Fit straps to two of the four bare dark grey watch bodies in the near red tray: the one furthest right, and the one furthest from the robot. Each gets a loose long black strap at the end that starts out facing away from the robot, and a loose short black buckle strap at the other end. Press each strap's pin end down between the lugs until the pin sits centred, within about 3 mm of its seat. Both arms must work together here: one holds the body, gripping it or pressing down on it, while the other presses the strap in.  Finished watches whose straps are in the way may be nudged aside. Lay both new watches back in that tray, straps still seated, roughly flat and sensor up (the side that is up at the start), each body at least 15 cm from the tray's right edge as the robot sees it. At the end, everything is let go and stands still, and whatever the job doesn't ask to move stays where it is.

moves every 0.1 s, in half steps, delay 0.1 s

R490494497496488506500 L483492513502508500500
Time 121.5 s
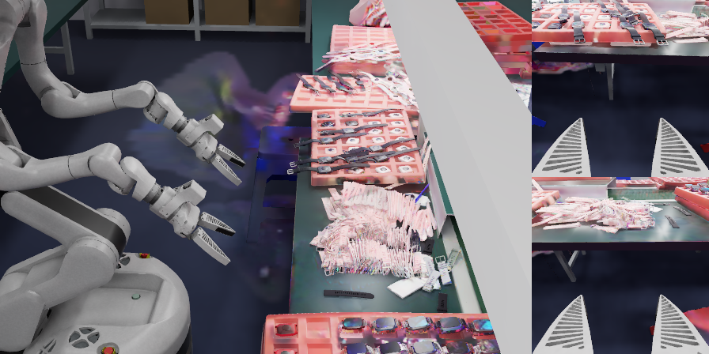C530 R477777638574567492490500400119e330719658 L483783749572569492491498400119e336720774 E500530

R477486494495478510500 L466482525504516502500
R467470482489464517500 L439474545506524504500
R457464481486454523500 L422464560508532505500
R451454463482448525500 L409460575510538505500
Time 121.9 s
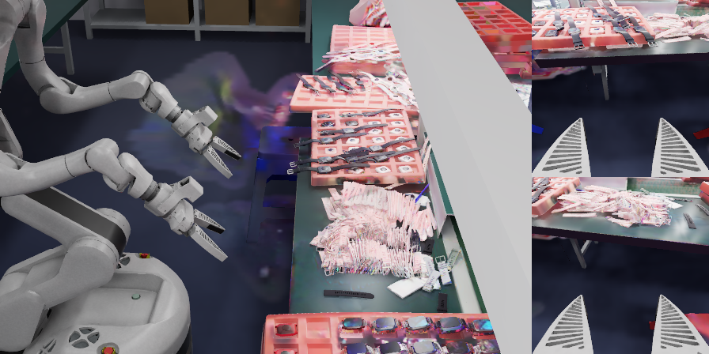C530 R471775639567574505511496401119e332718644 L475778753570569483477499403119e331717785 E500530

R447452460482444527500 L402456579512540505500
R444448448478442528500 L398458580514542505500
R446446442476440526500 L395458576512542505500
R447438438476434522500 L397460574512544505500
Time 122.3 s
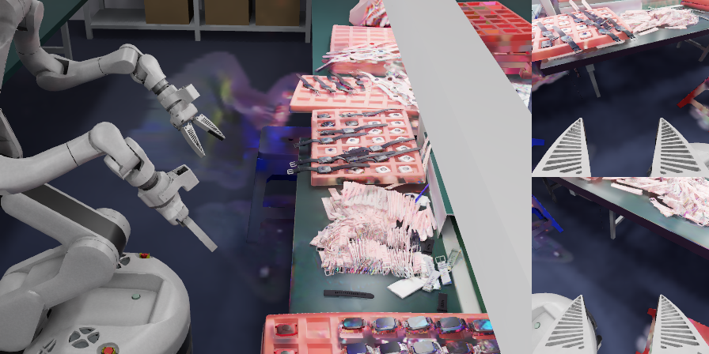C530 R457768638543588521554493416119e341705613 L457767768561572469451504413119e320704811 E500530

R447434440475430520500 L393466570514544505500
R451434439473428514500 L391472572515544507488
R452436447475426510500 L387480569511546509488
R445448458476424506500e505414454 L389482570511546507483
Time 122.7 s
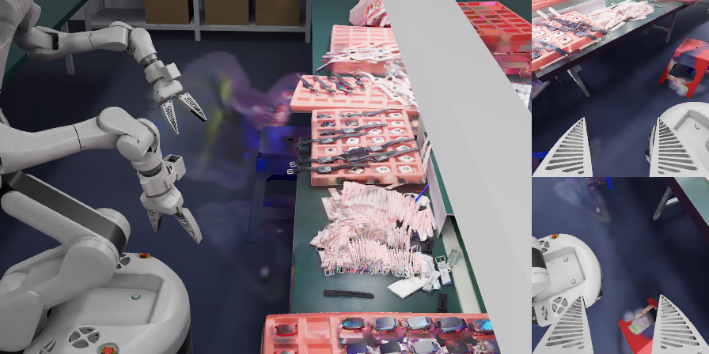C530 R442760631516596521590494457119e346683594 L436756782548576457426510433108e308684827 E500530

R441460462478424504500e494400450 L387484572511544507488
R451452461482426497500 L389488574511544507479e478414528
R461446465485426493500 L393488574511544507485e490416525
R449456468488422495485 L391492572513544509479
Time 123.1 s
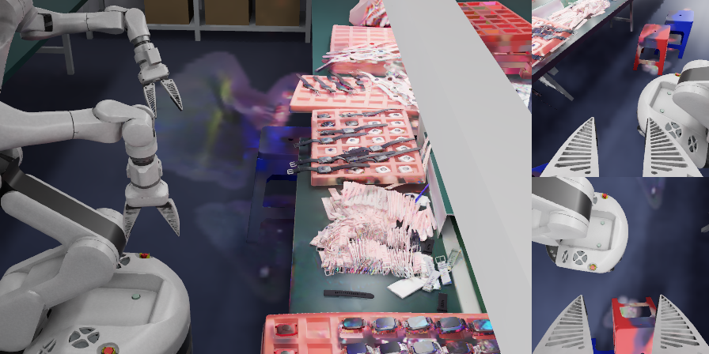C530 R426757625502599512599497513119e345667586 L415750797531581450409511461080e302667833 E500530

R449454468489420493485 L399488570511540507486
R447454468494418494475 L404496561509536507484
R440462468498416496481 L406504553509534509491e541394507
R444460468500414496466 L423506542507528510489e540418503
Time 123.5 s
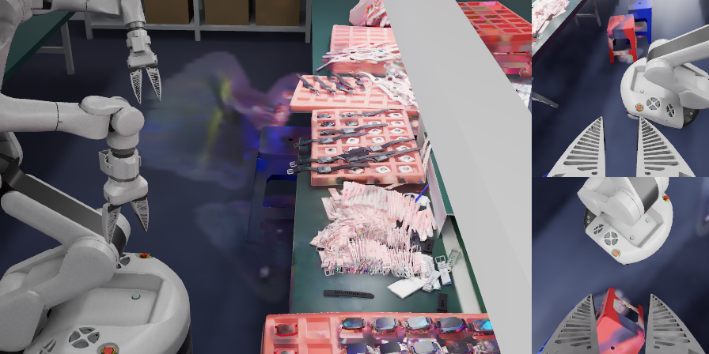C530 R410752619497600506575498566087e339656581 L397745811517584449402512487053e305648836 E500530

R430472469502414502475 L434514529505520510494
R436476473502424502471 L461510515502510506500
R442480474502434502482 L480506505
R455486483502450502483 L494500500
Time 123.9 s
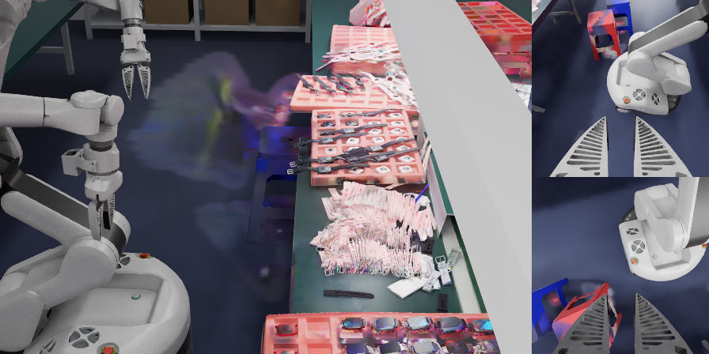C530 R395747613493600504526498596039e334652580 L388746816508586450400509499045e310638836 E500530

R469490488502464502492
R486494495500482500500e500486500
Re500486500
R518486503
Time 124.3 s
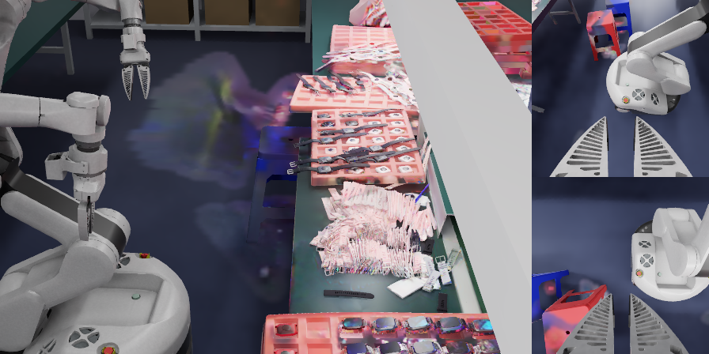C530 R388746611490599503505497600026e333651579 L387746816508586450400508499045e310638836 E500530

R508496501
hold
hold
B505500500
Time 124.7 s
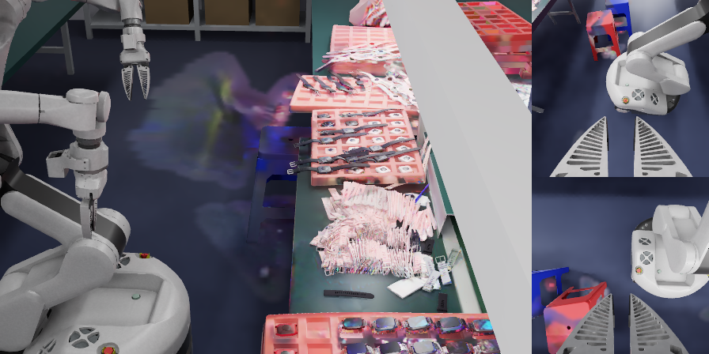C530 R389745611492600503505497600026e333651579 L387746816507586450400508499045e310638836 E500530

B510500499
B515500499
B519500499
B520500499
B521499499
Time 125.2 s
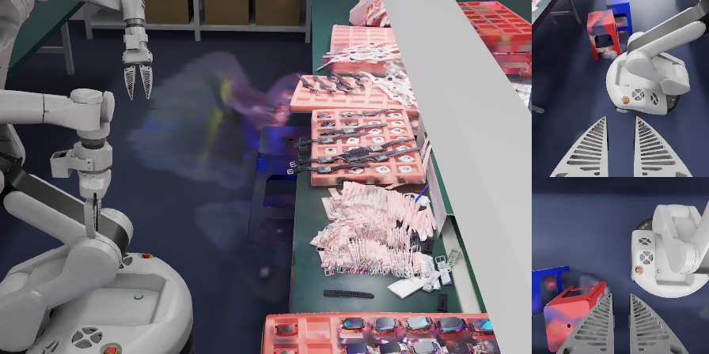C530 R392745611492600503505497600026e336651579 L390746816507586450400508499045e313638836 E500530

B521499499
B521499499
B521499499
B521499499
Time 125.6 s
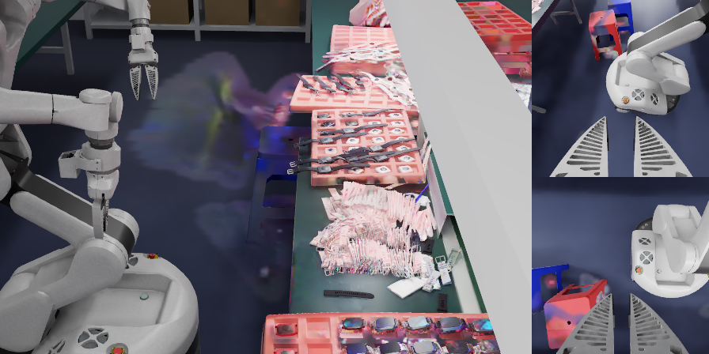C530 R397745610492600503505497600026e341651579 L395746815507586450400508500045e318638836 E500530

B521499499
B521499499
B521499498
B521499499
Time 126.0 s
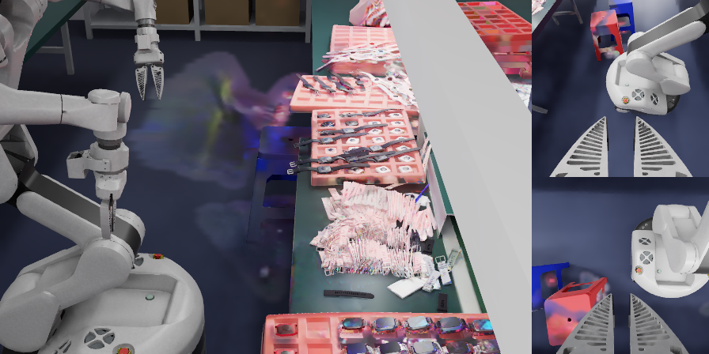C530 R402745610492600503505497600026e345651578 L400746815507586450400508500045e323638836 E500530

B521499499
B521499499
B521499498
B522499498
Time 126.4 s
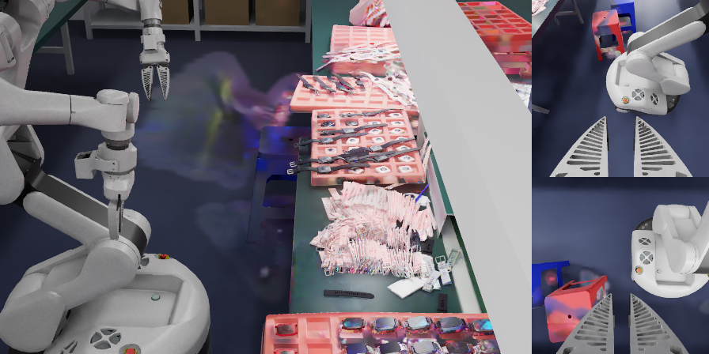C530 R406745610492600503506497600026e350651578 L405746814507586450400508500045e328638835 E500530

B522499499
B522498499
B521498499
B521498499
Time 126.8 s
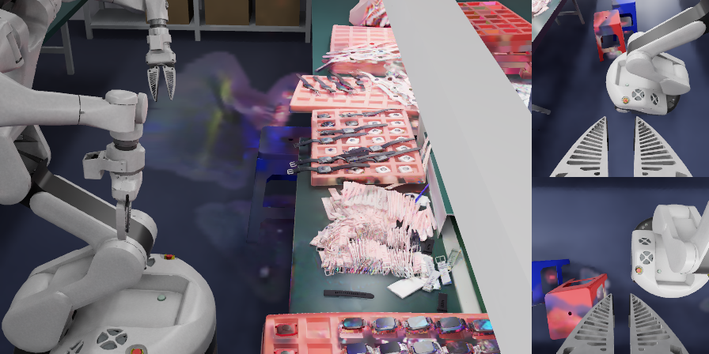C530 R411745609492600503506497600026e355651578 L411746814507586450400508500045e334638835 E500530

B521498499
B521498498
B521498498
B521498499
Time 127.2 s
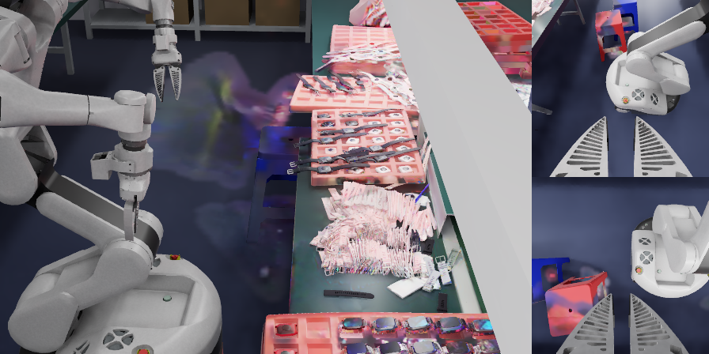C530 R416745608492600503506497600026e359651577 L416746813507586450400508501045e339638835 E500530

B521498499
B521498499
B521498498
B522498498
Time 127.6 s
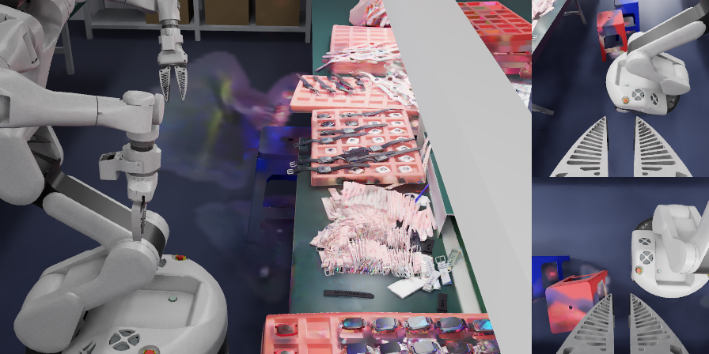C530 R421745608492600503506497600026e364651577 L421746813507586450400508501045e344638834 E500530

B522498499
B522498499
B521498499
B521498499
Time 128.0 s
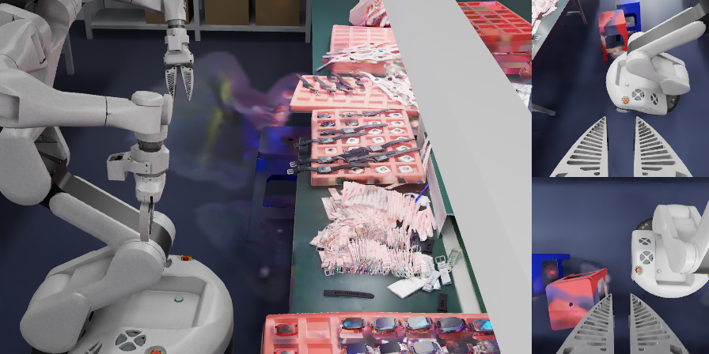C530 R425745607492600503506497600026e369651577 L426746812507586450400508501045e349638834 E500530

B521498499
B521498498
B521498498
B521498499
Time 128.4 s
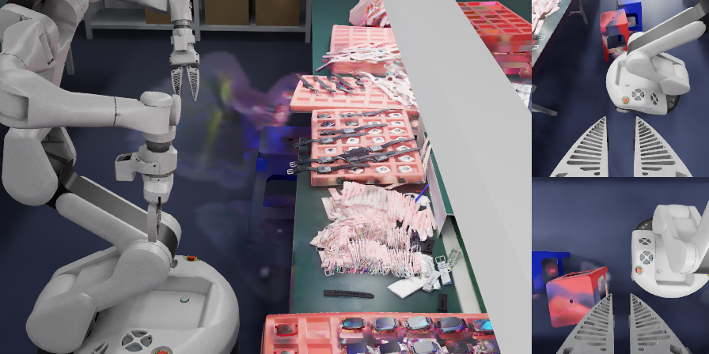C530 R430745607492600503507497600026e373651576 L431746811507586450400508501045e355638833 E500530

B521498499
B521498499
B521498499
B521498498
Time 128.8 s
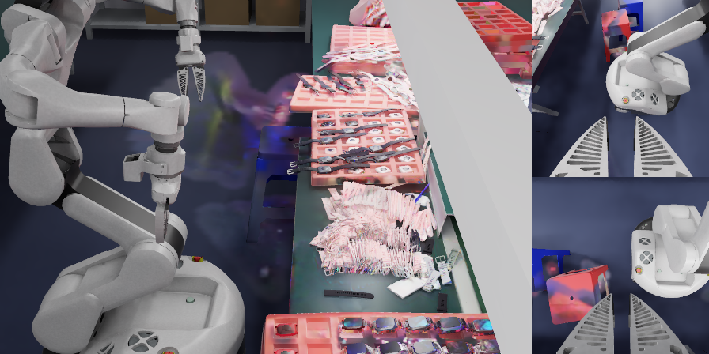C530 R435745606492600503507497600026e378651576 L437746811506586450400508501045e360638833 E500530

B522498498
B522498499
B522498499
B521498499
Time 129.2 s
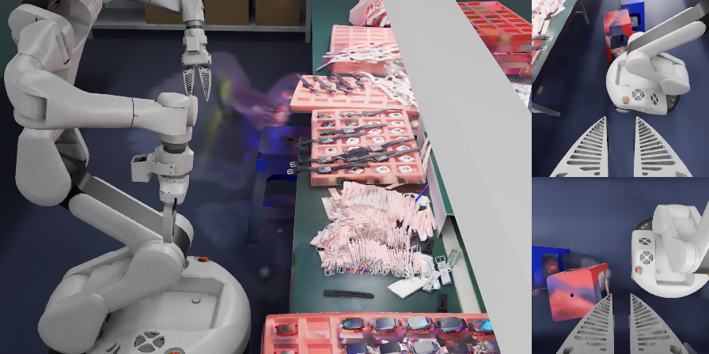C530 R440745605492600503507497600026e382651575 L442746810506586450400508502045e365638832 E500530

B521498499
B521498498
B521498498
B521498498
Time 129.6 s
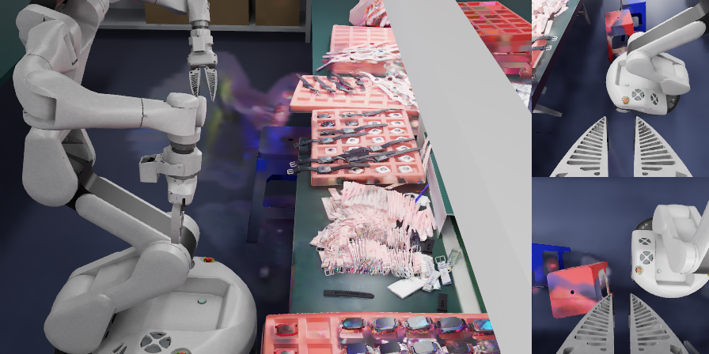C530 R444745605492600503507497600026e387651575 L447746810506586450400508502045e370638832 E500530

B521498499
B521498499
B521498499
B521498499
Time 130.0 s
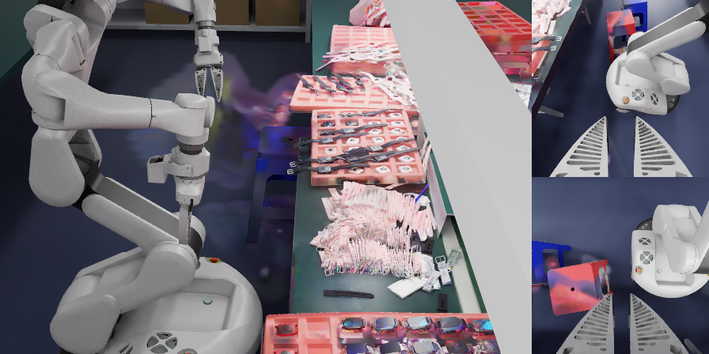C530 R449745604492600503508497600026e392651574 L452746809506586450400508502045e376638832 E500530

B522498499
B522498499
B522498499
B521498498
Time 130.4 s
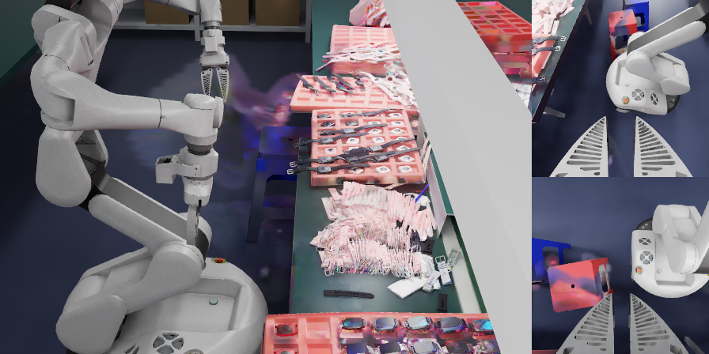C530 R454745604492600503508497600026e396651574 L457746808506586450400508502045e381638831 E500530

B521498498
B521498498
B521498499
B521498499
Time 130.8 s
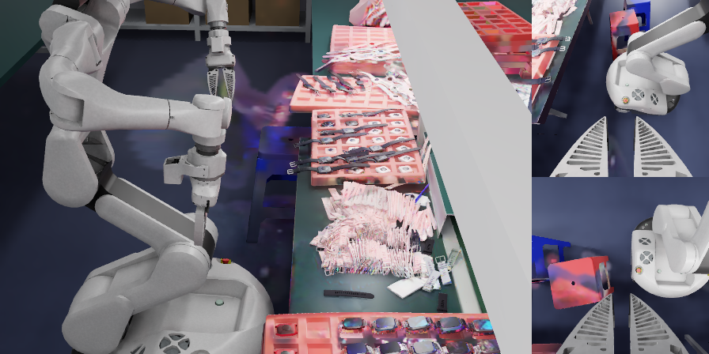C530 R458745603492600503508497600026e401651573 L463746808506586450400508503045e386638831 E500530

B521498499
B521498499
B521498499
B522498498
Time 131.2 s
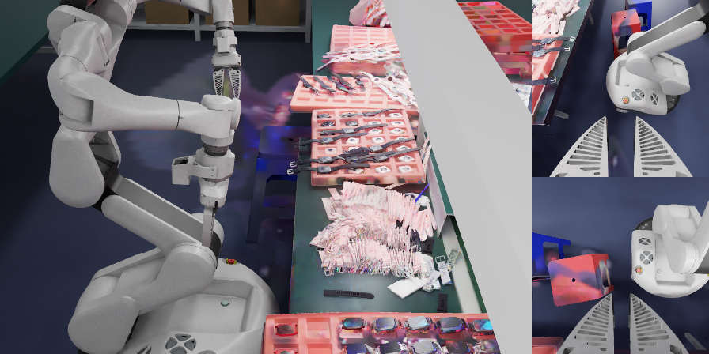C530 R463745602492600503508497600026e406651572 L468746807506586450400508503045e391638830 E500530

B522498498
B522498499
B521498499
B521498499
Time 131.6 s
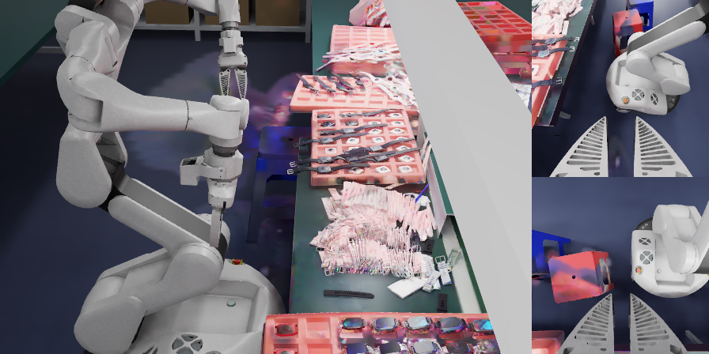C530 R468745601492600503509497600026e410651572 L473746806506586450400508503045e397638830 E500530

B521498499
B521498498
B521498498
B521498499
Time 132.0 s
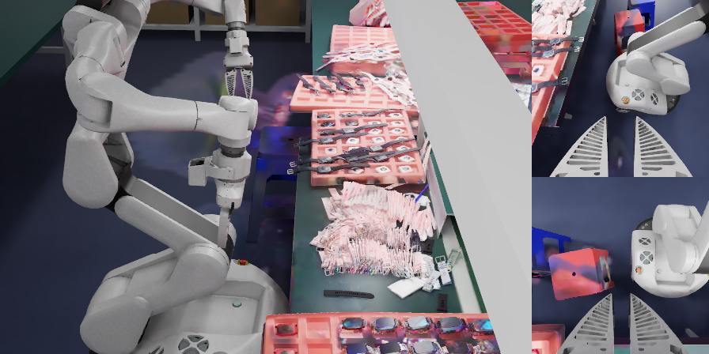C530 R473745601492600503509497600026e415651571 L478746805505586450400508503045e402638829 E500530

B521498499
B521498499
B522498499
B522498499
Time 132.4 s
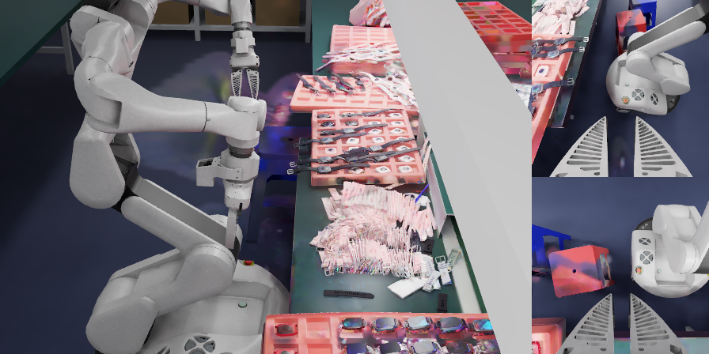C530 R477745600492600504509497600026e420651571 L483746805505586450400508504045e407638828 E500530

B522498498
B521498498
B521498498
B521498499
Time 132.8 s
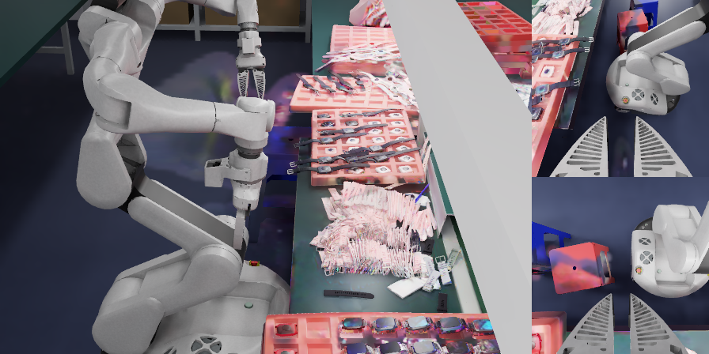C530 R482745599492600504509497600026e424651570 L489746804505586450400508504045e413638828 E500530

B521498499
B521498499
B521498499
B521498499
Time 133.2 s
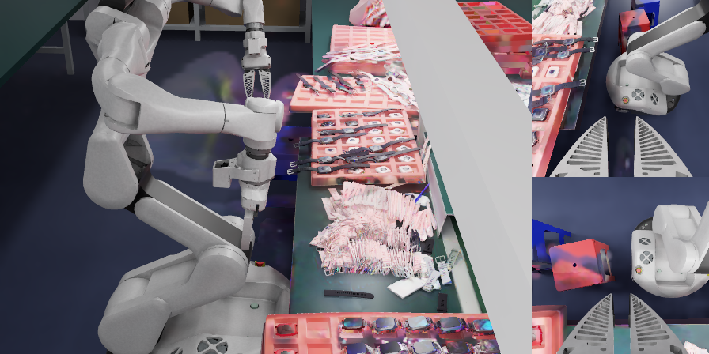C530 R487745599492600504510497600026e429651570 L494746803505586450400508504045e418638827 E500530

B521498498
B522498498
B522498499
B522498499
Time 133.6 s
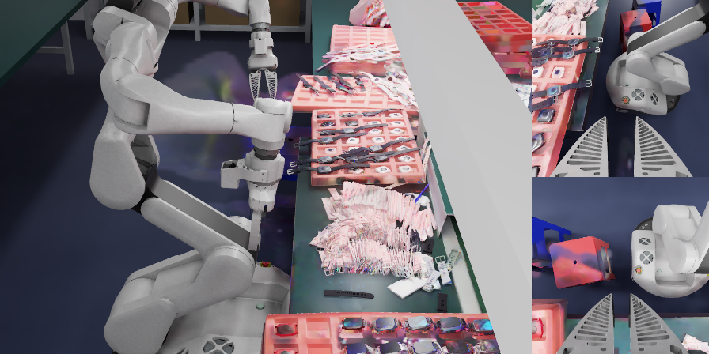C530 R491745598492600504510497599026e434651569 L499746802505586450400508504045e423638827 E500530

B522498499
B521498499
B521498498
B521498498
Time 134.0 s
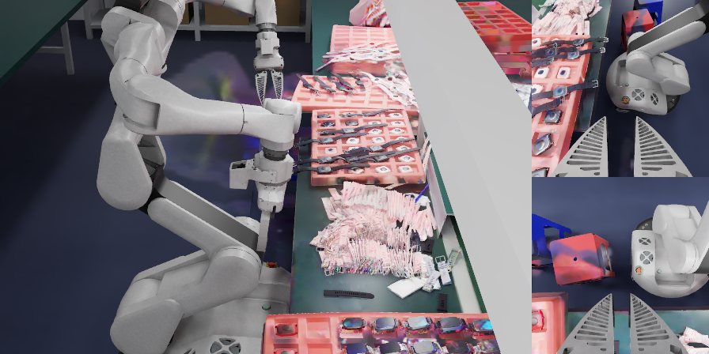C530 R496745597492600504510497599026e438651568 L504746802505586450400508505045e428638826 E500530

B521498498
B521498499
B521498499
B521498499
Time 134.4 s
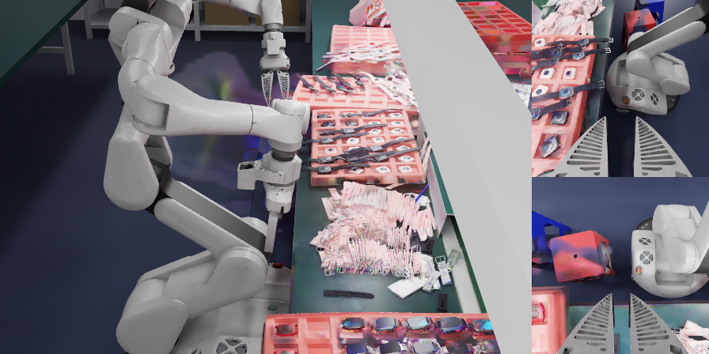C530 R501745596492600504510497599026e443651568 L510746801505586450400508505045e434638826 E500530

B521498499
B522498499
B522498499
B522498499
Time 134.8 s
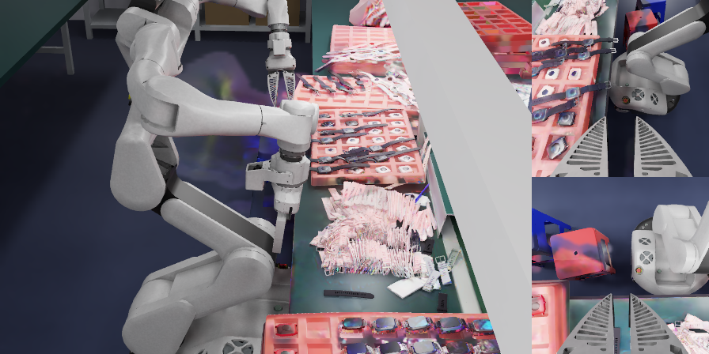C530 R506745596492600504511497599026e448651567 L515746800505586450400508505045e439638825 E500530

B521498498
B521498498
B521498498
B521498499
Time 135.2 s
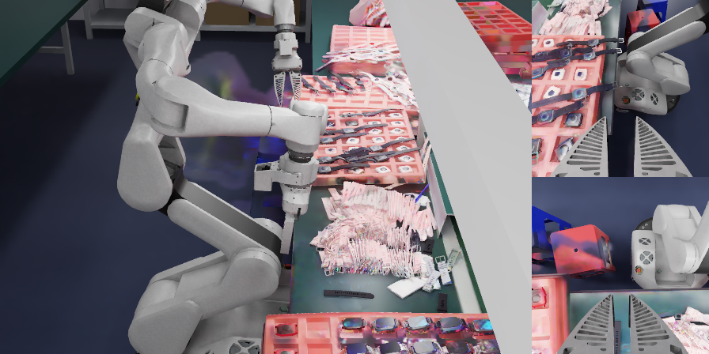C530 R510745595492600504511497599026e452651566 L520746799504586450400508505045e444638824 E500530

B521498499
B521498499
B521498499
B522499499
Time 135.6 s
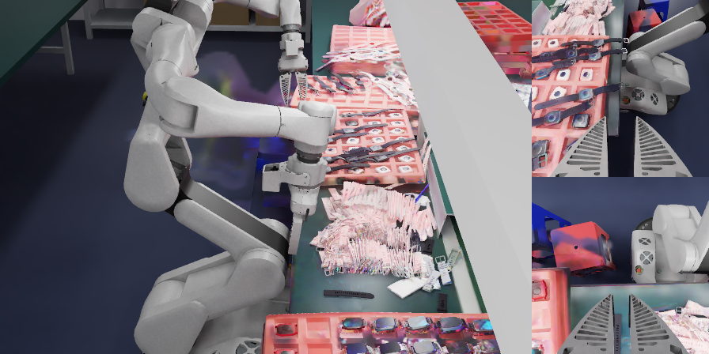C530 R515745594492600504511497599026e457651566 L525746798504586450400508506045e449638824 E500530

B522499498
B522498498
B522498499
B521498499
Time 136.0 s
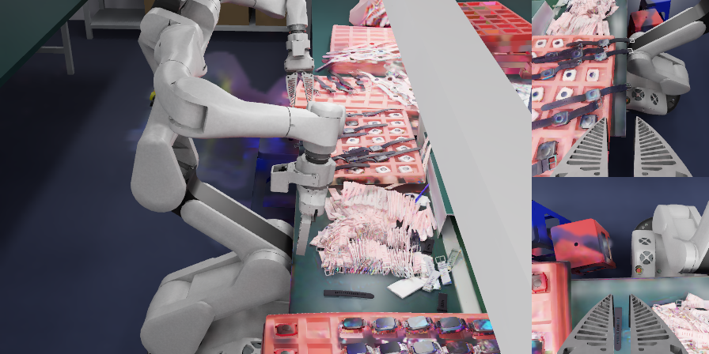C530 R520745593492600504511497599026e461651565 L530746798504586450401508506045e455638823 E500530

B521498499
B521498499
B521498498
B521498498
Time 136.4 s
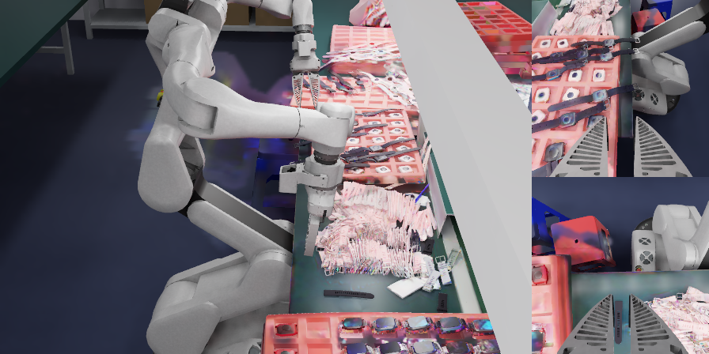C530 R524745592492600504511497599026e466651564 L535746797504586450401508506045e460638822 E500530

B521498499
B521498499
B521498499
B522498499
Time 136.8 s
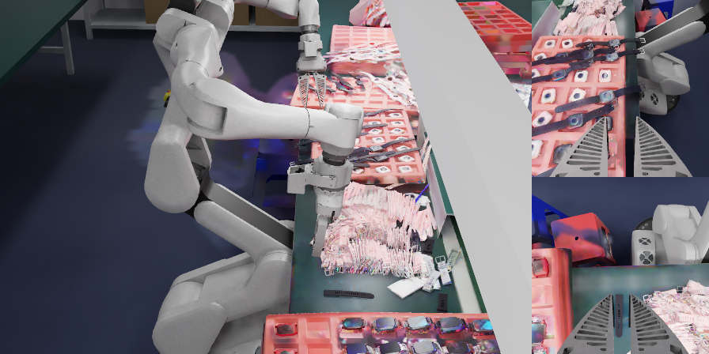C530 R529745592492600504512497599026e471651564 L541746796504586450401508506045e465638822 E500530

B522498499
B522498498
B522498498
B521498499
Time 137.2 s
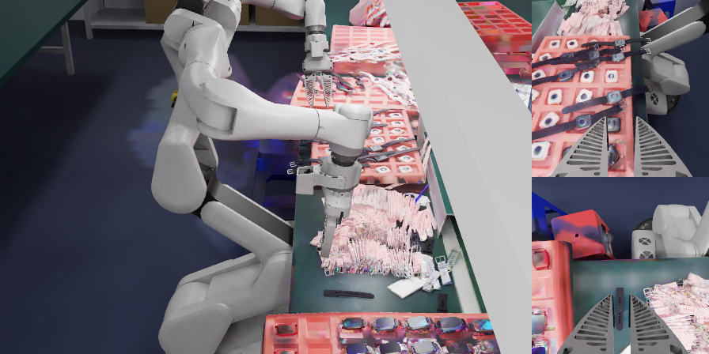C530 R534745591492600504512497599026e475651563 L546746795504586450401508506045e470638821 E500530

B521498499
B521498499
B516498499
B511498499
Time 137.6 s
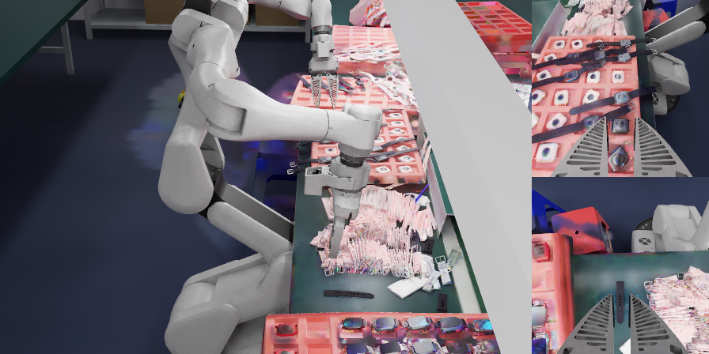C530 R538745590492600504512497599026e480651562 L551746794504586450401508507045e475638820 E500530

B507498499
hold
hold
hold
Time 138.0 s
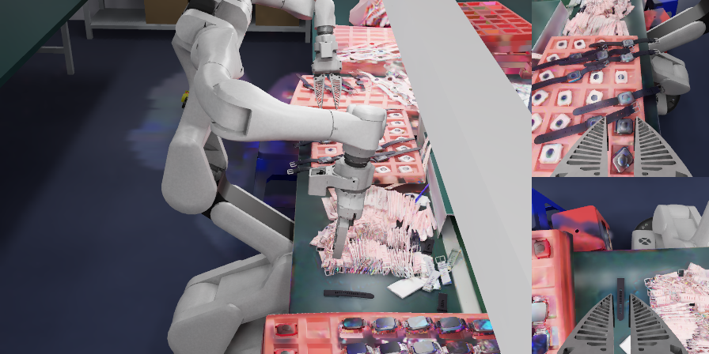C530 R540745589492600504512497599026e482651562 L553746794504586450401508507045e478638820 E500530

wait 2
R498514500 L498514500
R496528501 L498528500
R494550503 L498544500502502500500
R492568503502502502500 L496552501
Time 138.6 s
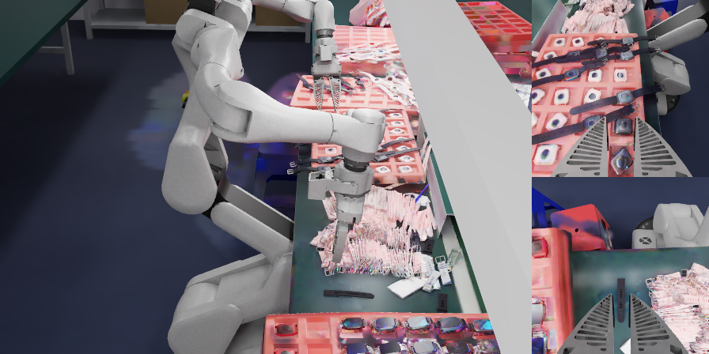C530 R540749589492600504512497599026e482651562 L552750794503586450401508507045e479638820 E500530

R490574503 L498544500
R492574501 L500532500
R496558501e512502502 L504516499
R496542501e510498502 L504504499
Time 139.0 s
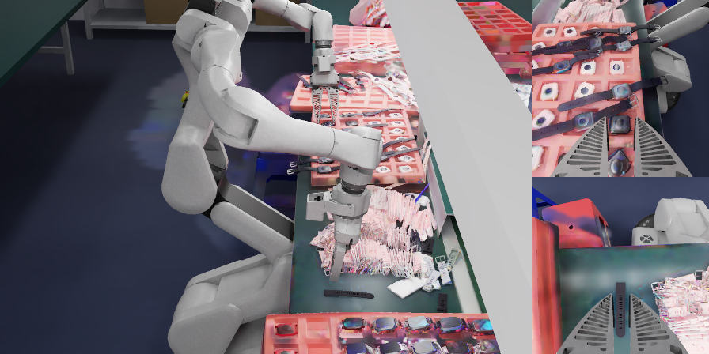C530 R538764590491599505513497599026e483654562 L551758794503587450401508507045e483640819 E500530

R514512500 L504500501
R506502499
R500502498
hold
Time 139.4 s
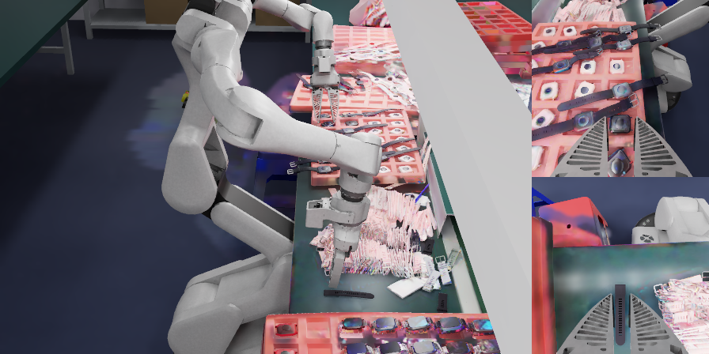C530 R539767590492600505513496599026e484654563 L552759794503587450401508508045e484640819 E500530

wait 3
L502514500500502500500
L504530499
L510526497
L509520495
L505516493
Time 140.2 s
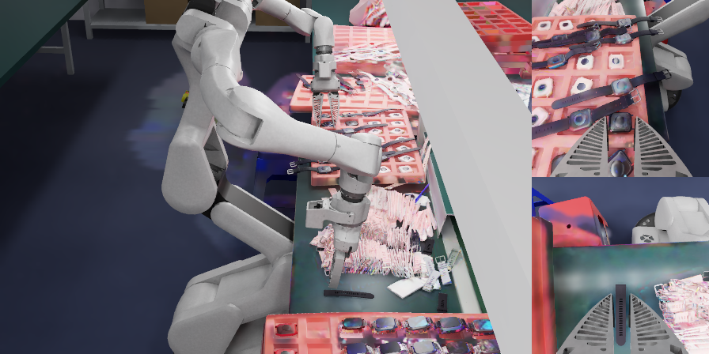C530 R539767589492600505513496599026e484654563 L552764794502587451401508509045e487641818 E500530

L505512491
L503510491
L501510492
L501506494500500500494
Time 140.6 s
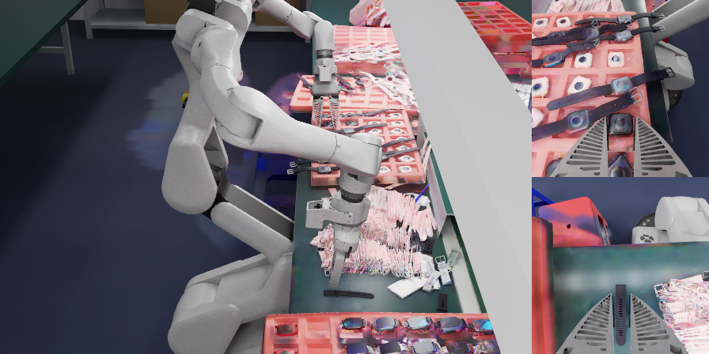C530 R539767589492600505513496599026e484654563 L552767793502587450401508509044e489642818 E500530

L501502496500502500494
L500500498500500500488
L500500498500500500494e494508501
L500500498500500500494
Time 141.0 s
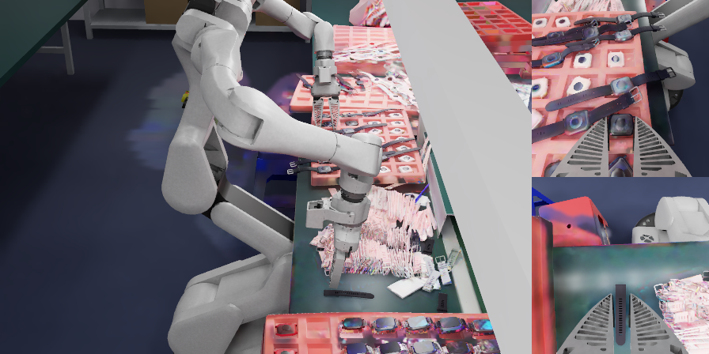C530 R539767590492600505513496599026e484654563 L552767792503587450401508509042e490642818 E500530

L502500500500500500494
L500500500500500502504
hold
hold
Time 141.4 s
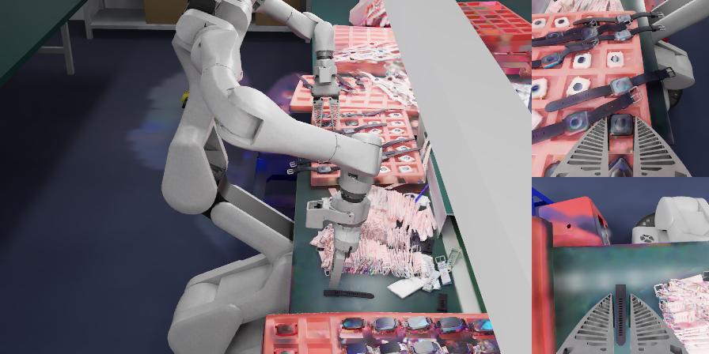C530 R539767590492600505513496599026e484654563 L552767792502587451401508510042e489643818 E500530

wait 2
L500488502
L499474506
L496454501
L493444497
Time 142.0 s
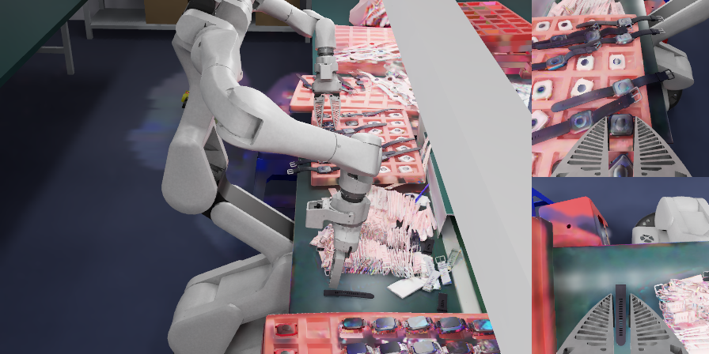C530 R539767589492600505513496599026e484654563 L553763792502587451401508510042e487642819 E500530

L487444455500504502500
L484446417500508502500
L477468388499518504500
L472490381501524506500
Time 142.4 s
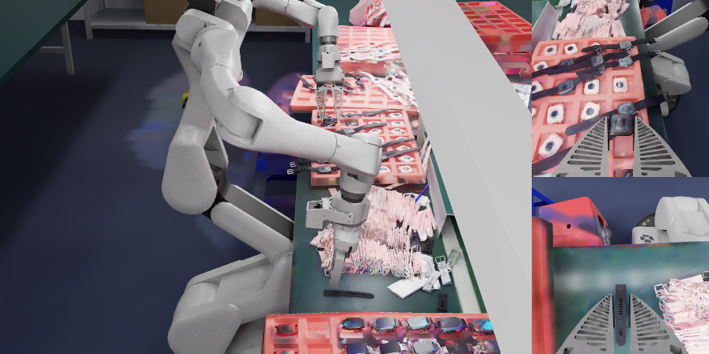C530 R539767589492600505513496599026e484654563 L553751781500587450401508514042e479639820 E500530

L477496374503528506500
L481496371501528504500
L483498385501524504500
L485498401503522504500
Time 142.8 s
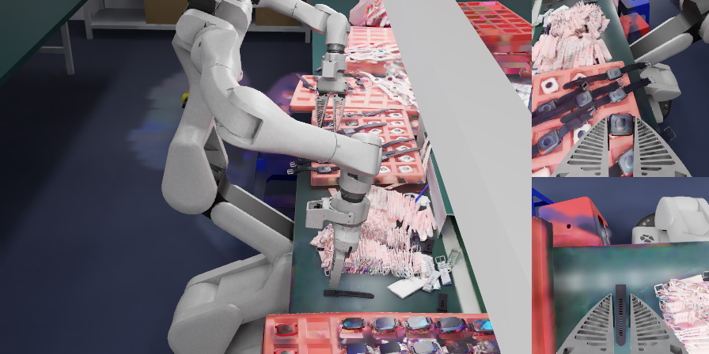C530 R539767589492600505513496599026e484654563 L548750756488587452405505532042e485638819 E500530

L488498419502518502500
L491498428500516502500
L491498443500512502500
L493498451500510502500
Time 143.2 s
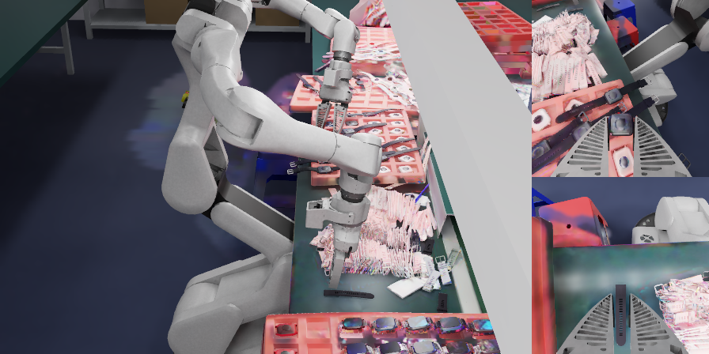C530 R539767589492600505513496599026e484654563 L546750740481587455410503543042e494637816 E500530

L492500459500510502500
L500494462500508498500
L524478460499508492500
L521480463499508494500
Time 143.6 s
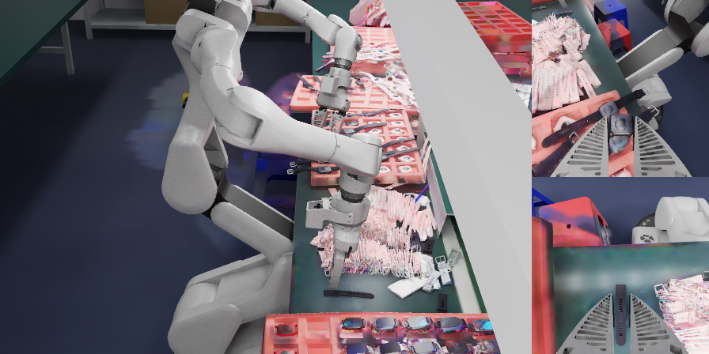C530 R539767589492600505513496599026e484654563 L541752733475587457412499548042e498641815 E500530

L529476463499506492500
L525478462497506492500
L515484463497508494500
L515484463499508494500
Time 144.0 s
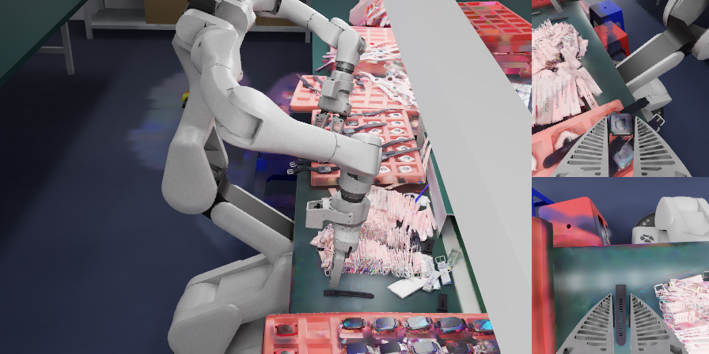C530 R539767589492600505513496599026e484654563 L540752726473586457415499552042e502645814 E500530

L516482459499506494500
L516484457499508494500e522532499
L517484453499508492500e522556497
L518482443497508492500
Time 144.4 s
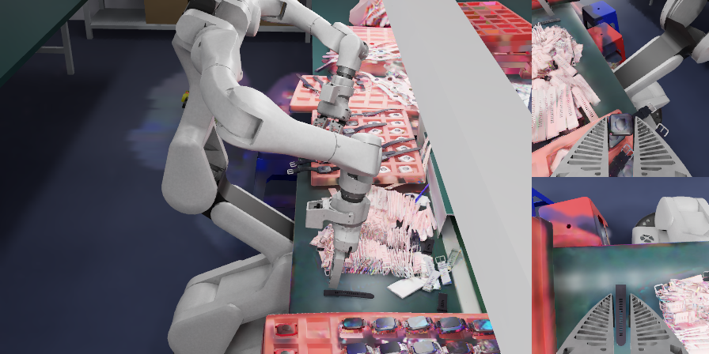C530 R539767589492600505513496599026e484654563 L539752720471587459417498556042e507650814 E500530

L498492432497510496500
L495494424497512496500
L496494418497512494500
L495498412497514494500
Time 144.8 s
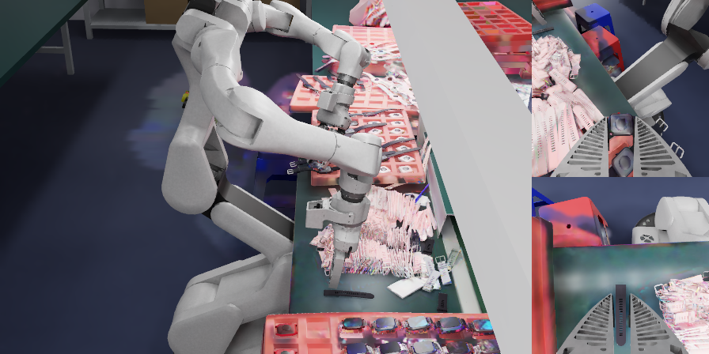C530 R539767589492600505513496599026e484654563 L535754707468586461422498562042e515660810 E500530

L479506398497514496500e577544448
L477508388497514494500
L478512392497514494500
L469520401496512499500e562544428
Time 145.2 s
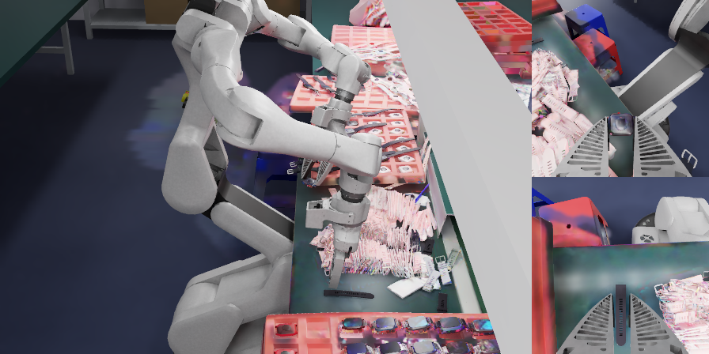C530 R539767589492600505513496599026e484654563 L529758689465587465428499569042e529670800 E500530

L485534427498508498500
L500546447
L501546464
L498540476e521494481
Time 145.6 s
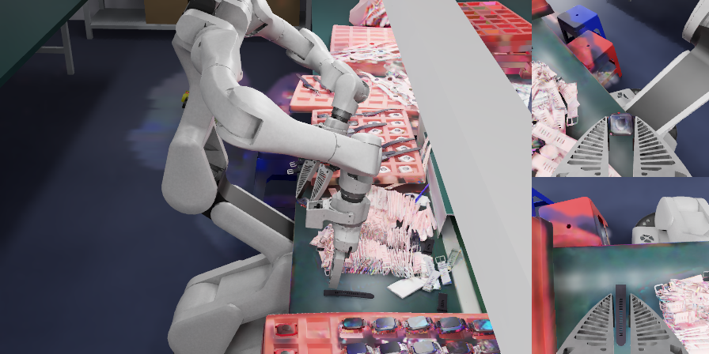C530 R539767589492600505513496599026e484654563 L526767676464587466431500573042e537678789 E500530

L496522486e519484491
L518498495
L506496497
L502498498
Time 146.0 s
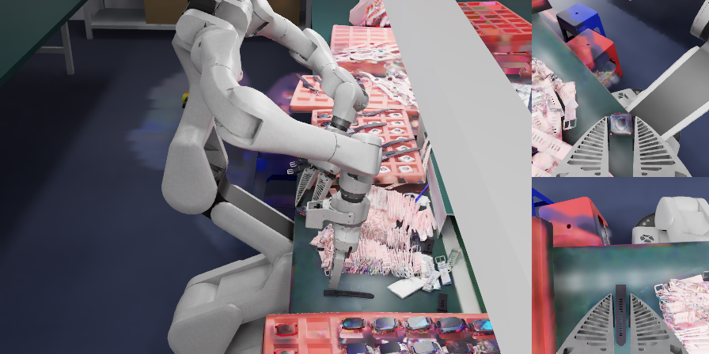C530 R539767589492600505513496599026e484654563 L525771674464587466431500573042e539677787 E500530

L501498496
L499498496
L500498498
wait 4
R498514500 L500506500498496500500
R498528500 L498514500498490498500
R498530500 L492518503500492500500
R498526500 L495516505e512482500
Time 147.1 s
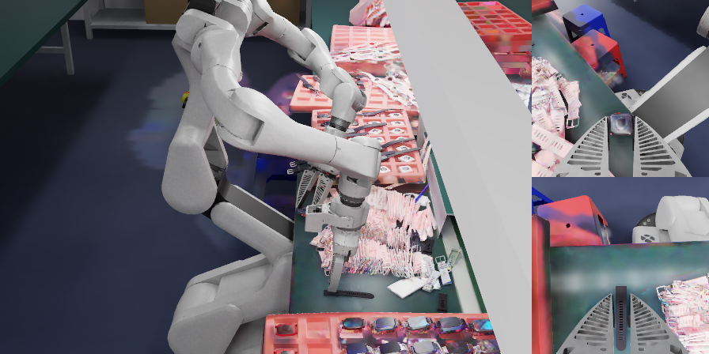C530 R539770589492600505513496599026e484655563 L525772673466586463429502570042e538677788 E500530

R500520500 L499510504502500500514e520476497
R502514502 L519500505502500498514
R502510502 L510500502500498500509
R502508500
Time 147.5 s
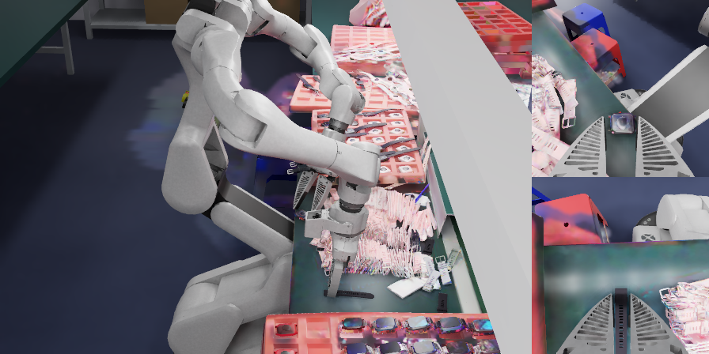C530 R538774590491600505513496599026e485656563 L525773674466586463428501570053e540674788 E500530

R502506500500500500495 L500482502e512476500
R502502500500500500495 L498464500e516466502
R500500500500500500490e504486499 L514458500495478497500
R500500500500500500494e504486499 L508464501490456498500
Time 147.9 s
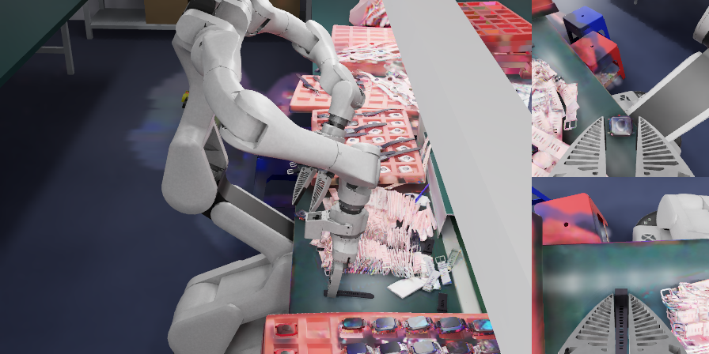C530 R538775589491600504513497599019e485656563 L525768673467586461426502567053e539671790 E500530

R505498503500500498483 L492484513486442502500
R500496500500500500483 L487500518484436502500
R502496498500502500484 L481512523484434504500
R504496497500502500484 L479514521485434506500
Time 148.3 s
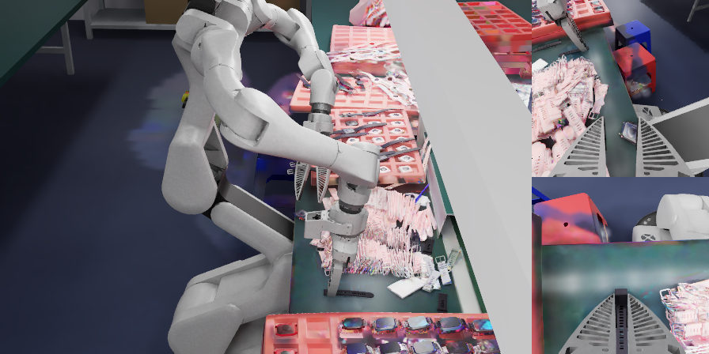C530 R538774590491600505513496599017e486655563 L529762670490579440405511530053e525666804 E500530

R502498498498500500484e506486499 L476516518483434507500
Re506484499 L478516513482434505500
R510494501 L475520512483436507500
R510496501 L475520508481436507500
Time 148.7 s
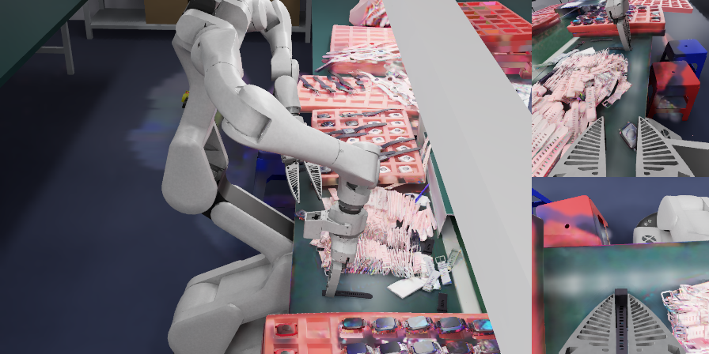C530 R538774589490599504513497599017e486653563 L530763672522570432403511480053e512665811 E500530

R506498501 L480520503481438505500e424598491
L478522501481442505500e410610481
L462526500485456508500
L473518498489468506500
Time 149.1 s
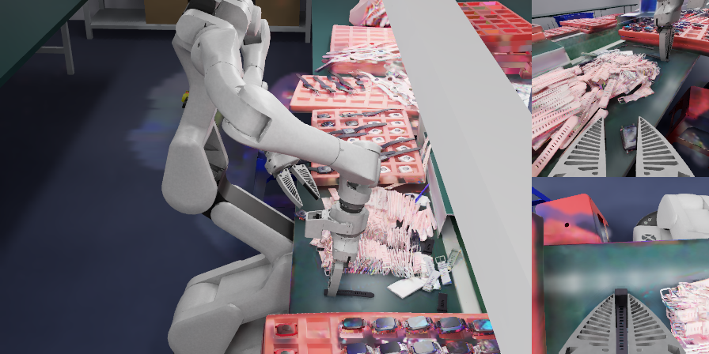C530 R538774589491600504513497599017e486653563 L531765674550561439420505440053e499682809 E500530

L490508498492482503500
Re502490500 L490506498498496502500
Re502490500 L496502501
R510496499 L496504501
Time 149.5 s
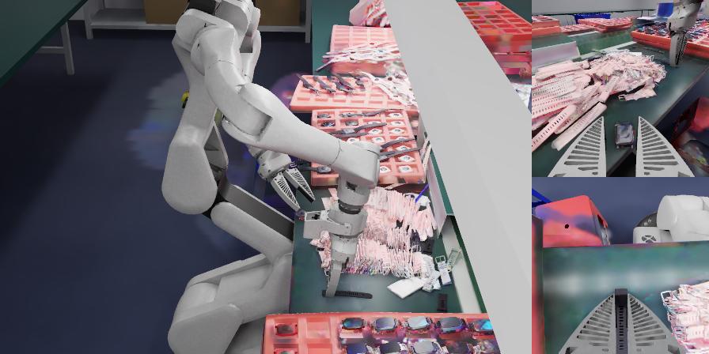C530 R538774589491599504513497599017e487652563 L529766674556559442427501431053e493689806 E500530

L496502501
L496502501
L496502501
hold
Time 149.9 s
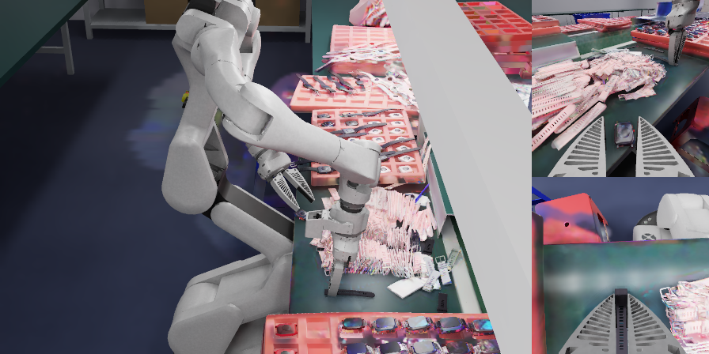C530 R539774589491600504513497599017e487652563 L529767674556559442427502431053e493689806 E500530

hold
hold
hold
R500484500 L496512499498496502500
R500466500 L493522497498492502500
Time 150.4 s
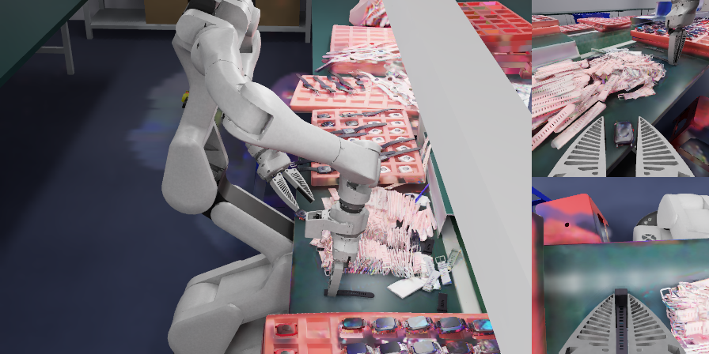C530 R539774589491600504513497599017e487651563 L529767674556560442427501431053e492690806 E500530

R498438502 L495526497500492500500
R498420502 L495522497
R499410522500516498490 L498520498
R499406545500530498490 L500518500e475506498
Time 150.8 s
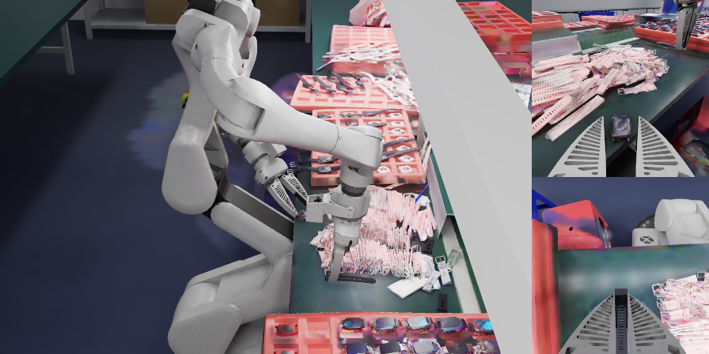C530 R538761591491599504516497599017e484649562 L528771673558560445430502429053e489694804 E500530

R504436568499546496490 L500510498498498500494e474504500
R504468582497558494490 L488510500501498504494
R495486590497560496490e476496500 L496504499500500502488
R491490592500560498490e490490499 L500500502500500500488
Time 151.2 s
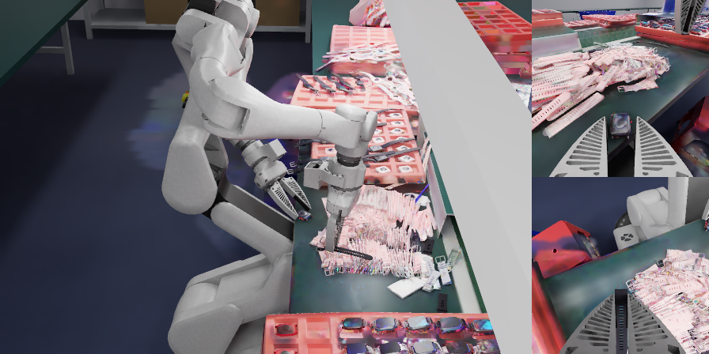C530 R538751605494600506549498587017e477648562 L528773673558560445431501428044e486694803 E500530

R509480588497558494490 L502500502500500500488
R497488589497556496490 L502500500500500500488
R485496589498554498490 L502494500498510500494e504478516
R476502584498552500490 L502488500498520500488e520458527
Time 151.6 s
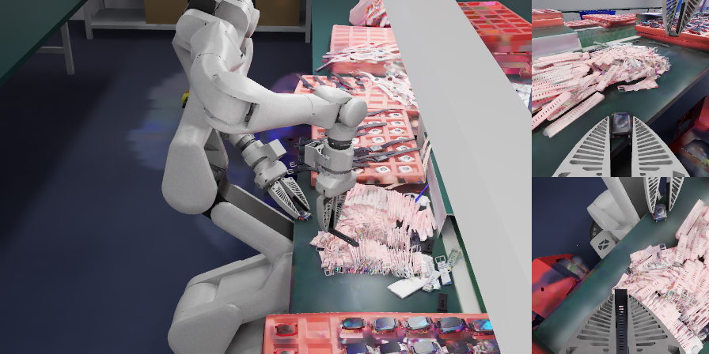C530 R539749623500600506581497559017e480645562 L528773673558560444430501429035e487693804 E500530

R475504577498546500490e591458513 L493494505500538502494
R472508569496540503490e602472521 L499494504502552500494
R480506554494534501490 L514494510501558496494
R465516550496530503490 L516496510501560496504
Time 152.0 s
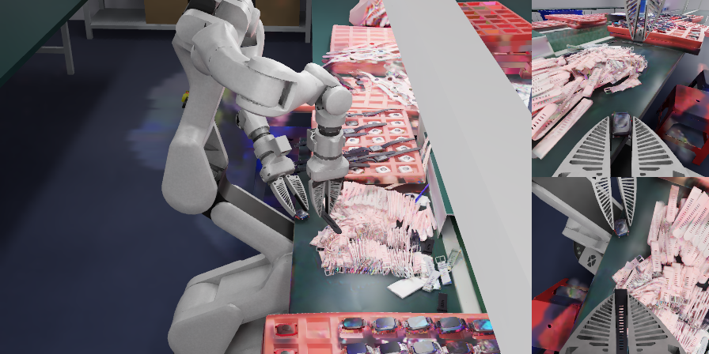C530 R538748639503600505596495528017e496641565 L525772672537560429412499453035e497679810 E500530

R460518544497526505490 L522500515501558496500
R461518540497522507490 L524500513501554496500
R463520536499520506490e562530539 L524500509501550496500
R462520530499518506490e556494538 L521498503499550494500
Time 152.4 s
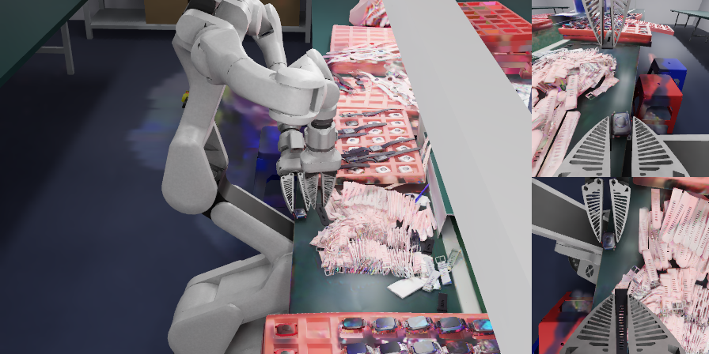C530 R534750648504600503599496509017e512648572 L524772673504560420400499494035e507668812 E500530

R487506534498520500490 L522496499497540494500e512532486
R496502539498522498490e557486546 L524494496499530496500e508534487
R491506546498524498490e555480546 L500502498500516502500
R489510550500526498490e551468547 L506502499
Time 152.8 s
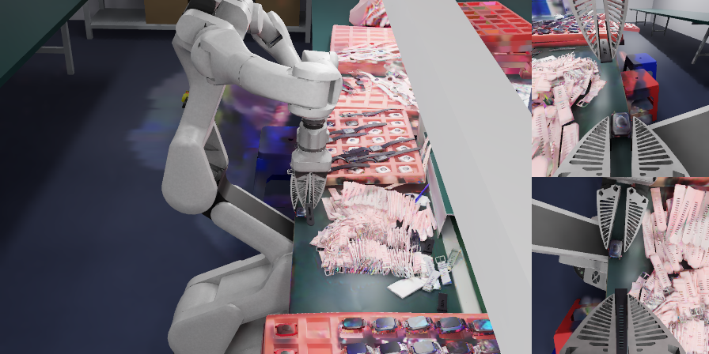C530 R529752654502600501600498496017e522647579 L525771673483560421402501521035e510672809 E500530

R493520550500524498490 L506506501
R497524549499520496490 L504508499
R489538538500512500490e530500538 L502510500
R490550528e521516529 L502510500
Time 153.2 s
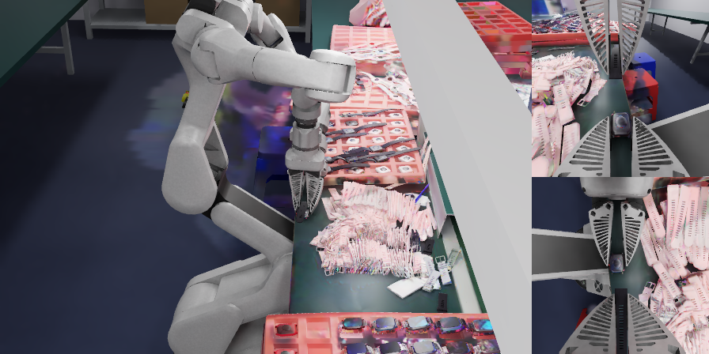C530 R527757662503600500598497480017e530644587 L525772673483560422402501522035e510674809 E500530

R493544521 L502506500e488512500
R488540516 Le488510500
R491522509 L490506503
R493508507 L497506505
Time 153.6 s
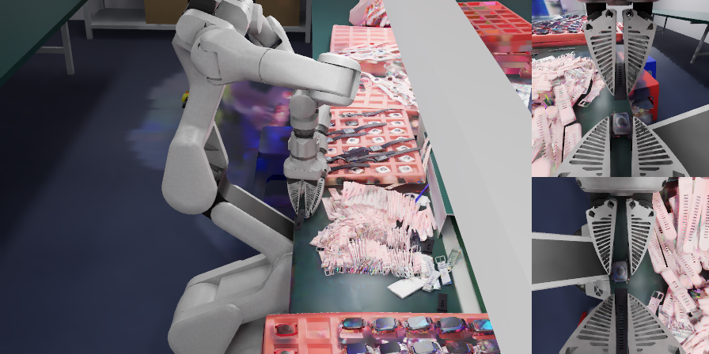C530 R526765665503600500598497479017e532648591 L526773673483559421402501522035e509675809 E500530

R497502505 L501504504
R497502505 L501504504
R497500505 L500504502
R497500505
hold
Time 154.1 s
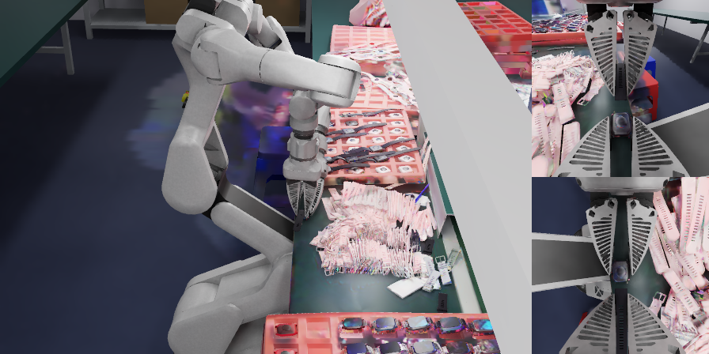C530 R526766665503600500598497479017e533649592 L526773673483560422402501522035e509675809 E500530

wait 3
R500514502
R501528504502500500490
R500528502
R496522501
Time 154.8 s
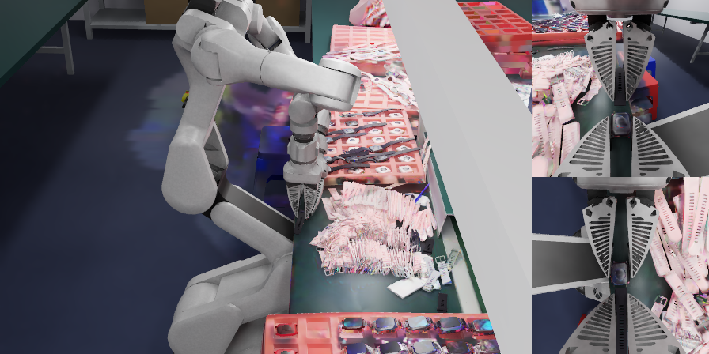C530 R526769666504600501598497479017e532651592 L526773673483560422402501522035e509675809 E500530

R500516500
R498512500
R498512500
R498512498
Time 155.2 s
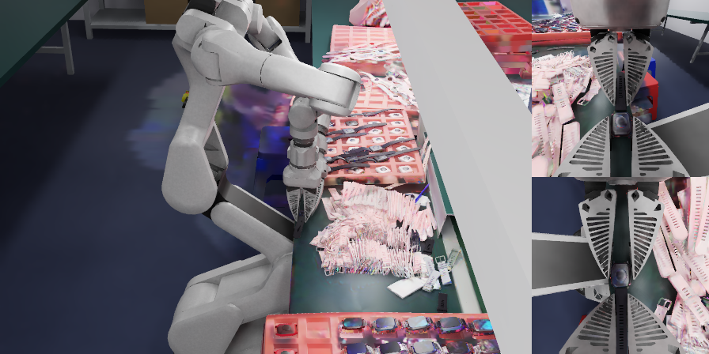C530 R526772666503600501598497479017e532653592 L526773673483560422402501522035e509675809 E500530

R498508498
R498504498
hold
hold
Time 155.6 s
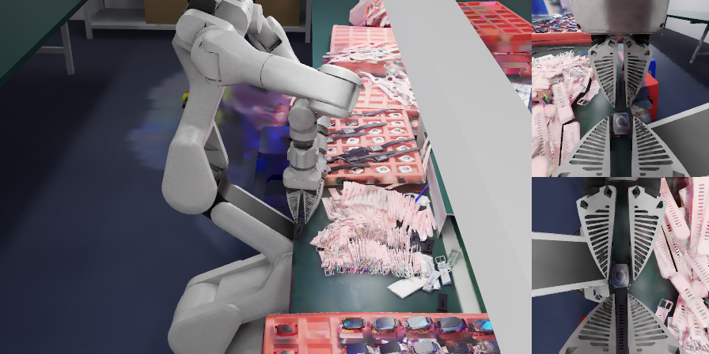C530 R526773666503600501598497479017e532654592 L526773673483560422402501522035e509675809 E500530

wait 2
R498502500500500500514
R498502500500500500511
R498500498500500500509
R502498500
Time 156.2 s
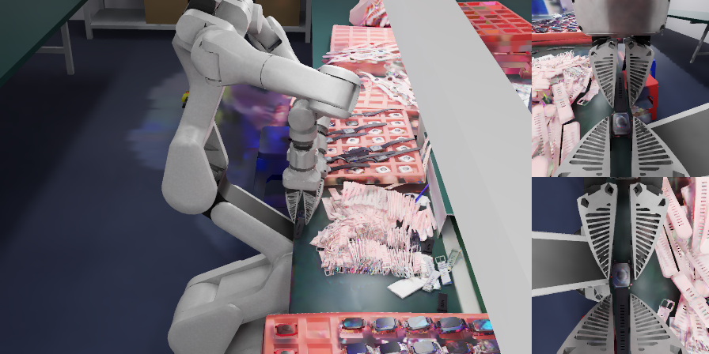C530 R526773666503600501598497479026e532654592 L526773673483560422402501522035e509675809 E500530

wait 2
R502500502
hold
R502502502500500500488
R502502502500500500488
R500500502500500500495
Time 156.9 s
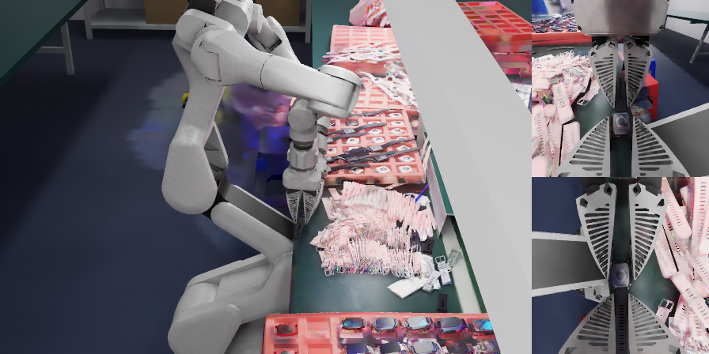C530 R526773666503600501598497479018e532654592 L526773673483560422402501522035e509675809 E500530

hold
hold
hold
R498500502500500500483
hold
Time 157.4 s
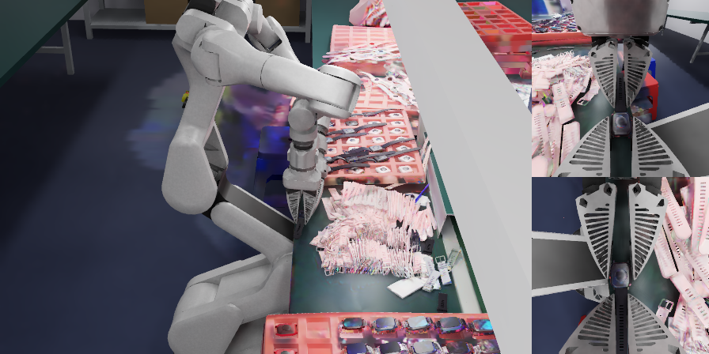C530 R526773666503600501598497479017e532654592 L526773673483560422402501522035e509675809 E500530

hold
hold
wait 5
L500500500500500500520
L500500500500500500520
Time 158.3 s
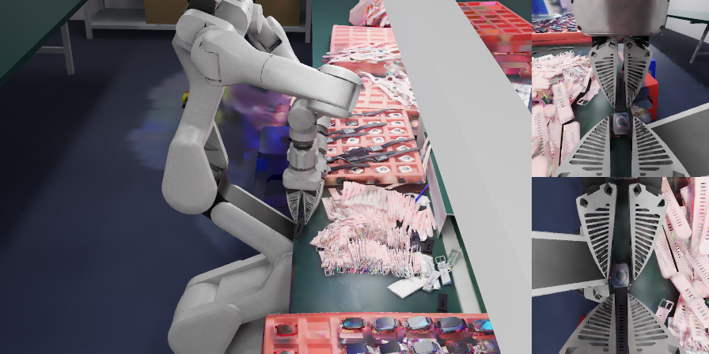C530 R526773666504600501598497479017e532654592 L526773673483560422402501522038e509675809 E500530

L500500500500500500514
hold
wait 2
L502488512
L503476522
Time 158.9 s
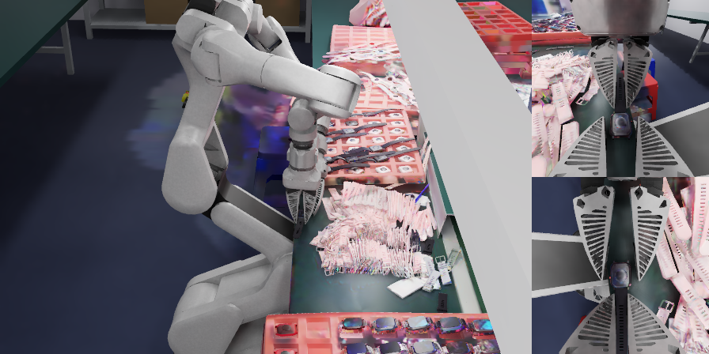C530 R526773666504600501598497479017e532654592 L526773674483560422402501522052e509674809 E500530

R500480498 L500462530
R500460498 L499458536498500500500
R514432498500488498490 L498462543498498500500
R520414497500476498490 L499464547498496500500e492430513
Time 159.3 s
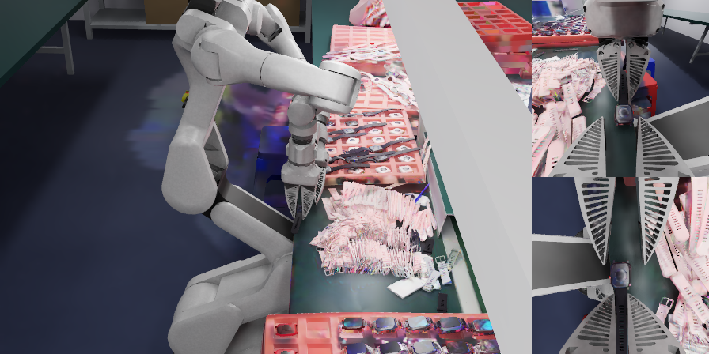C530 R525768667502600501598498481017e532651592 L527767681484560422402501521053e508665812 E500530

R526432496500456498490 L496472541498496500500e481446509
R536458497499438496490e507454507 L479488533
R525476494498436500490e505438505 L472496530499496506500
R528476498498432498490 L468498529499496508500
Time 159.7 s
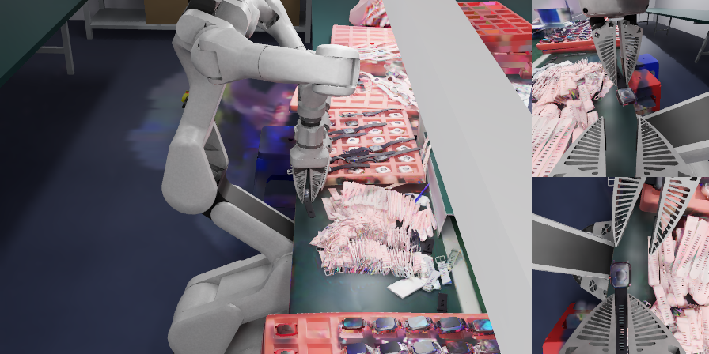C530 R530756668503600503599497512017e534641593 L532760688489560421402505518053e505655814 E500530

R529478506500426498490e497410509 L456502531499498510500
R527480506498422498490e496406513 L462500530499498510500e453504513
R528480510498420498490e497416519 L464498532498496510500e428524519
R528484514500426498490 L481492535497492507500
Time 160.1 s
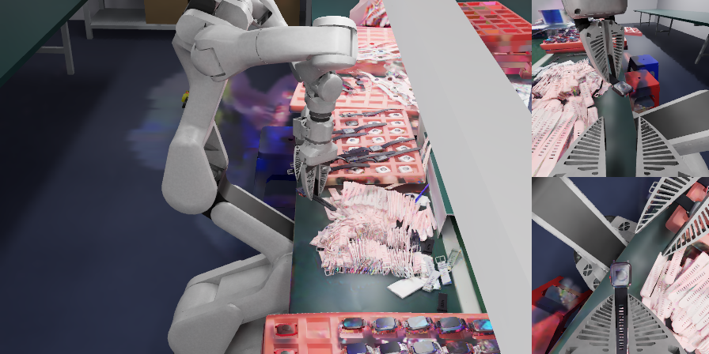C530 R534754670501600504582497558017e533627594 L529758694489559420401503517053e497653816 E500530

R523492517500428498490 L491482548497492505500
R519496519500430500490 L490476558499492504500e399520513
R513500520500430500490 L492474558496490503500e400518509
R511502519500430500490 L497470551494488503500
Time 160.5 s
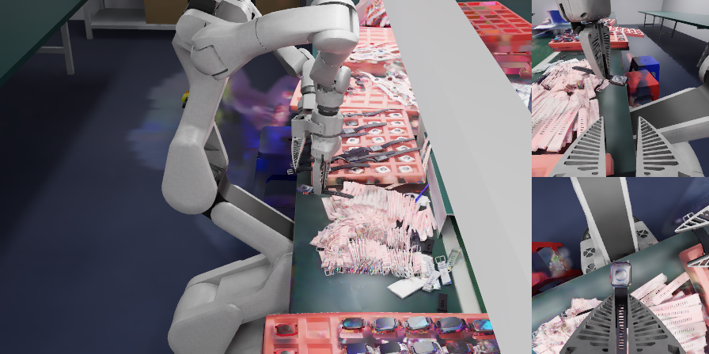C530 R537752674500600505541496591017e534619600 L529754705492559419401502512053e480656819 E500530

R503504518498430500490 L495476545496492503500
R500506516498430498490 L496478541498494502500
R495508519498430500490e519516534 L497484521
R491510524498430500490e519524534 L494492503
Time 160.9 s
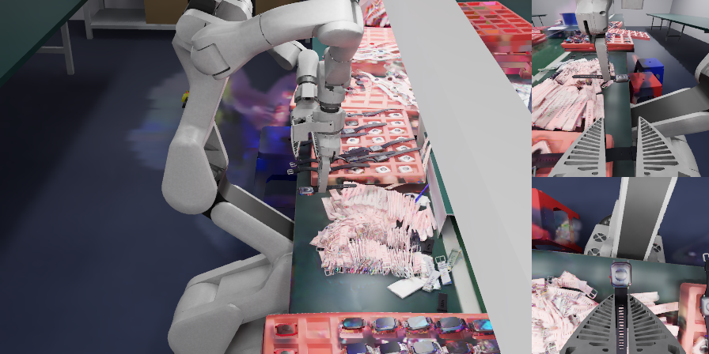C530 R537753678499600504492496600017e537618607 L530750714496558419400501506053e469656819 E500530

R487514520498430500490 L497494496
R483514519500430502490 L497494496
R479516519500430502490 L497494494
R476518516498430502490 L499494494
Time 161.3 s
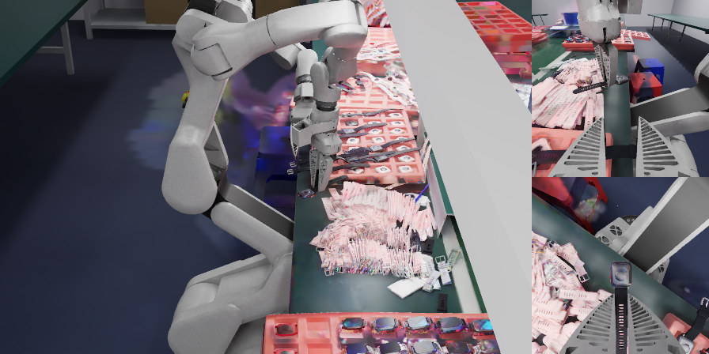C530 R535756682497600503444496583017e541622615 L529750715496558419400501506053e468655819 E500530

R472522514498430502490 L499494496
R470524513500430500490 L500496498e509490503
R467524511500434500490 L500498498e510488502
R467526507498438502490
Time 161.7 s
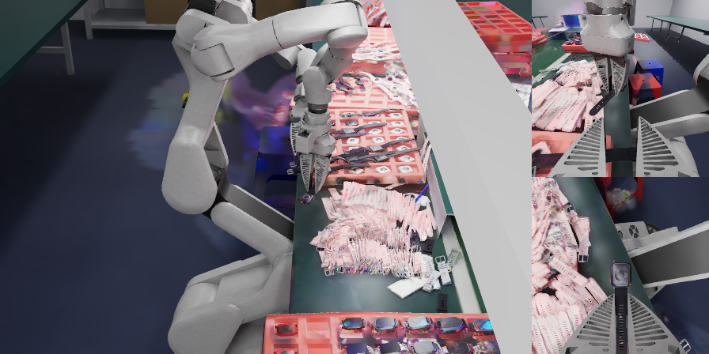C530 R531760685497600501411497545017e544626624 L529749714495557418400501506053e469655819 E500530

R474534504498458502490e508544525
R482542501498476502490e506548515
R490538501498488502490
R493532497
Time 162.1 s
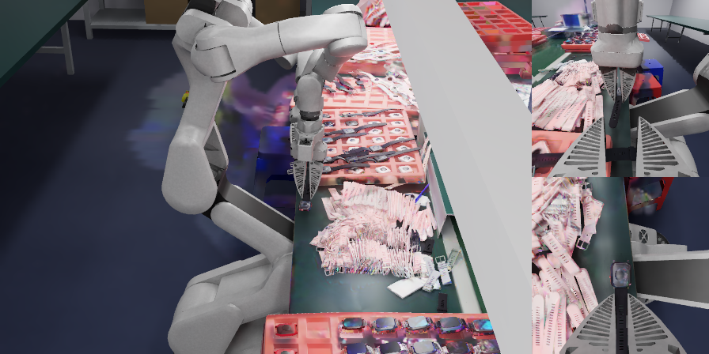C530 R527766686497600500402497520017e545633628 L529749714495557418400501506053e469654819 E500530

R499524496
R500518498
R500516498
R500516498
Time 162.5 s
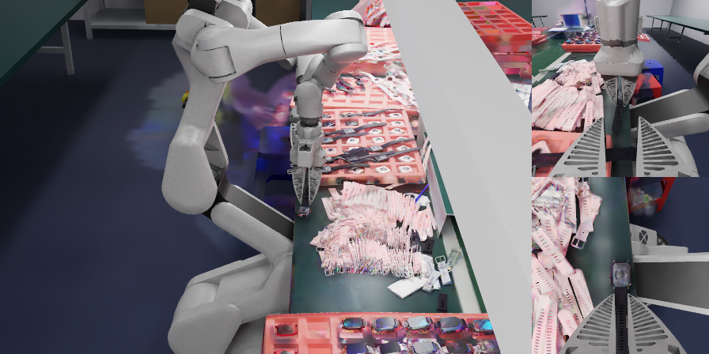C530 R527771686496600499402496519017e545636629 L529749714495557418400501506053e469654819 E500530

R500510500
hold
hold
hold
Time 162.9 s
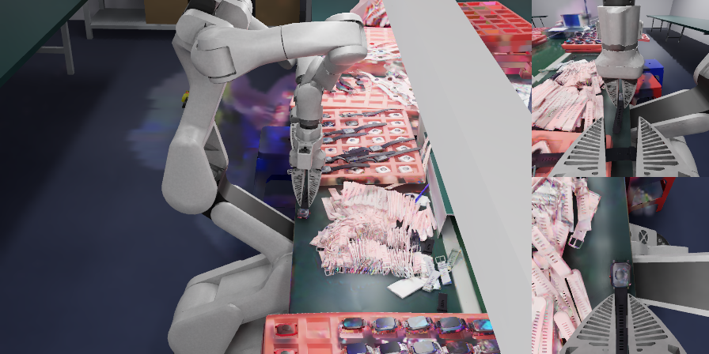C530 R527772686496600499402496519017e545638630 L529749714495557418400501506053e469654819 E500530

hold
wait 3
R500500500500500500514
R500500500500500500511
R500500500500500500509
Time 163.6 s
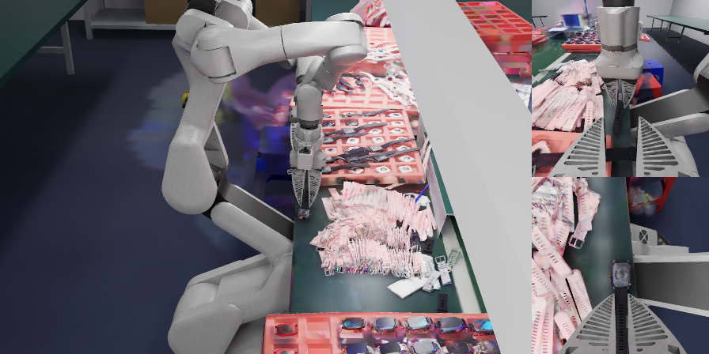C530 R527772686496600499402496519022e545638630 L529749714495557418400501506053e469654819 E500530

hold
hold
hold
R500480498 L497506480500502500500
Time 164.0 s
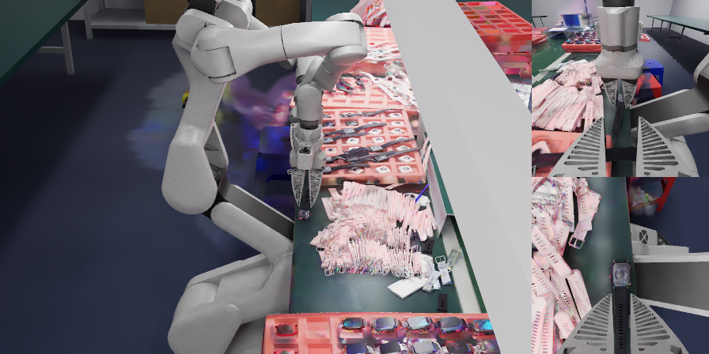C530 R527772686496600499402496519026e545637629 L529749714495557418400501506053e470654819 E500530

R500460498 L496514460500504498500
R509426491500508500500 L495518440502508498500
R515402480500516498500 L498520432504510499500
R545418447500544498500 L499522427504510497500
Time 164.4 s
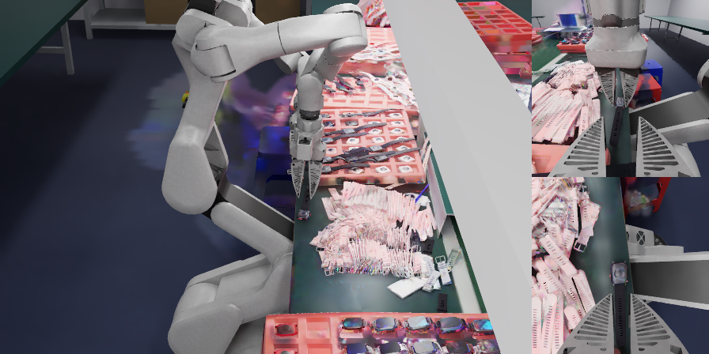C530 R526762685495600500403495523026e544630626 L528752705493557418400501509053e476656819 E500530

R570442417498568498500 L501520425504510497500e561532489
R583462409499580496500 L502518431504510497500e549542487
R584472413499582496500 L523508436501508492500
R582478413499582496500 L523512440501506492500
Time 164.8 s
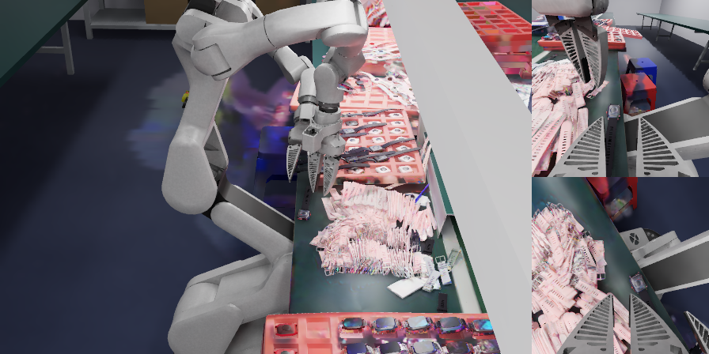C530 R537752669495600500424496565026e538620608 L524758691487558420401499515053e488662817 E500530

R584482413501582496500e452498410 L522514444503506493500e518568483
R582484411501582496500e451506416 L526518444503504493500e499586480
R578488410500582498500 L519520437
R579490409500582498500 L517518449
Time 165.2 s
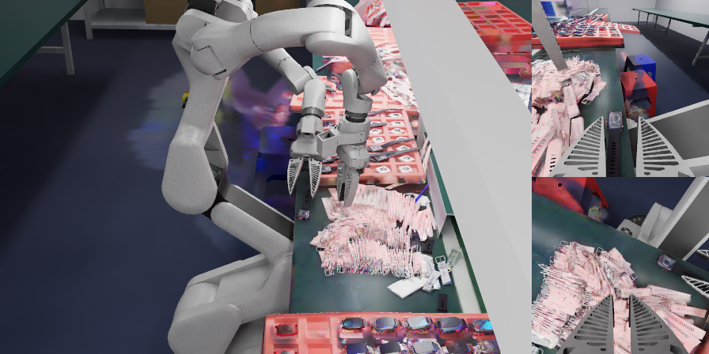C530 R553750652496600503474496596026e529619591 L524764680485560421402500518053e493673813 E500530

R579492407500582498500 L514518461
R577494408500582498500 L509512480
R577496406500580498500 L507502493
R575498406498580498500
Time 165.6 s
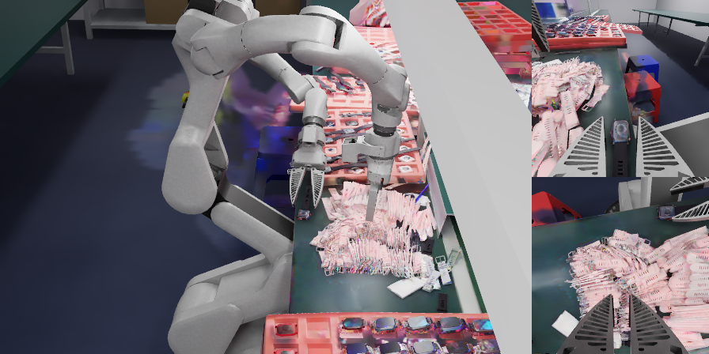C530 R569750634499600504532496595026e521621582 L526767673486559421402501518053e494682810 E500530

R571500408498580498500e480532473
R564504412496576499500e485536478 L500504502
R556506417496572501500 L500504502
R557506421496570501500
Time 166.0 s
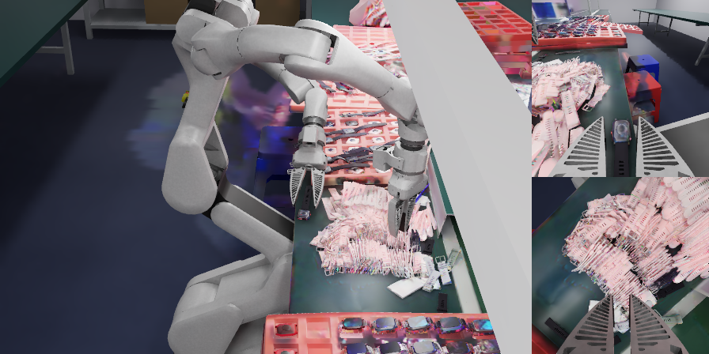C530 R584750615502600502578497563026e518626578 L526767673486560421402501518053e494682810 E500530

R559506420496570499500
R557508421496570499500
R555508421496570499500
R553516423494568501500
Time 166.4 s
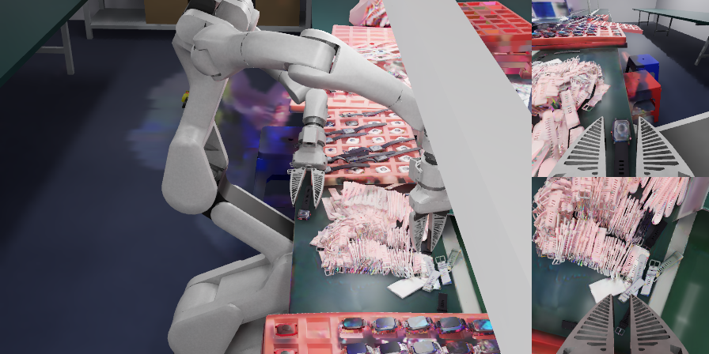C530 R598751598504600498599497516026e521632579 L526767673486560421402501518053e494682810 E500530

R552526426494566501500
R531556453496544501500
R513582476498524502500
R501578496500510502500
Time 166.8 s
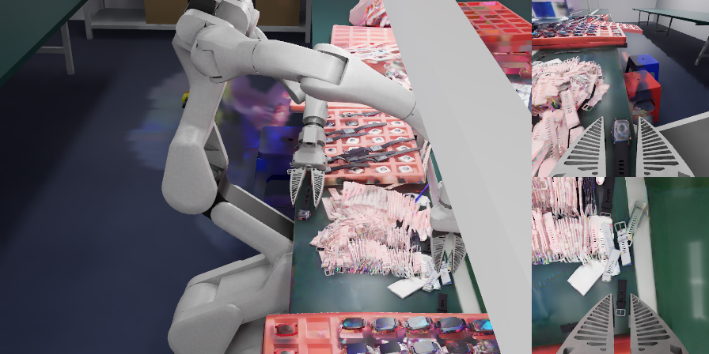C530 R608758584502600493597496478026e526641584 L526767673486560421402501518053e494682810 E500530

R497562505
R498532510
R499510510
R503500510
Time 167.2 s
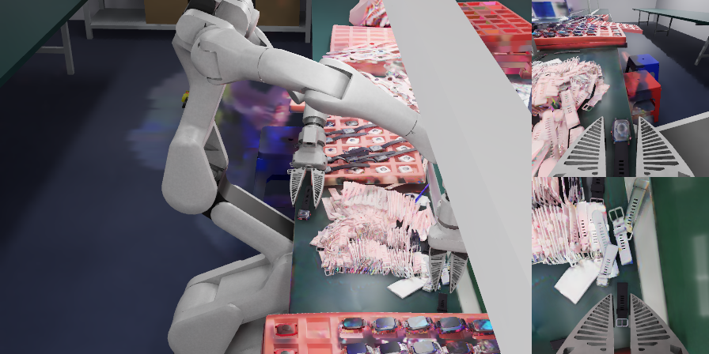C530 R607768583501600492597497475026e528648586 L526767673486560421402501518053e494682810 E500530

R503498510
R501500506
R501500504
hold
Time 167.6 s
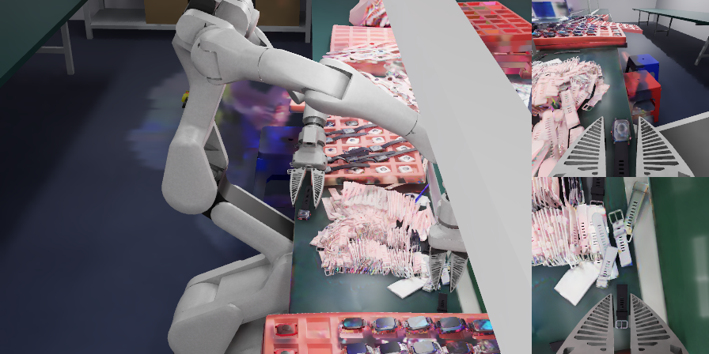C530 R608768584502600492597497475026e528649587 L526767673486560421402501518053e494682810 E500530

hold
hold
R502514498 L500514498500502498500
R503526495502502500500 L498530498
R501530496 L501524496
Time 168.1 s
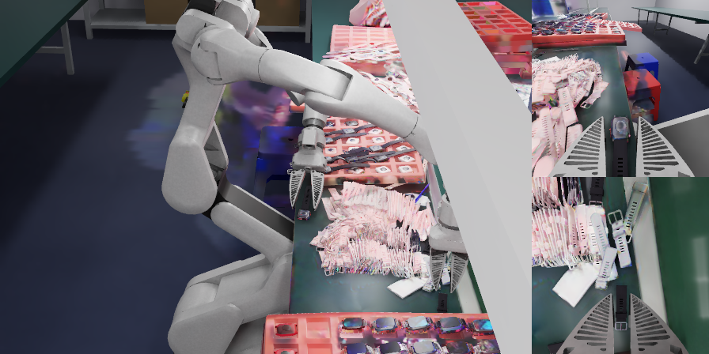C530 R608769584502600493597497475026e529650587 L526770674486560422402501519053e494683809 E500530

R499526496 L503518495
R498520498 L503508495498502500494
R500514498 L502500498498502500494
R500510500 L500500498498500500488
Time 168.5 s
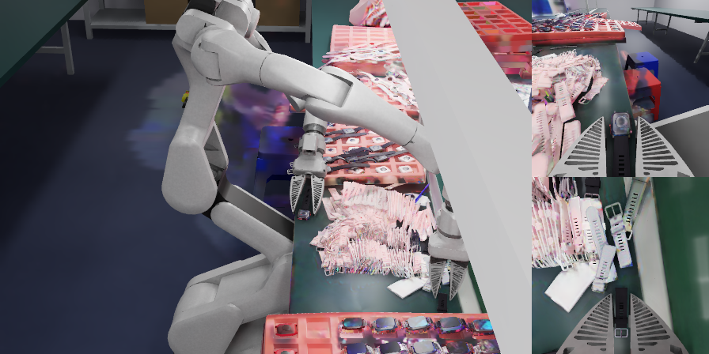C530 R608774583502600494597497474026e529654588 L526773673485560421402502519050e494686808 E500530

R500508500 L496500499500500500488
R502504500498502500495 L498500498500500500488
R502502500498502500495 L500500500500498500488
L500500500500500500488
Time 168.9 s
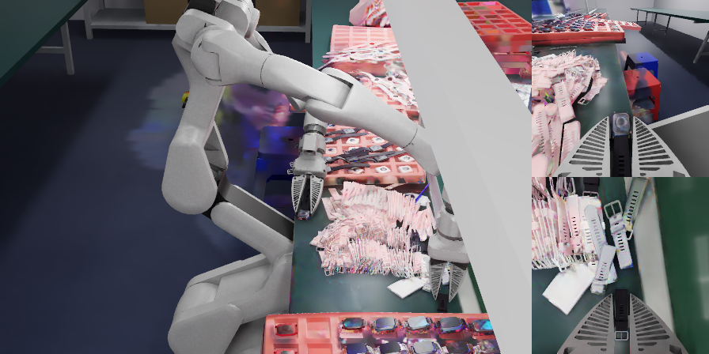C530 R608775584501600493597497474022e529655589 L526773673485560421402502520035e494686808 E500530

L500500500500500500488
L500500500500500500494
L500500500500500500494
R499500496500500500493 L500500500500500500494
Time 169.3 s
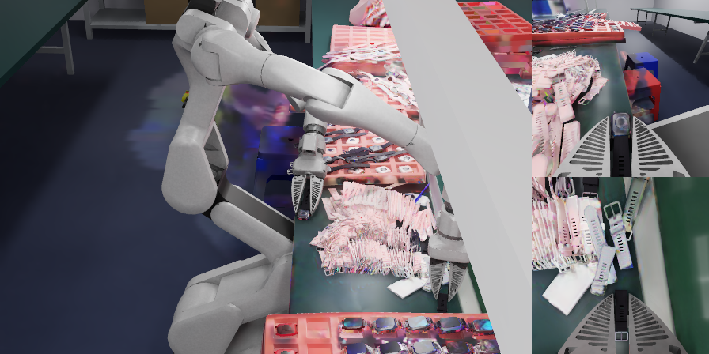C530 R608775584501600493596497474021e529655589 L526773673485560421402502520035e494686808 E500530

R500500498500500500493 L500500500500500500504
hold
hold
hold
R500500500500500500483
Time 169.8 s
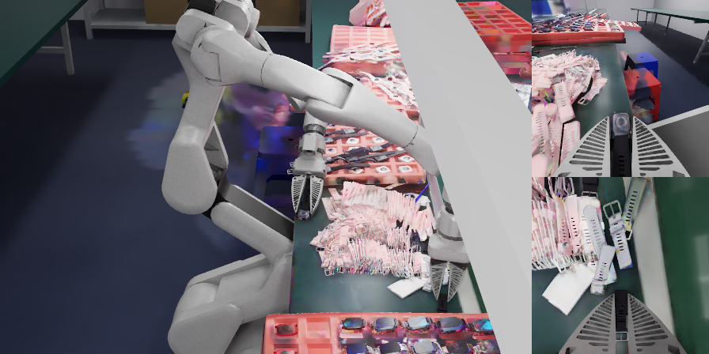C530 R608775584501600493596497474017e529655589 L526773673485560421402502520035e494686808 E500530

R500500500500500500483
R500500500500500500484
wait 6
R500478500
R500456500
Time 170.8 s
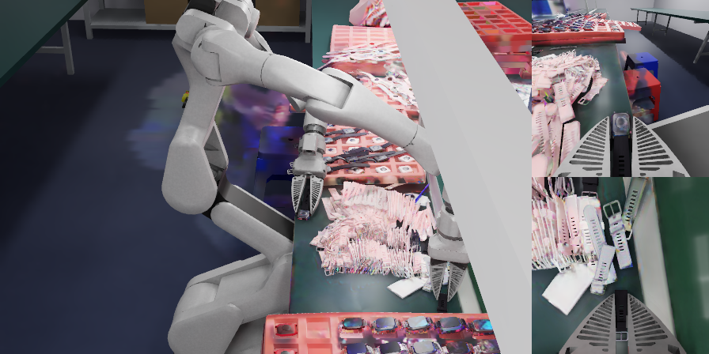C530 R608774584501600493596497474017e529653589 L526773673485560421402502520035e494686808 E500530

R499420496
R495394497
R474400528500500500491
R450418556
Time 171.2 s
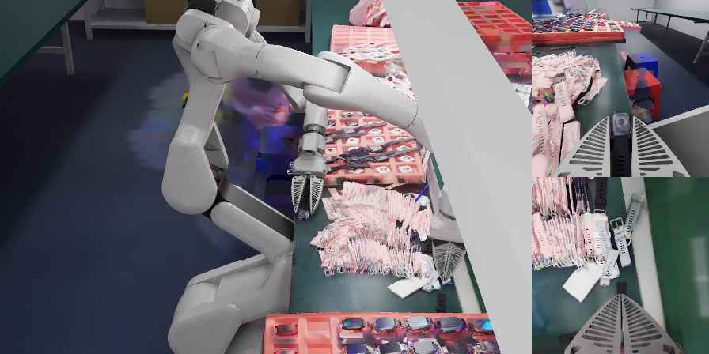C530 R606760586501600493597497474000e527643585 L526773673485560421402502520035e494686808 E500530

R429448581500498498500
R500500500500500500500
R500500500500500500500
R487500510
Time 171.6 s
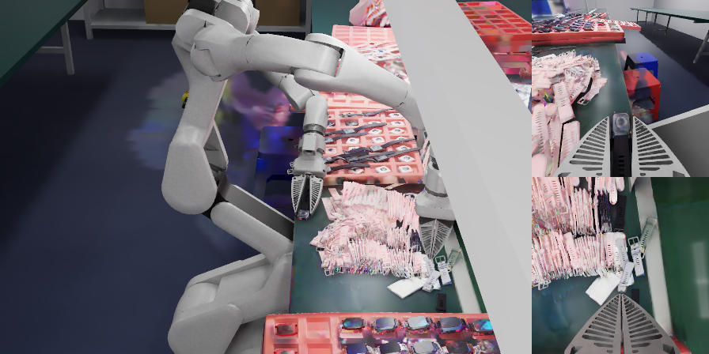C530 R600753594502600494597497475000e523634581 L526773673485560421402501520035e494686808 E500530

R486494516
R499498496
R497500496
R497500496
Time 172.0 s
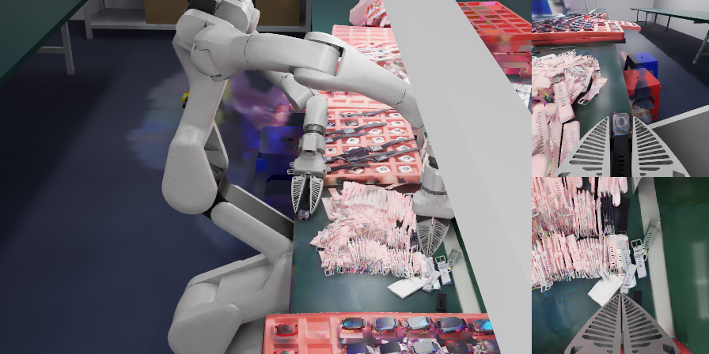C530 R599752596502600494597497475000e523633581 L526773673485560421402501520035e494686808 E500530

R508516483500502500514
R518534469500502500509
R526554458498502502516
R530562455498502502510
R523558462500500502513
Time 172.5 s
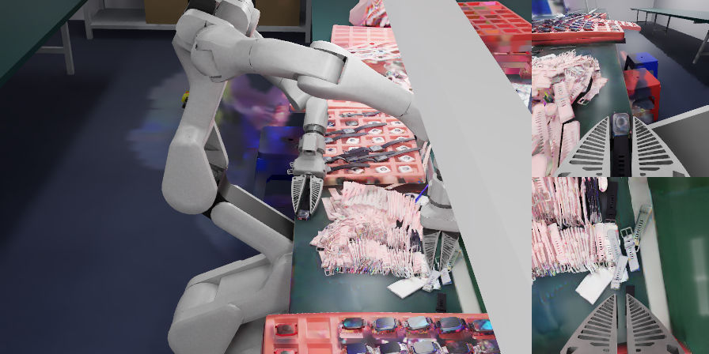C530 R604759588502600493596496473015e525639582 L526773673485560421402501520035e494686808 E500530

R517552467500500502509
R508532483
R498514498
R497502505
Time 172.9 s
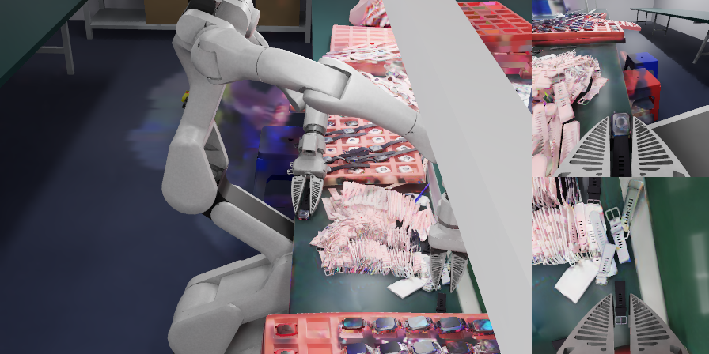C530 R607767582502600493596496472026e528648585 L526773673485560421402501520035e494686808 E500530

hold
hold
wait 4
R501516504
R501532506500496502500
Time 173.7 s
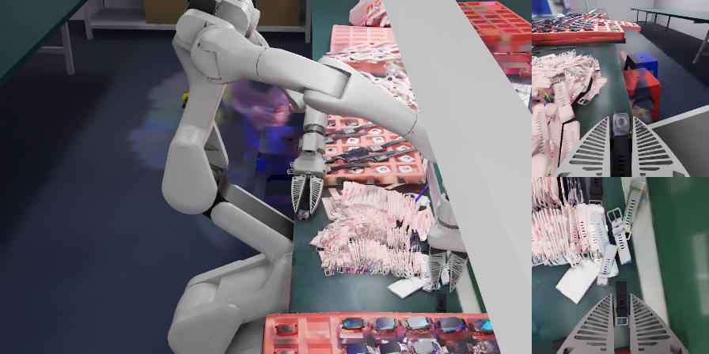C530 R607767583501600493596497473026e528648586 L526773673485560421402501520035e494686808 E500530

R501536504
R498532502
R498522500
R502516500
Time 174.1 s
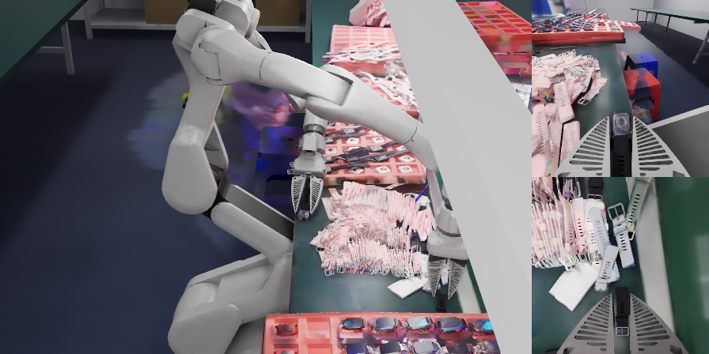C530 R607773584500600493597498474026e529653588 L526773673485560421402501520035e494686808 E500530

R504512499
R504510499
R504504499500500498495
R502504500
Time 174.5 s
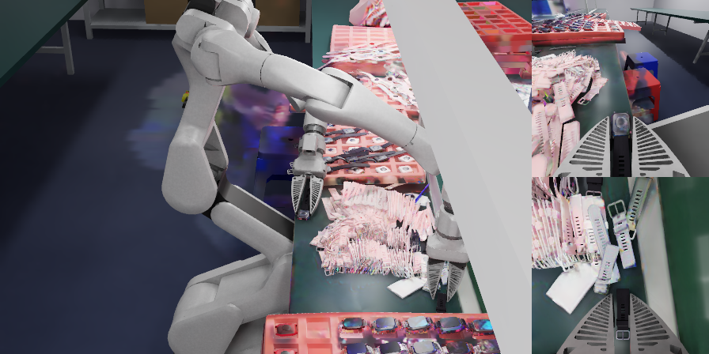C530 R607775584500600493597498474024e529654589 L526773673485560421402502520035e494686808 E500530

R500504500
R498504500
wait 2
R498504500500500500494
R498504500500500500494
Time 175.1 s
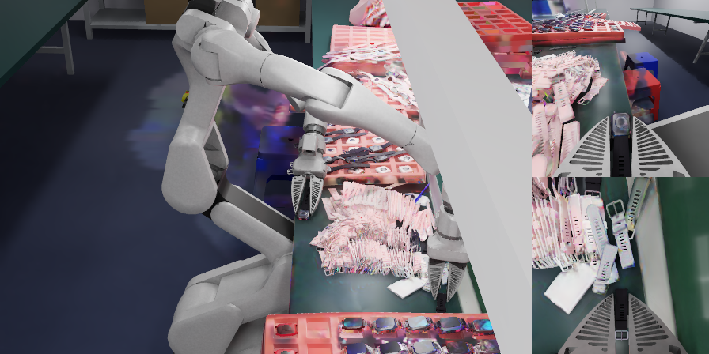C530 R607775584501600493597497475020e529654589 L526773673485560421402502520035e494686808 E500530

hold
hold
hold
hold
R500504498500500500483
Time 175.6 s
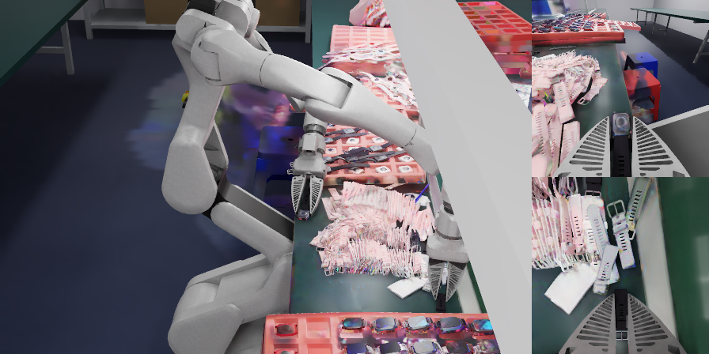C530 R607775584501600493597497475017e529654589 L526773673485560421402502520035e494686808 E500530

R500504498500500500483
R500504498500500500484
R500504498500500500484
R500504498500500500484
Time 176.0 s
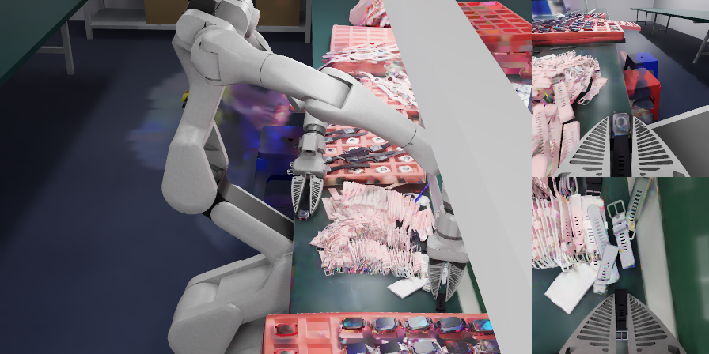C530 R607775584501600493597497475017e529654589 L526773673485560421402502520035e494686808 E500530

hold
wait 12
R500482498
R500460498
R499420496
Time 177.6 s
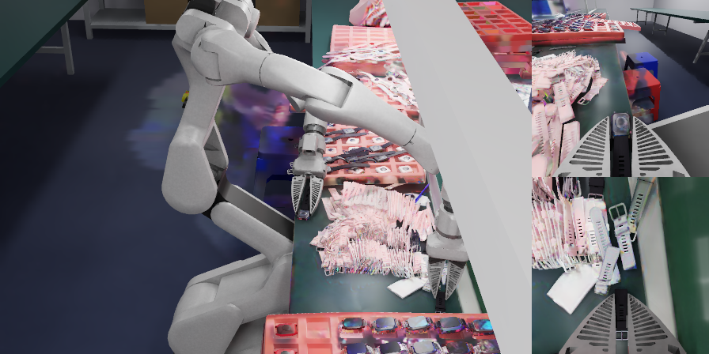C530 R607773585501600494597498475017e528652588 L526773673485560421402502520035e494686808 E500530

R499392496
R476396528
R448414560
R430446587500500498490
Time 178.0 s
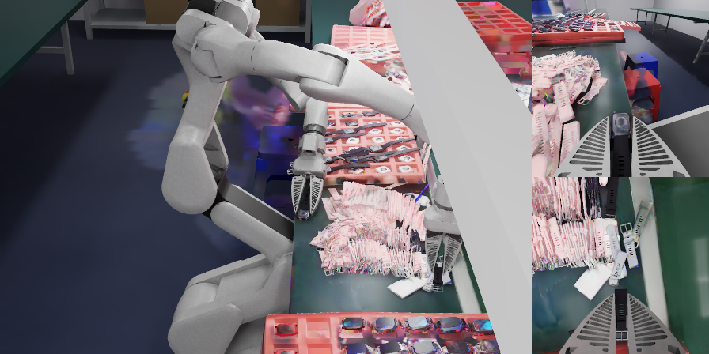C530 R602756589500600493597498476017e525639583 L526773673485560421402502520035e494686808 E500530

R423472594
R413486596500498498490e473480480
R411488596e479494483
R405494593500498500490
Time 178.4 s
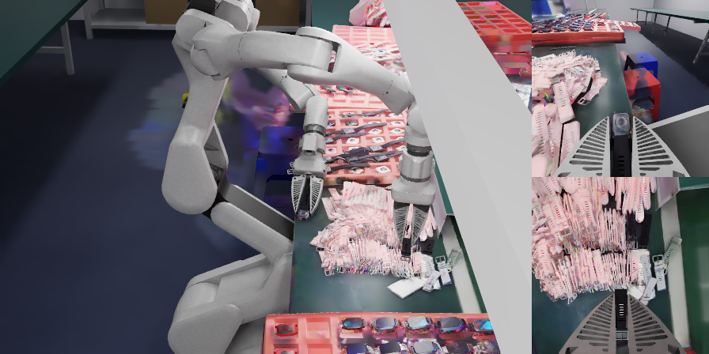C530 R586750610501600493597497477017e520630578 L526773673485560421402502520035e494686808 E500530

R403498592
R402500588
R395508585498498502490
R391512581
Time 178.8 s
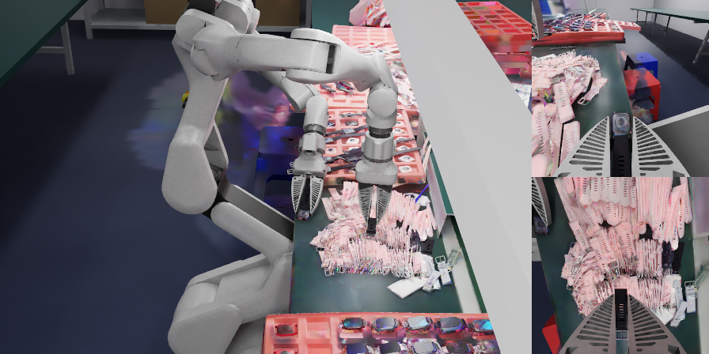C530 R567749631502600494597496478017e520631579 L526773673485560421402502520035e494686808 E500530

R388516578496496503490
R384520574496496503490
R384520576
R391522581e553468567
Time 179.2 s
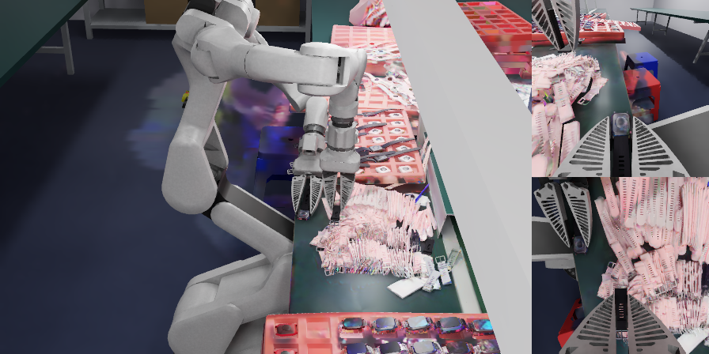C530 R545751648502600494598497479017e527638584 L526773673485560421402502520035e494686808 E500530

R398524586498496500490e559454582
R445540563499494496490
R464566540
R473566524
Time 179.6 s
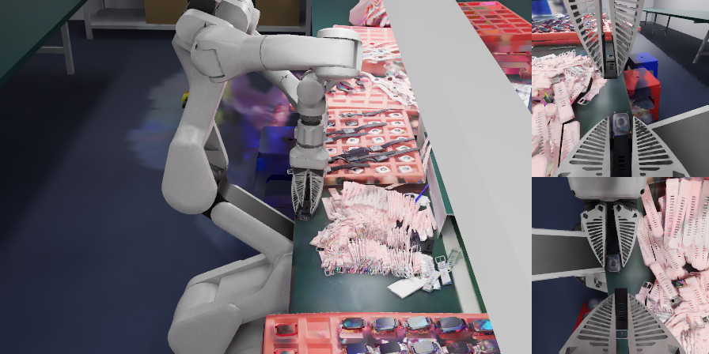C530 R529759662502600493598497481017e536636597 L526773673485560421402502520035e494686808 E500530

R484554515
R494530503
R498510498
R501502496
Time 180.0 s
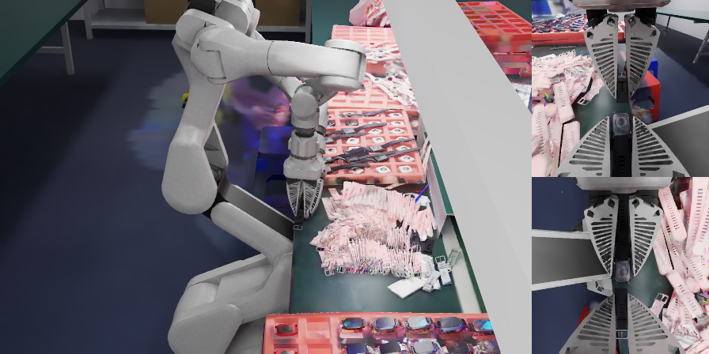C530 R525767666501600494598498481017e538643601 L526773673485560421402502520035e494686808 E500530

R501502496
R501502496
R501502496
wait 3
R502514502498500498490
R503528504
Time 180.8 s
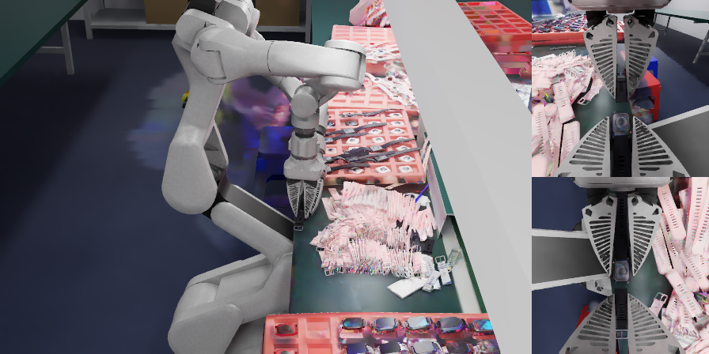C530 R526768665502600493598497481017e538644601 L526773673485560421402502520035e494686808 E500530

R499524504
R500516502
R502512500
R502512500
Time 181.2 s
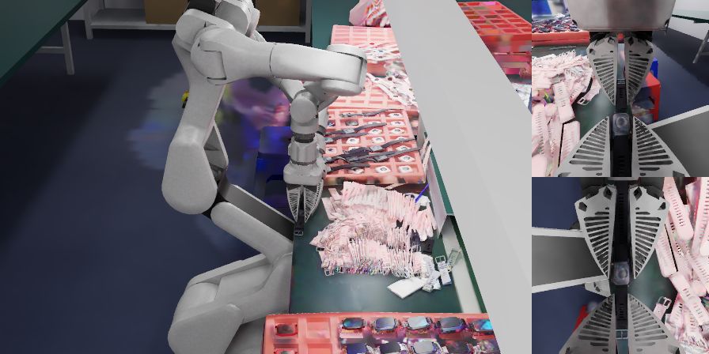C530 R526772665502600492598497481017e539647603 L526773673485560421402502520035e494686808 E500530

R500512502
R500512500
R500508498
R500504498
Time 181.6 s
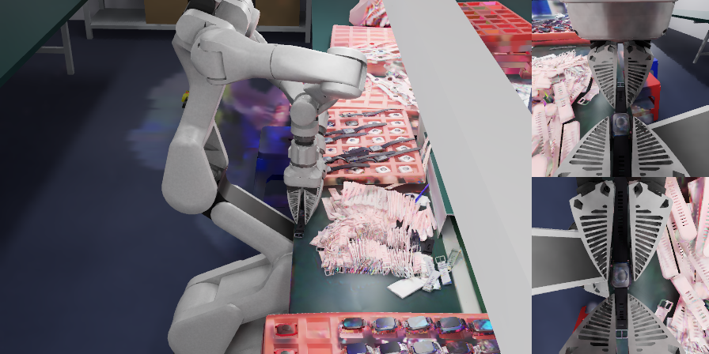C530 R526774666502600492598496481017e539648603 L526773673485560421402502520035e494686808 E500530

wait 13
R500502498500502500514
R500502498500502500511
R500502498500502500510
hold
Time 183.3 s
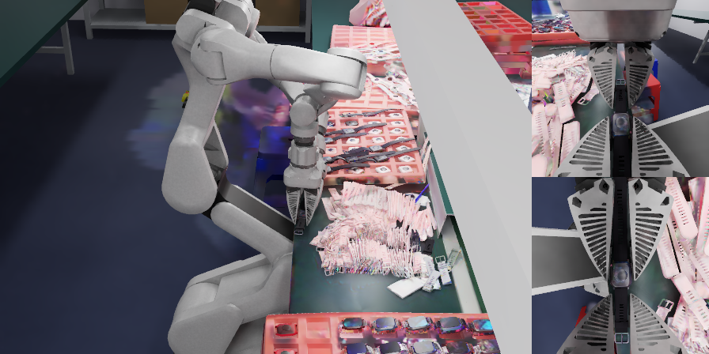C530 R526774666502600492598496480026e539648603 L526773673485560421402502520035e494686808 E500530

hold
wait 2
R500484500
R500468500
R506444499500498500500
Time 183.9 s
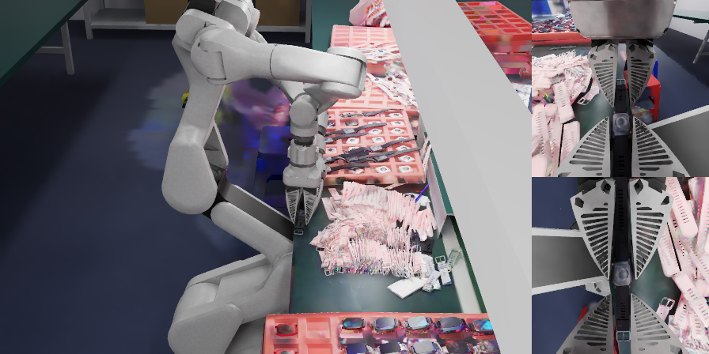C530 R525772665501600492598497479027e538647602 L526773673485560421402502520035e494686808 E500530

R507428495500496498500
R514424474502486500500
R524428456504476499500
R529448439504472499500 L500480502
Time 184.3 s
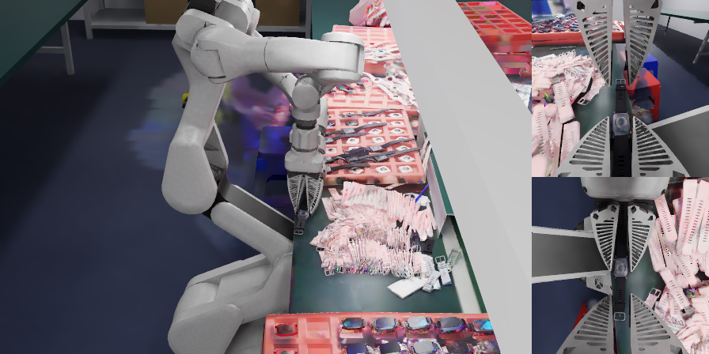C530 R527759663502600494599497487027e536638597 L526773673485560421402502520035e494685808 E500530

R528466431504470499500 L500458502
R518480433502474502500e436474425 L493434505
R511486440503476504500e436446437 L489422508
R527478451504474499500 L494426525500494502500
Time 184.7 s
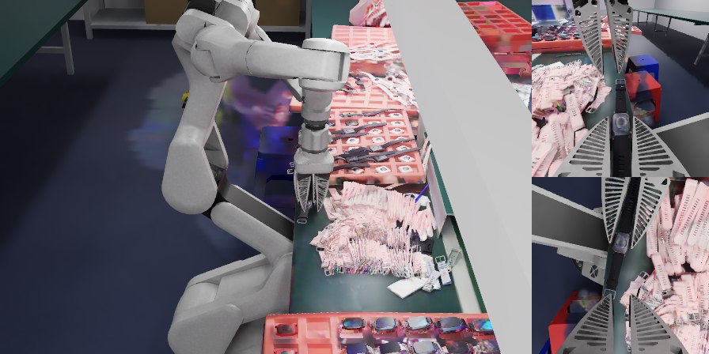C530 R532754651502600497600498508027e524635582 L528763674486560421402503519035e494679811 E500530

R529478451504474499500 L502434540500488502500
R532478445506470499500 L497468561501482506500e431444527
R539478439506466497500 L497492571501478506500e402474519
R549474434506464497500 L500504583499472508500
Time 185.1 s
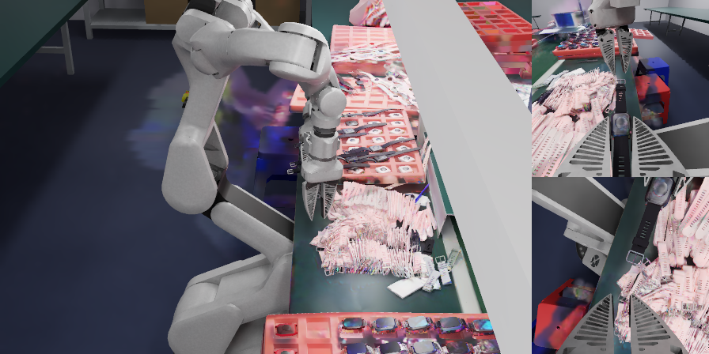C530 R535752639501600500596499529027e509625572 L535750684497560420400506507035e485666816 E500530

R551476425504460497500 L514502591497468509500
R556480415501456496500 L526502607497460509500
R555484407502452498500e440516477 L534500618497456505500
R554488399502448498500e452538477 L529500623497454505500
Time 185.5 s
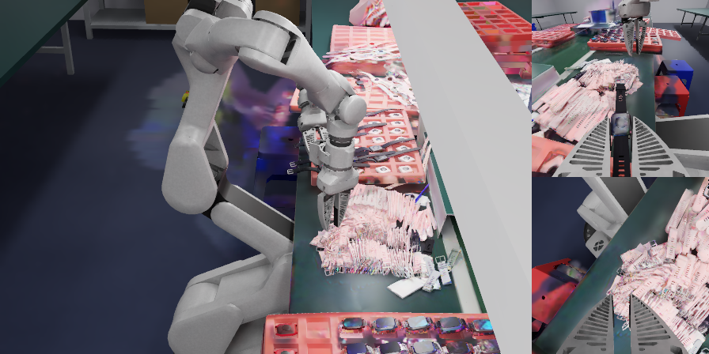C530 R543750623501600503582498558027e495619567 L544748705516560421402504482035e462663817 E500530

R547498396502448500500 L527500627498452502500
R546500392500448500507 L522500630496448503500e375490450
R546502392498446500507e516536498 L516500633496446501500e382492439
R545504394498446502512e531544501 L510500636496444499500
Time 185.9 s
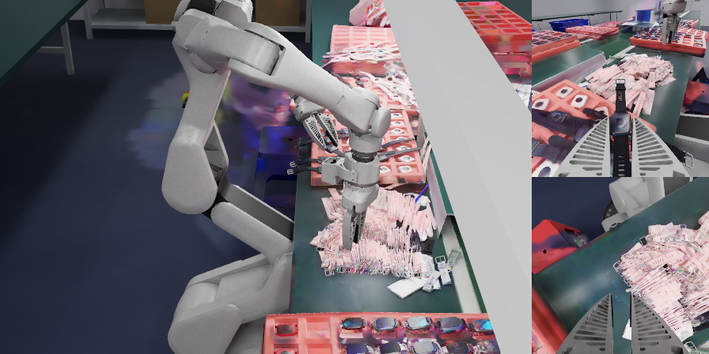C530 R554748601501600503553496585031e491624565 L551748731542559431414503450035e438660809 E500530

R529516395501448506509 L505500639496442499500
R527516399501450506512 L497502640496442499500
R528514405499452504509 L491502639497442496500
R521530422499460504510 L489502639497442496500
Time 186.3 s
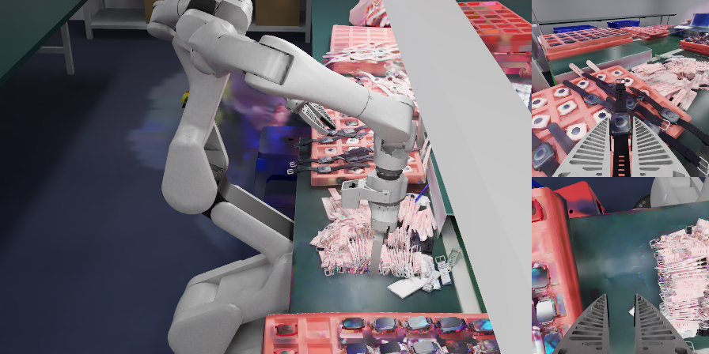C530 R563749580500600503517497599046e499631566 L554748760567557452440503420035e420657796 E500530

R513546439501468506507 L489502639495442497500e445508417
R503562467501482504500 L493510626497448496500e463522431
R497572490500494502500e520520509 L499516615497454496500
R502560498e515512508 L504526570498476498500
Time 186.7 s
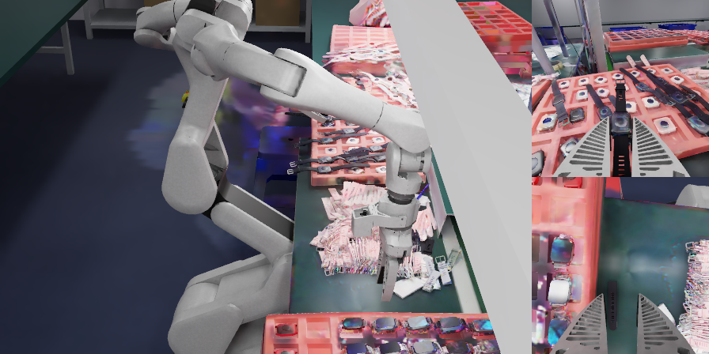C530 R565759569497600503498497600054e506637569 L553749789582554481475503403035e410659782 E500530

R512540498 L507534533498492498500
R508522499 L508520511
R504508497 L506502499
R506500497 L503496495
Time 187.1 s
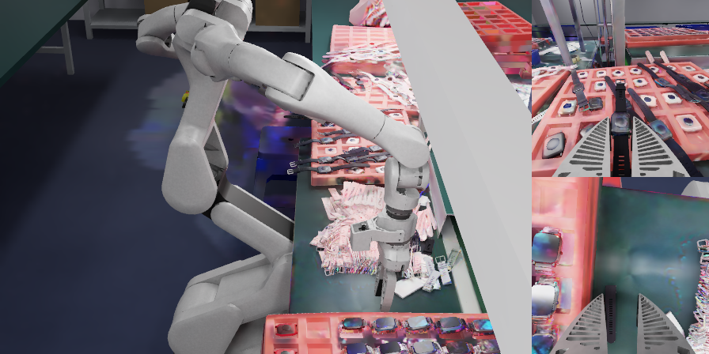C530 R565766569497600503497497600054e508639569 L554755796583554487483502401035e411663781 E500530

R506500497 L503498495
R504500499 L504498497
L504498497
L502498498
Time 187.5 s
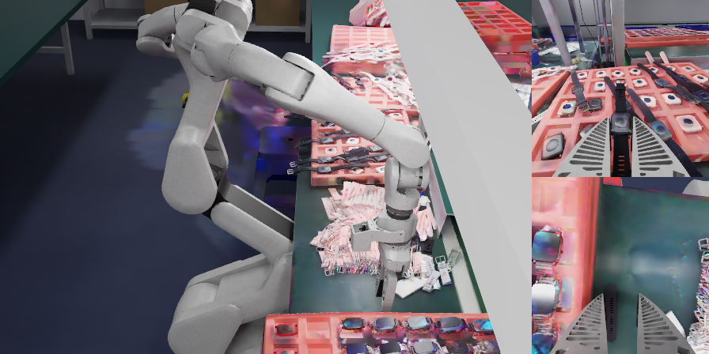C530 R566767569497600503497497600054e508639569 L554754796583554486483502402035e411664781 E500530

hold
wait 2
L502514498
L504528497
L504526501
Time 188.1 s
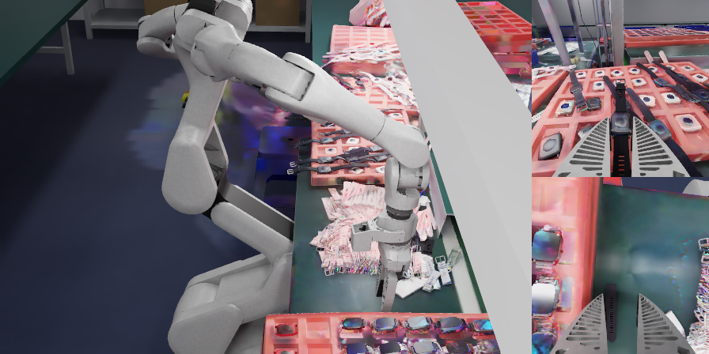C530 R566767569497600503497497600054e508639569 L554756796583553486482502402035e411665781 E500530

L505518503
L502516502
L502516500
L502510500500500500514
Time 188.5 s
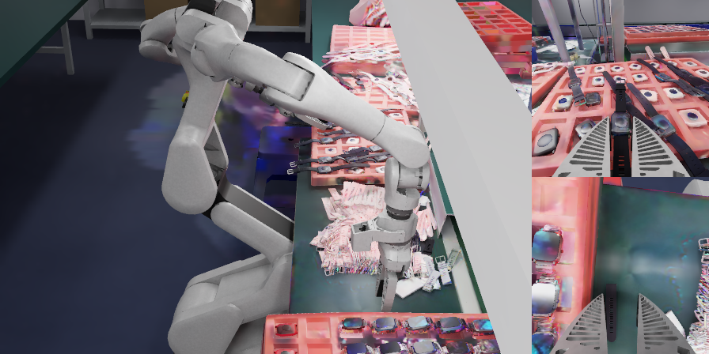C530 R566767569497600503497497600054e508639569 L554761796583553486483502402035e413668781 E500530

L502502500500500500510
L500500500502500500506
hold
hold
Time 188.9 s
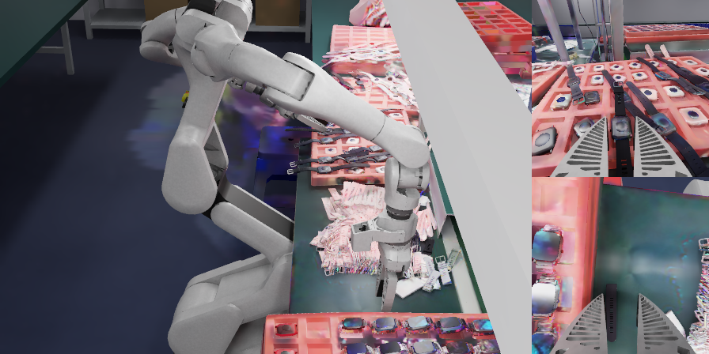C530 R566767569497600503497497600054e508639569 L554761795583553486482502402044e413668781 E500530

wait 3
L500482500
L500466500
L507452505505514507500
L514442510510526511500
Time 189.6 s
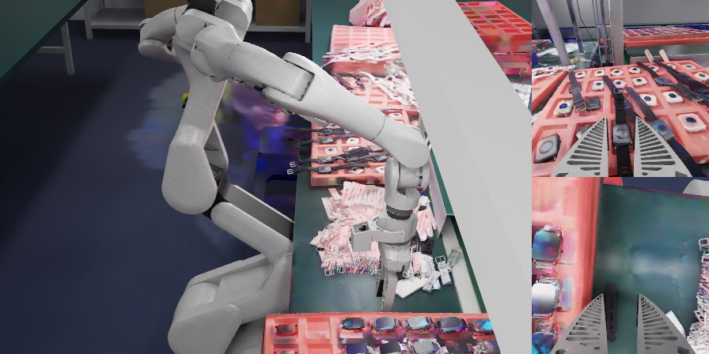C530 R566767569497600503497497600054e508639569 L555756796583553486481504402044e413665783 E500530

L527458504516544516500
L533480505521556519500
L540490510521558521500
L543496514523558521500
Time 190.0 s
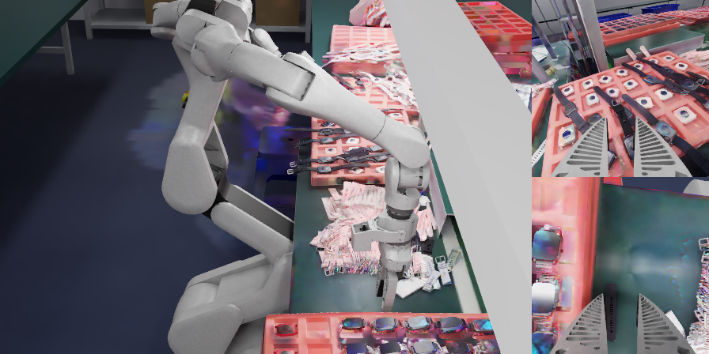C530 R566767569497600503497497600054e508639569 L560748798570564469451512414044e424656800 E500530

L545498516523558519500
L549496515523560517500
L551498517525560517500
L553500516525558517500
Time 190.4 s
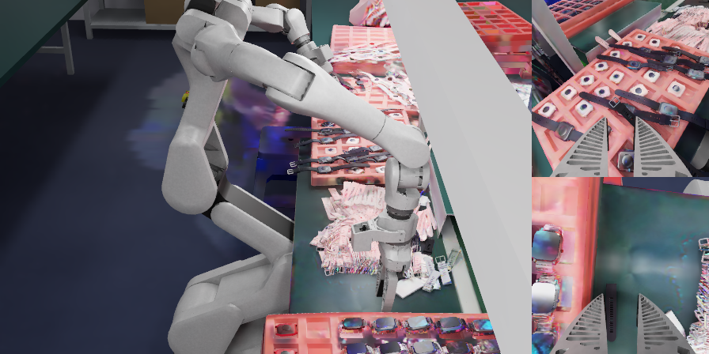C530 R566767569497600503497497600054e508639569 L566749801543579457418514444044e451650816 E500530

L549502515522552515500
L547502515520550513500
L538512513516538510500e635466486
L534518509513528506500e610472480
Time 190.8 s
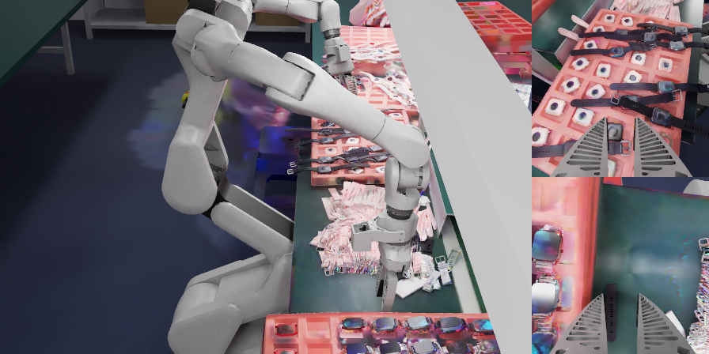C530 R566767569497600503497497600054e508639569 L573751804518589458403510478044e480644820 E500530

L510534502507514505500
L508528501
L506516501
L504502501
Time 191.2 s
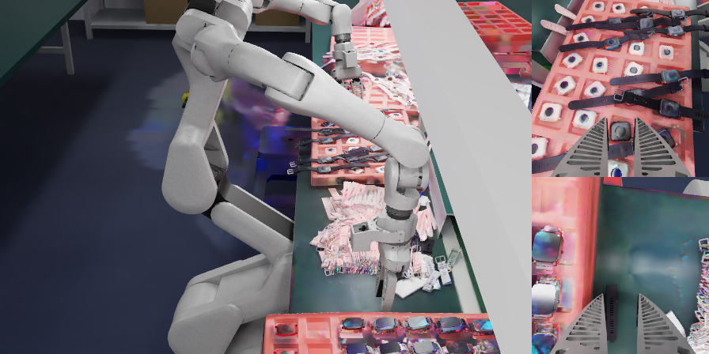C530 R565767569497600503497497600054e508639569 L575757805512591460401508488044e493642817 E500530

hold
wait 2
L504512497500500500494
L505528495500500500494
L502528502500500500488
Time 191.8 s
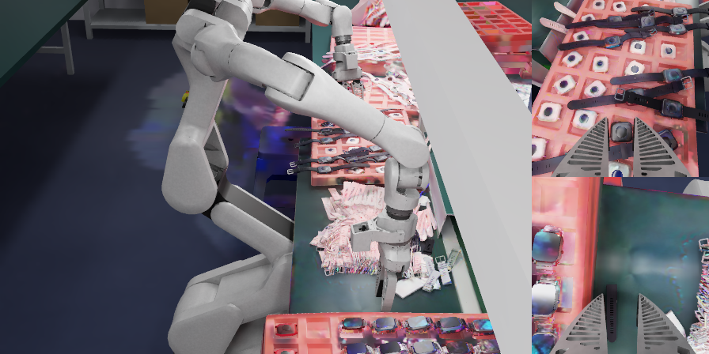C530 R565767569497600503497497600054e508639569 L576759805512591460401508488040e495642816 E500530

L501520510500500500488
L500514512500500500489
L502512512500502500495
L509504507
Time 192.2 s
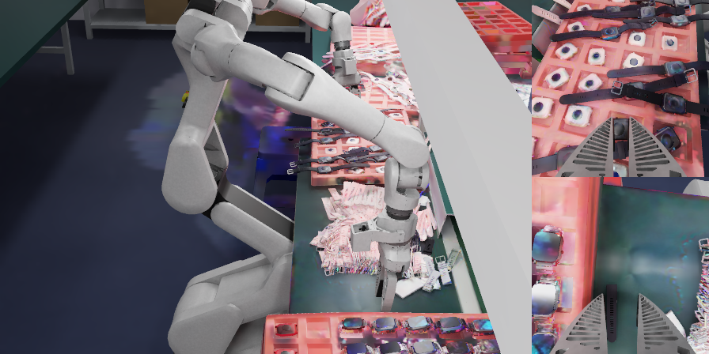C530 R565767569497600503497497600054e508639569 L576763806512591460401508487022e499643815 E500530

L500500500500500500500 B500500500
L500500500
L488512502
L492506501
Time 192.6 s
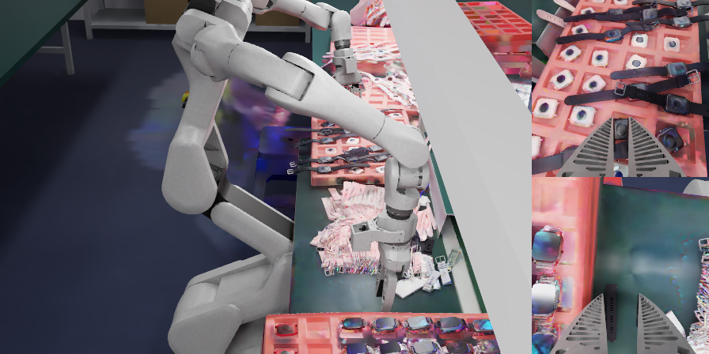C530 R566767569497600503497497600054e508639569 L576763806513590460401509487021e498642815 E500530

L496504501
L498504500
hold
hold
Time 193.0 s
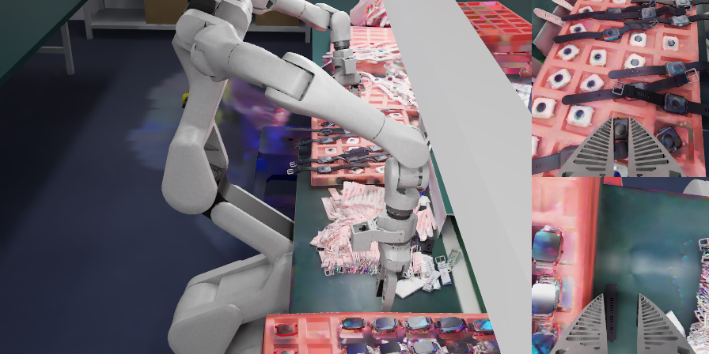C530 R566767569497600503497497600054e508639569 L575763806513591460401508487021e498643815 E500530

hold
L493490497500500502524
L489478494501500504524
L487488496501500504513
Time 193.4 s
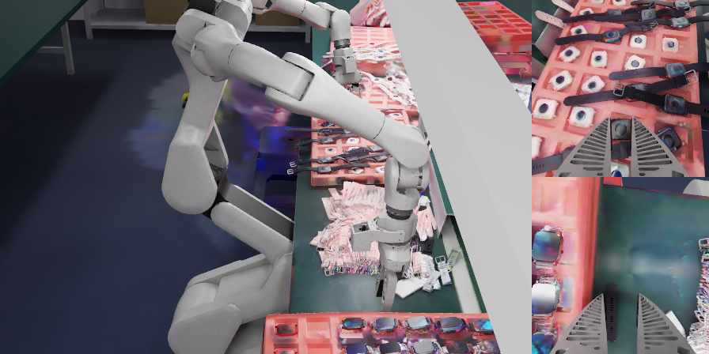C530 R566767569497600503497497600054e508639569 L575761806513591460401508488037e497642816 E500530

L492502499
L496502501
L496502501
L496502501
L496502501
hold
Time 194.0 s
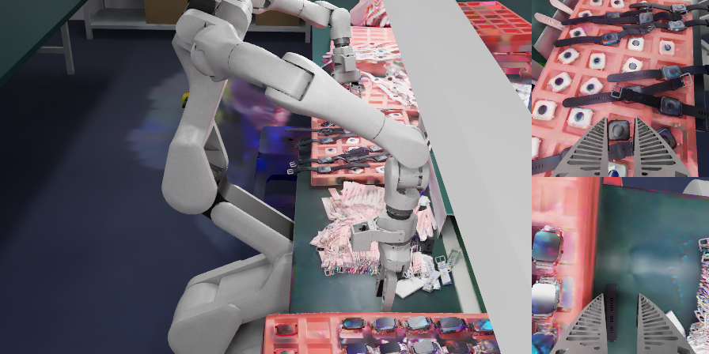C530 R566767569497600503497497600054e508639569 L574761805512591460401507488043e495642816 E500530

hold
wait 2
L506504497500500500494
L514510496500500500494
L514510502500500498488
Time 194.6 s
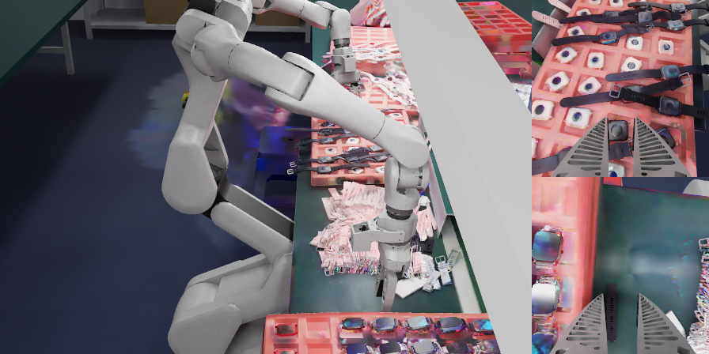C530 R566767569497600503497497600054e508639569 L574762805511591460401506488039e496642816 E500530

L512506510499500496488
L507504509500500498490
L513500506
L514500502
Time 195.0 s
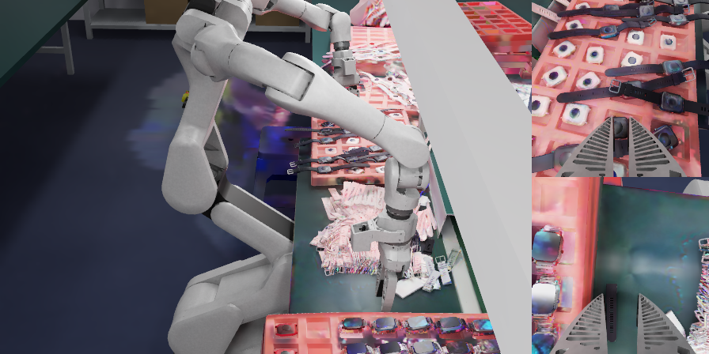C530 R566767569497600503497497600054e508639569 L574764806511591460401506487022e499643815 E500530

L512500502
L505502503
L499502506
L495504507
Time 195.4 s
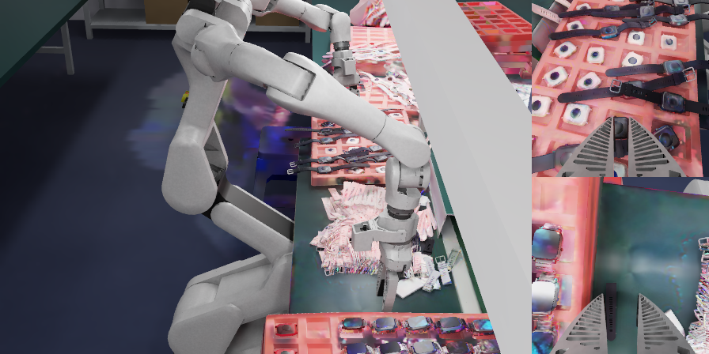C530 R566766569497600503496497600054e508639569 L574764807511591459401507487021e498644815 E500530

L493504505e477516509
L488506504e475520510
L488504504
L486506504
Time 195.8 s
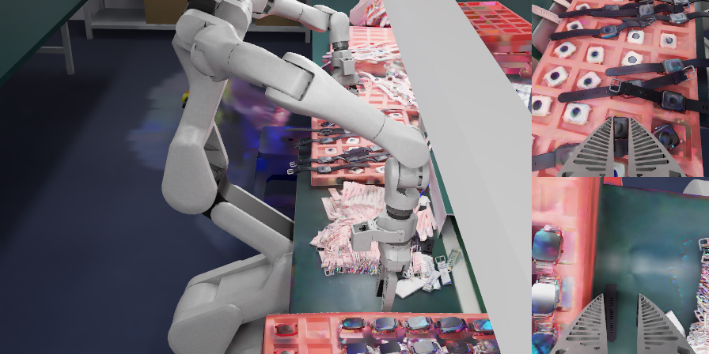C530 R566766569497600503497497600054e508639569 L574764807512591460401508488021e495646817 E500530

L486506504
L488504504
L490502503
L494500501
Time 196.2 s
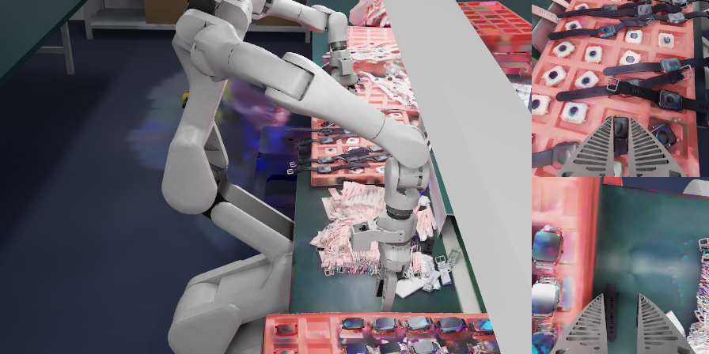C530 R566766569497600503497497600054e508639569 L573764807512591460401508488021e493647817 E500530

L496498501
L500494500
L502490498
L509486491500500500523e492504503
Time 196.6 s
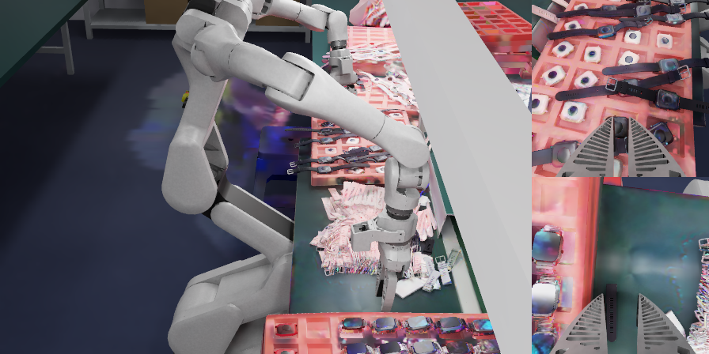C530 R566766569497600503497497600054e508639569 L572763807512591460401507488021e492647817 E500530

L514486484500500500523
L518488487498500498513
L509494495
L506496499
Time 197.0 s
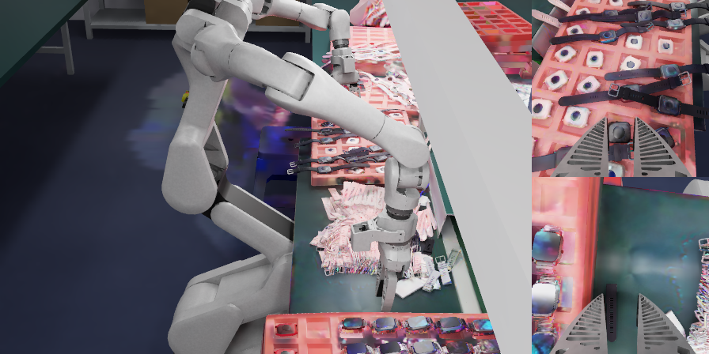C530 R566767569497600503497497600054e508639569 L573762806511591460401507487043e492647818 E500530

L506496499
L506496499
L506496497
L504498497
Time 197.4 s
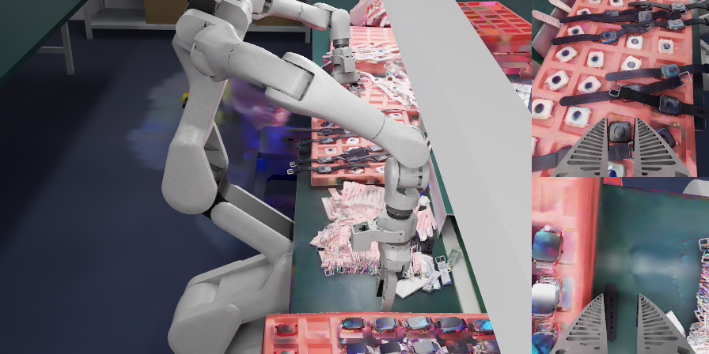C530 R566767569497600503497497600054e508639569 L574762806511591460401507488043e493647817 E500530

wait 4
L503508504502502500500
L505514505502504500500
L507512509
L508506511
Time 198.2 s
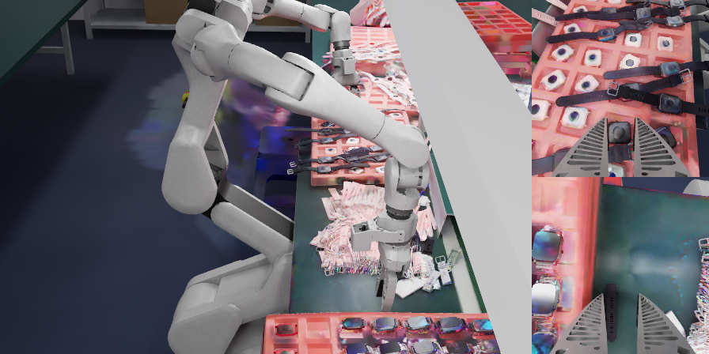C530 R566767569497600503497497600054e508639569 L574764806510591460401507489043e495647817 E500530

L506506511
L503508510
L503508510e500516502
L503508510e496518503
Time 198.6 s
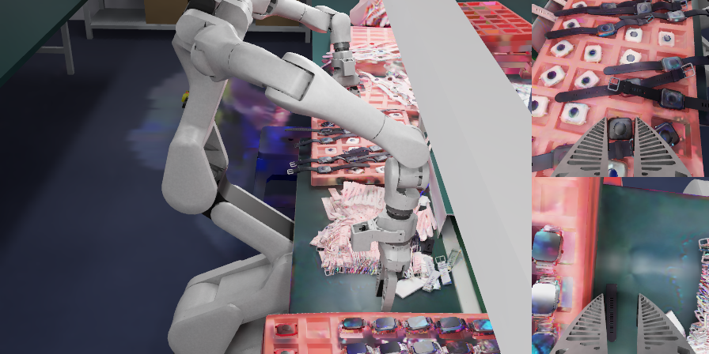C530 R566767569497600503497497600054e508639569 L574765807511591460401507490043e497647816 E500530

L503504508500500498494
L505498505500500498494
L498500502500500500488
L498502502500500500494
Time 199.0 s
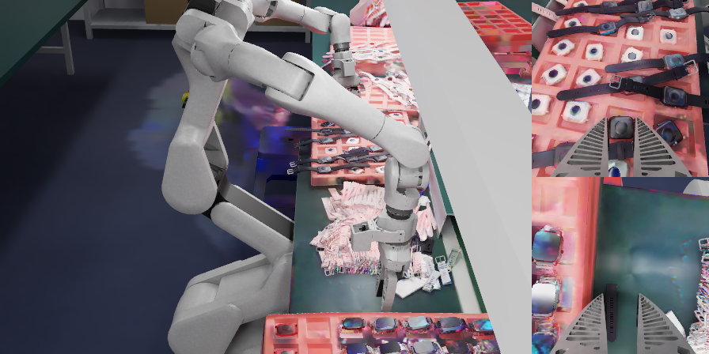C530 R566767569497600503497497600054e508639569 L575766808512591459401508490042e497649816 E500530

L496502503500500502494
L498502502500500502494
L502500502500500500504
hold
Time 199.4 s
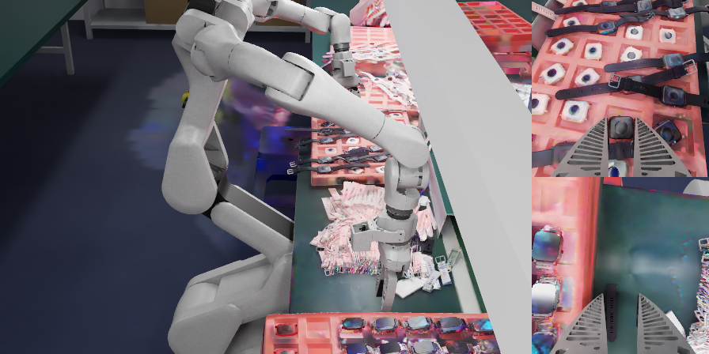C530 R566767569497600503497497600054e508639569 L574766808511591459401507490042e497649816 E500530

hold
hold
hold
hold
hold
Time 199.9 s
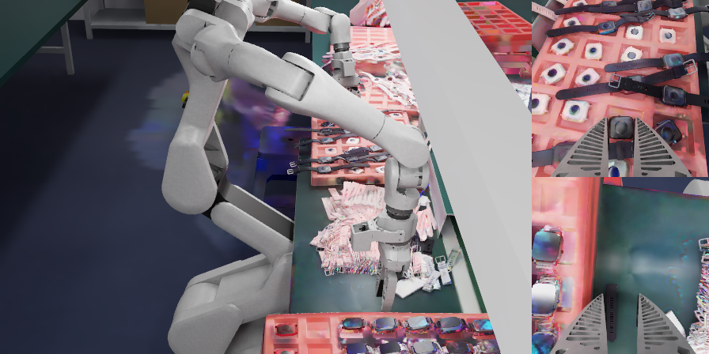C530 R566767569497600503497497600054e508639569 L574766808511591459401508490042e497649816 E500530

L499488494
L498476486
L489466479
L478458477
L468458448501506506500
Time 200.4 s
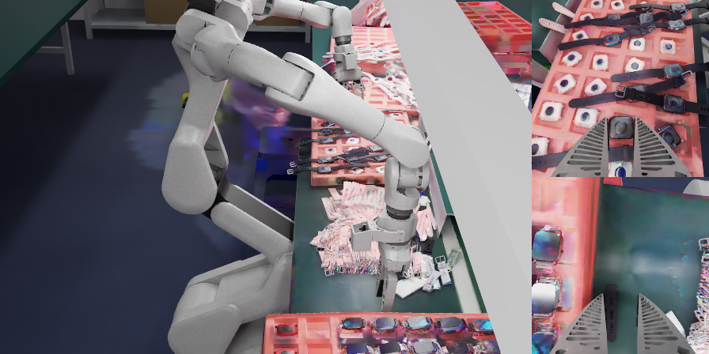C530 R566767569497600503497497600054e508639569 L576758806513591460401510490042e492647818 E500530

L460460419501514506500
L450484394501524506500
L438508382501528510500
L445504379501528506500
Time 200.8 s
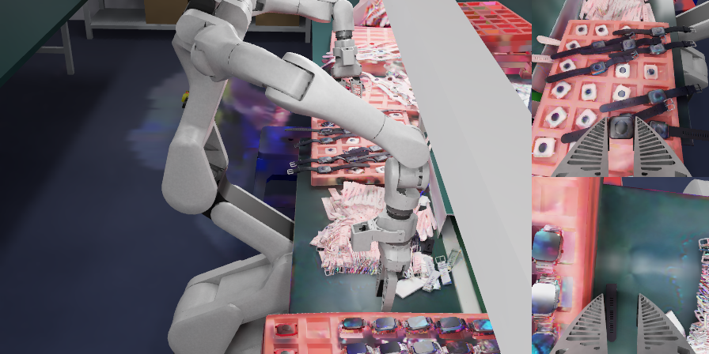C530 R566767569497600503497497600054e508639569 L570750788506591459400508503042e484645819 E500530

L451502378503530504500
L453502378503530504500e520478497
L455500377503530504500e533476493
L451506388501526506500
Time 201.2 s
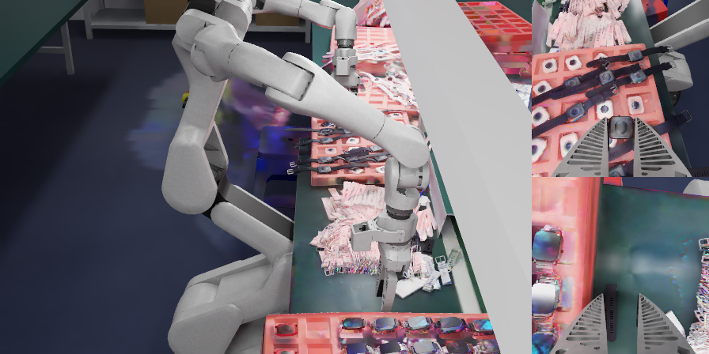C530 R566767569497600503497497600054e508639569 L561750764496592460403506523042e486643819 E500530

L461502399501524504500
L467500412503520504500
L467500418503520504500
L472502433500516502500
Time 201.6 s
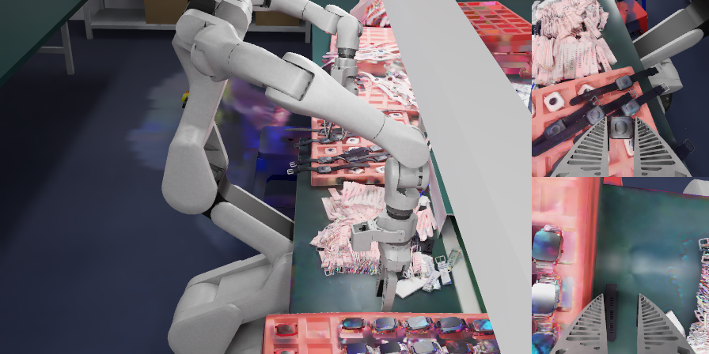C530 R566767569497600503497497600054e508639569 L553750744488592462408503539042e493640817 E500530

L478502449500512502500
L479502457500510502500
L499488456500510498500
L507484454499510496500
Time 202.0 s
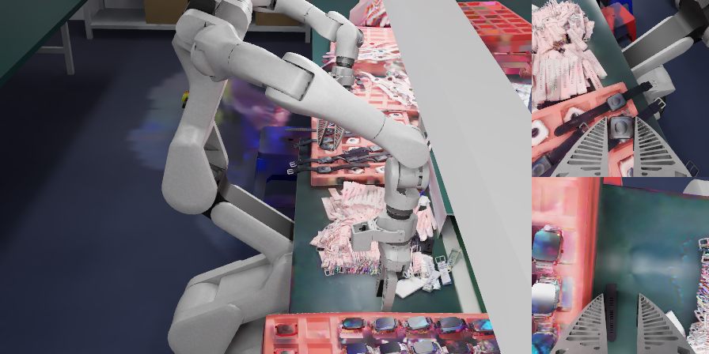C530 R566767569497600503497497600054e508639569 L545753734480591464411499547042e499641815 E500530

L519476453499508492500
L521474454499508490500
L510482456501510494500
L509484454501510494500
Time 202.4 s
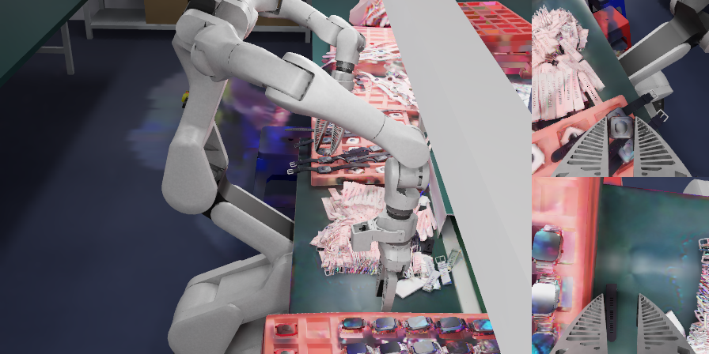C530 R566767569497600503497497600054e508639569 L542753726477591465415498552042e504645814 E500530

L519478451499510490500e528540498
L520478444499510490500e526558496
L495492440497508496500
L498488430497510494500
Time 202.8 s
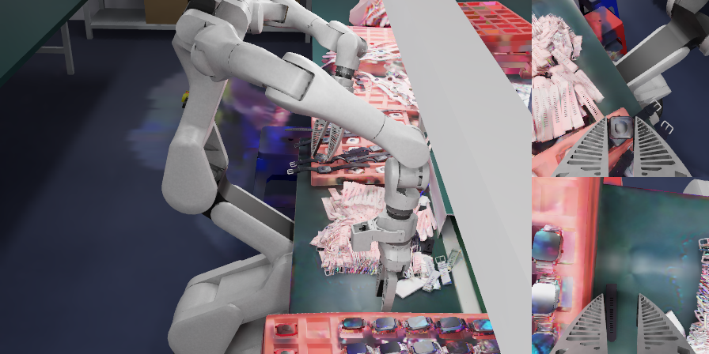C530 R566767569497600503497497600054e508639569 L540753717476592468418499558042e511653813 E500530

L485498425500512498500
L494494416497514494500
L495496410497514492500
L479504402497512494500
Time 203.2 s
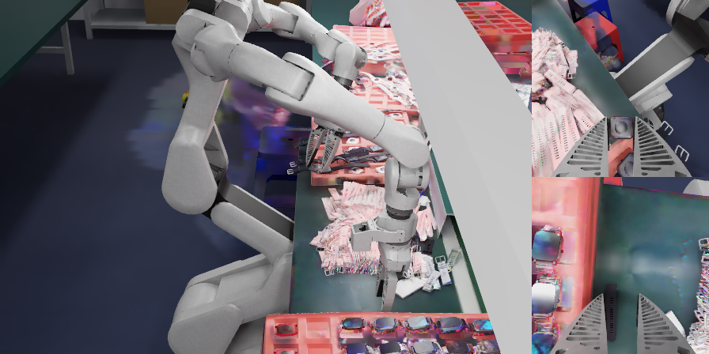C530 R566767569497600503497497600054e508639569 L534755703472591470424498564042e523661806 E500530

L476508394497512494500
L468518398498514498500e579542419
L473520401498512498500e572534414
L493534424497506496500
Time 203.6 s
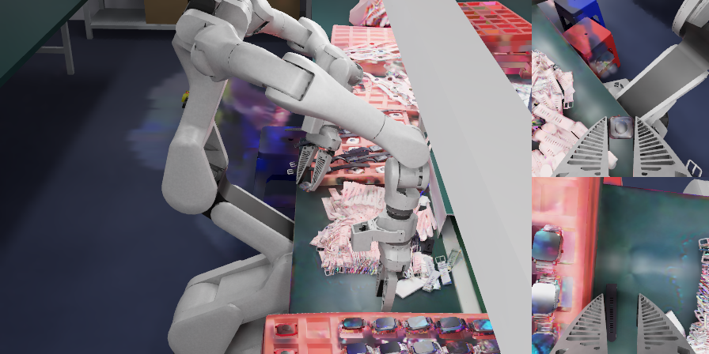C530 R566767569497600503497497600054e508639569 L526760685470591473430498571042e537670793 E500530

L498546444
L497548466
L492542477e521496477
L494524489e518486487
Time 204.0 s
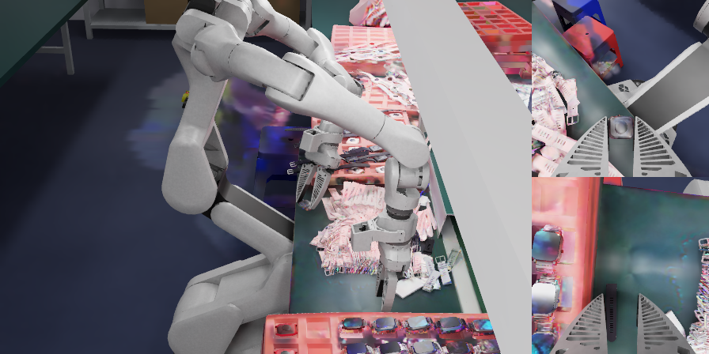C530 R566767569497600503497497600054e508639569 L524770675470592473431499572042e542676784 E500530

L517498493
L507496495
L501498496
L502498498
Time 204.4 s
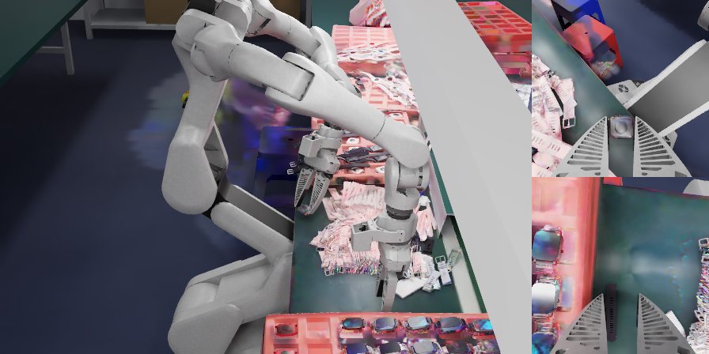C530 R566767569497600503497497600054e508639569 L525771674471592473431500572042e544674782 E500530

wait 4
R502502488500500500481 L495506497
R502506473500502500481 L493512493
R500520476500502500484 L491516495
R499532482500500502493 L496516501e515480494
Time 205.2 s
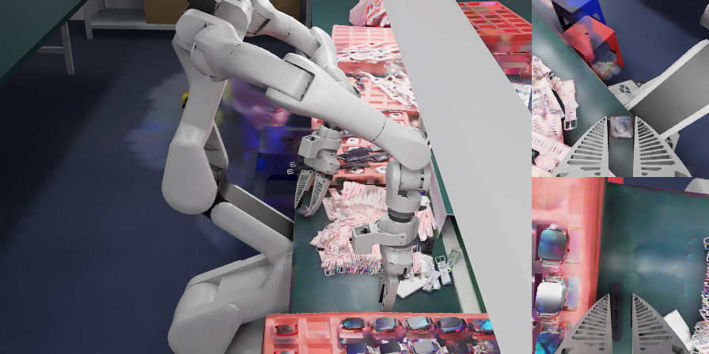C530 R566767566498600503497497600031e508640570 L525772673471592472431501572042e544674782 E500530

R497532490 L496510503500500500514e519472493
R497528496 L516498500499500496513
R498520500 L506498501500500498509
R500514500
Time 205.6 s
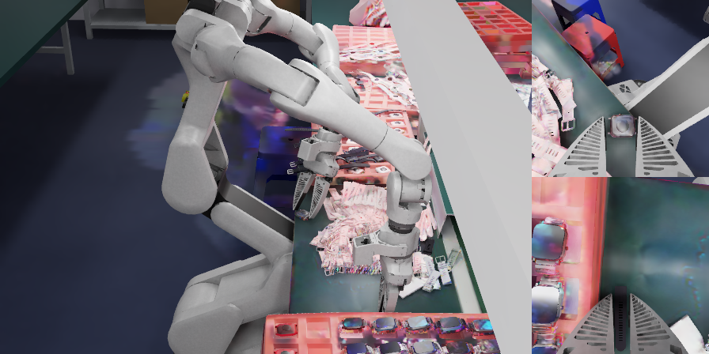C530 R566773564497600503497497600026e510643571 L525774673472592472431501572052e547671781 E500530

R500510500 L496480503e514474498
R500510500 L496460501e518462499
R502506500500500500495 L514456500491476497500
R502502500500500500495 L508464501484454498500
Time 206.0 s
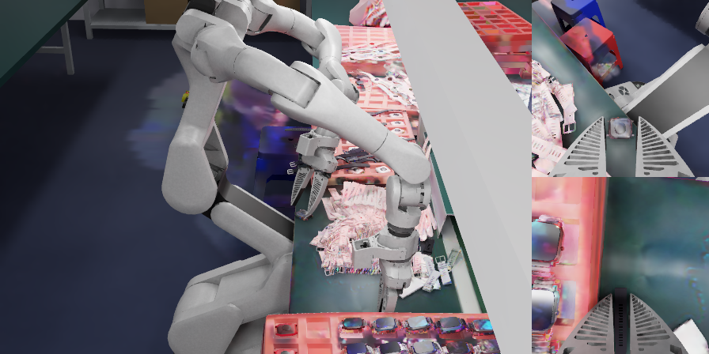C530 R566775564497600503497497600024e510644571 L524768672473591469429503570053e546668783 E500530

R502500502500500498491 L490488516482440505500
R502500502500500498494 L485500519481434505500
R502500500500502500483 L479512523479432507500
R502500500500502500483 L471518525479434507500
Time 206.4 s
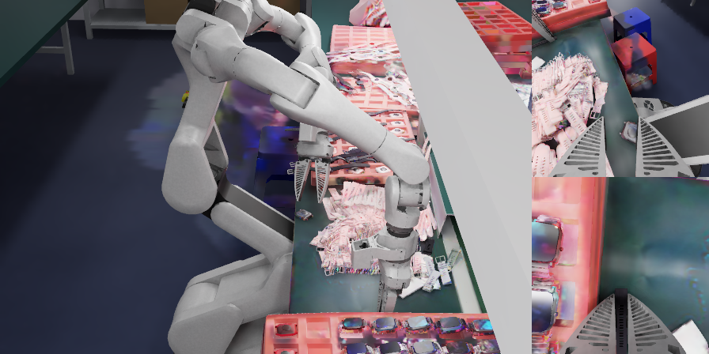C530 R566775564497600502497498600017e510644571 L529761670493583445406513532053e531668800 E500530

R500500502502500500484 L469522523479434507500
R498500502502500500484 L472520518477434508500
R500500500500500500484e504490501 L474522516477434508500
Re507490503 L472524512475436508500e422560508
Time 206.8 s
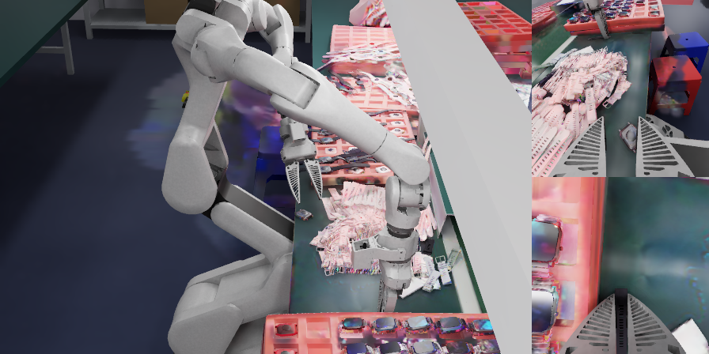C530 R566775564497600503498497600017e510644571 L530763671523572434403514481053e512668810 E500530

L477524508477438506500e415584497
L463532508477440510500
L474522500481454507500
L482516499485466506500
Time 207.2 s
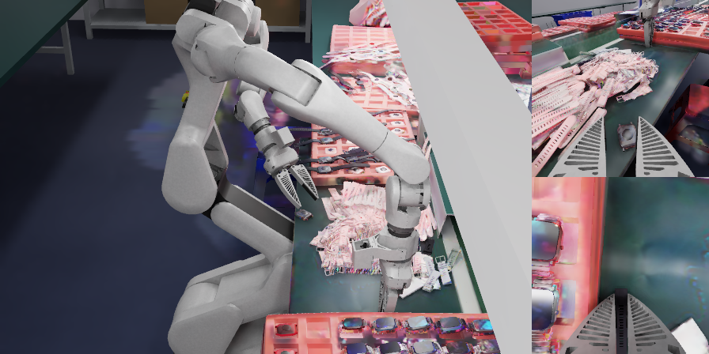C530 R566775564497600503498497600017e510643571 L531765674550562439420507440053e498682809 E500530

L488508498492484503500
L488506498
L496504499
L496504501
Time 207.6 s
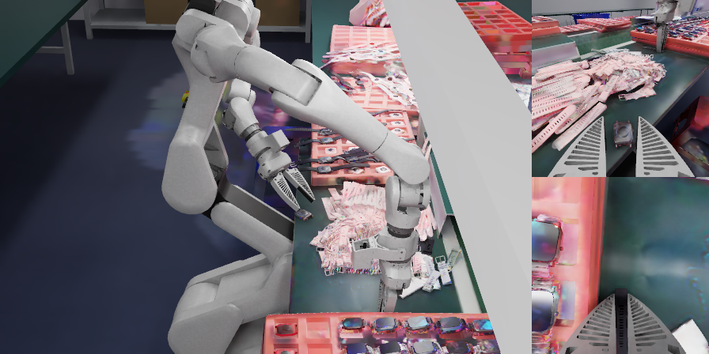C530 R566775564497600503498497600017e510643571 L529767674556559442427502432053e492689807 E500530

L496502501
L496502501
L496502501
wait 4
R500482500 L498512498
R500464500 L496524499500498502500
R498436498 L496524499
R498416498 L497520496
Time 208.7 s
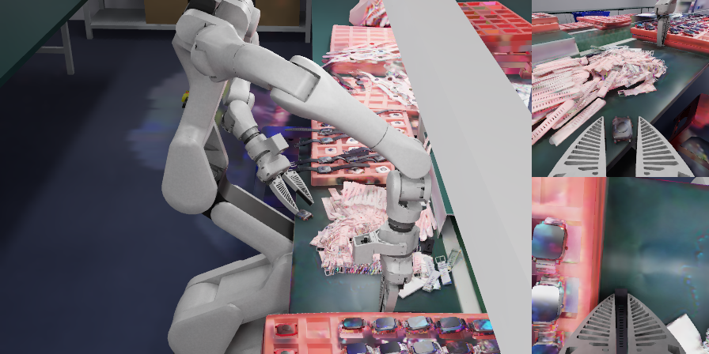C530 R566770564497600503497497600017e509640570 L529770674556560443427502431053e491690806 E500530

R495410519500512500490 L497518496
R488410538500524498490 L499516496
R479440564498538498490 L500508498498500500494e484504500
R474468583498548498490e453460485 L502500498498500500494e484500502
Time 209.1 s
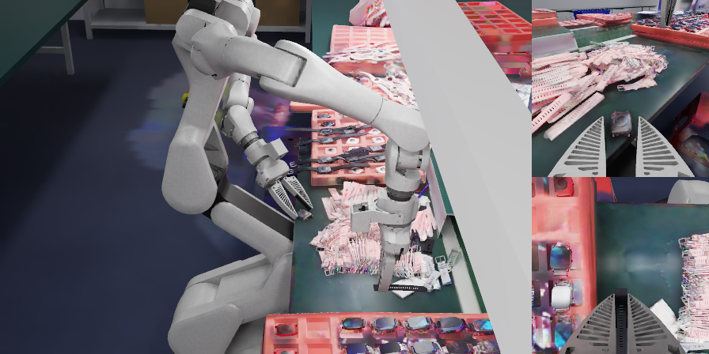C530 R564754571498600504510497599017e504632568 L528773674555560443427502431052e490692805 E500530

R470482600497556496490e445470482 L500502500500500500488
R474482609495562495490 L498500498500500500488
R472484611497560496490 L500500500500500500488
R472488609497560496490e453522485 L502500500500500500488
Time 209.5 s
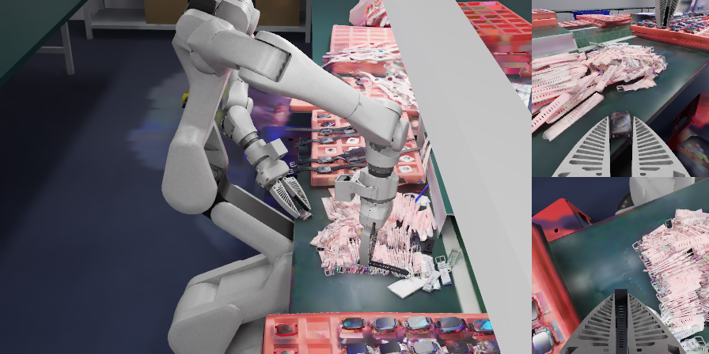C530 R558751592500600502549498587017e494628565 L528773674555560442427501431036e489691805 E500530

R466492608497558496490e466528489 L502494500500508500494
R454500612499558496490 L502490500500518500488
R453502606500554498490 L504488501500536500494
R453502604498552498490 L509490503500550498494
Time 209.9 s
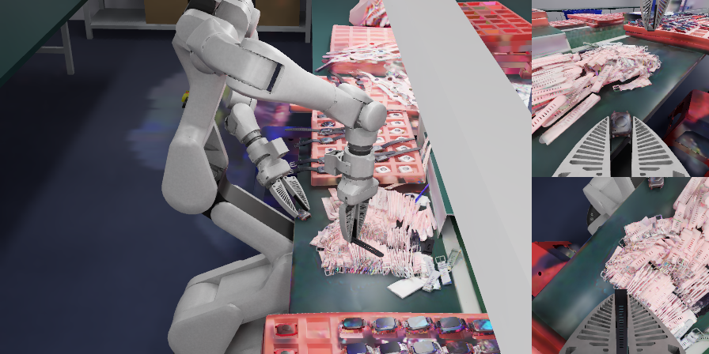C530 R552750614503600501581497559017e491630564 L526773673548560437420500439035e493686808 E500530

R451508592496546501490 L515490508499556496494
R446512583496542503490 L516494510501558496504
R446516573496536503490 L520496511501554496500
R449518564496532503490 L521496507501550496500
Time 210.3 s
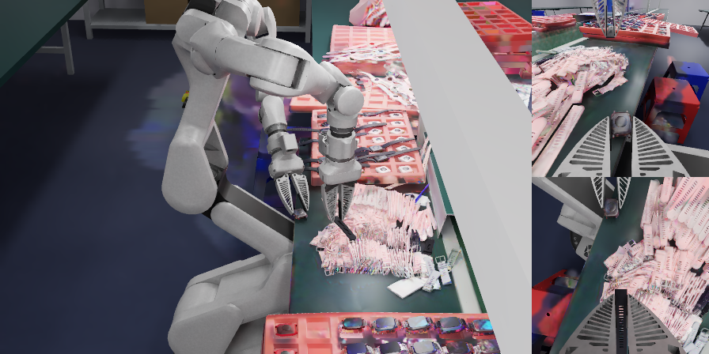C530 R545749633505600498596496528017e503633568 L524772672518560422403499477035e505670812 E500530

R453520552498526502490 L521496503499550496500e517500493
R454520541499520504490 L520494499497550496500e514522488
R459516538499518504490 L504500499498538500500
R463518536499518504490 L513494494498528498500
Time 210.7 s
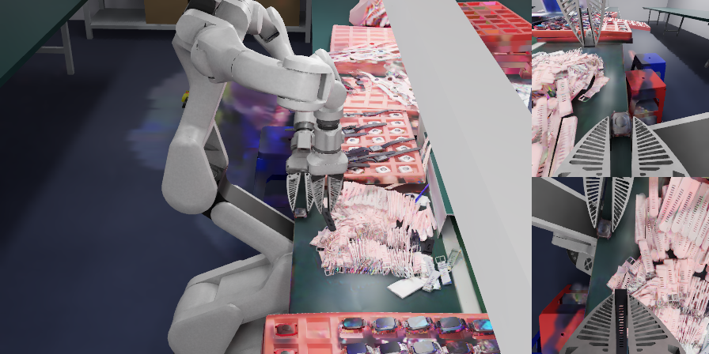C530 R538750644504600497599496509017e516643575 L524772674489560421401500513035e509669811 E500530

R477512538498518500490 L515492494497514496500
R488504544497518496490e554484550 L513492492
R486504553497522496490e555474556 L503500495
R483506561499526496490 L504504497
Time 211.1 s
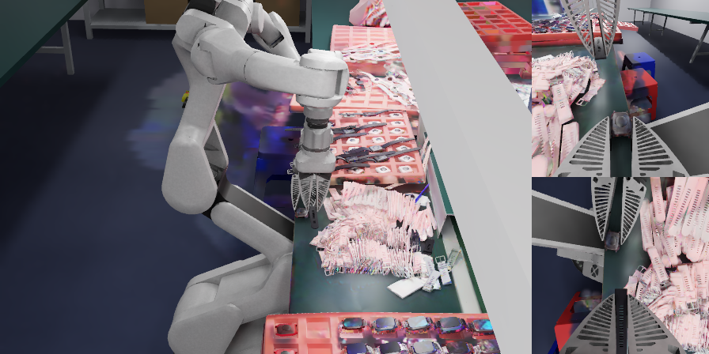C530 R531753651501600495600498497017e526644583 L525772674483560422402501522035e511672809 E500530

R487516563499524496490 L504506497
R493524558499520496490e541468559 L502506498e488518498
R488544544502514498490e531492548 L500502498e486516500
R497556537501506496490 L488506498
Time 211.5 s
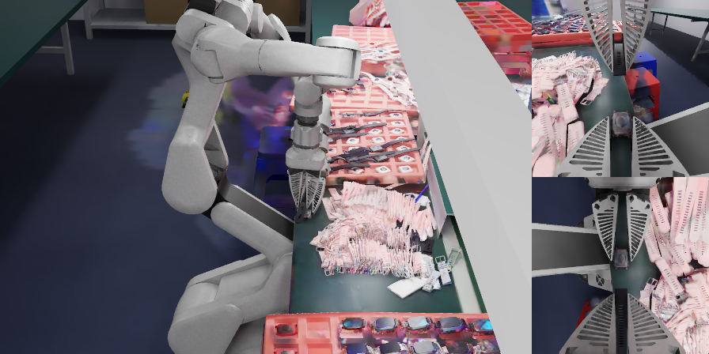C530 R526757661501600494598498480017e534640594 L527773673484560421402503522035e510674809 E500530

R494552525 L494504499
R493544519
R498526510
R499510506
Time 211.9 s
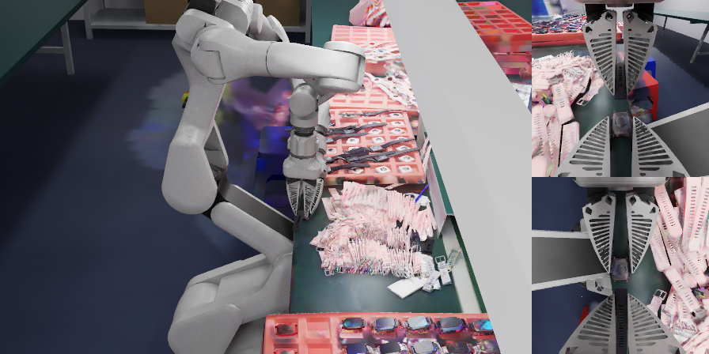C530 R525766665502600493598497479017e537644599 L525773673483559421402502522035e509675809 E500530

R503502506
R503502506
R503502504
R503502504
R503500504
hold
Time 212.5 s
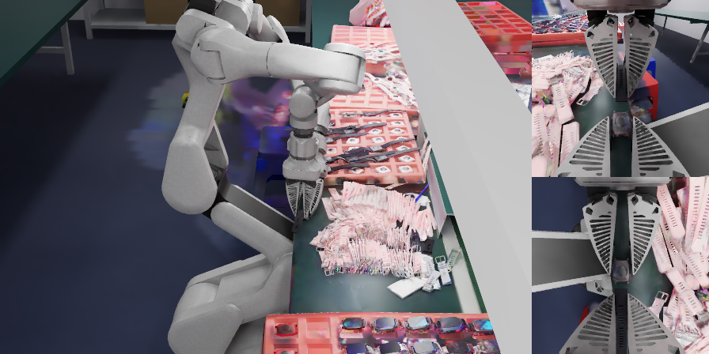C530 R525767665502600494598497479017e537645599 L525773673483559421402502522035e509675809 E500530

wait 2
R503512504
R505524505500498500490
R500522502
R494514501
R494512499
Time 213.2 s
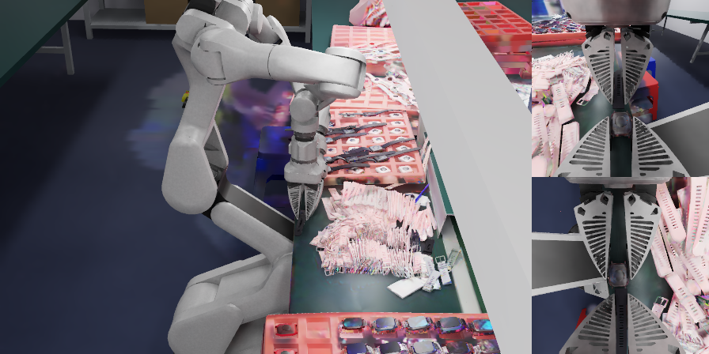C530 R527770666503600494598496479017e538647600 L525773673483559421402502522035e509675809 E500530

R494512499
R494512499
R496512499
R498510498
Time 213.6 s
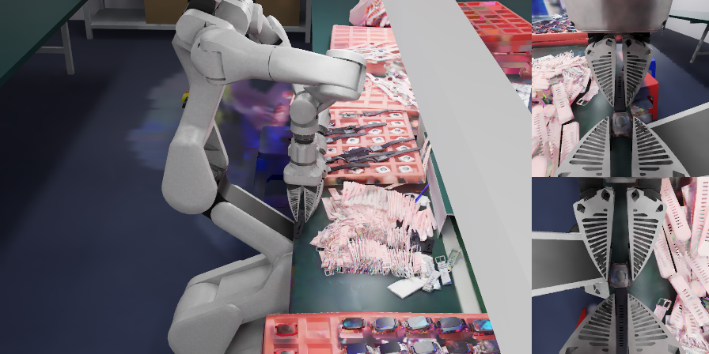C530 R526772666502600494598496479017e538649601 L525773673483559421402502522035e509675809 E500530

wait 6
R500502500
hold
hold
hold
hold
L500500500500500500520
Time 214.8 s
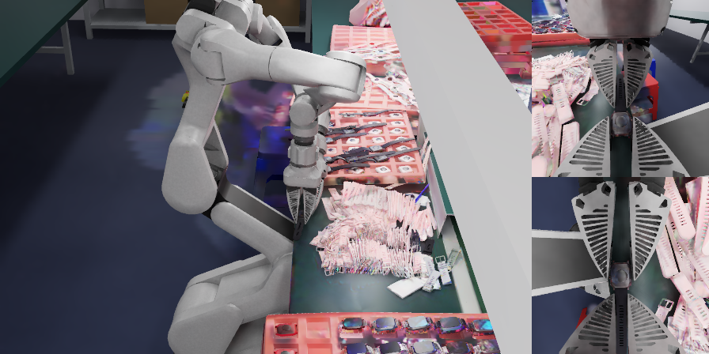C530 R526773666502600494598497479017e537650601 L525773673483559421402502522035e509675809 E500530

L500500500500500500520
L498500500500500502514
R500500500 L500500500500500500500
hold
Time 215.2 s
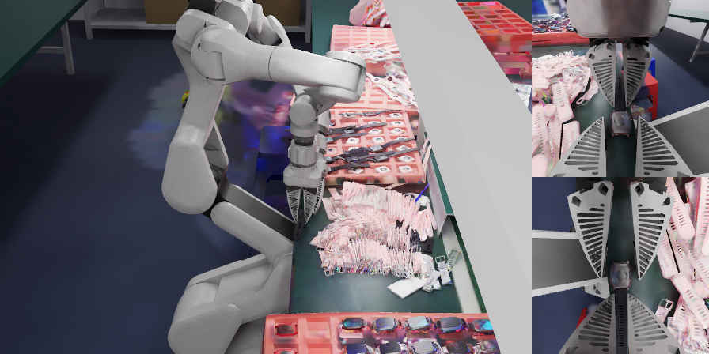C530 R526773666502600494598497479017e537650601 L525773674483560422403502522052e509674809 E500530

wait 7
L502488512
L501476522
R500482500 L501462530
R500462500 L501456536
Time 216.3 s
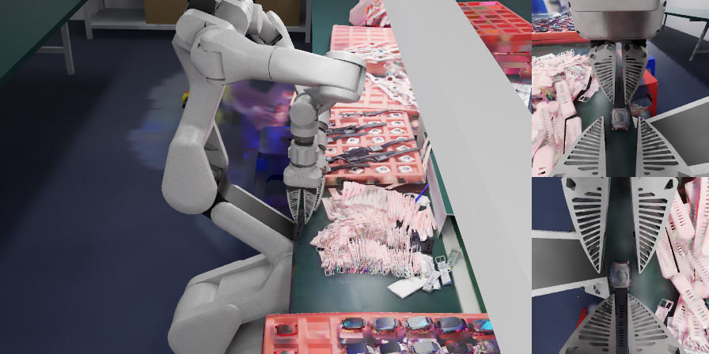C530 R526773666502600494598497479017e538649601 L526771677483561422403502522053e509670810 E500530

R502432500500490500490 L502460542498498500500
R508414497500482500490 L503462544498496500500
R516430496498462500490 L501470536498496500500e479452509
R523452494498444500490 L494480529498496502500
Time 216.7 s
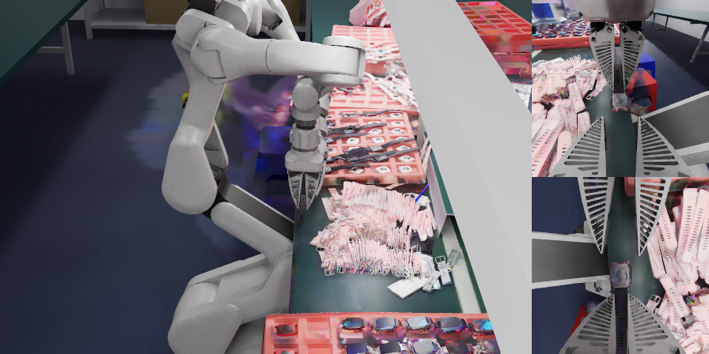C530 R528760668503600495599497489017e538641600 L529763685486560422402504521053e508657813 E500530

R519472493496440501490e503484506 L464498530498496510500
R509484491496442503490e501462504 L458504529498496510500
R514484496498440500490 L468498527497496509500
R516484500498438500490 L468498527498496510500e453504513
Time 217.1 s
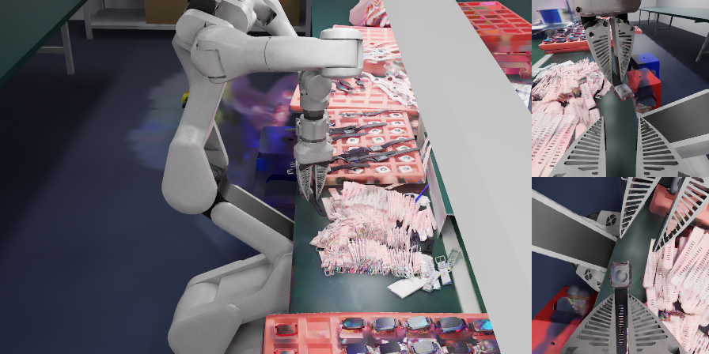C530 R533755669505600497595496530017e538635602 L531759691489560421402505518053e502653815 E500530

R515484504498434500490e490406512 L470494531497496509500e428522519
R518484509498434500490e489410518 L487488534499492504500
R518486513498434500490 L491482546497490507500
R519490515498434498490 L488474554495490507500e397522514
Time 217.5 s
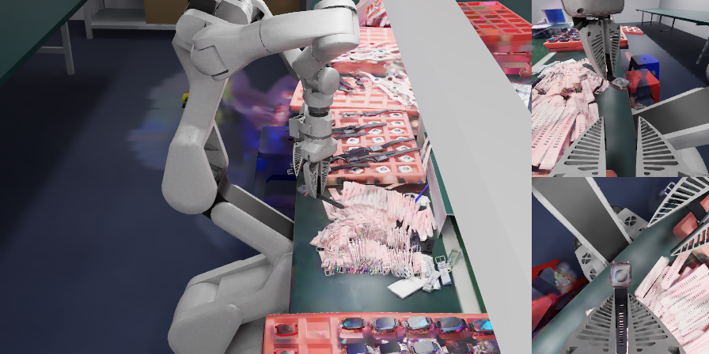C530 R535753671506600499571496570017e536621603 L529757699490560420401503515053e489655817 E500530

R513494516500434500490 L497472557496490503500e400518509
R509498517498434500490 L506468552496488501500
R507500517498434500490 L499470545496492501500
R502502516498434500490e502492516 L496474539494494501500
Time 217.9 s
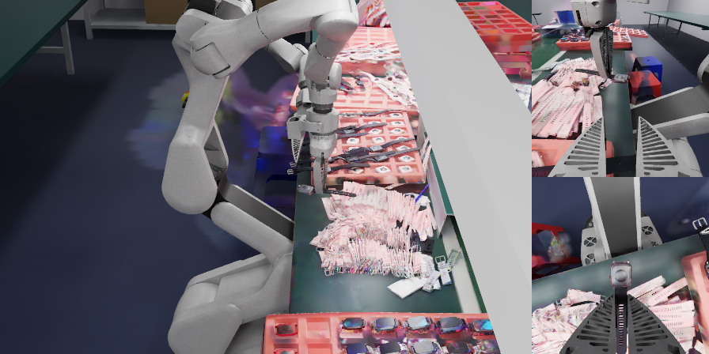C530 R538753675506600502529496596017e536613607 L529752711494559419400502509053e473657819 E500530

R498504516498436500490e506500515 L499484520496496501500
R493508519500436502490 L501490504
R489510520498436502490 L499492496
R485510520498436502490 L499492494
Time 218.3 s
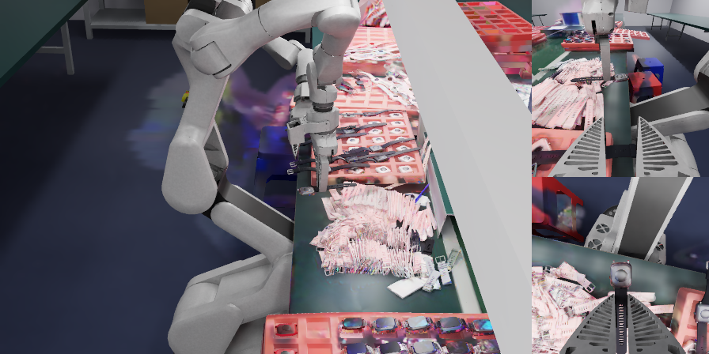C530 R537754679505600504481497598017e537612612 L529750715495558419400501507053e468656819 E500530

R481512523500434502490 L499492494
R479512521500434502490 L501492494e510490502
R475516520500434502490 L501494496e510488502
R472518518500434502490
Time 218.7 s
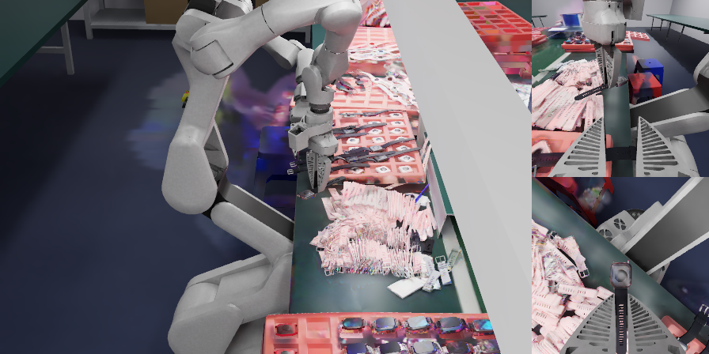C530 R535756682503600506437497577017e539612619 L529749714495558418400501507053e468655819 E500530

R468520517500436502490
R468520515500436502490e512524528
R468524513498442502490e512528525
R469526511498450502490
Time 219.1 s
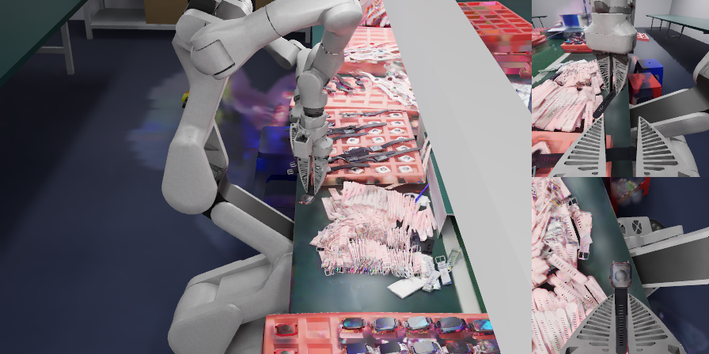C530 R531760684500600506408498540017e541615626 L529749714495557418400502507053e469654819 E500530

R475534510501468504490
R481540507501482504490
R488534502500494502490
R488526502
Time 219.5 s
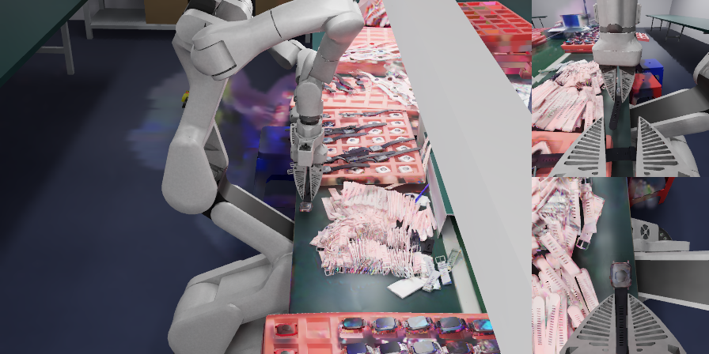C530 R528767685498600506402497519017e543621629 L529749714495557418400502507053e469654819 E500530

R497520505
R497516505 Le508492501
R499512504 Le508490501
R499512504 L496502501
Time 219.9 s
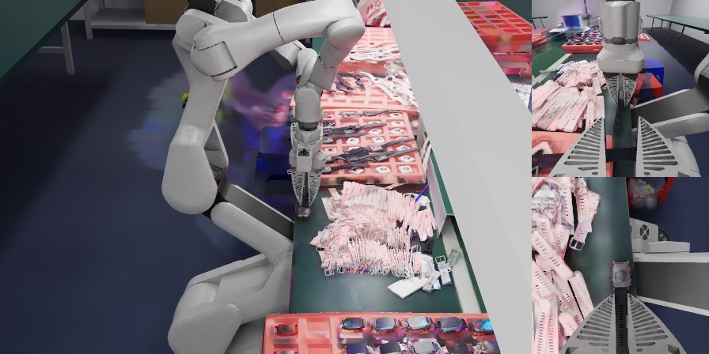C530 R527771685498600506402497519017e544624630 L529749714496557418400502507053e470654820 E500530

R499508504
R499504504
R501500504
R501500504
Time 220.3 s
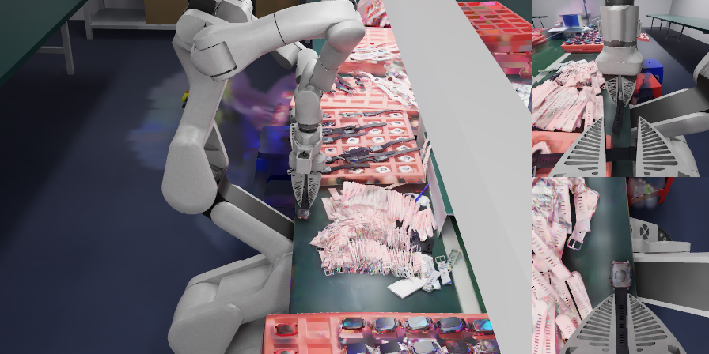C530 R527772685498600506402497519017e544626630 L529749714495557418400502507053e470653820 E500530

R499500504e501508496
R499500504
hold
hold
hold
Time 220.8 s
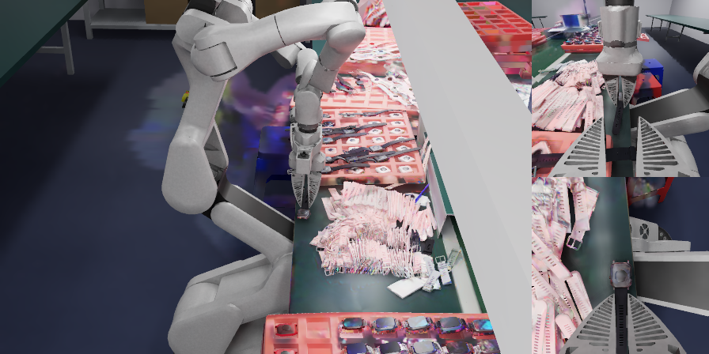C530 R527772685498600506402497519017e544626630 L529749714495557418400502507053e470653820 E500530

hold
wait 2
R500500500500500500514
R500500500500500500511
R500500500500500500509
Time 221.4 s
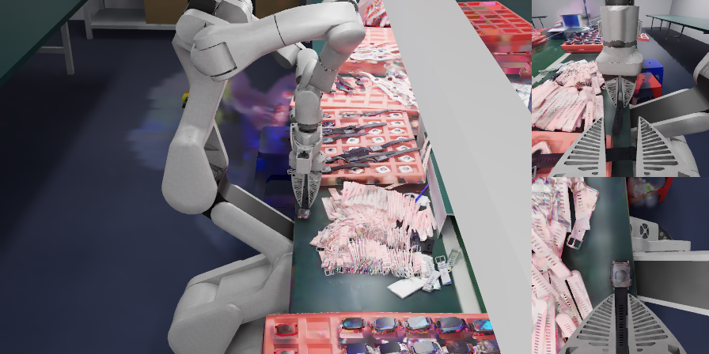C530 R527772685498600506402497519021e544626630 L529749714495557418400502507053e470653820 E500530

hold
hold
hold
R500480500
R500460500
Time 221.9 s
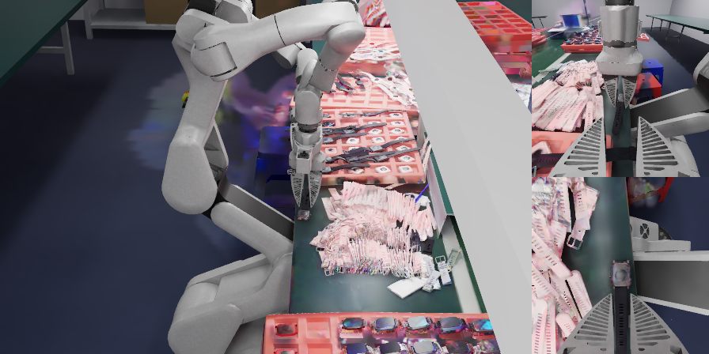C530 R527772686498600506402497519026e544625629 L529749714495557418400502507053e470653820 E500530

R513428492498512500500 L499508478
R522404485498524502500 L498514458500504500500
R550418470496550501500 L495520438502508500500
R571444459496572501500 L497522430504510499500
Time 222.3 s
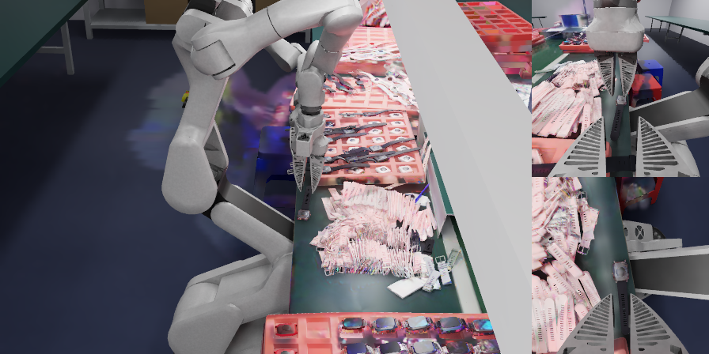C530 R528757684496600505406495533026e541615625 L528751709494557418400501507053e475654819 E500530

R587466459496582501500 L497522428504510499500
R587478463496584501500 L501520427504510497500e561528489
R587484461496582501500 L502518433504510497500e549538489
R585486459498582498500e489504455 L525506438501508492500
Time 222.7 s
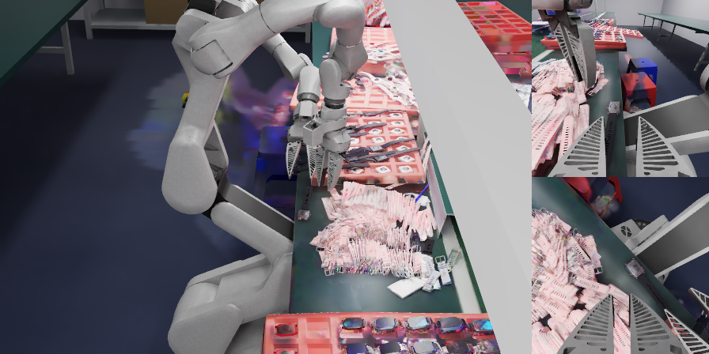C530 R542751676496600503439495579026e537610616 L524757694488558420401498514053e488658818 E500530

R585490459498582498500e489510451 L524510442501506492500
R581494457498584500500 L524512444503506493500e514570486
R581496457500584498500 L526516443503504491500e493592481
R582498455500584498500 L520518434
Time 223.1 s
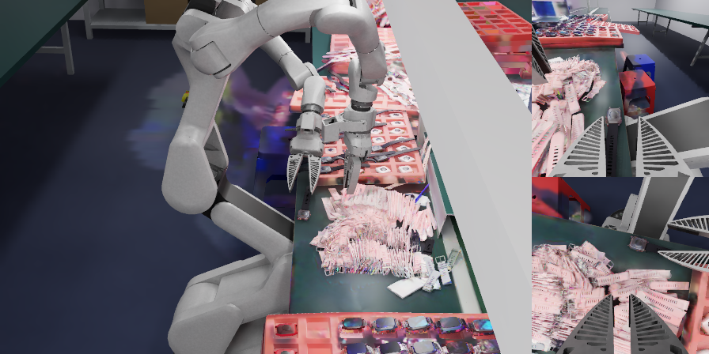C530 R557749668497600503495497600026e535611608 L524763683485560422402499518053e495667815 E500530

R582500453500584498500 L512520448
R580502452498584498500 L514520459
R575502450498582498500e495530464 L511514478
R575502448498580498500e495534466 L509500493
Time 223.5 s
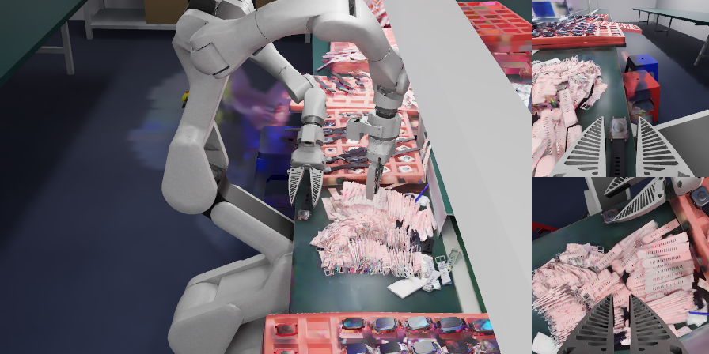C530 R574749660499600504553497585026e534614602 L525767674486560421402501518053e494680811 E500530

R569504451500578500505
R567504451498576498505
R564504452498574498505
R563504450498572498500
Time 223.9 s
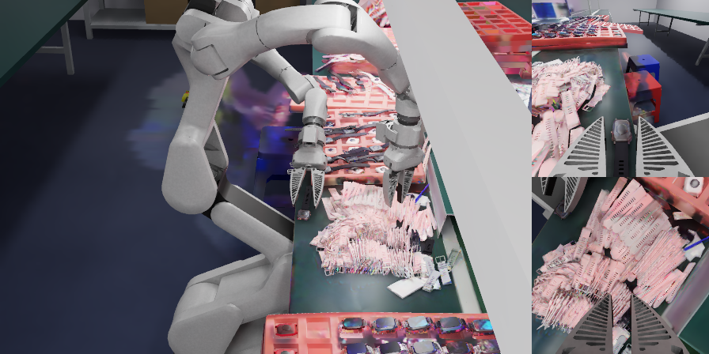C530 R588749651501600503590498544030e534620598 L526767673487560421402501518053e494681810 E500530

R565504450498572498505
R565504450498572498500e510544497
R563512448498572498505e512554502
R554526443498574500500
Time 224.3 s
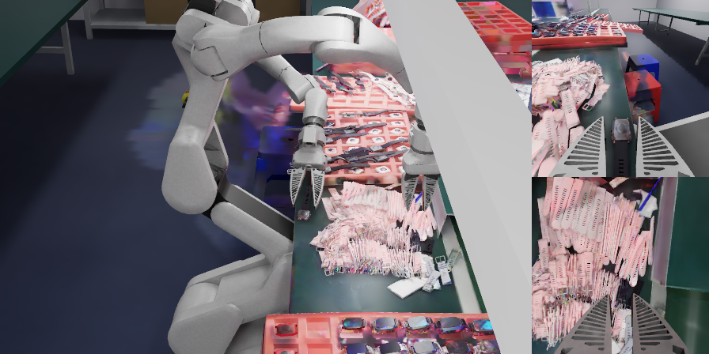C530 R601749642503600502600497494036e535627598 L526767673486560421402501518053e494681810 E500530

R542556457498554500500
R526580472498534500500
R508576487498516500500
R499562494
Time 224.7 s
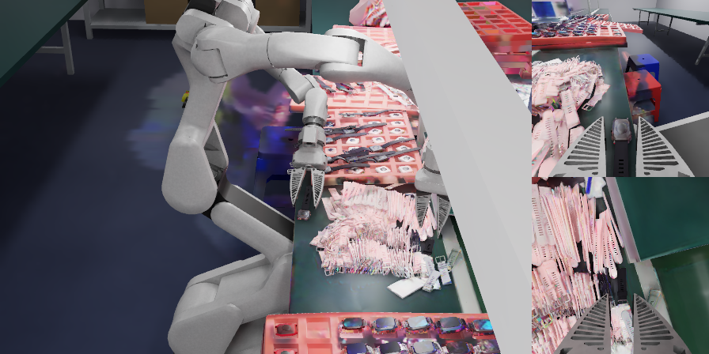C530 R609759634504600501592497461038e538638601 L526767673486560421402501518053e495681810 E500530

R500532498
R502510500
R506500499
R506500499
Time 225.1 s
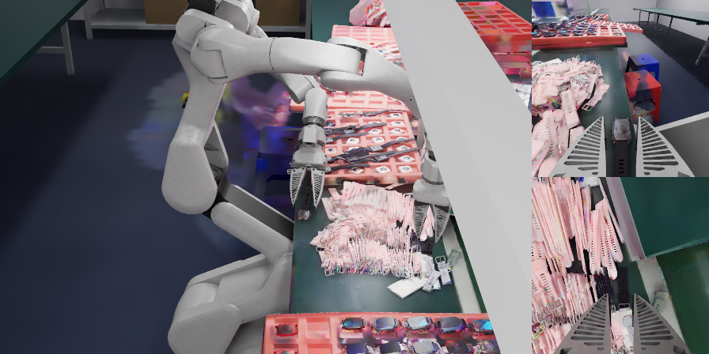C530 R608765634503600500592497460038e539642602 L526767673486560421402501518053e495681810 E500530

R506500497
R506500497
R504500499
hold
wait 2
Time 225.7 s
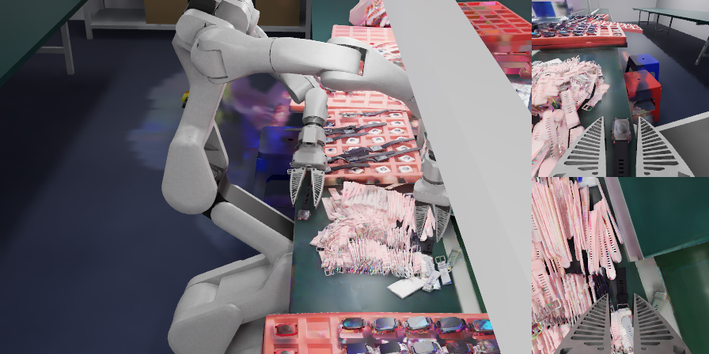C530 R609765634504600500592497460038e539643603 L526767673486560421402501518053e495681810 E500530

R513504508500496500500 L500516498500502500500
R525506516500490502500 L497530496500504500500
R519524515500490502500 L501528496
R509540509500494500500 L505522495
R498540502 L502512498498500500494
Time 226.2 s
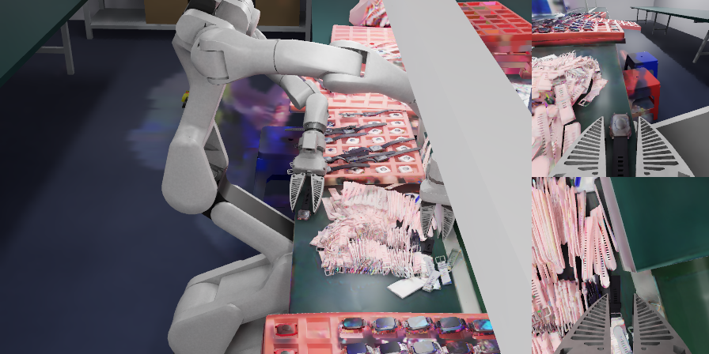C530 R614768637504600501593496465038e540646607 L526773673485560422402501520053e495684808 E500530

R496534499 L502502498498500500494
R497524496 L500500500498500500488
R499518496 L498500500498500500488
R499514496 L498500498500500502488
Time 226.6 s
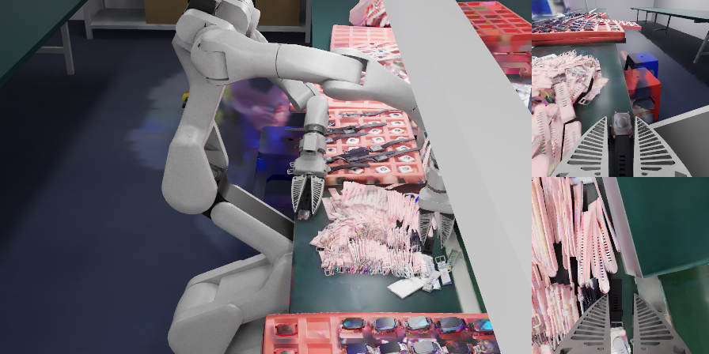C530 R613773637504600501594497465038e541651608 L526773673485560421402502520039e495685808 E500530

R499512496 L498502500500500502488
R499506494 L498502500500500500488
R499504494 L498502500500500500488
R493504497498500500487 L498500500500500500504
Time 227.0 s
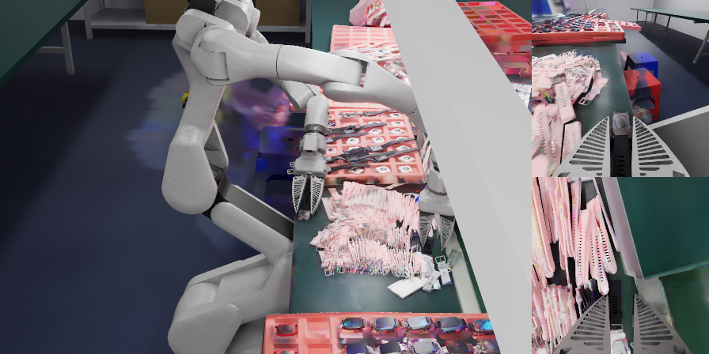C530 R614775638504600501594497465039e541652609 L526773673485560421402501520035e495685808 E500530

R490504498498500500487
R493504497500500500489
R497502494
R499502494
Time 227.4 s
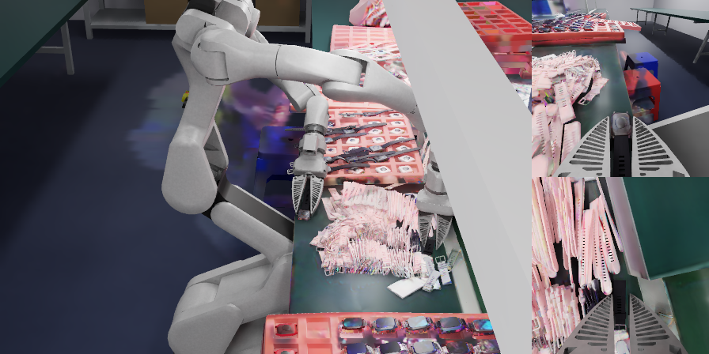C530 R612775638503600501594497465022e540651608 L526773673485560421402502520035e495685808 E500530

R499502494
R499500494
R499502494
R499502494498500500493
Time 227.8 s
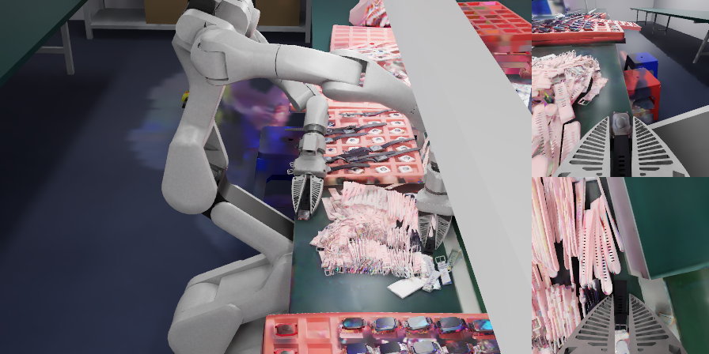C530 R612775638504600501594497465021e540651608 L526773673485560421402501520035e495685808 E500530

R499502494498500500493
R499502494
R499500496
R499500496
R499502496498500500483
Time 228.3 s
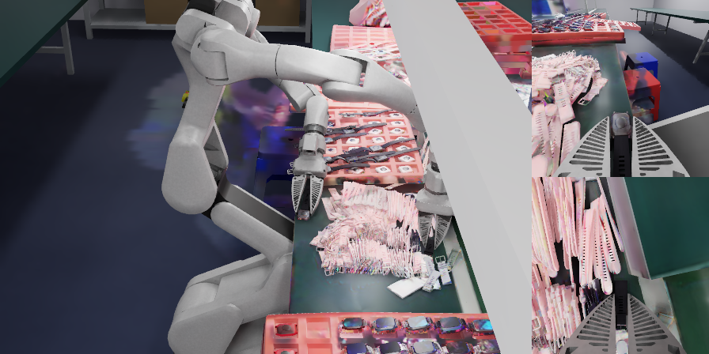C530 R612775638504600501594497465017e540651608 L526773673485560421402501520035e495685808 E500530

R502502498500500500483
R502500498500500500484
R502500498500500500484
R502502498500500500484
R500498498
R500494500
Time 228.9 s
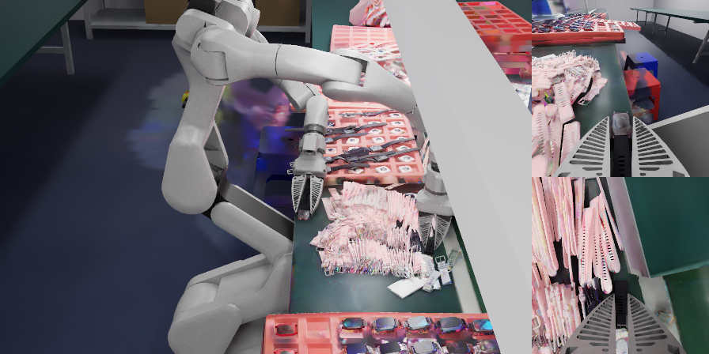C530 R612775637504600500594497465017e540651608 L526773673485560421402501520035e495685808 E500530

R506496501500492500490
R510498500500484500490
R511498506502478502490
R511500506502476502490
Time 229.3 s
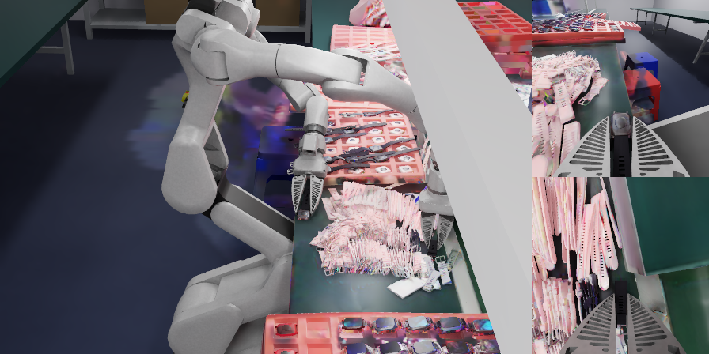C530 R614774636504600500596496472017e540651608 L526773673485560421402501520035e495685808 E500530

R511502506502478502490
R507504507502480502490
R501504508500488502514
R497502509500496502508
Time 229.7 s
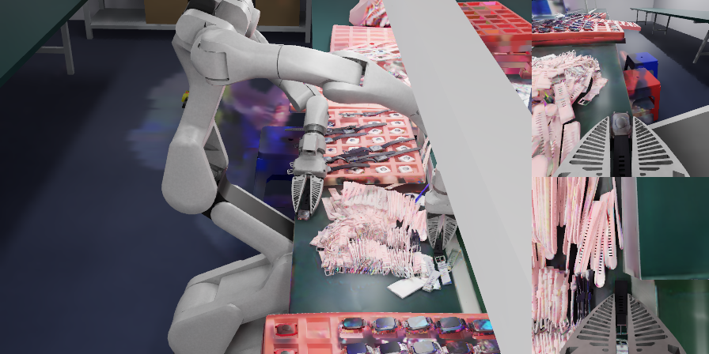C530 R616774636504600501599496486017e541652609 L526773673485560421402501520035e495685808 E500530

R495502507502500502507
R495502505
R495502507
R495502509
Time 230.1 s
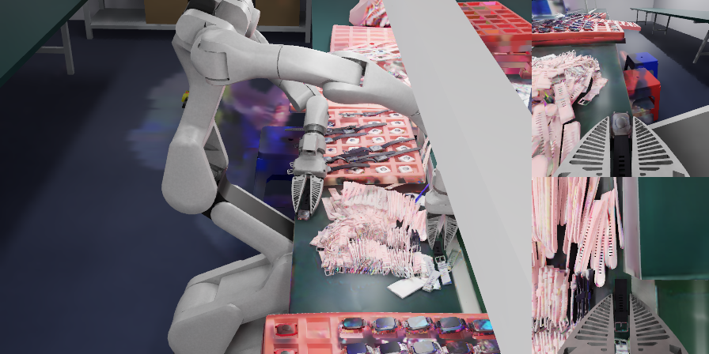C530 R616774636503600501599497487024e541653610 L526773673485560421402501520035e495685808 E500530

R497502507
R497502507
R501500520
R503500532
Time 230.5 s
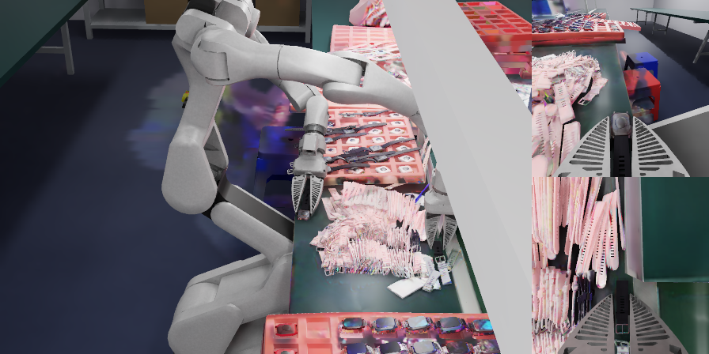C530 R616774637503600501599497487024e541653610 L526773673485560421402501520035e495685808 E500530

R503504522
R501508508
R500506500
hold
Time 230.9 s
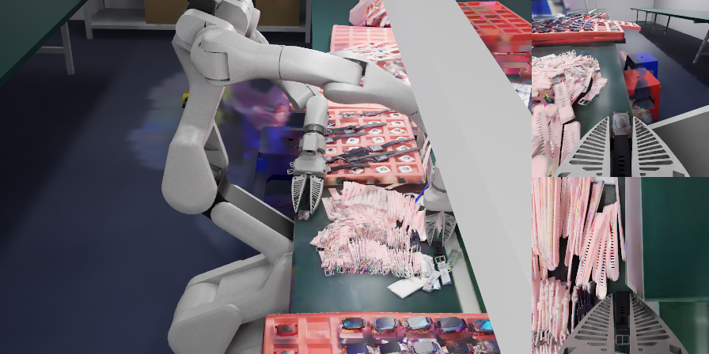C530 R616775641503600502599497487024e541654613 L526773673485560421402501520035e495685808 E500530

hold
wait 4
R500502500498500500490
R500502500498500500490
Re497508494
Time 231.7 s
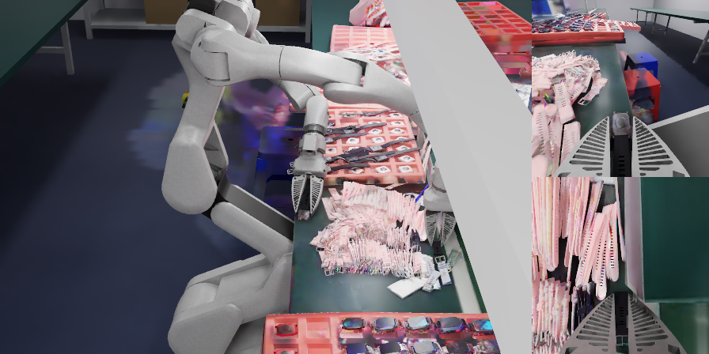C530 R616775641503600501599497487018e541654613 L526773673485560421402502520035e495685808 E500530

Re497508494
R497504494
R499502496500500500507
R499502496500500500490
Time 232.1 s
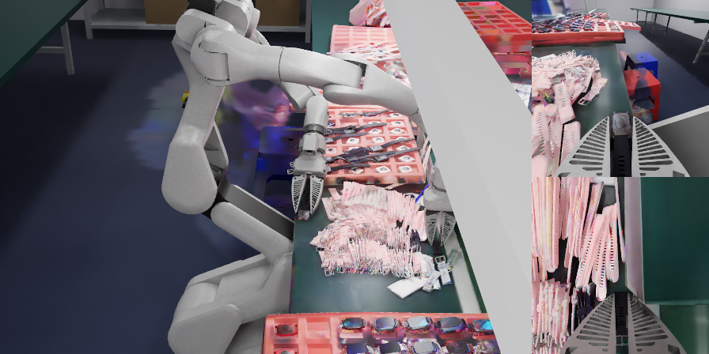C530 R616775642503600501599497487017e541655613 L526773673485560421402502520035e495685808 E500530

hold
hold
hold
hold
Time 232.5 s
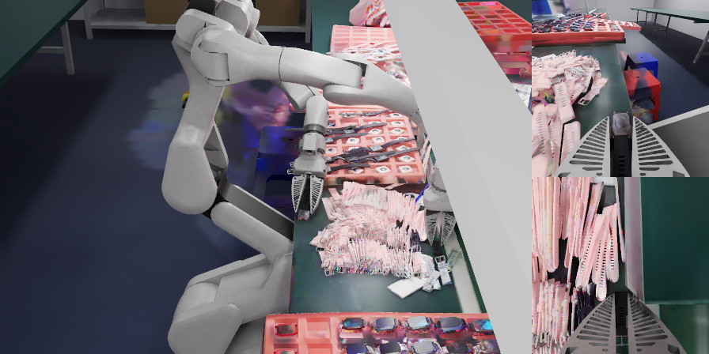C530 R616775642503600502599497487017e541655613 L526773673485560421402502520035e495685808 E500530

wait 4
R502500498500498500514
R502498498500498500508
R501498492498500498505
R504498487
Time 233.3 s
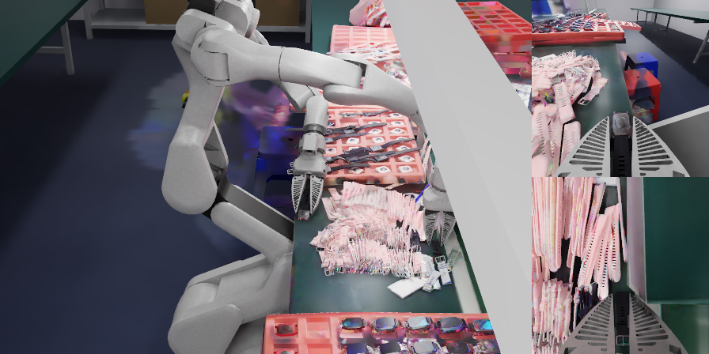C530 R616775642502600502599498487023e541655612 L526773673485560421402502520035e495685808 E500530

R504500487
R506502489
R507502491
R507502493
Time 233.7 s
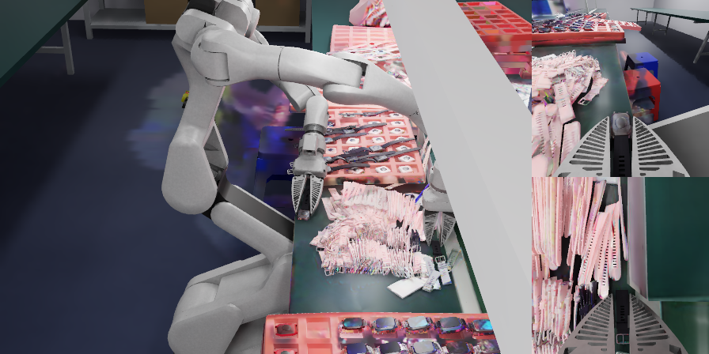C530 R615775641503600502599498487023e541654611 L526773673485560421402502520035e495685808 E500530

R507502493
R507502493
R507502493
R507502493500500498491
R505502493500500498491
R503502493
R503502495
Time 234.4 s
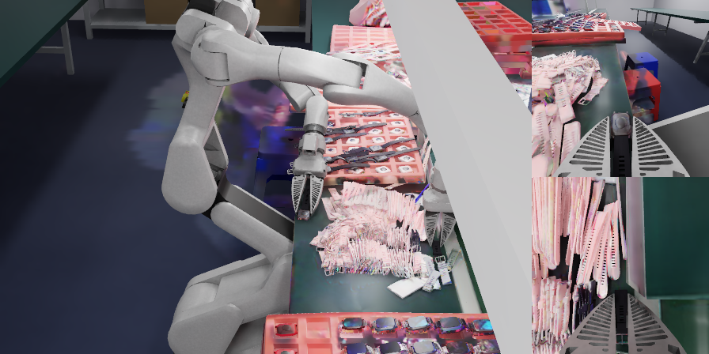C530 R616775641503600502599497487017e541654611 L526773673485560421402502520035e495685808 E500530

R503502495
R503500495
R503502495498500500483
R503502495498500500483
R503502495498498500484
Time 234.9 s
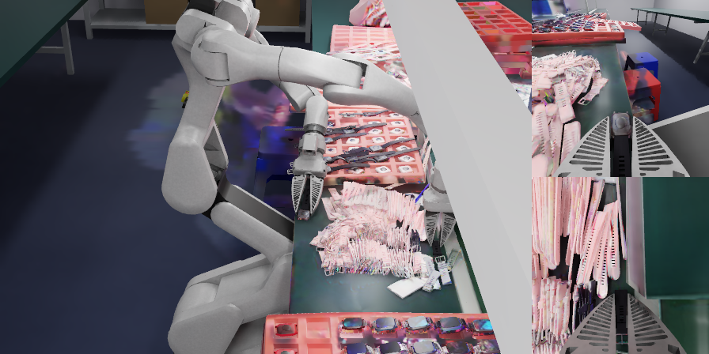C530 R616775641503600502599497487017e541655611 L526773673485560421402502520035e495685808 E500530

R503500495
R503502495
R503502495
R503502495
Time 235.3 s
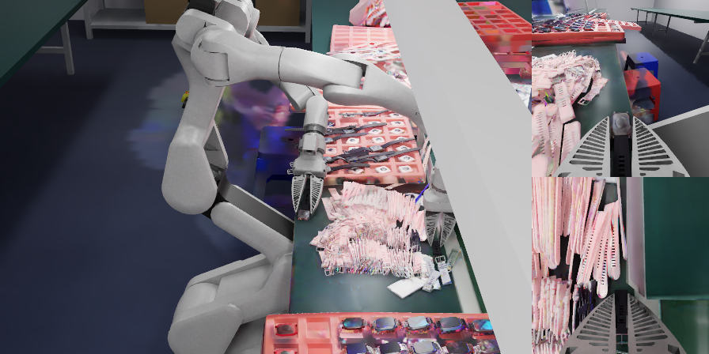C530 R616775641502600502599498488017e541654611 L526773673485560421402502520035e495685808 E500530

R503502495
R503502495
R503502495
R503500495
R503502495
R503502495
R503502495
R503502495
R503500495
R503502495
R503502495
R503482495
R503462495
R506422499
R504396501
R472394512500502498490
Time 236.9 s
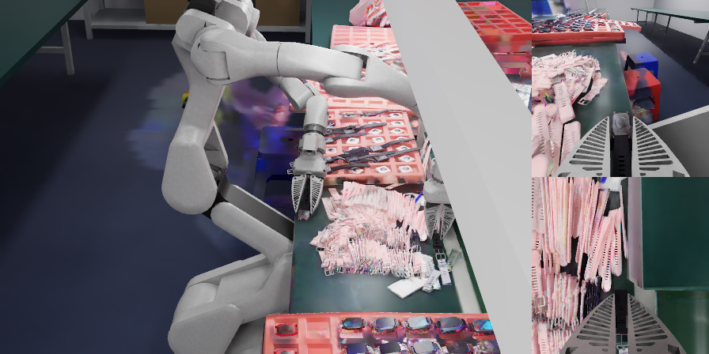C530 R615766640502600501599498488017e541647609 L526773673485560421402502520035e495685808 E500530

R439404523
R412434533497502496490
R398460537495504497490e475460453
R384478537e478488459
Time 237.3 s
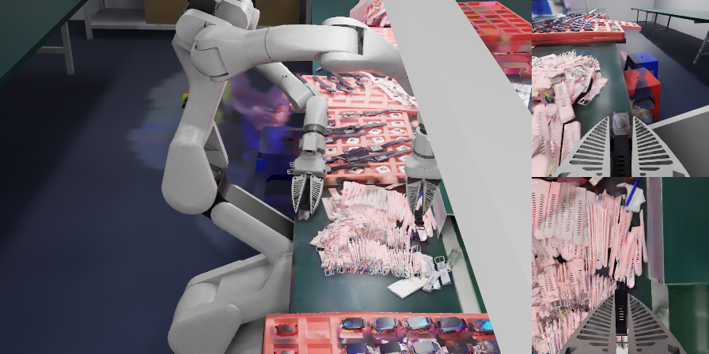C530 R599752646502600500599498486017e537631600 L526773673485560421402501520035e495685808 E500530

R381488532496504499490
R381492532
R383494528496502499490
R381500526
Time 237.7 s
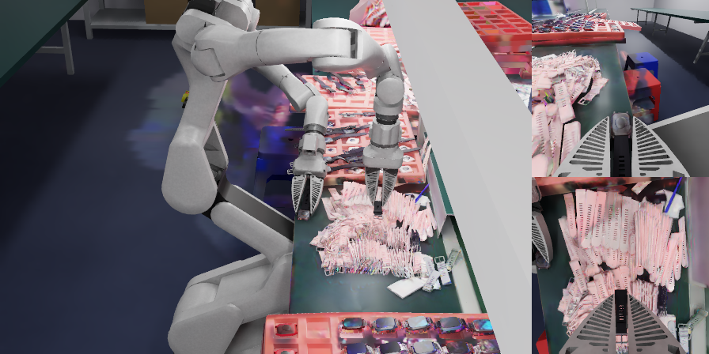C530 R573750653502600497599497483017e534630594 L526773673485560421402501520035e495685808 E500530

R380506524496500501490
R380508524496502501490
R382510524
R393514526497498496490e511472521
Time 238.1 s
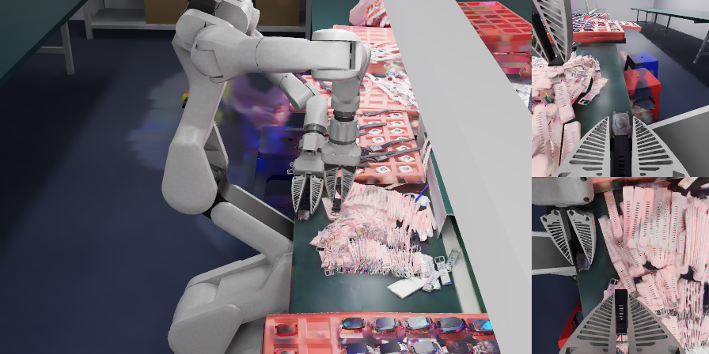C530 R546752657501600494598498481017e534634593 L526773673485560421402501520035e495685808 E500530

R399520531499500496490e519468536
R442538535
R469560533
R482558529
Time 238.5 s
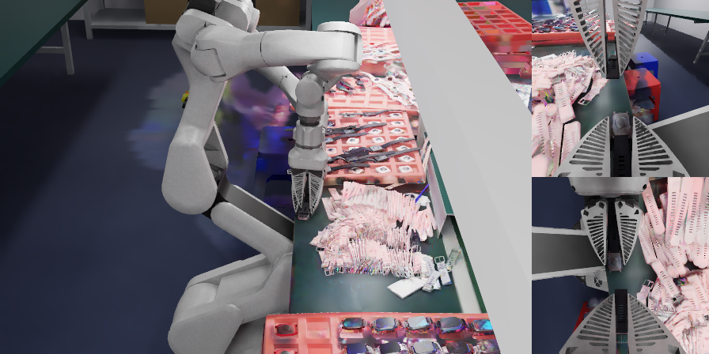C530 R528759661502600493598497480017e536633598 L526773673485560421402501520035e495685808 E500530

R494548525
R505526518
R506506513
R512500510
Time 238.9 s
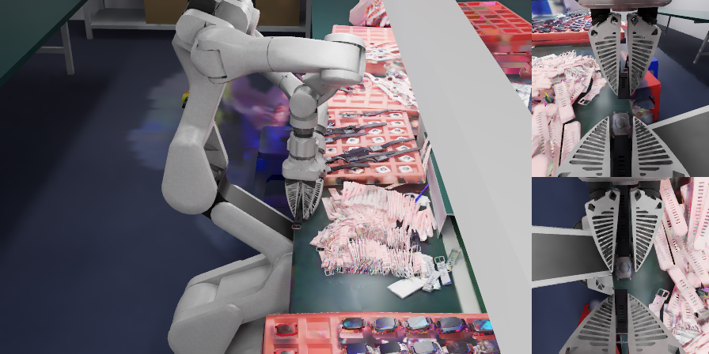C530 R524767664501600493598498480017e538640601 L526773673485560421402501520035e495685808 E500530

R512498510
R512498510
R512498510
R509498509
R507500505
R505500503
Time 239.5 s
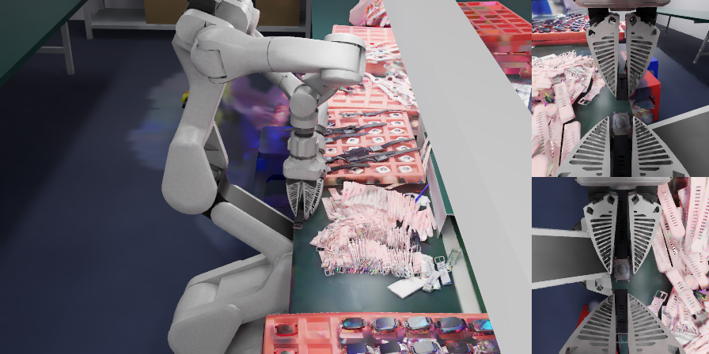C530 R526767665502600493598497481017e538640601 L526773673485560421402501520035e495685808 E500530

hold
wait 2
R503512504498498500490
R503526508
R501526506
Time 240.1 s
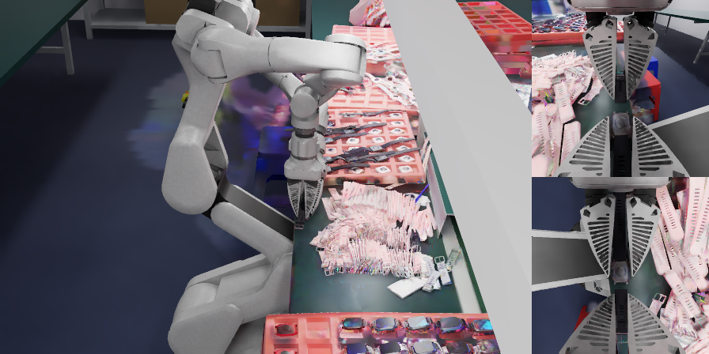C530 R527768666502600493598496481017e539641602 L526773673485560421402501520035e495685808 E500530

R498520500500498502490
R498514498
R493512495
R495512493
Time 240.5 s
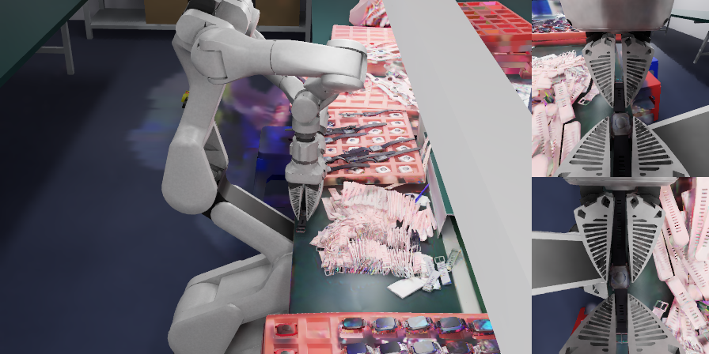C530 R527771667503600494598496482017e539644603 L526773673485560421402501520035e495685808 E500530

R495514495
R493510495
R493504493498500502488e500506498
R500500500500500500488
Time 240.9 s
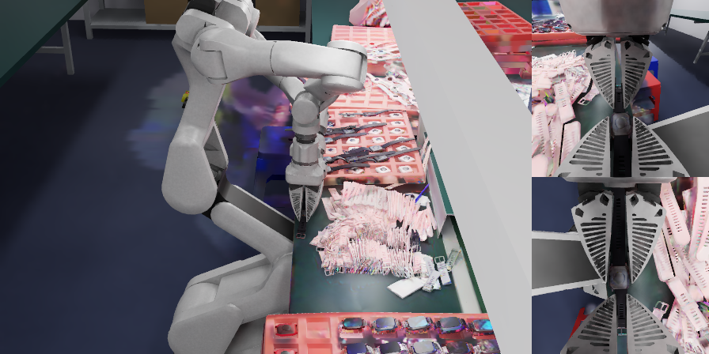C530 R527772667503600494598496482013e539645603 L526773673485560421402501520035e495685808 E500530

R500500500500500500488
hold
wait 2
R500500498500500500514
R500500498500500500514
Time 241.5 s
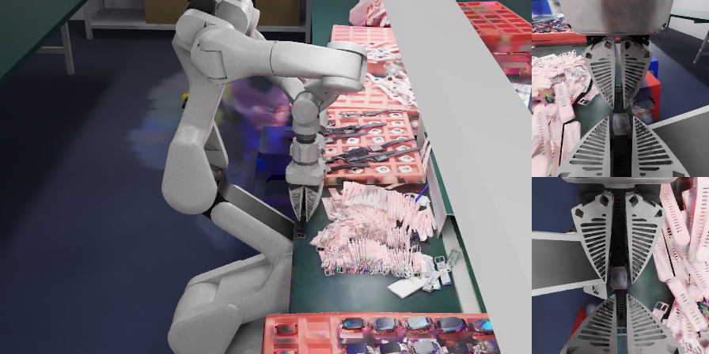C530 R528772667503600494598496482013e539645603 L526773673485560421402501520035e495685808 E500530

R498500498500500500512
hold
hold
hold
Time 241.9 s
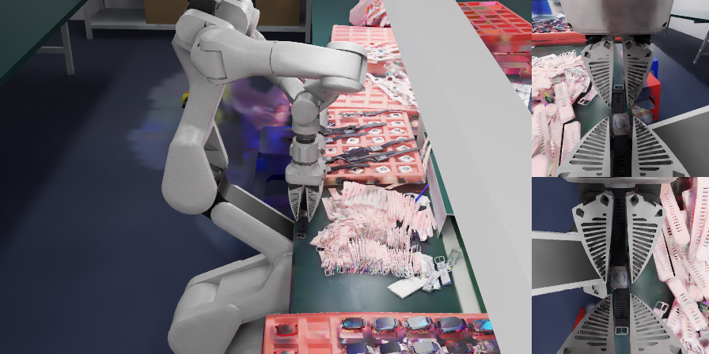C530 R527772667503600494598496482025e539645602 L526773673485560421402501520035e495685808 E500530

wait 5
R500500500502500500500
R502502500506500499500
R502502498510502499500
R497500496510502501500
R498500498510502501500
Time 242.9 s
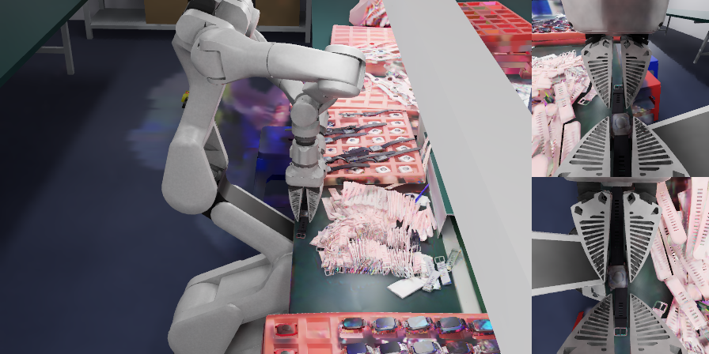C530 R528772667504600499598496481025e536646598 L526773673485560421402501520035e495685808 E500530

R498502500510502501500
R496502499510502501500
R498500498510502501500
R498500500508502501500
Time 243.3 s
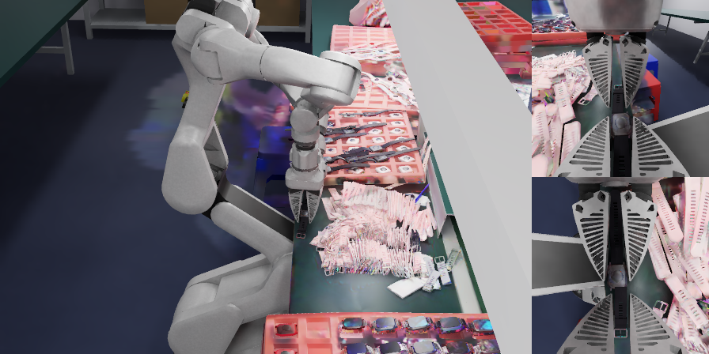C530 R528772666505600505598497480025e532647590 L526773673485560421402501520035e495685808 E500530

R500502500508502499500
R500504500
R496506501
R496508503
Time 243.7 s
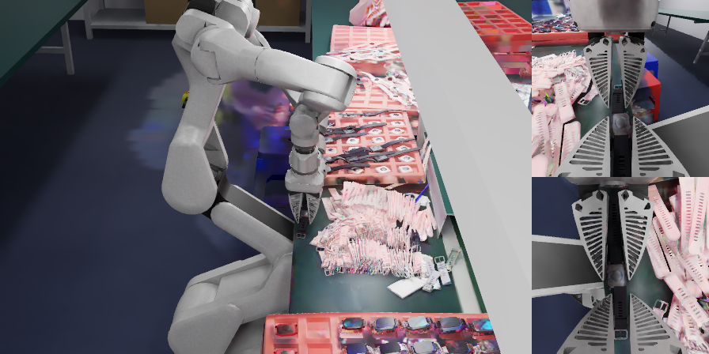C530 R528773666505599509598497479025e528647586 L526773673485560421402501520035e495685808 E500530

R498510500
R500506500500500500496
hold
hold
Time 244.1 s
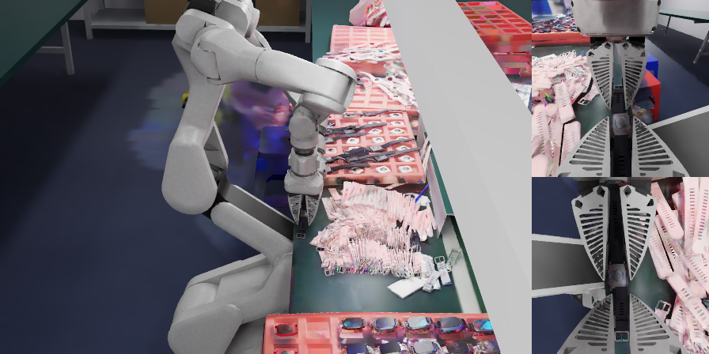C530 R528774666505599509598497479022e528648586 L526773673485560421402501520035e495685808 E500530

hold
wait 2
R502500502500500500493
R502500502500500500493
hold
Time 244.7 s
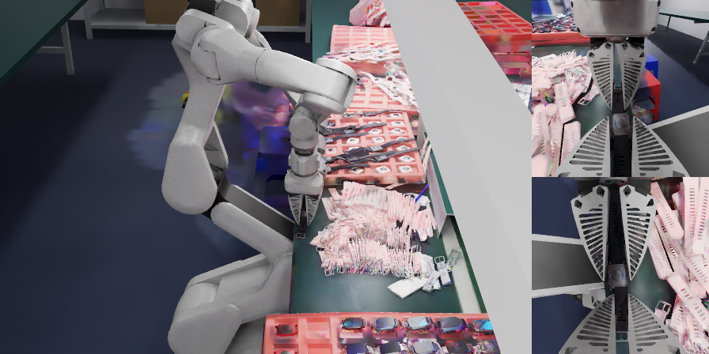C530 R528774666505599509598497479018e528648586 L526773673485560421402501520035e495685808 E500530

hold
hold
R500500500500500500483
hold
hold
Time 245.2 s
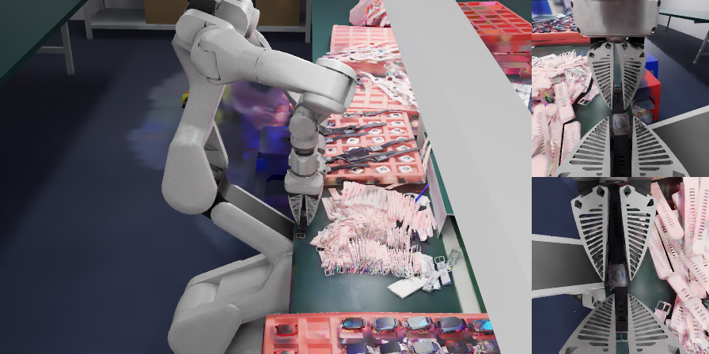C530 R528774666505599509598497479017e528648586 L526773673485560421402501520035e495685808 E500530

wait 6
R500490500
R500482500498500502490
R501480492488498502490
R496482484478494503490
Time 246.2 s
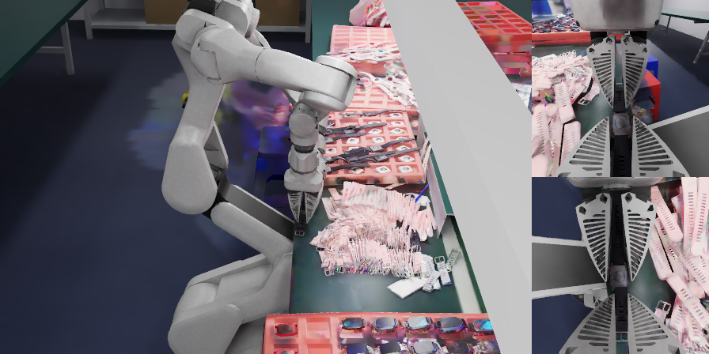C530 R527772666504600508598498479017e530647588 L526773673485560421402501520035e495685808 E500530

R500486486476492502490
R502488488478492501490
R505494493488496500490
R508498497
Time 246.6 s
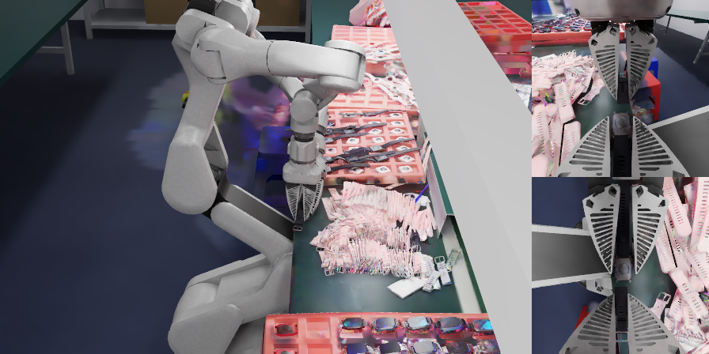C530 R525769664501600494598498482017e538643600 L526773673485560421402501520035e495685808 E500530

R504500497
R504500497
R504500497
R504500497
hold
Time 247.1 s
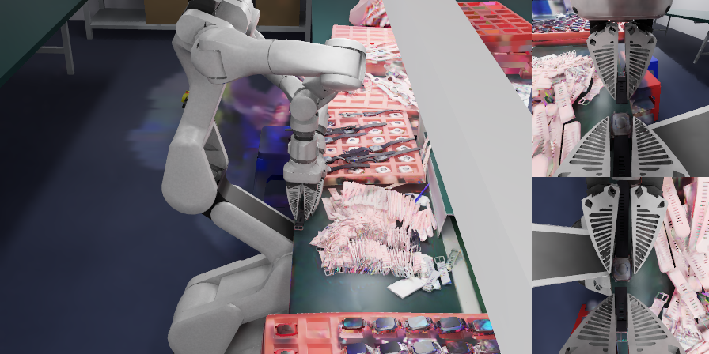C530 R526769664502600493598497483017e538643601 L526773673485560421402501520035e495685808 E500530

hold
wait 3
R500508502
R501518506
R499520506
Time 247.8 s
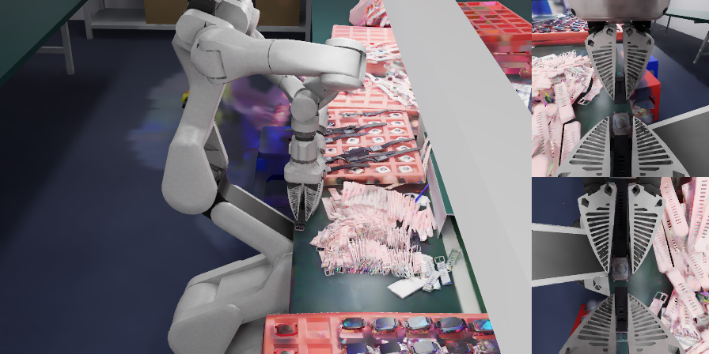C530 R526770664502600492598496483017e538643601 L526773673485560421402501520035e495685808 E500530

R499516506
R501512504
R499510504
R499508504
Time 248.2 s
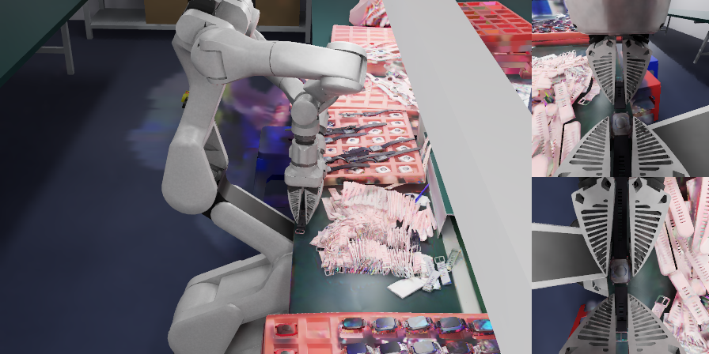C530 R526772664502600492598496483017e539645602 L526773673485560421402501520035e495685808 E500530

R498508502
R498508502
R498510500
R500508498
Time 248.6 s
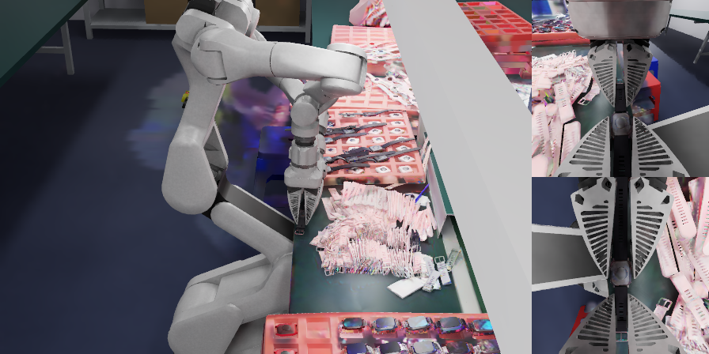C530 R526774665502600493598497482017e539646602 L526773673485560421402501520035e495685808 E500530

R500504498
hold
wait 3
R500502498500500500514
R500502498500500500511
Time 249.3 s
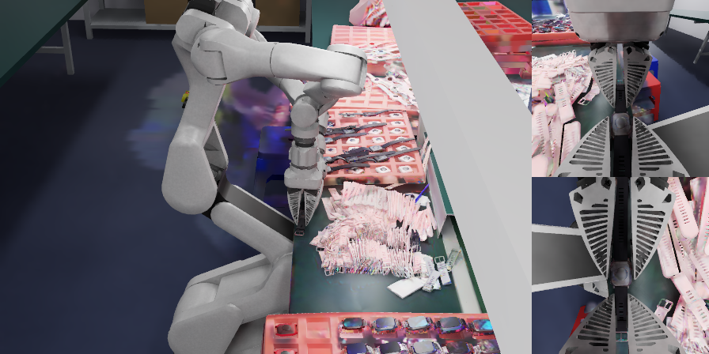C530 R526774665502600493598497482018e539647602 L526773673485560421402501520035e495685808 E500530

R500502498500500500509
hold
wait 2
R500480502
R500462502
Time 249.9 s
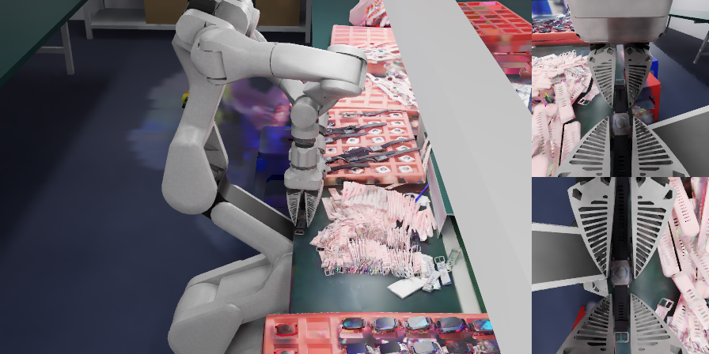C530 R526774664502600493598497482026e538646602 L526773673485560421402501520035e495685808 E500530

R505432495
R508408487
R519408451
R526416417
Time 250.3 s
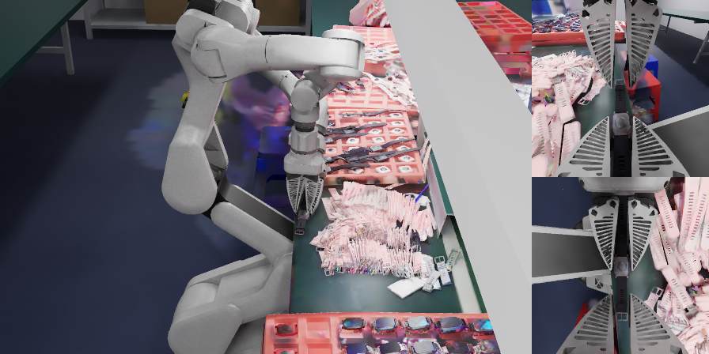C530 R526760662502600493598497483026e536637598 L526773673485560421402501520035e495685808 E500530

R528434405 L500482502
R529448407 L500462502
R520464428e432476437 L497440505
R513474450e448468461 L493428507
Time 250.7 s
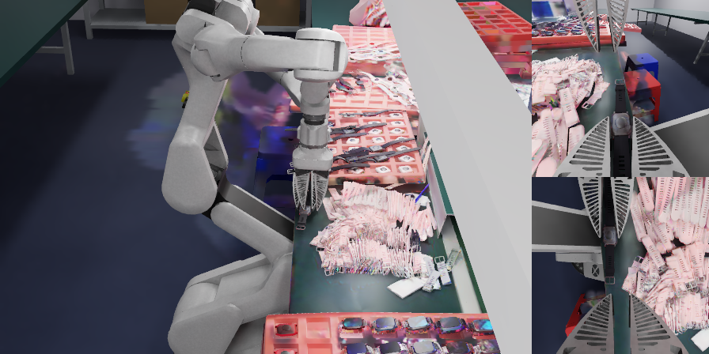C530 R531748644502600492599497483026e523630581 L527767673486560421402502519035e495681810 E500530

R511480480 L495430521500496502500
R506490497 L501434532500492502500
L501462550503486504500
Re502460512 L501484561503482506500e420470520
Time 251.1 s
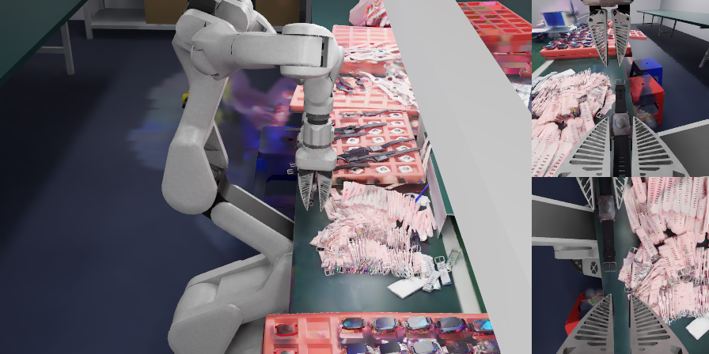C530 R533746639503600493598496483026e517626577 L532752678492560420401504513035e492669815 E500530

Re502452514 L499502573501478508500e389498513
R513492506 L512504581497470509500
L522504592497466507500
R495502497 L531500600499462506500
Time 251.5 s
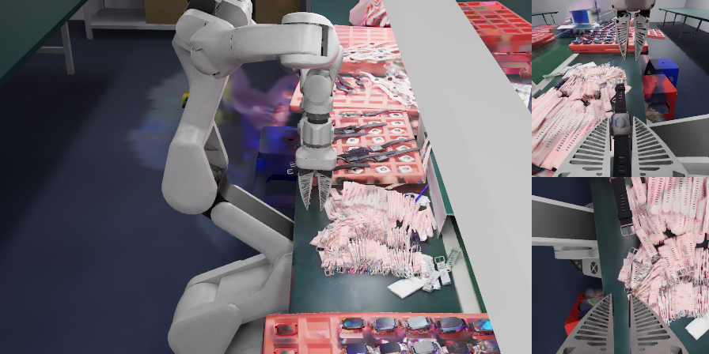C530 R533745639503600493598496483026e517621578 L538749694505560420400503496035e473664817 E500530

R498502498e502460514 L537500610499460504500
Re502456516 L537500614496458503500
R510496502 L538498620496456503500
L538498622498456502500
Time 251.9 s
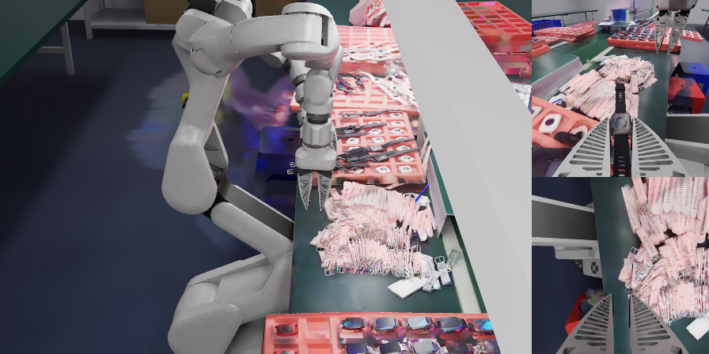C530 R532745640502600493598496483026e517618579 L549748717527560425405503468035e452662815 E500530

R497502496 L538500622498456500500e415502460
R497502496 L537500624498456498500e421508457
Re502476512 L535500628498454498500
Re504476512 L533500628496454499500
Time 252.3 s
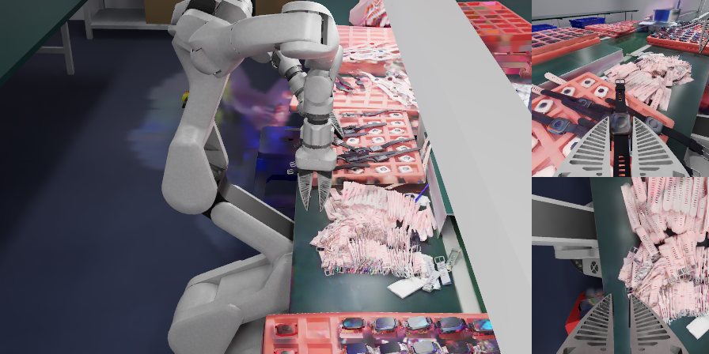C530 R532746639502600493598497482026e517617579 L558748743549559436420503440035e436662808 E500530

R504498501 L529502629495456497500
L528502631497454496500
L529500629497454496500
L529502629497456496500
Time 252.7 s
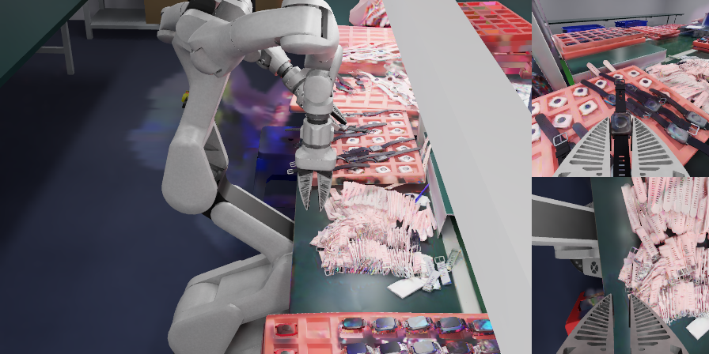C530 R532745639502600493598496483026e517614580 L565748770568557454443503418035e426663800 E500530

L532502631497456496500e480538463
L531500629497454496500e484544464
Re503488508 L531506613497460496500
Re503488508 L527516597497468496500
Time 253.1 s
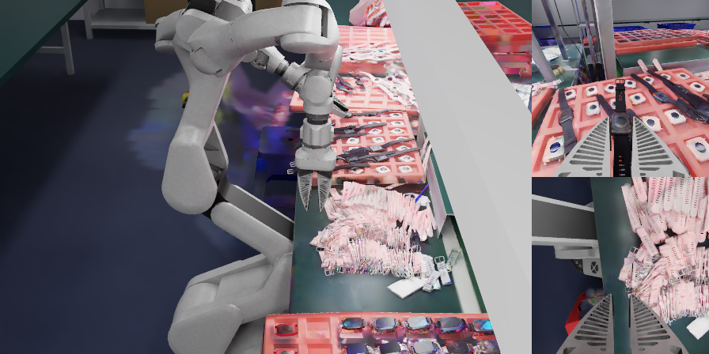C530 R532746639502600493598497482026e517614581 L571749797580555477471503404035e423669794 E500530

L522524564498482498500
L515530532
L510518513
L509502503
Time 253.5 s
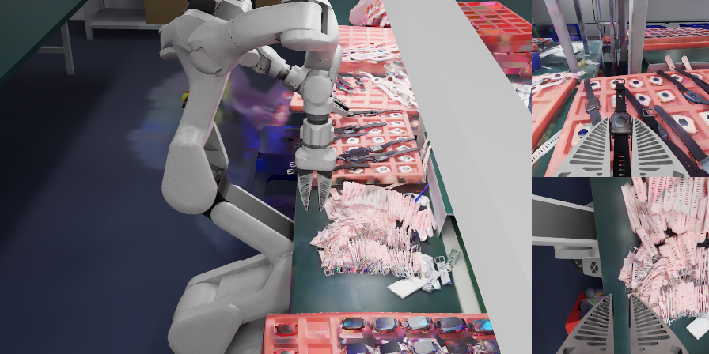C530 R532746639502600493598496483026e517613581 L574754809582555486482502402035e425674794 E500530

L506496497
L504496497
L504496497
L504496497
L504498497
hold
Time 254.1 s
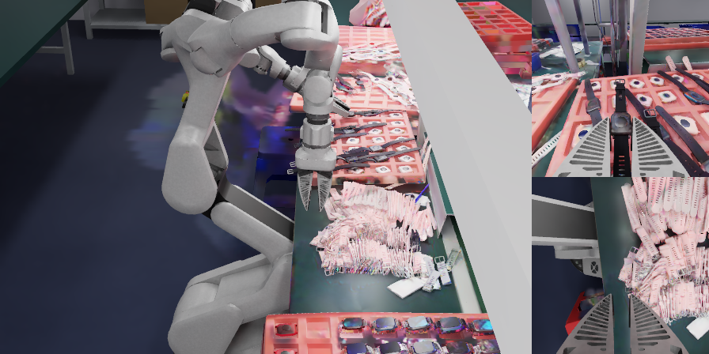C530 R532746639502600493598496483026e517612581 L575754809583554486482502402035e426675794 E500530

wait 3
L502514500
L504530499
L504526501
L502518502
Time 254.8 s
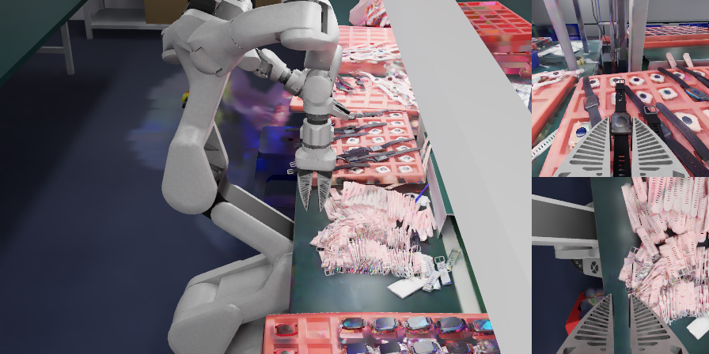C530 R532746639502600493598497482026e517612581 L575758809583554486482502402035e427677794 E500530

L502516500
L500516500
L500508502502500498514
L500502502502500498510
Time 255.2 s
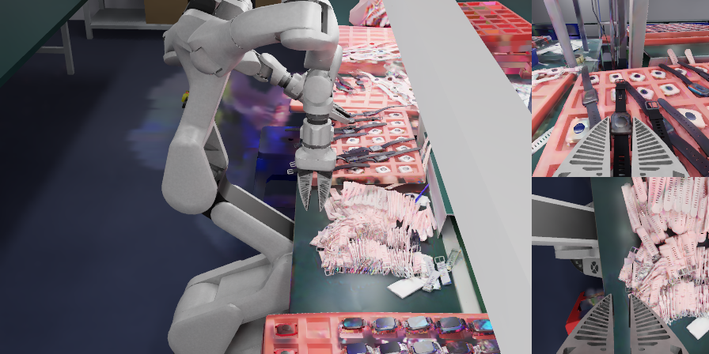C530 R532746639502600493598497482026e517612581 L575761809583554486482502402037e428678794 E500530

L500502500500500500506
hold
hold
hold
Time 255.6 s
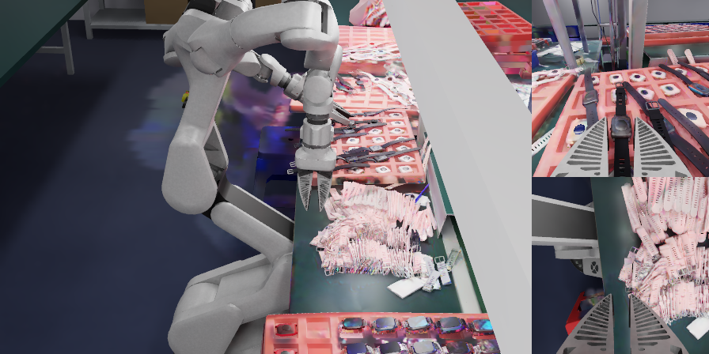C530 R532746639502600493598497482026e517612581 L576761809583553486481503402044e428679794 E500530

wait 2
L498486500
L500472500
L496446499
L488428500
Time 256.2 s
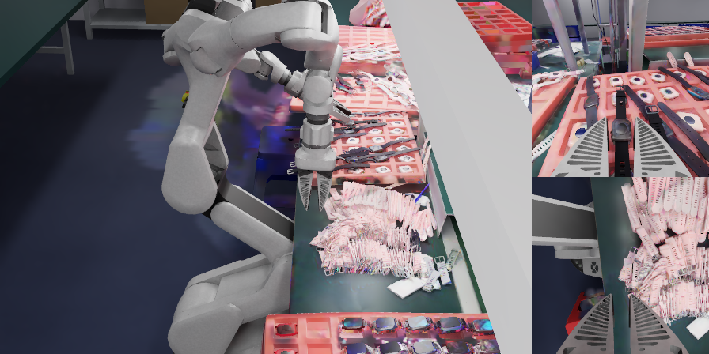C530 R532746639502600493598497482026e517612581 L576757809583553486481503402044e426677794 E500530

L476426500
L465432499
L467452499
L473468498
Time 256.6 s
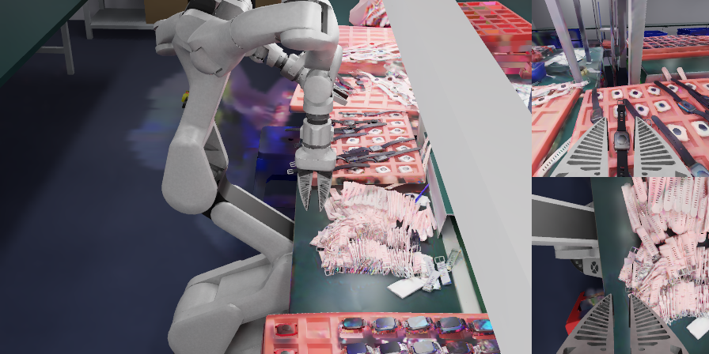C530 R532746639502600493598497482026e517612581 L572742810584553486482503402044e421669793 E500530

L486484498
L494496499
hold
hold
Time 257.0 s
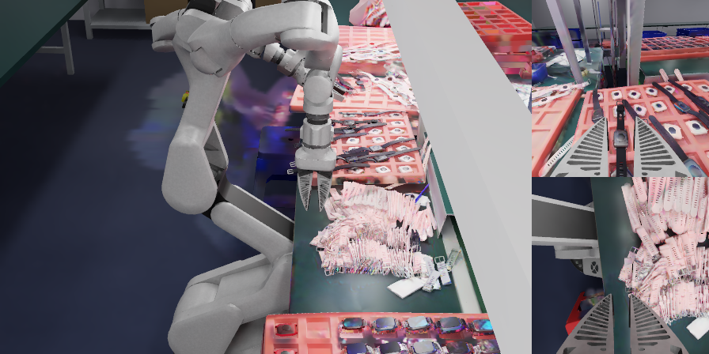C530 R532746639502600493598497482026e517612581 L570739810583554486482503402044e419666791 E500530

hold
hold
hold
hold
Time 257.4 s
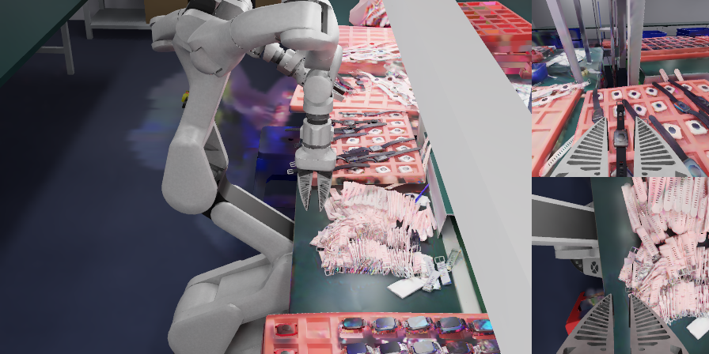C530 R532746639502600493598497482026e517612581 L569739810583554486482503402044e419666791 E500530

hold
hold
hold
hold
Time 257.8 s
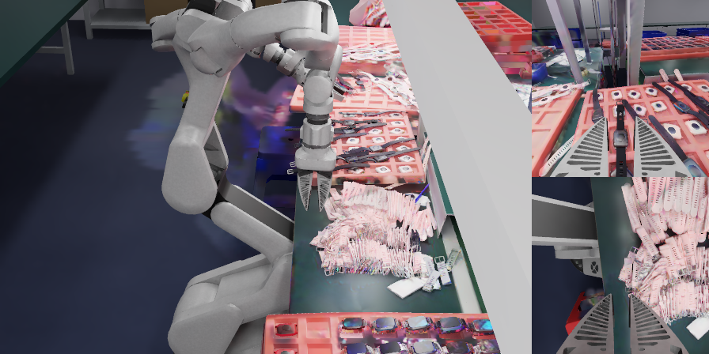C530 R532746639502600493598497482026e517612581 L569739810583554486482503402044e419665791 E500530

hold
hold
hold
hold
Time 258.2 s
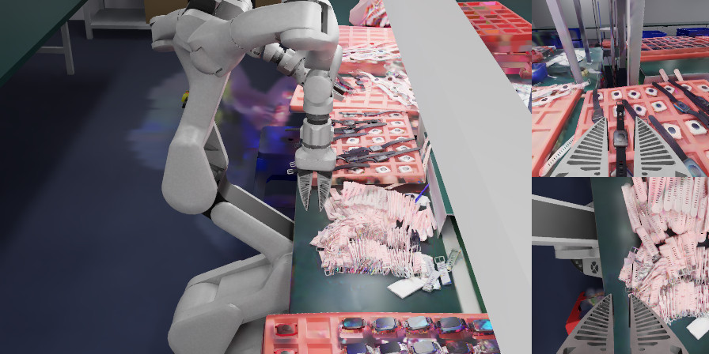C530 R532746639502600493598497482026e517612581 L569739810583554486482503402044e419665791 E500530

done
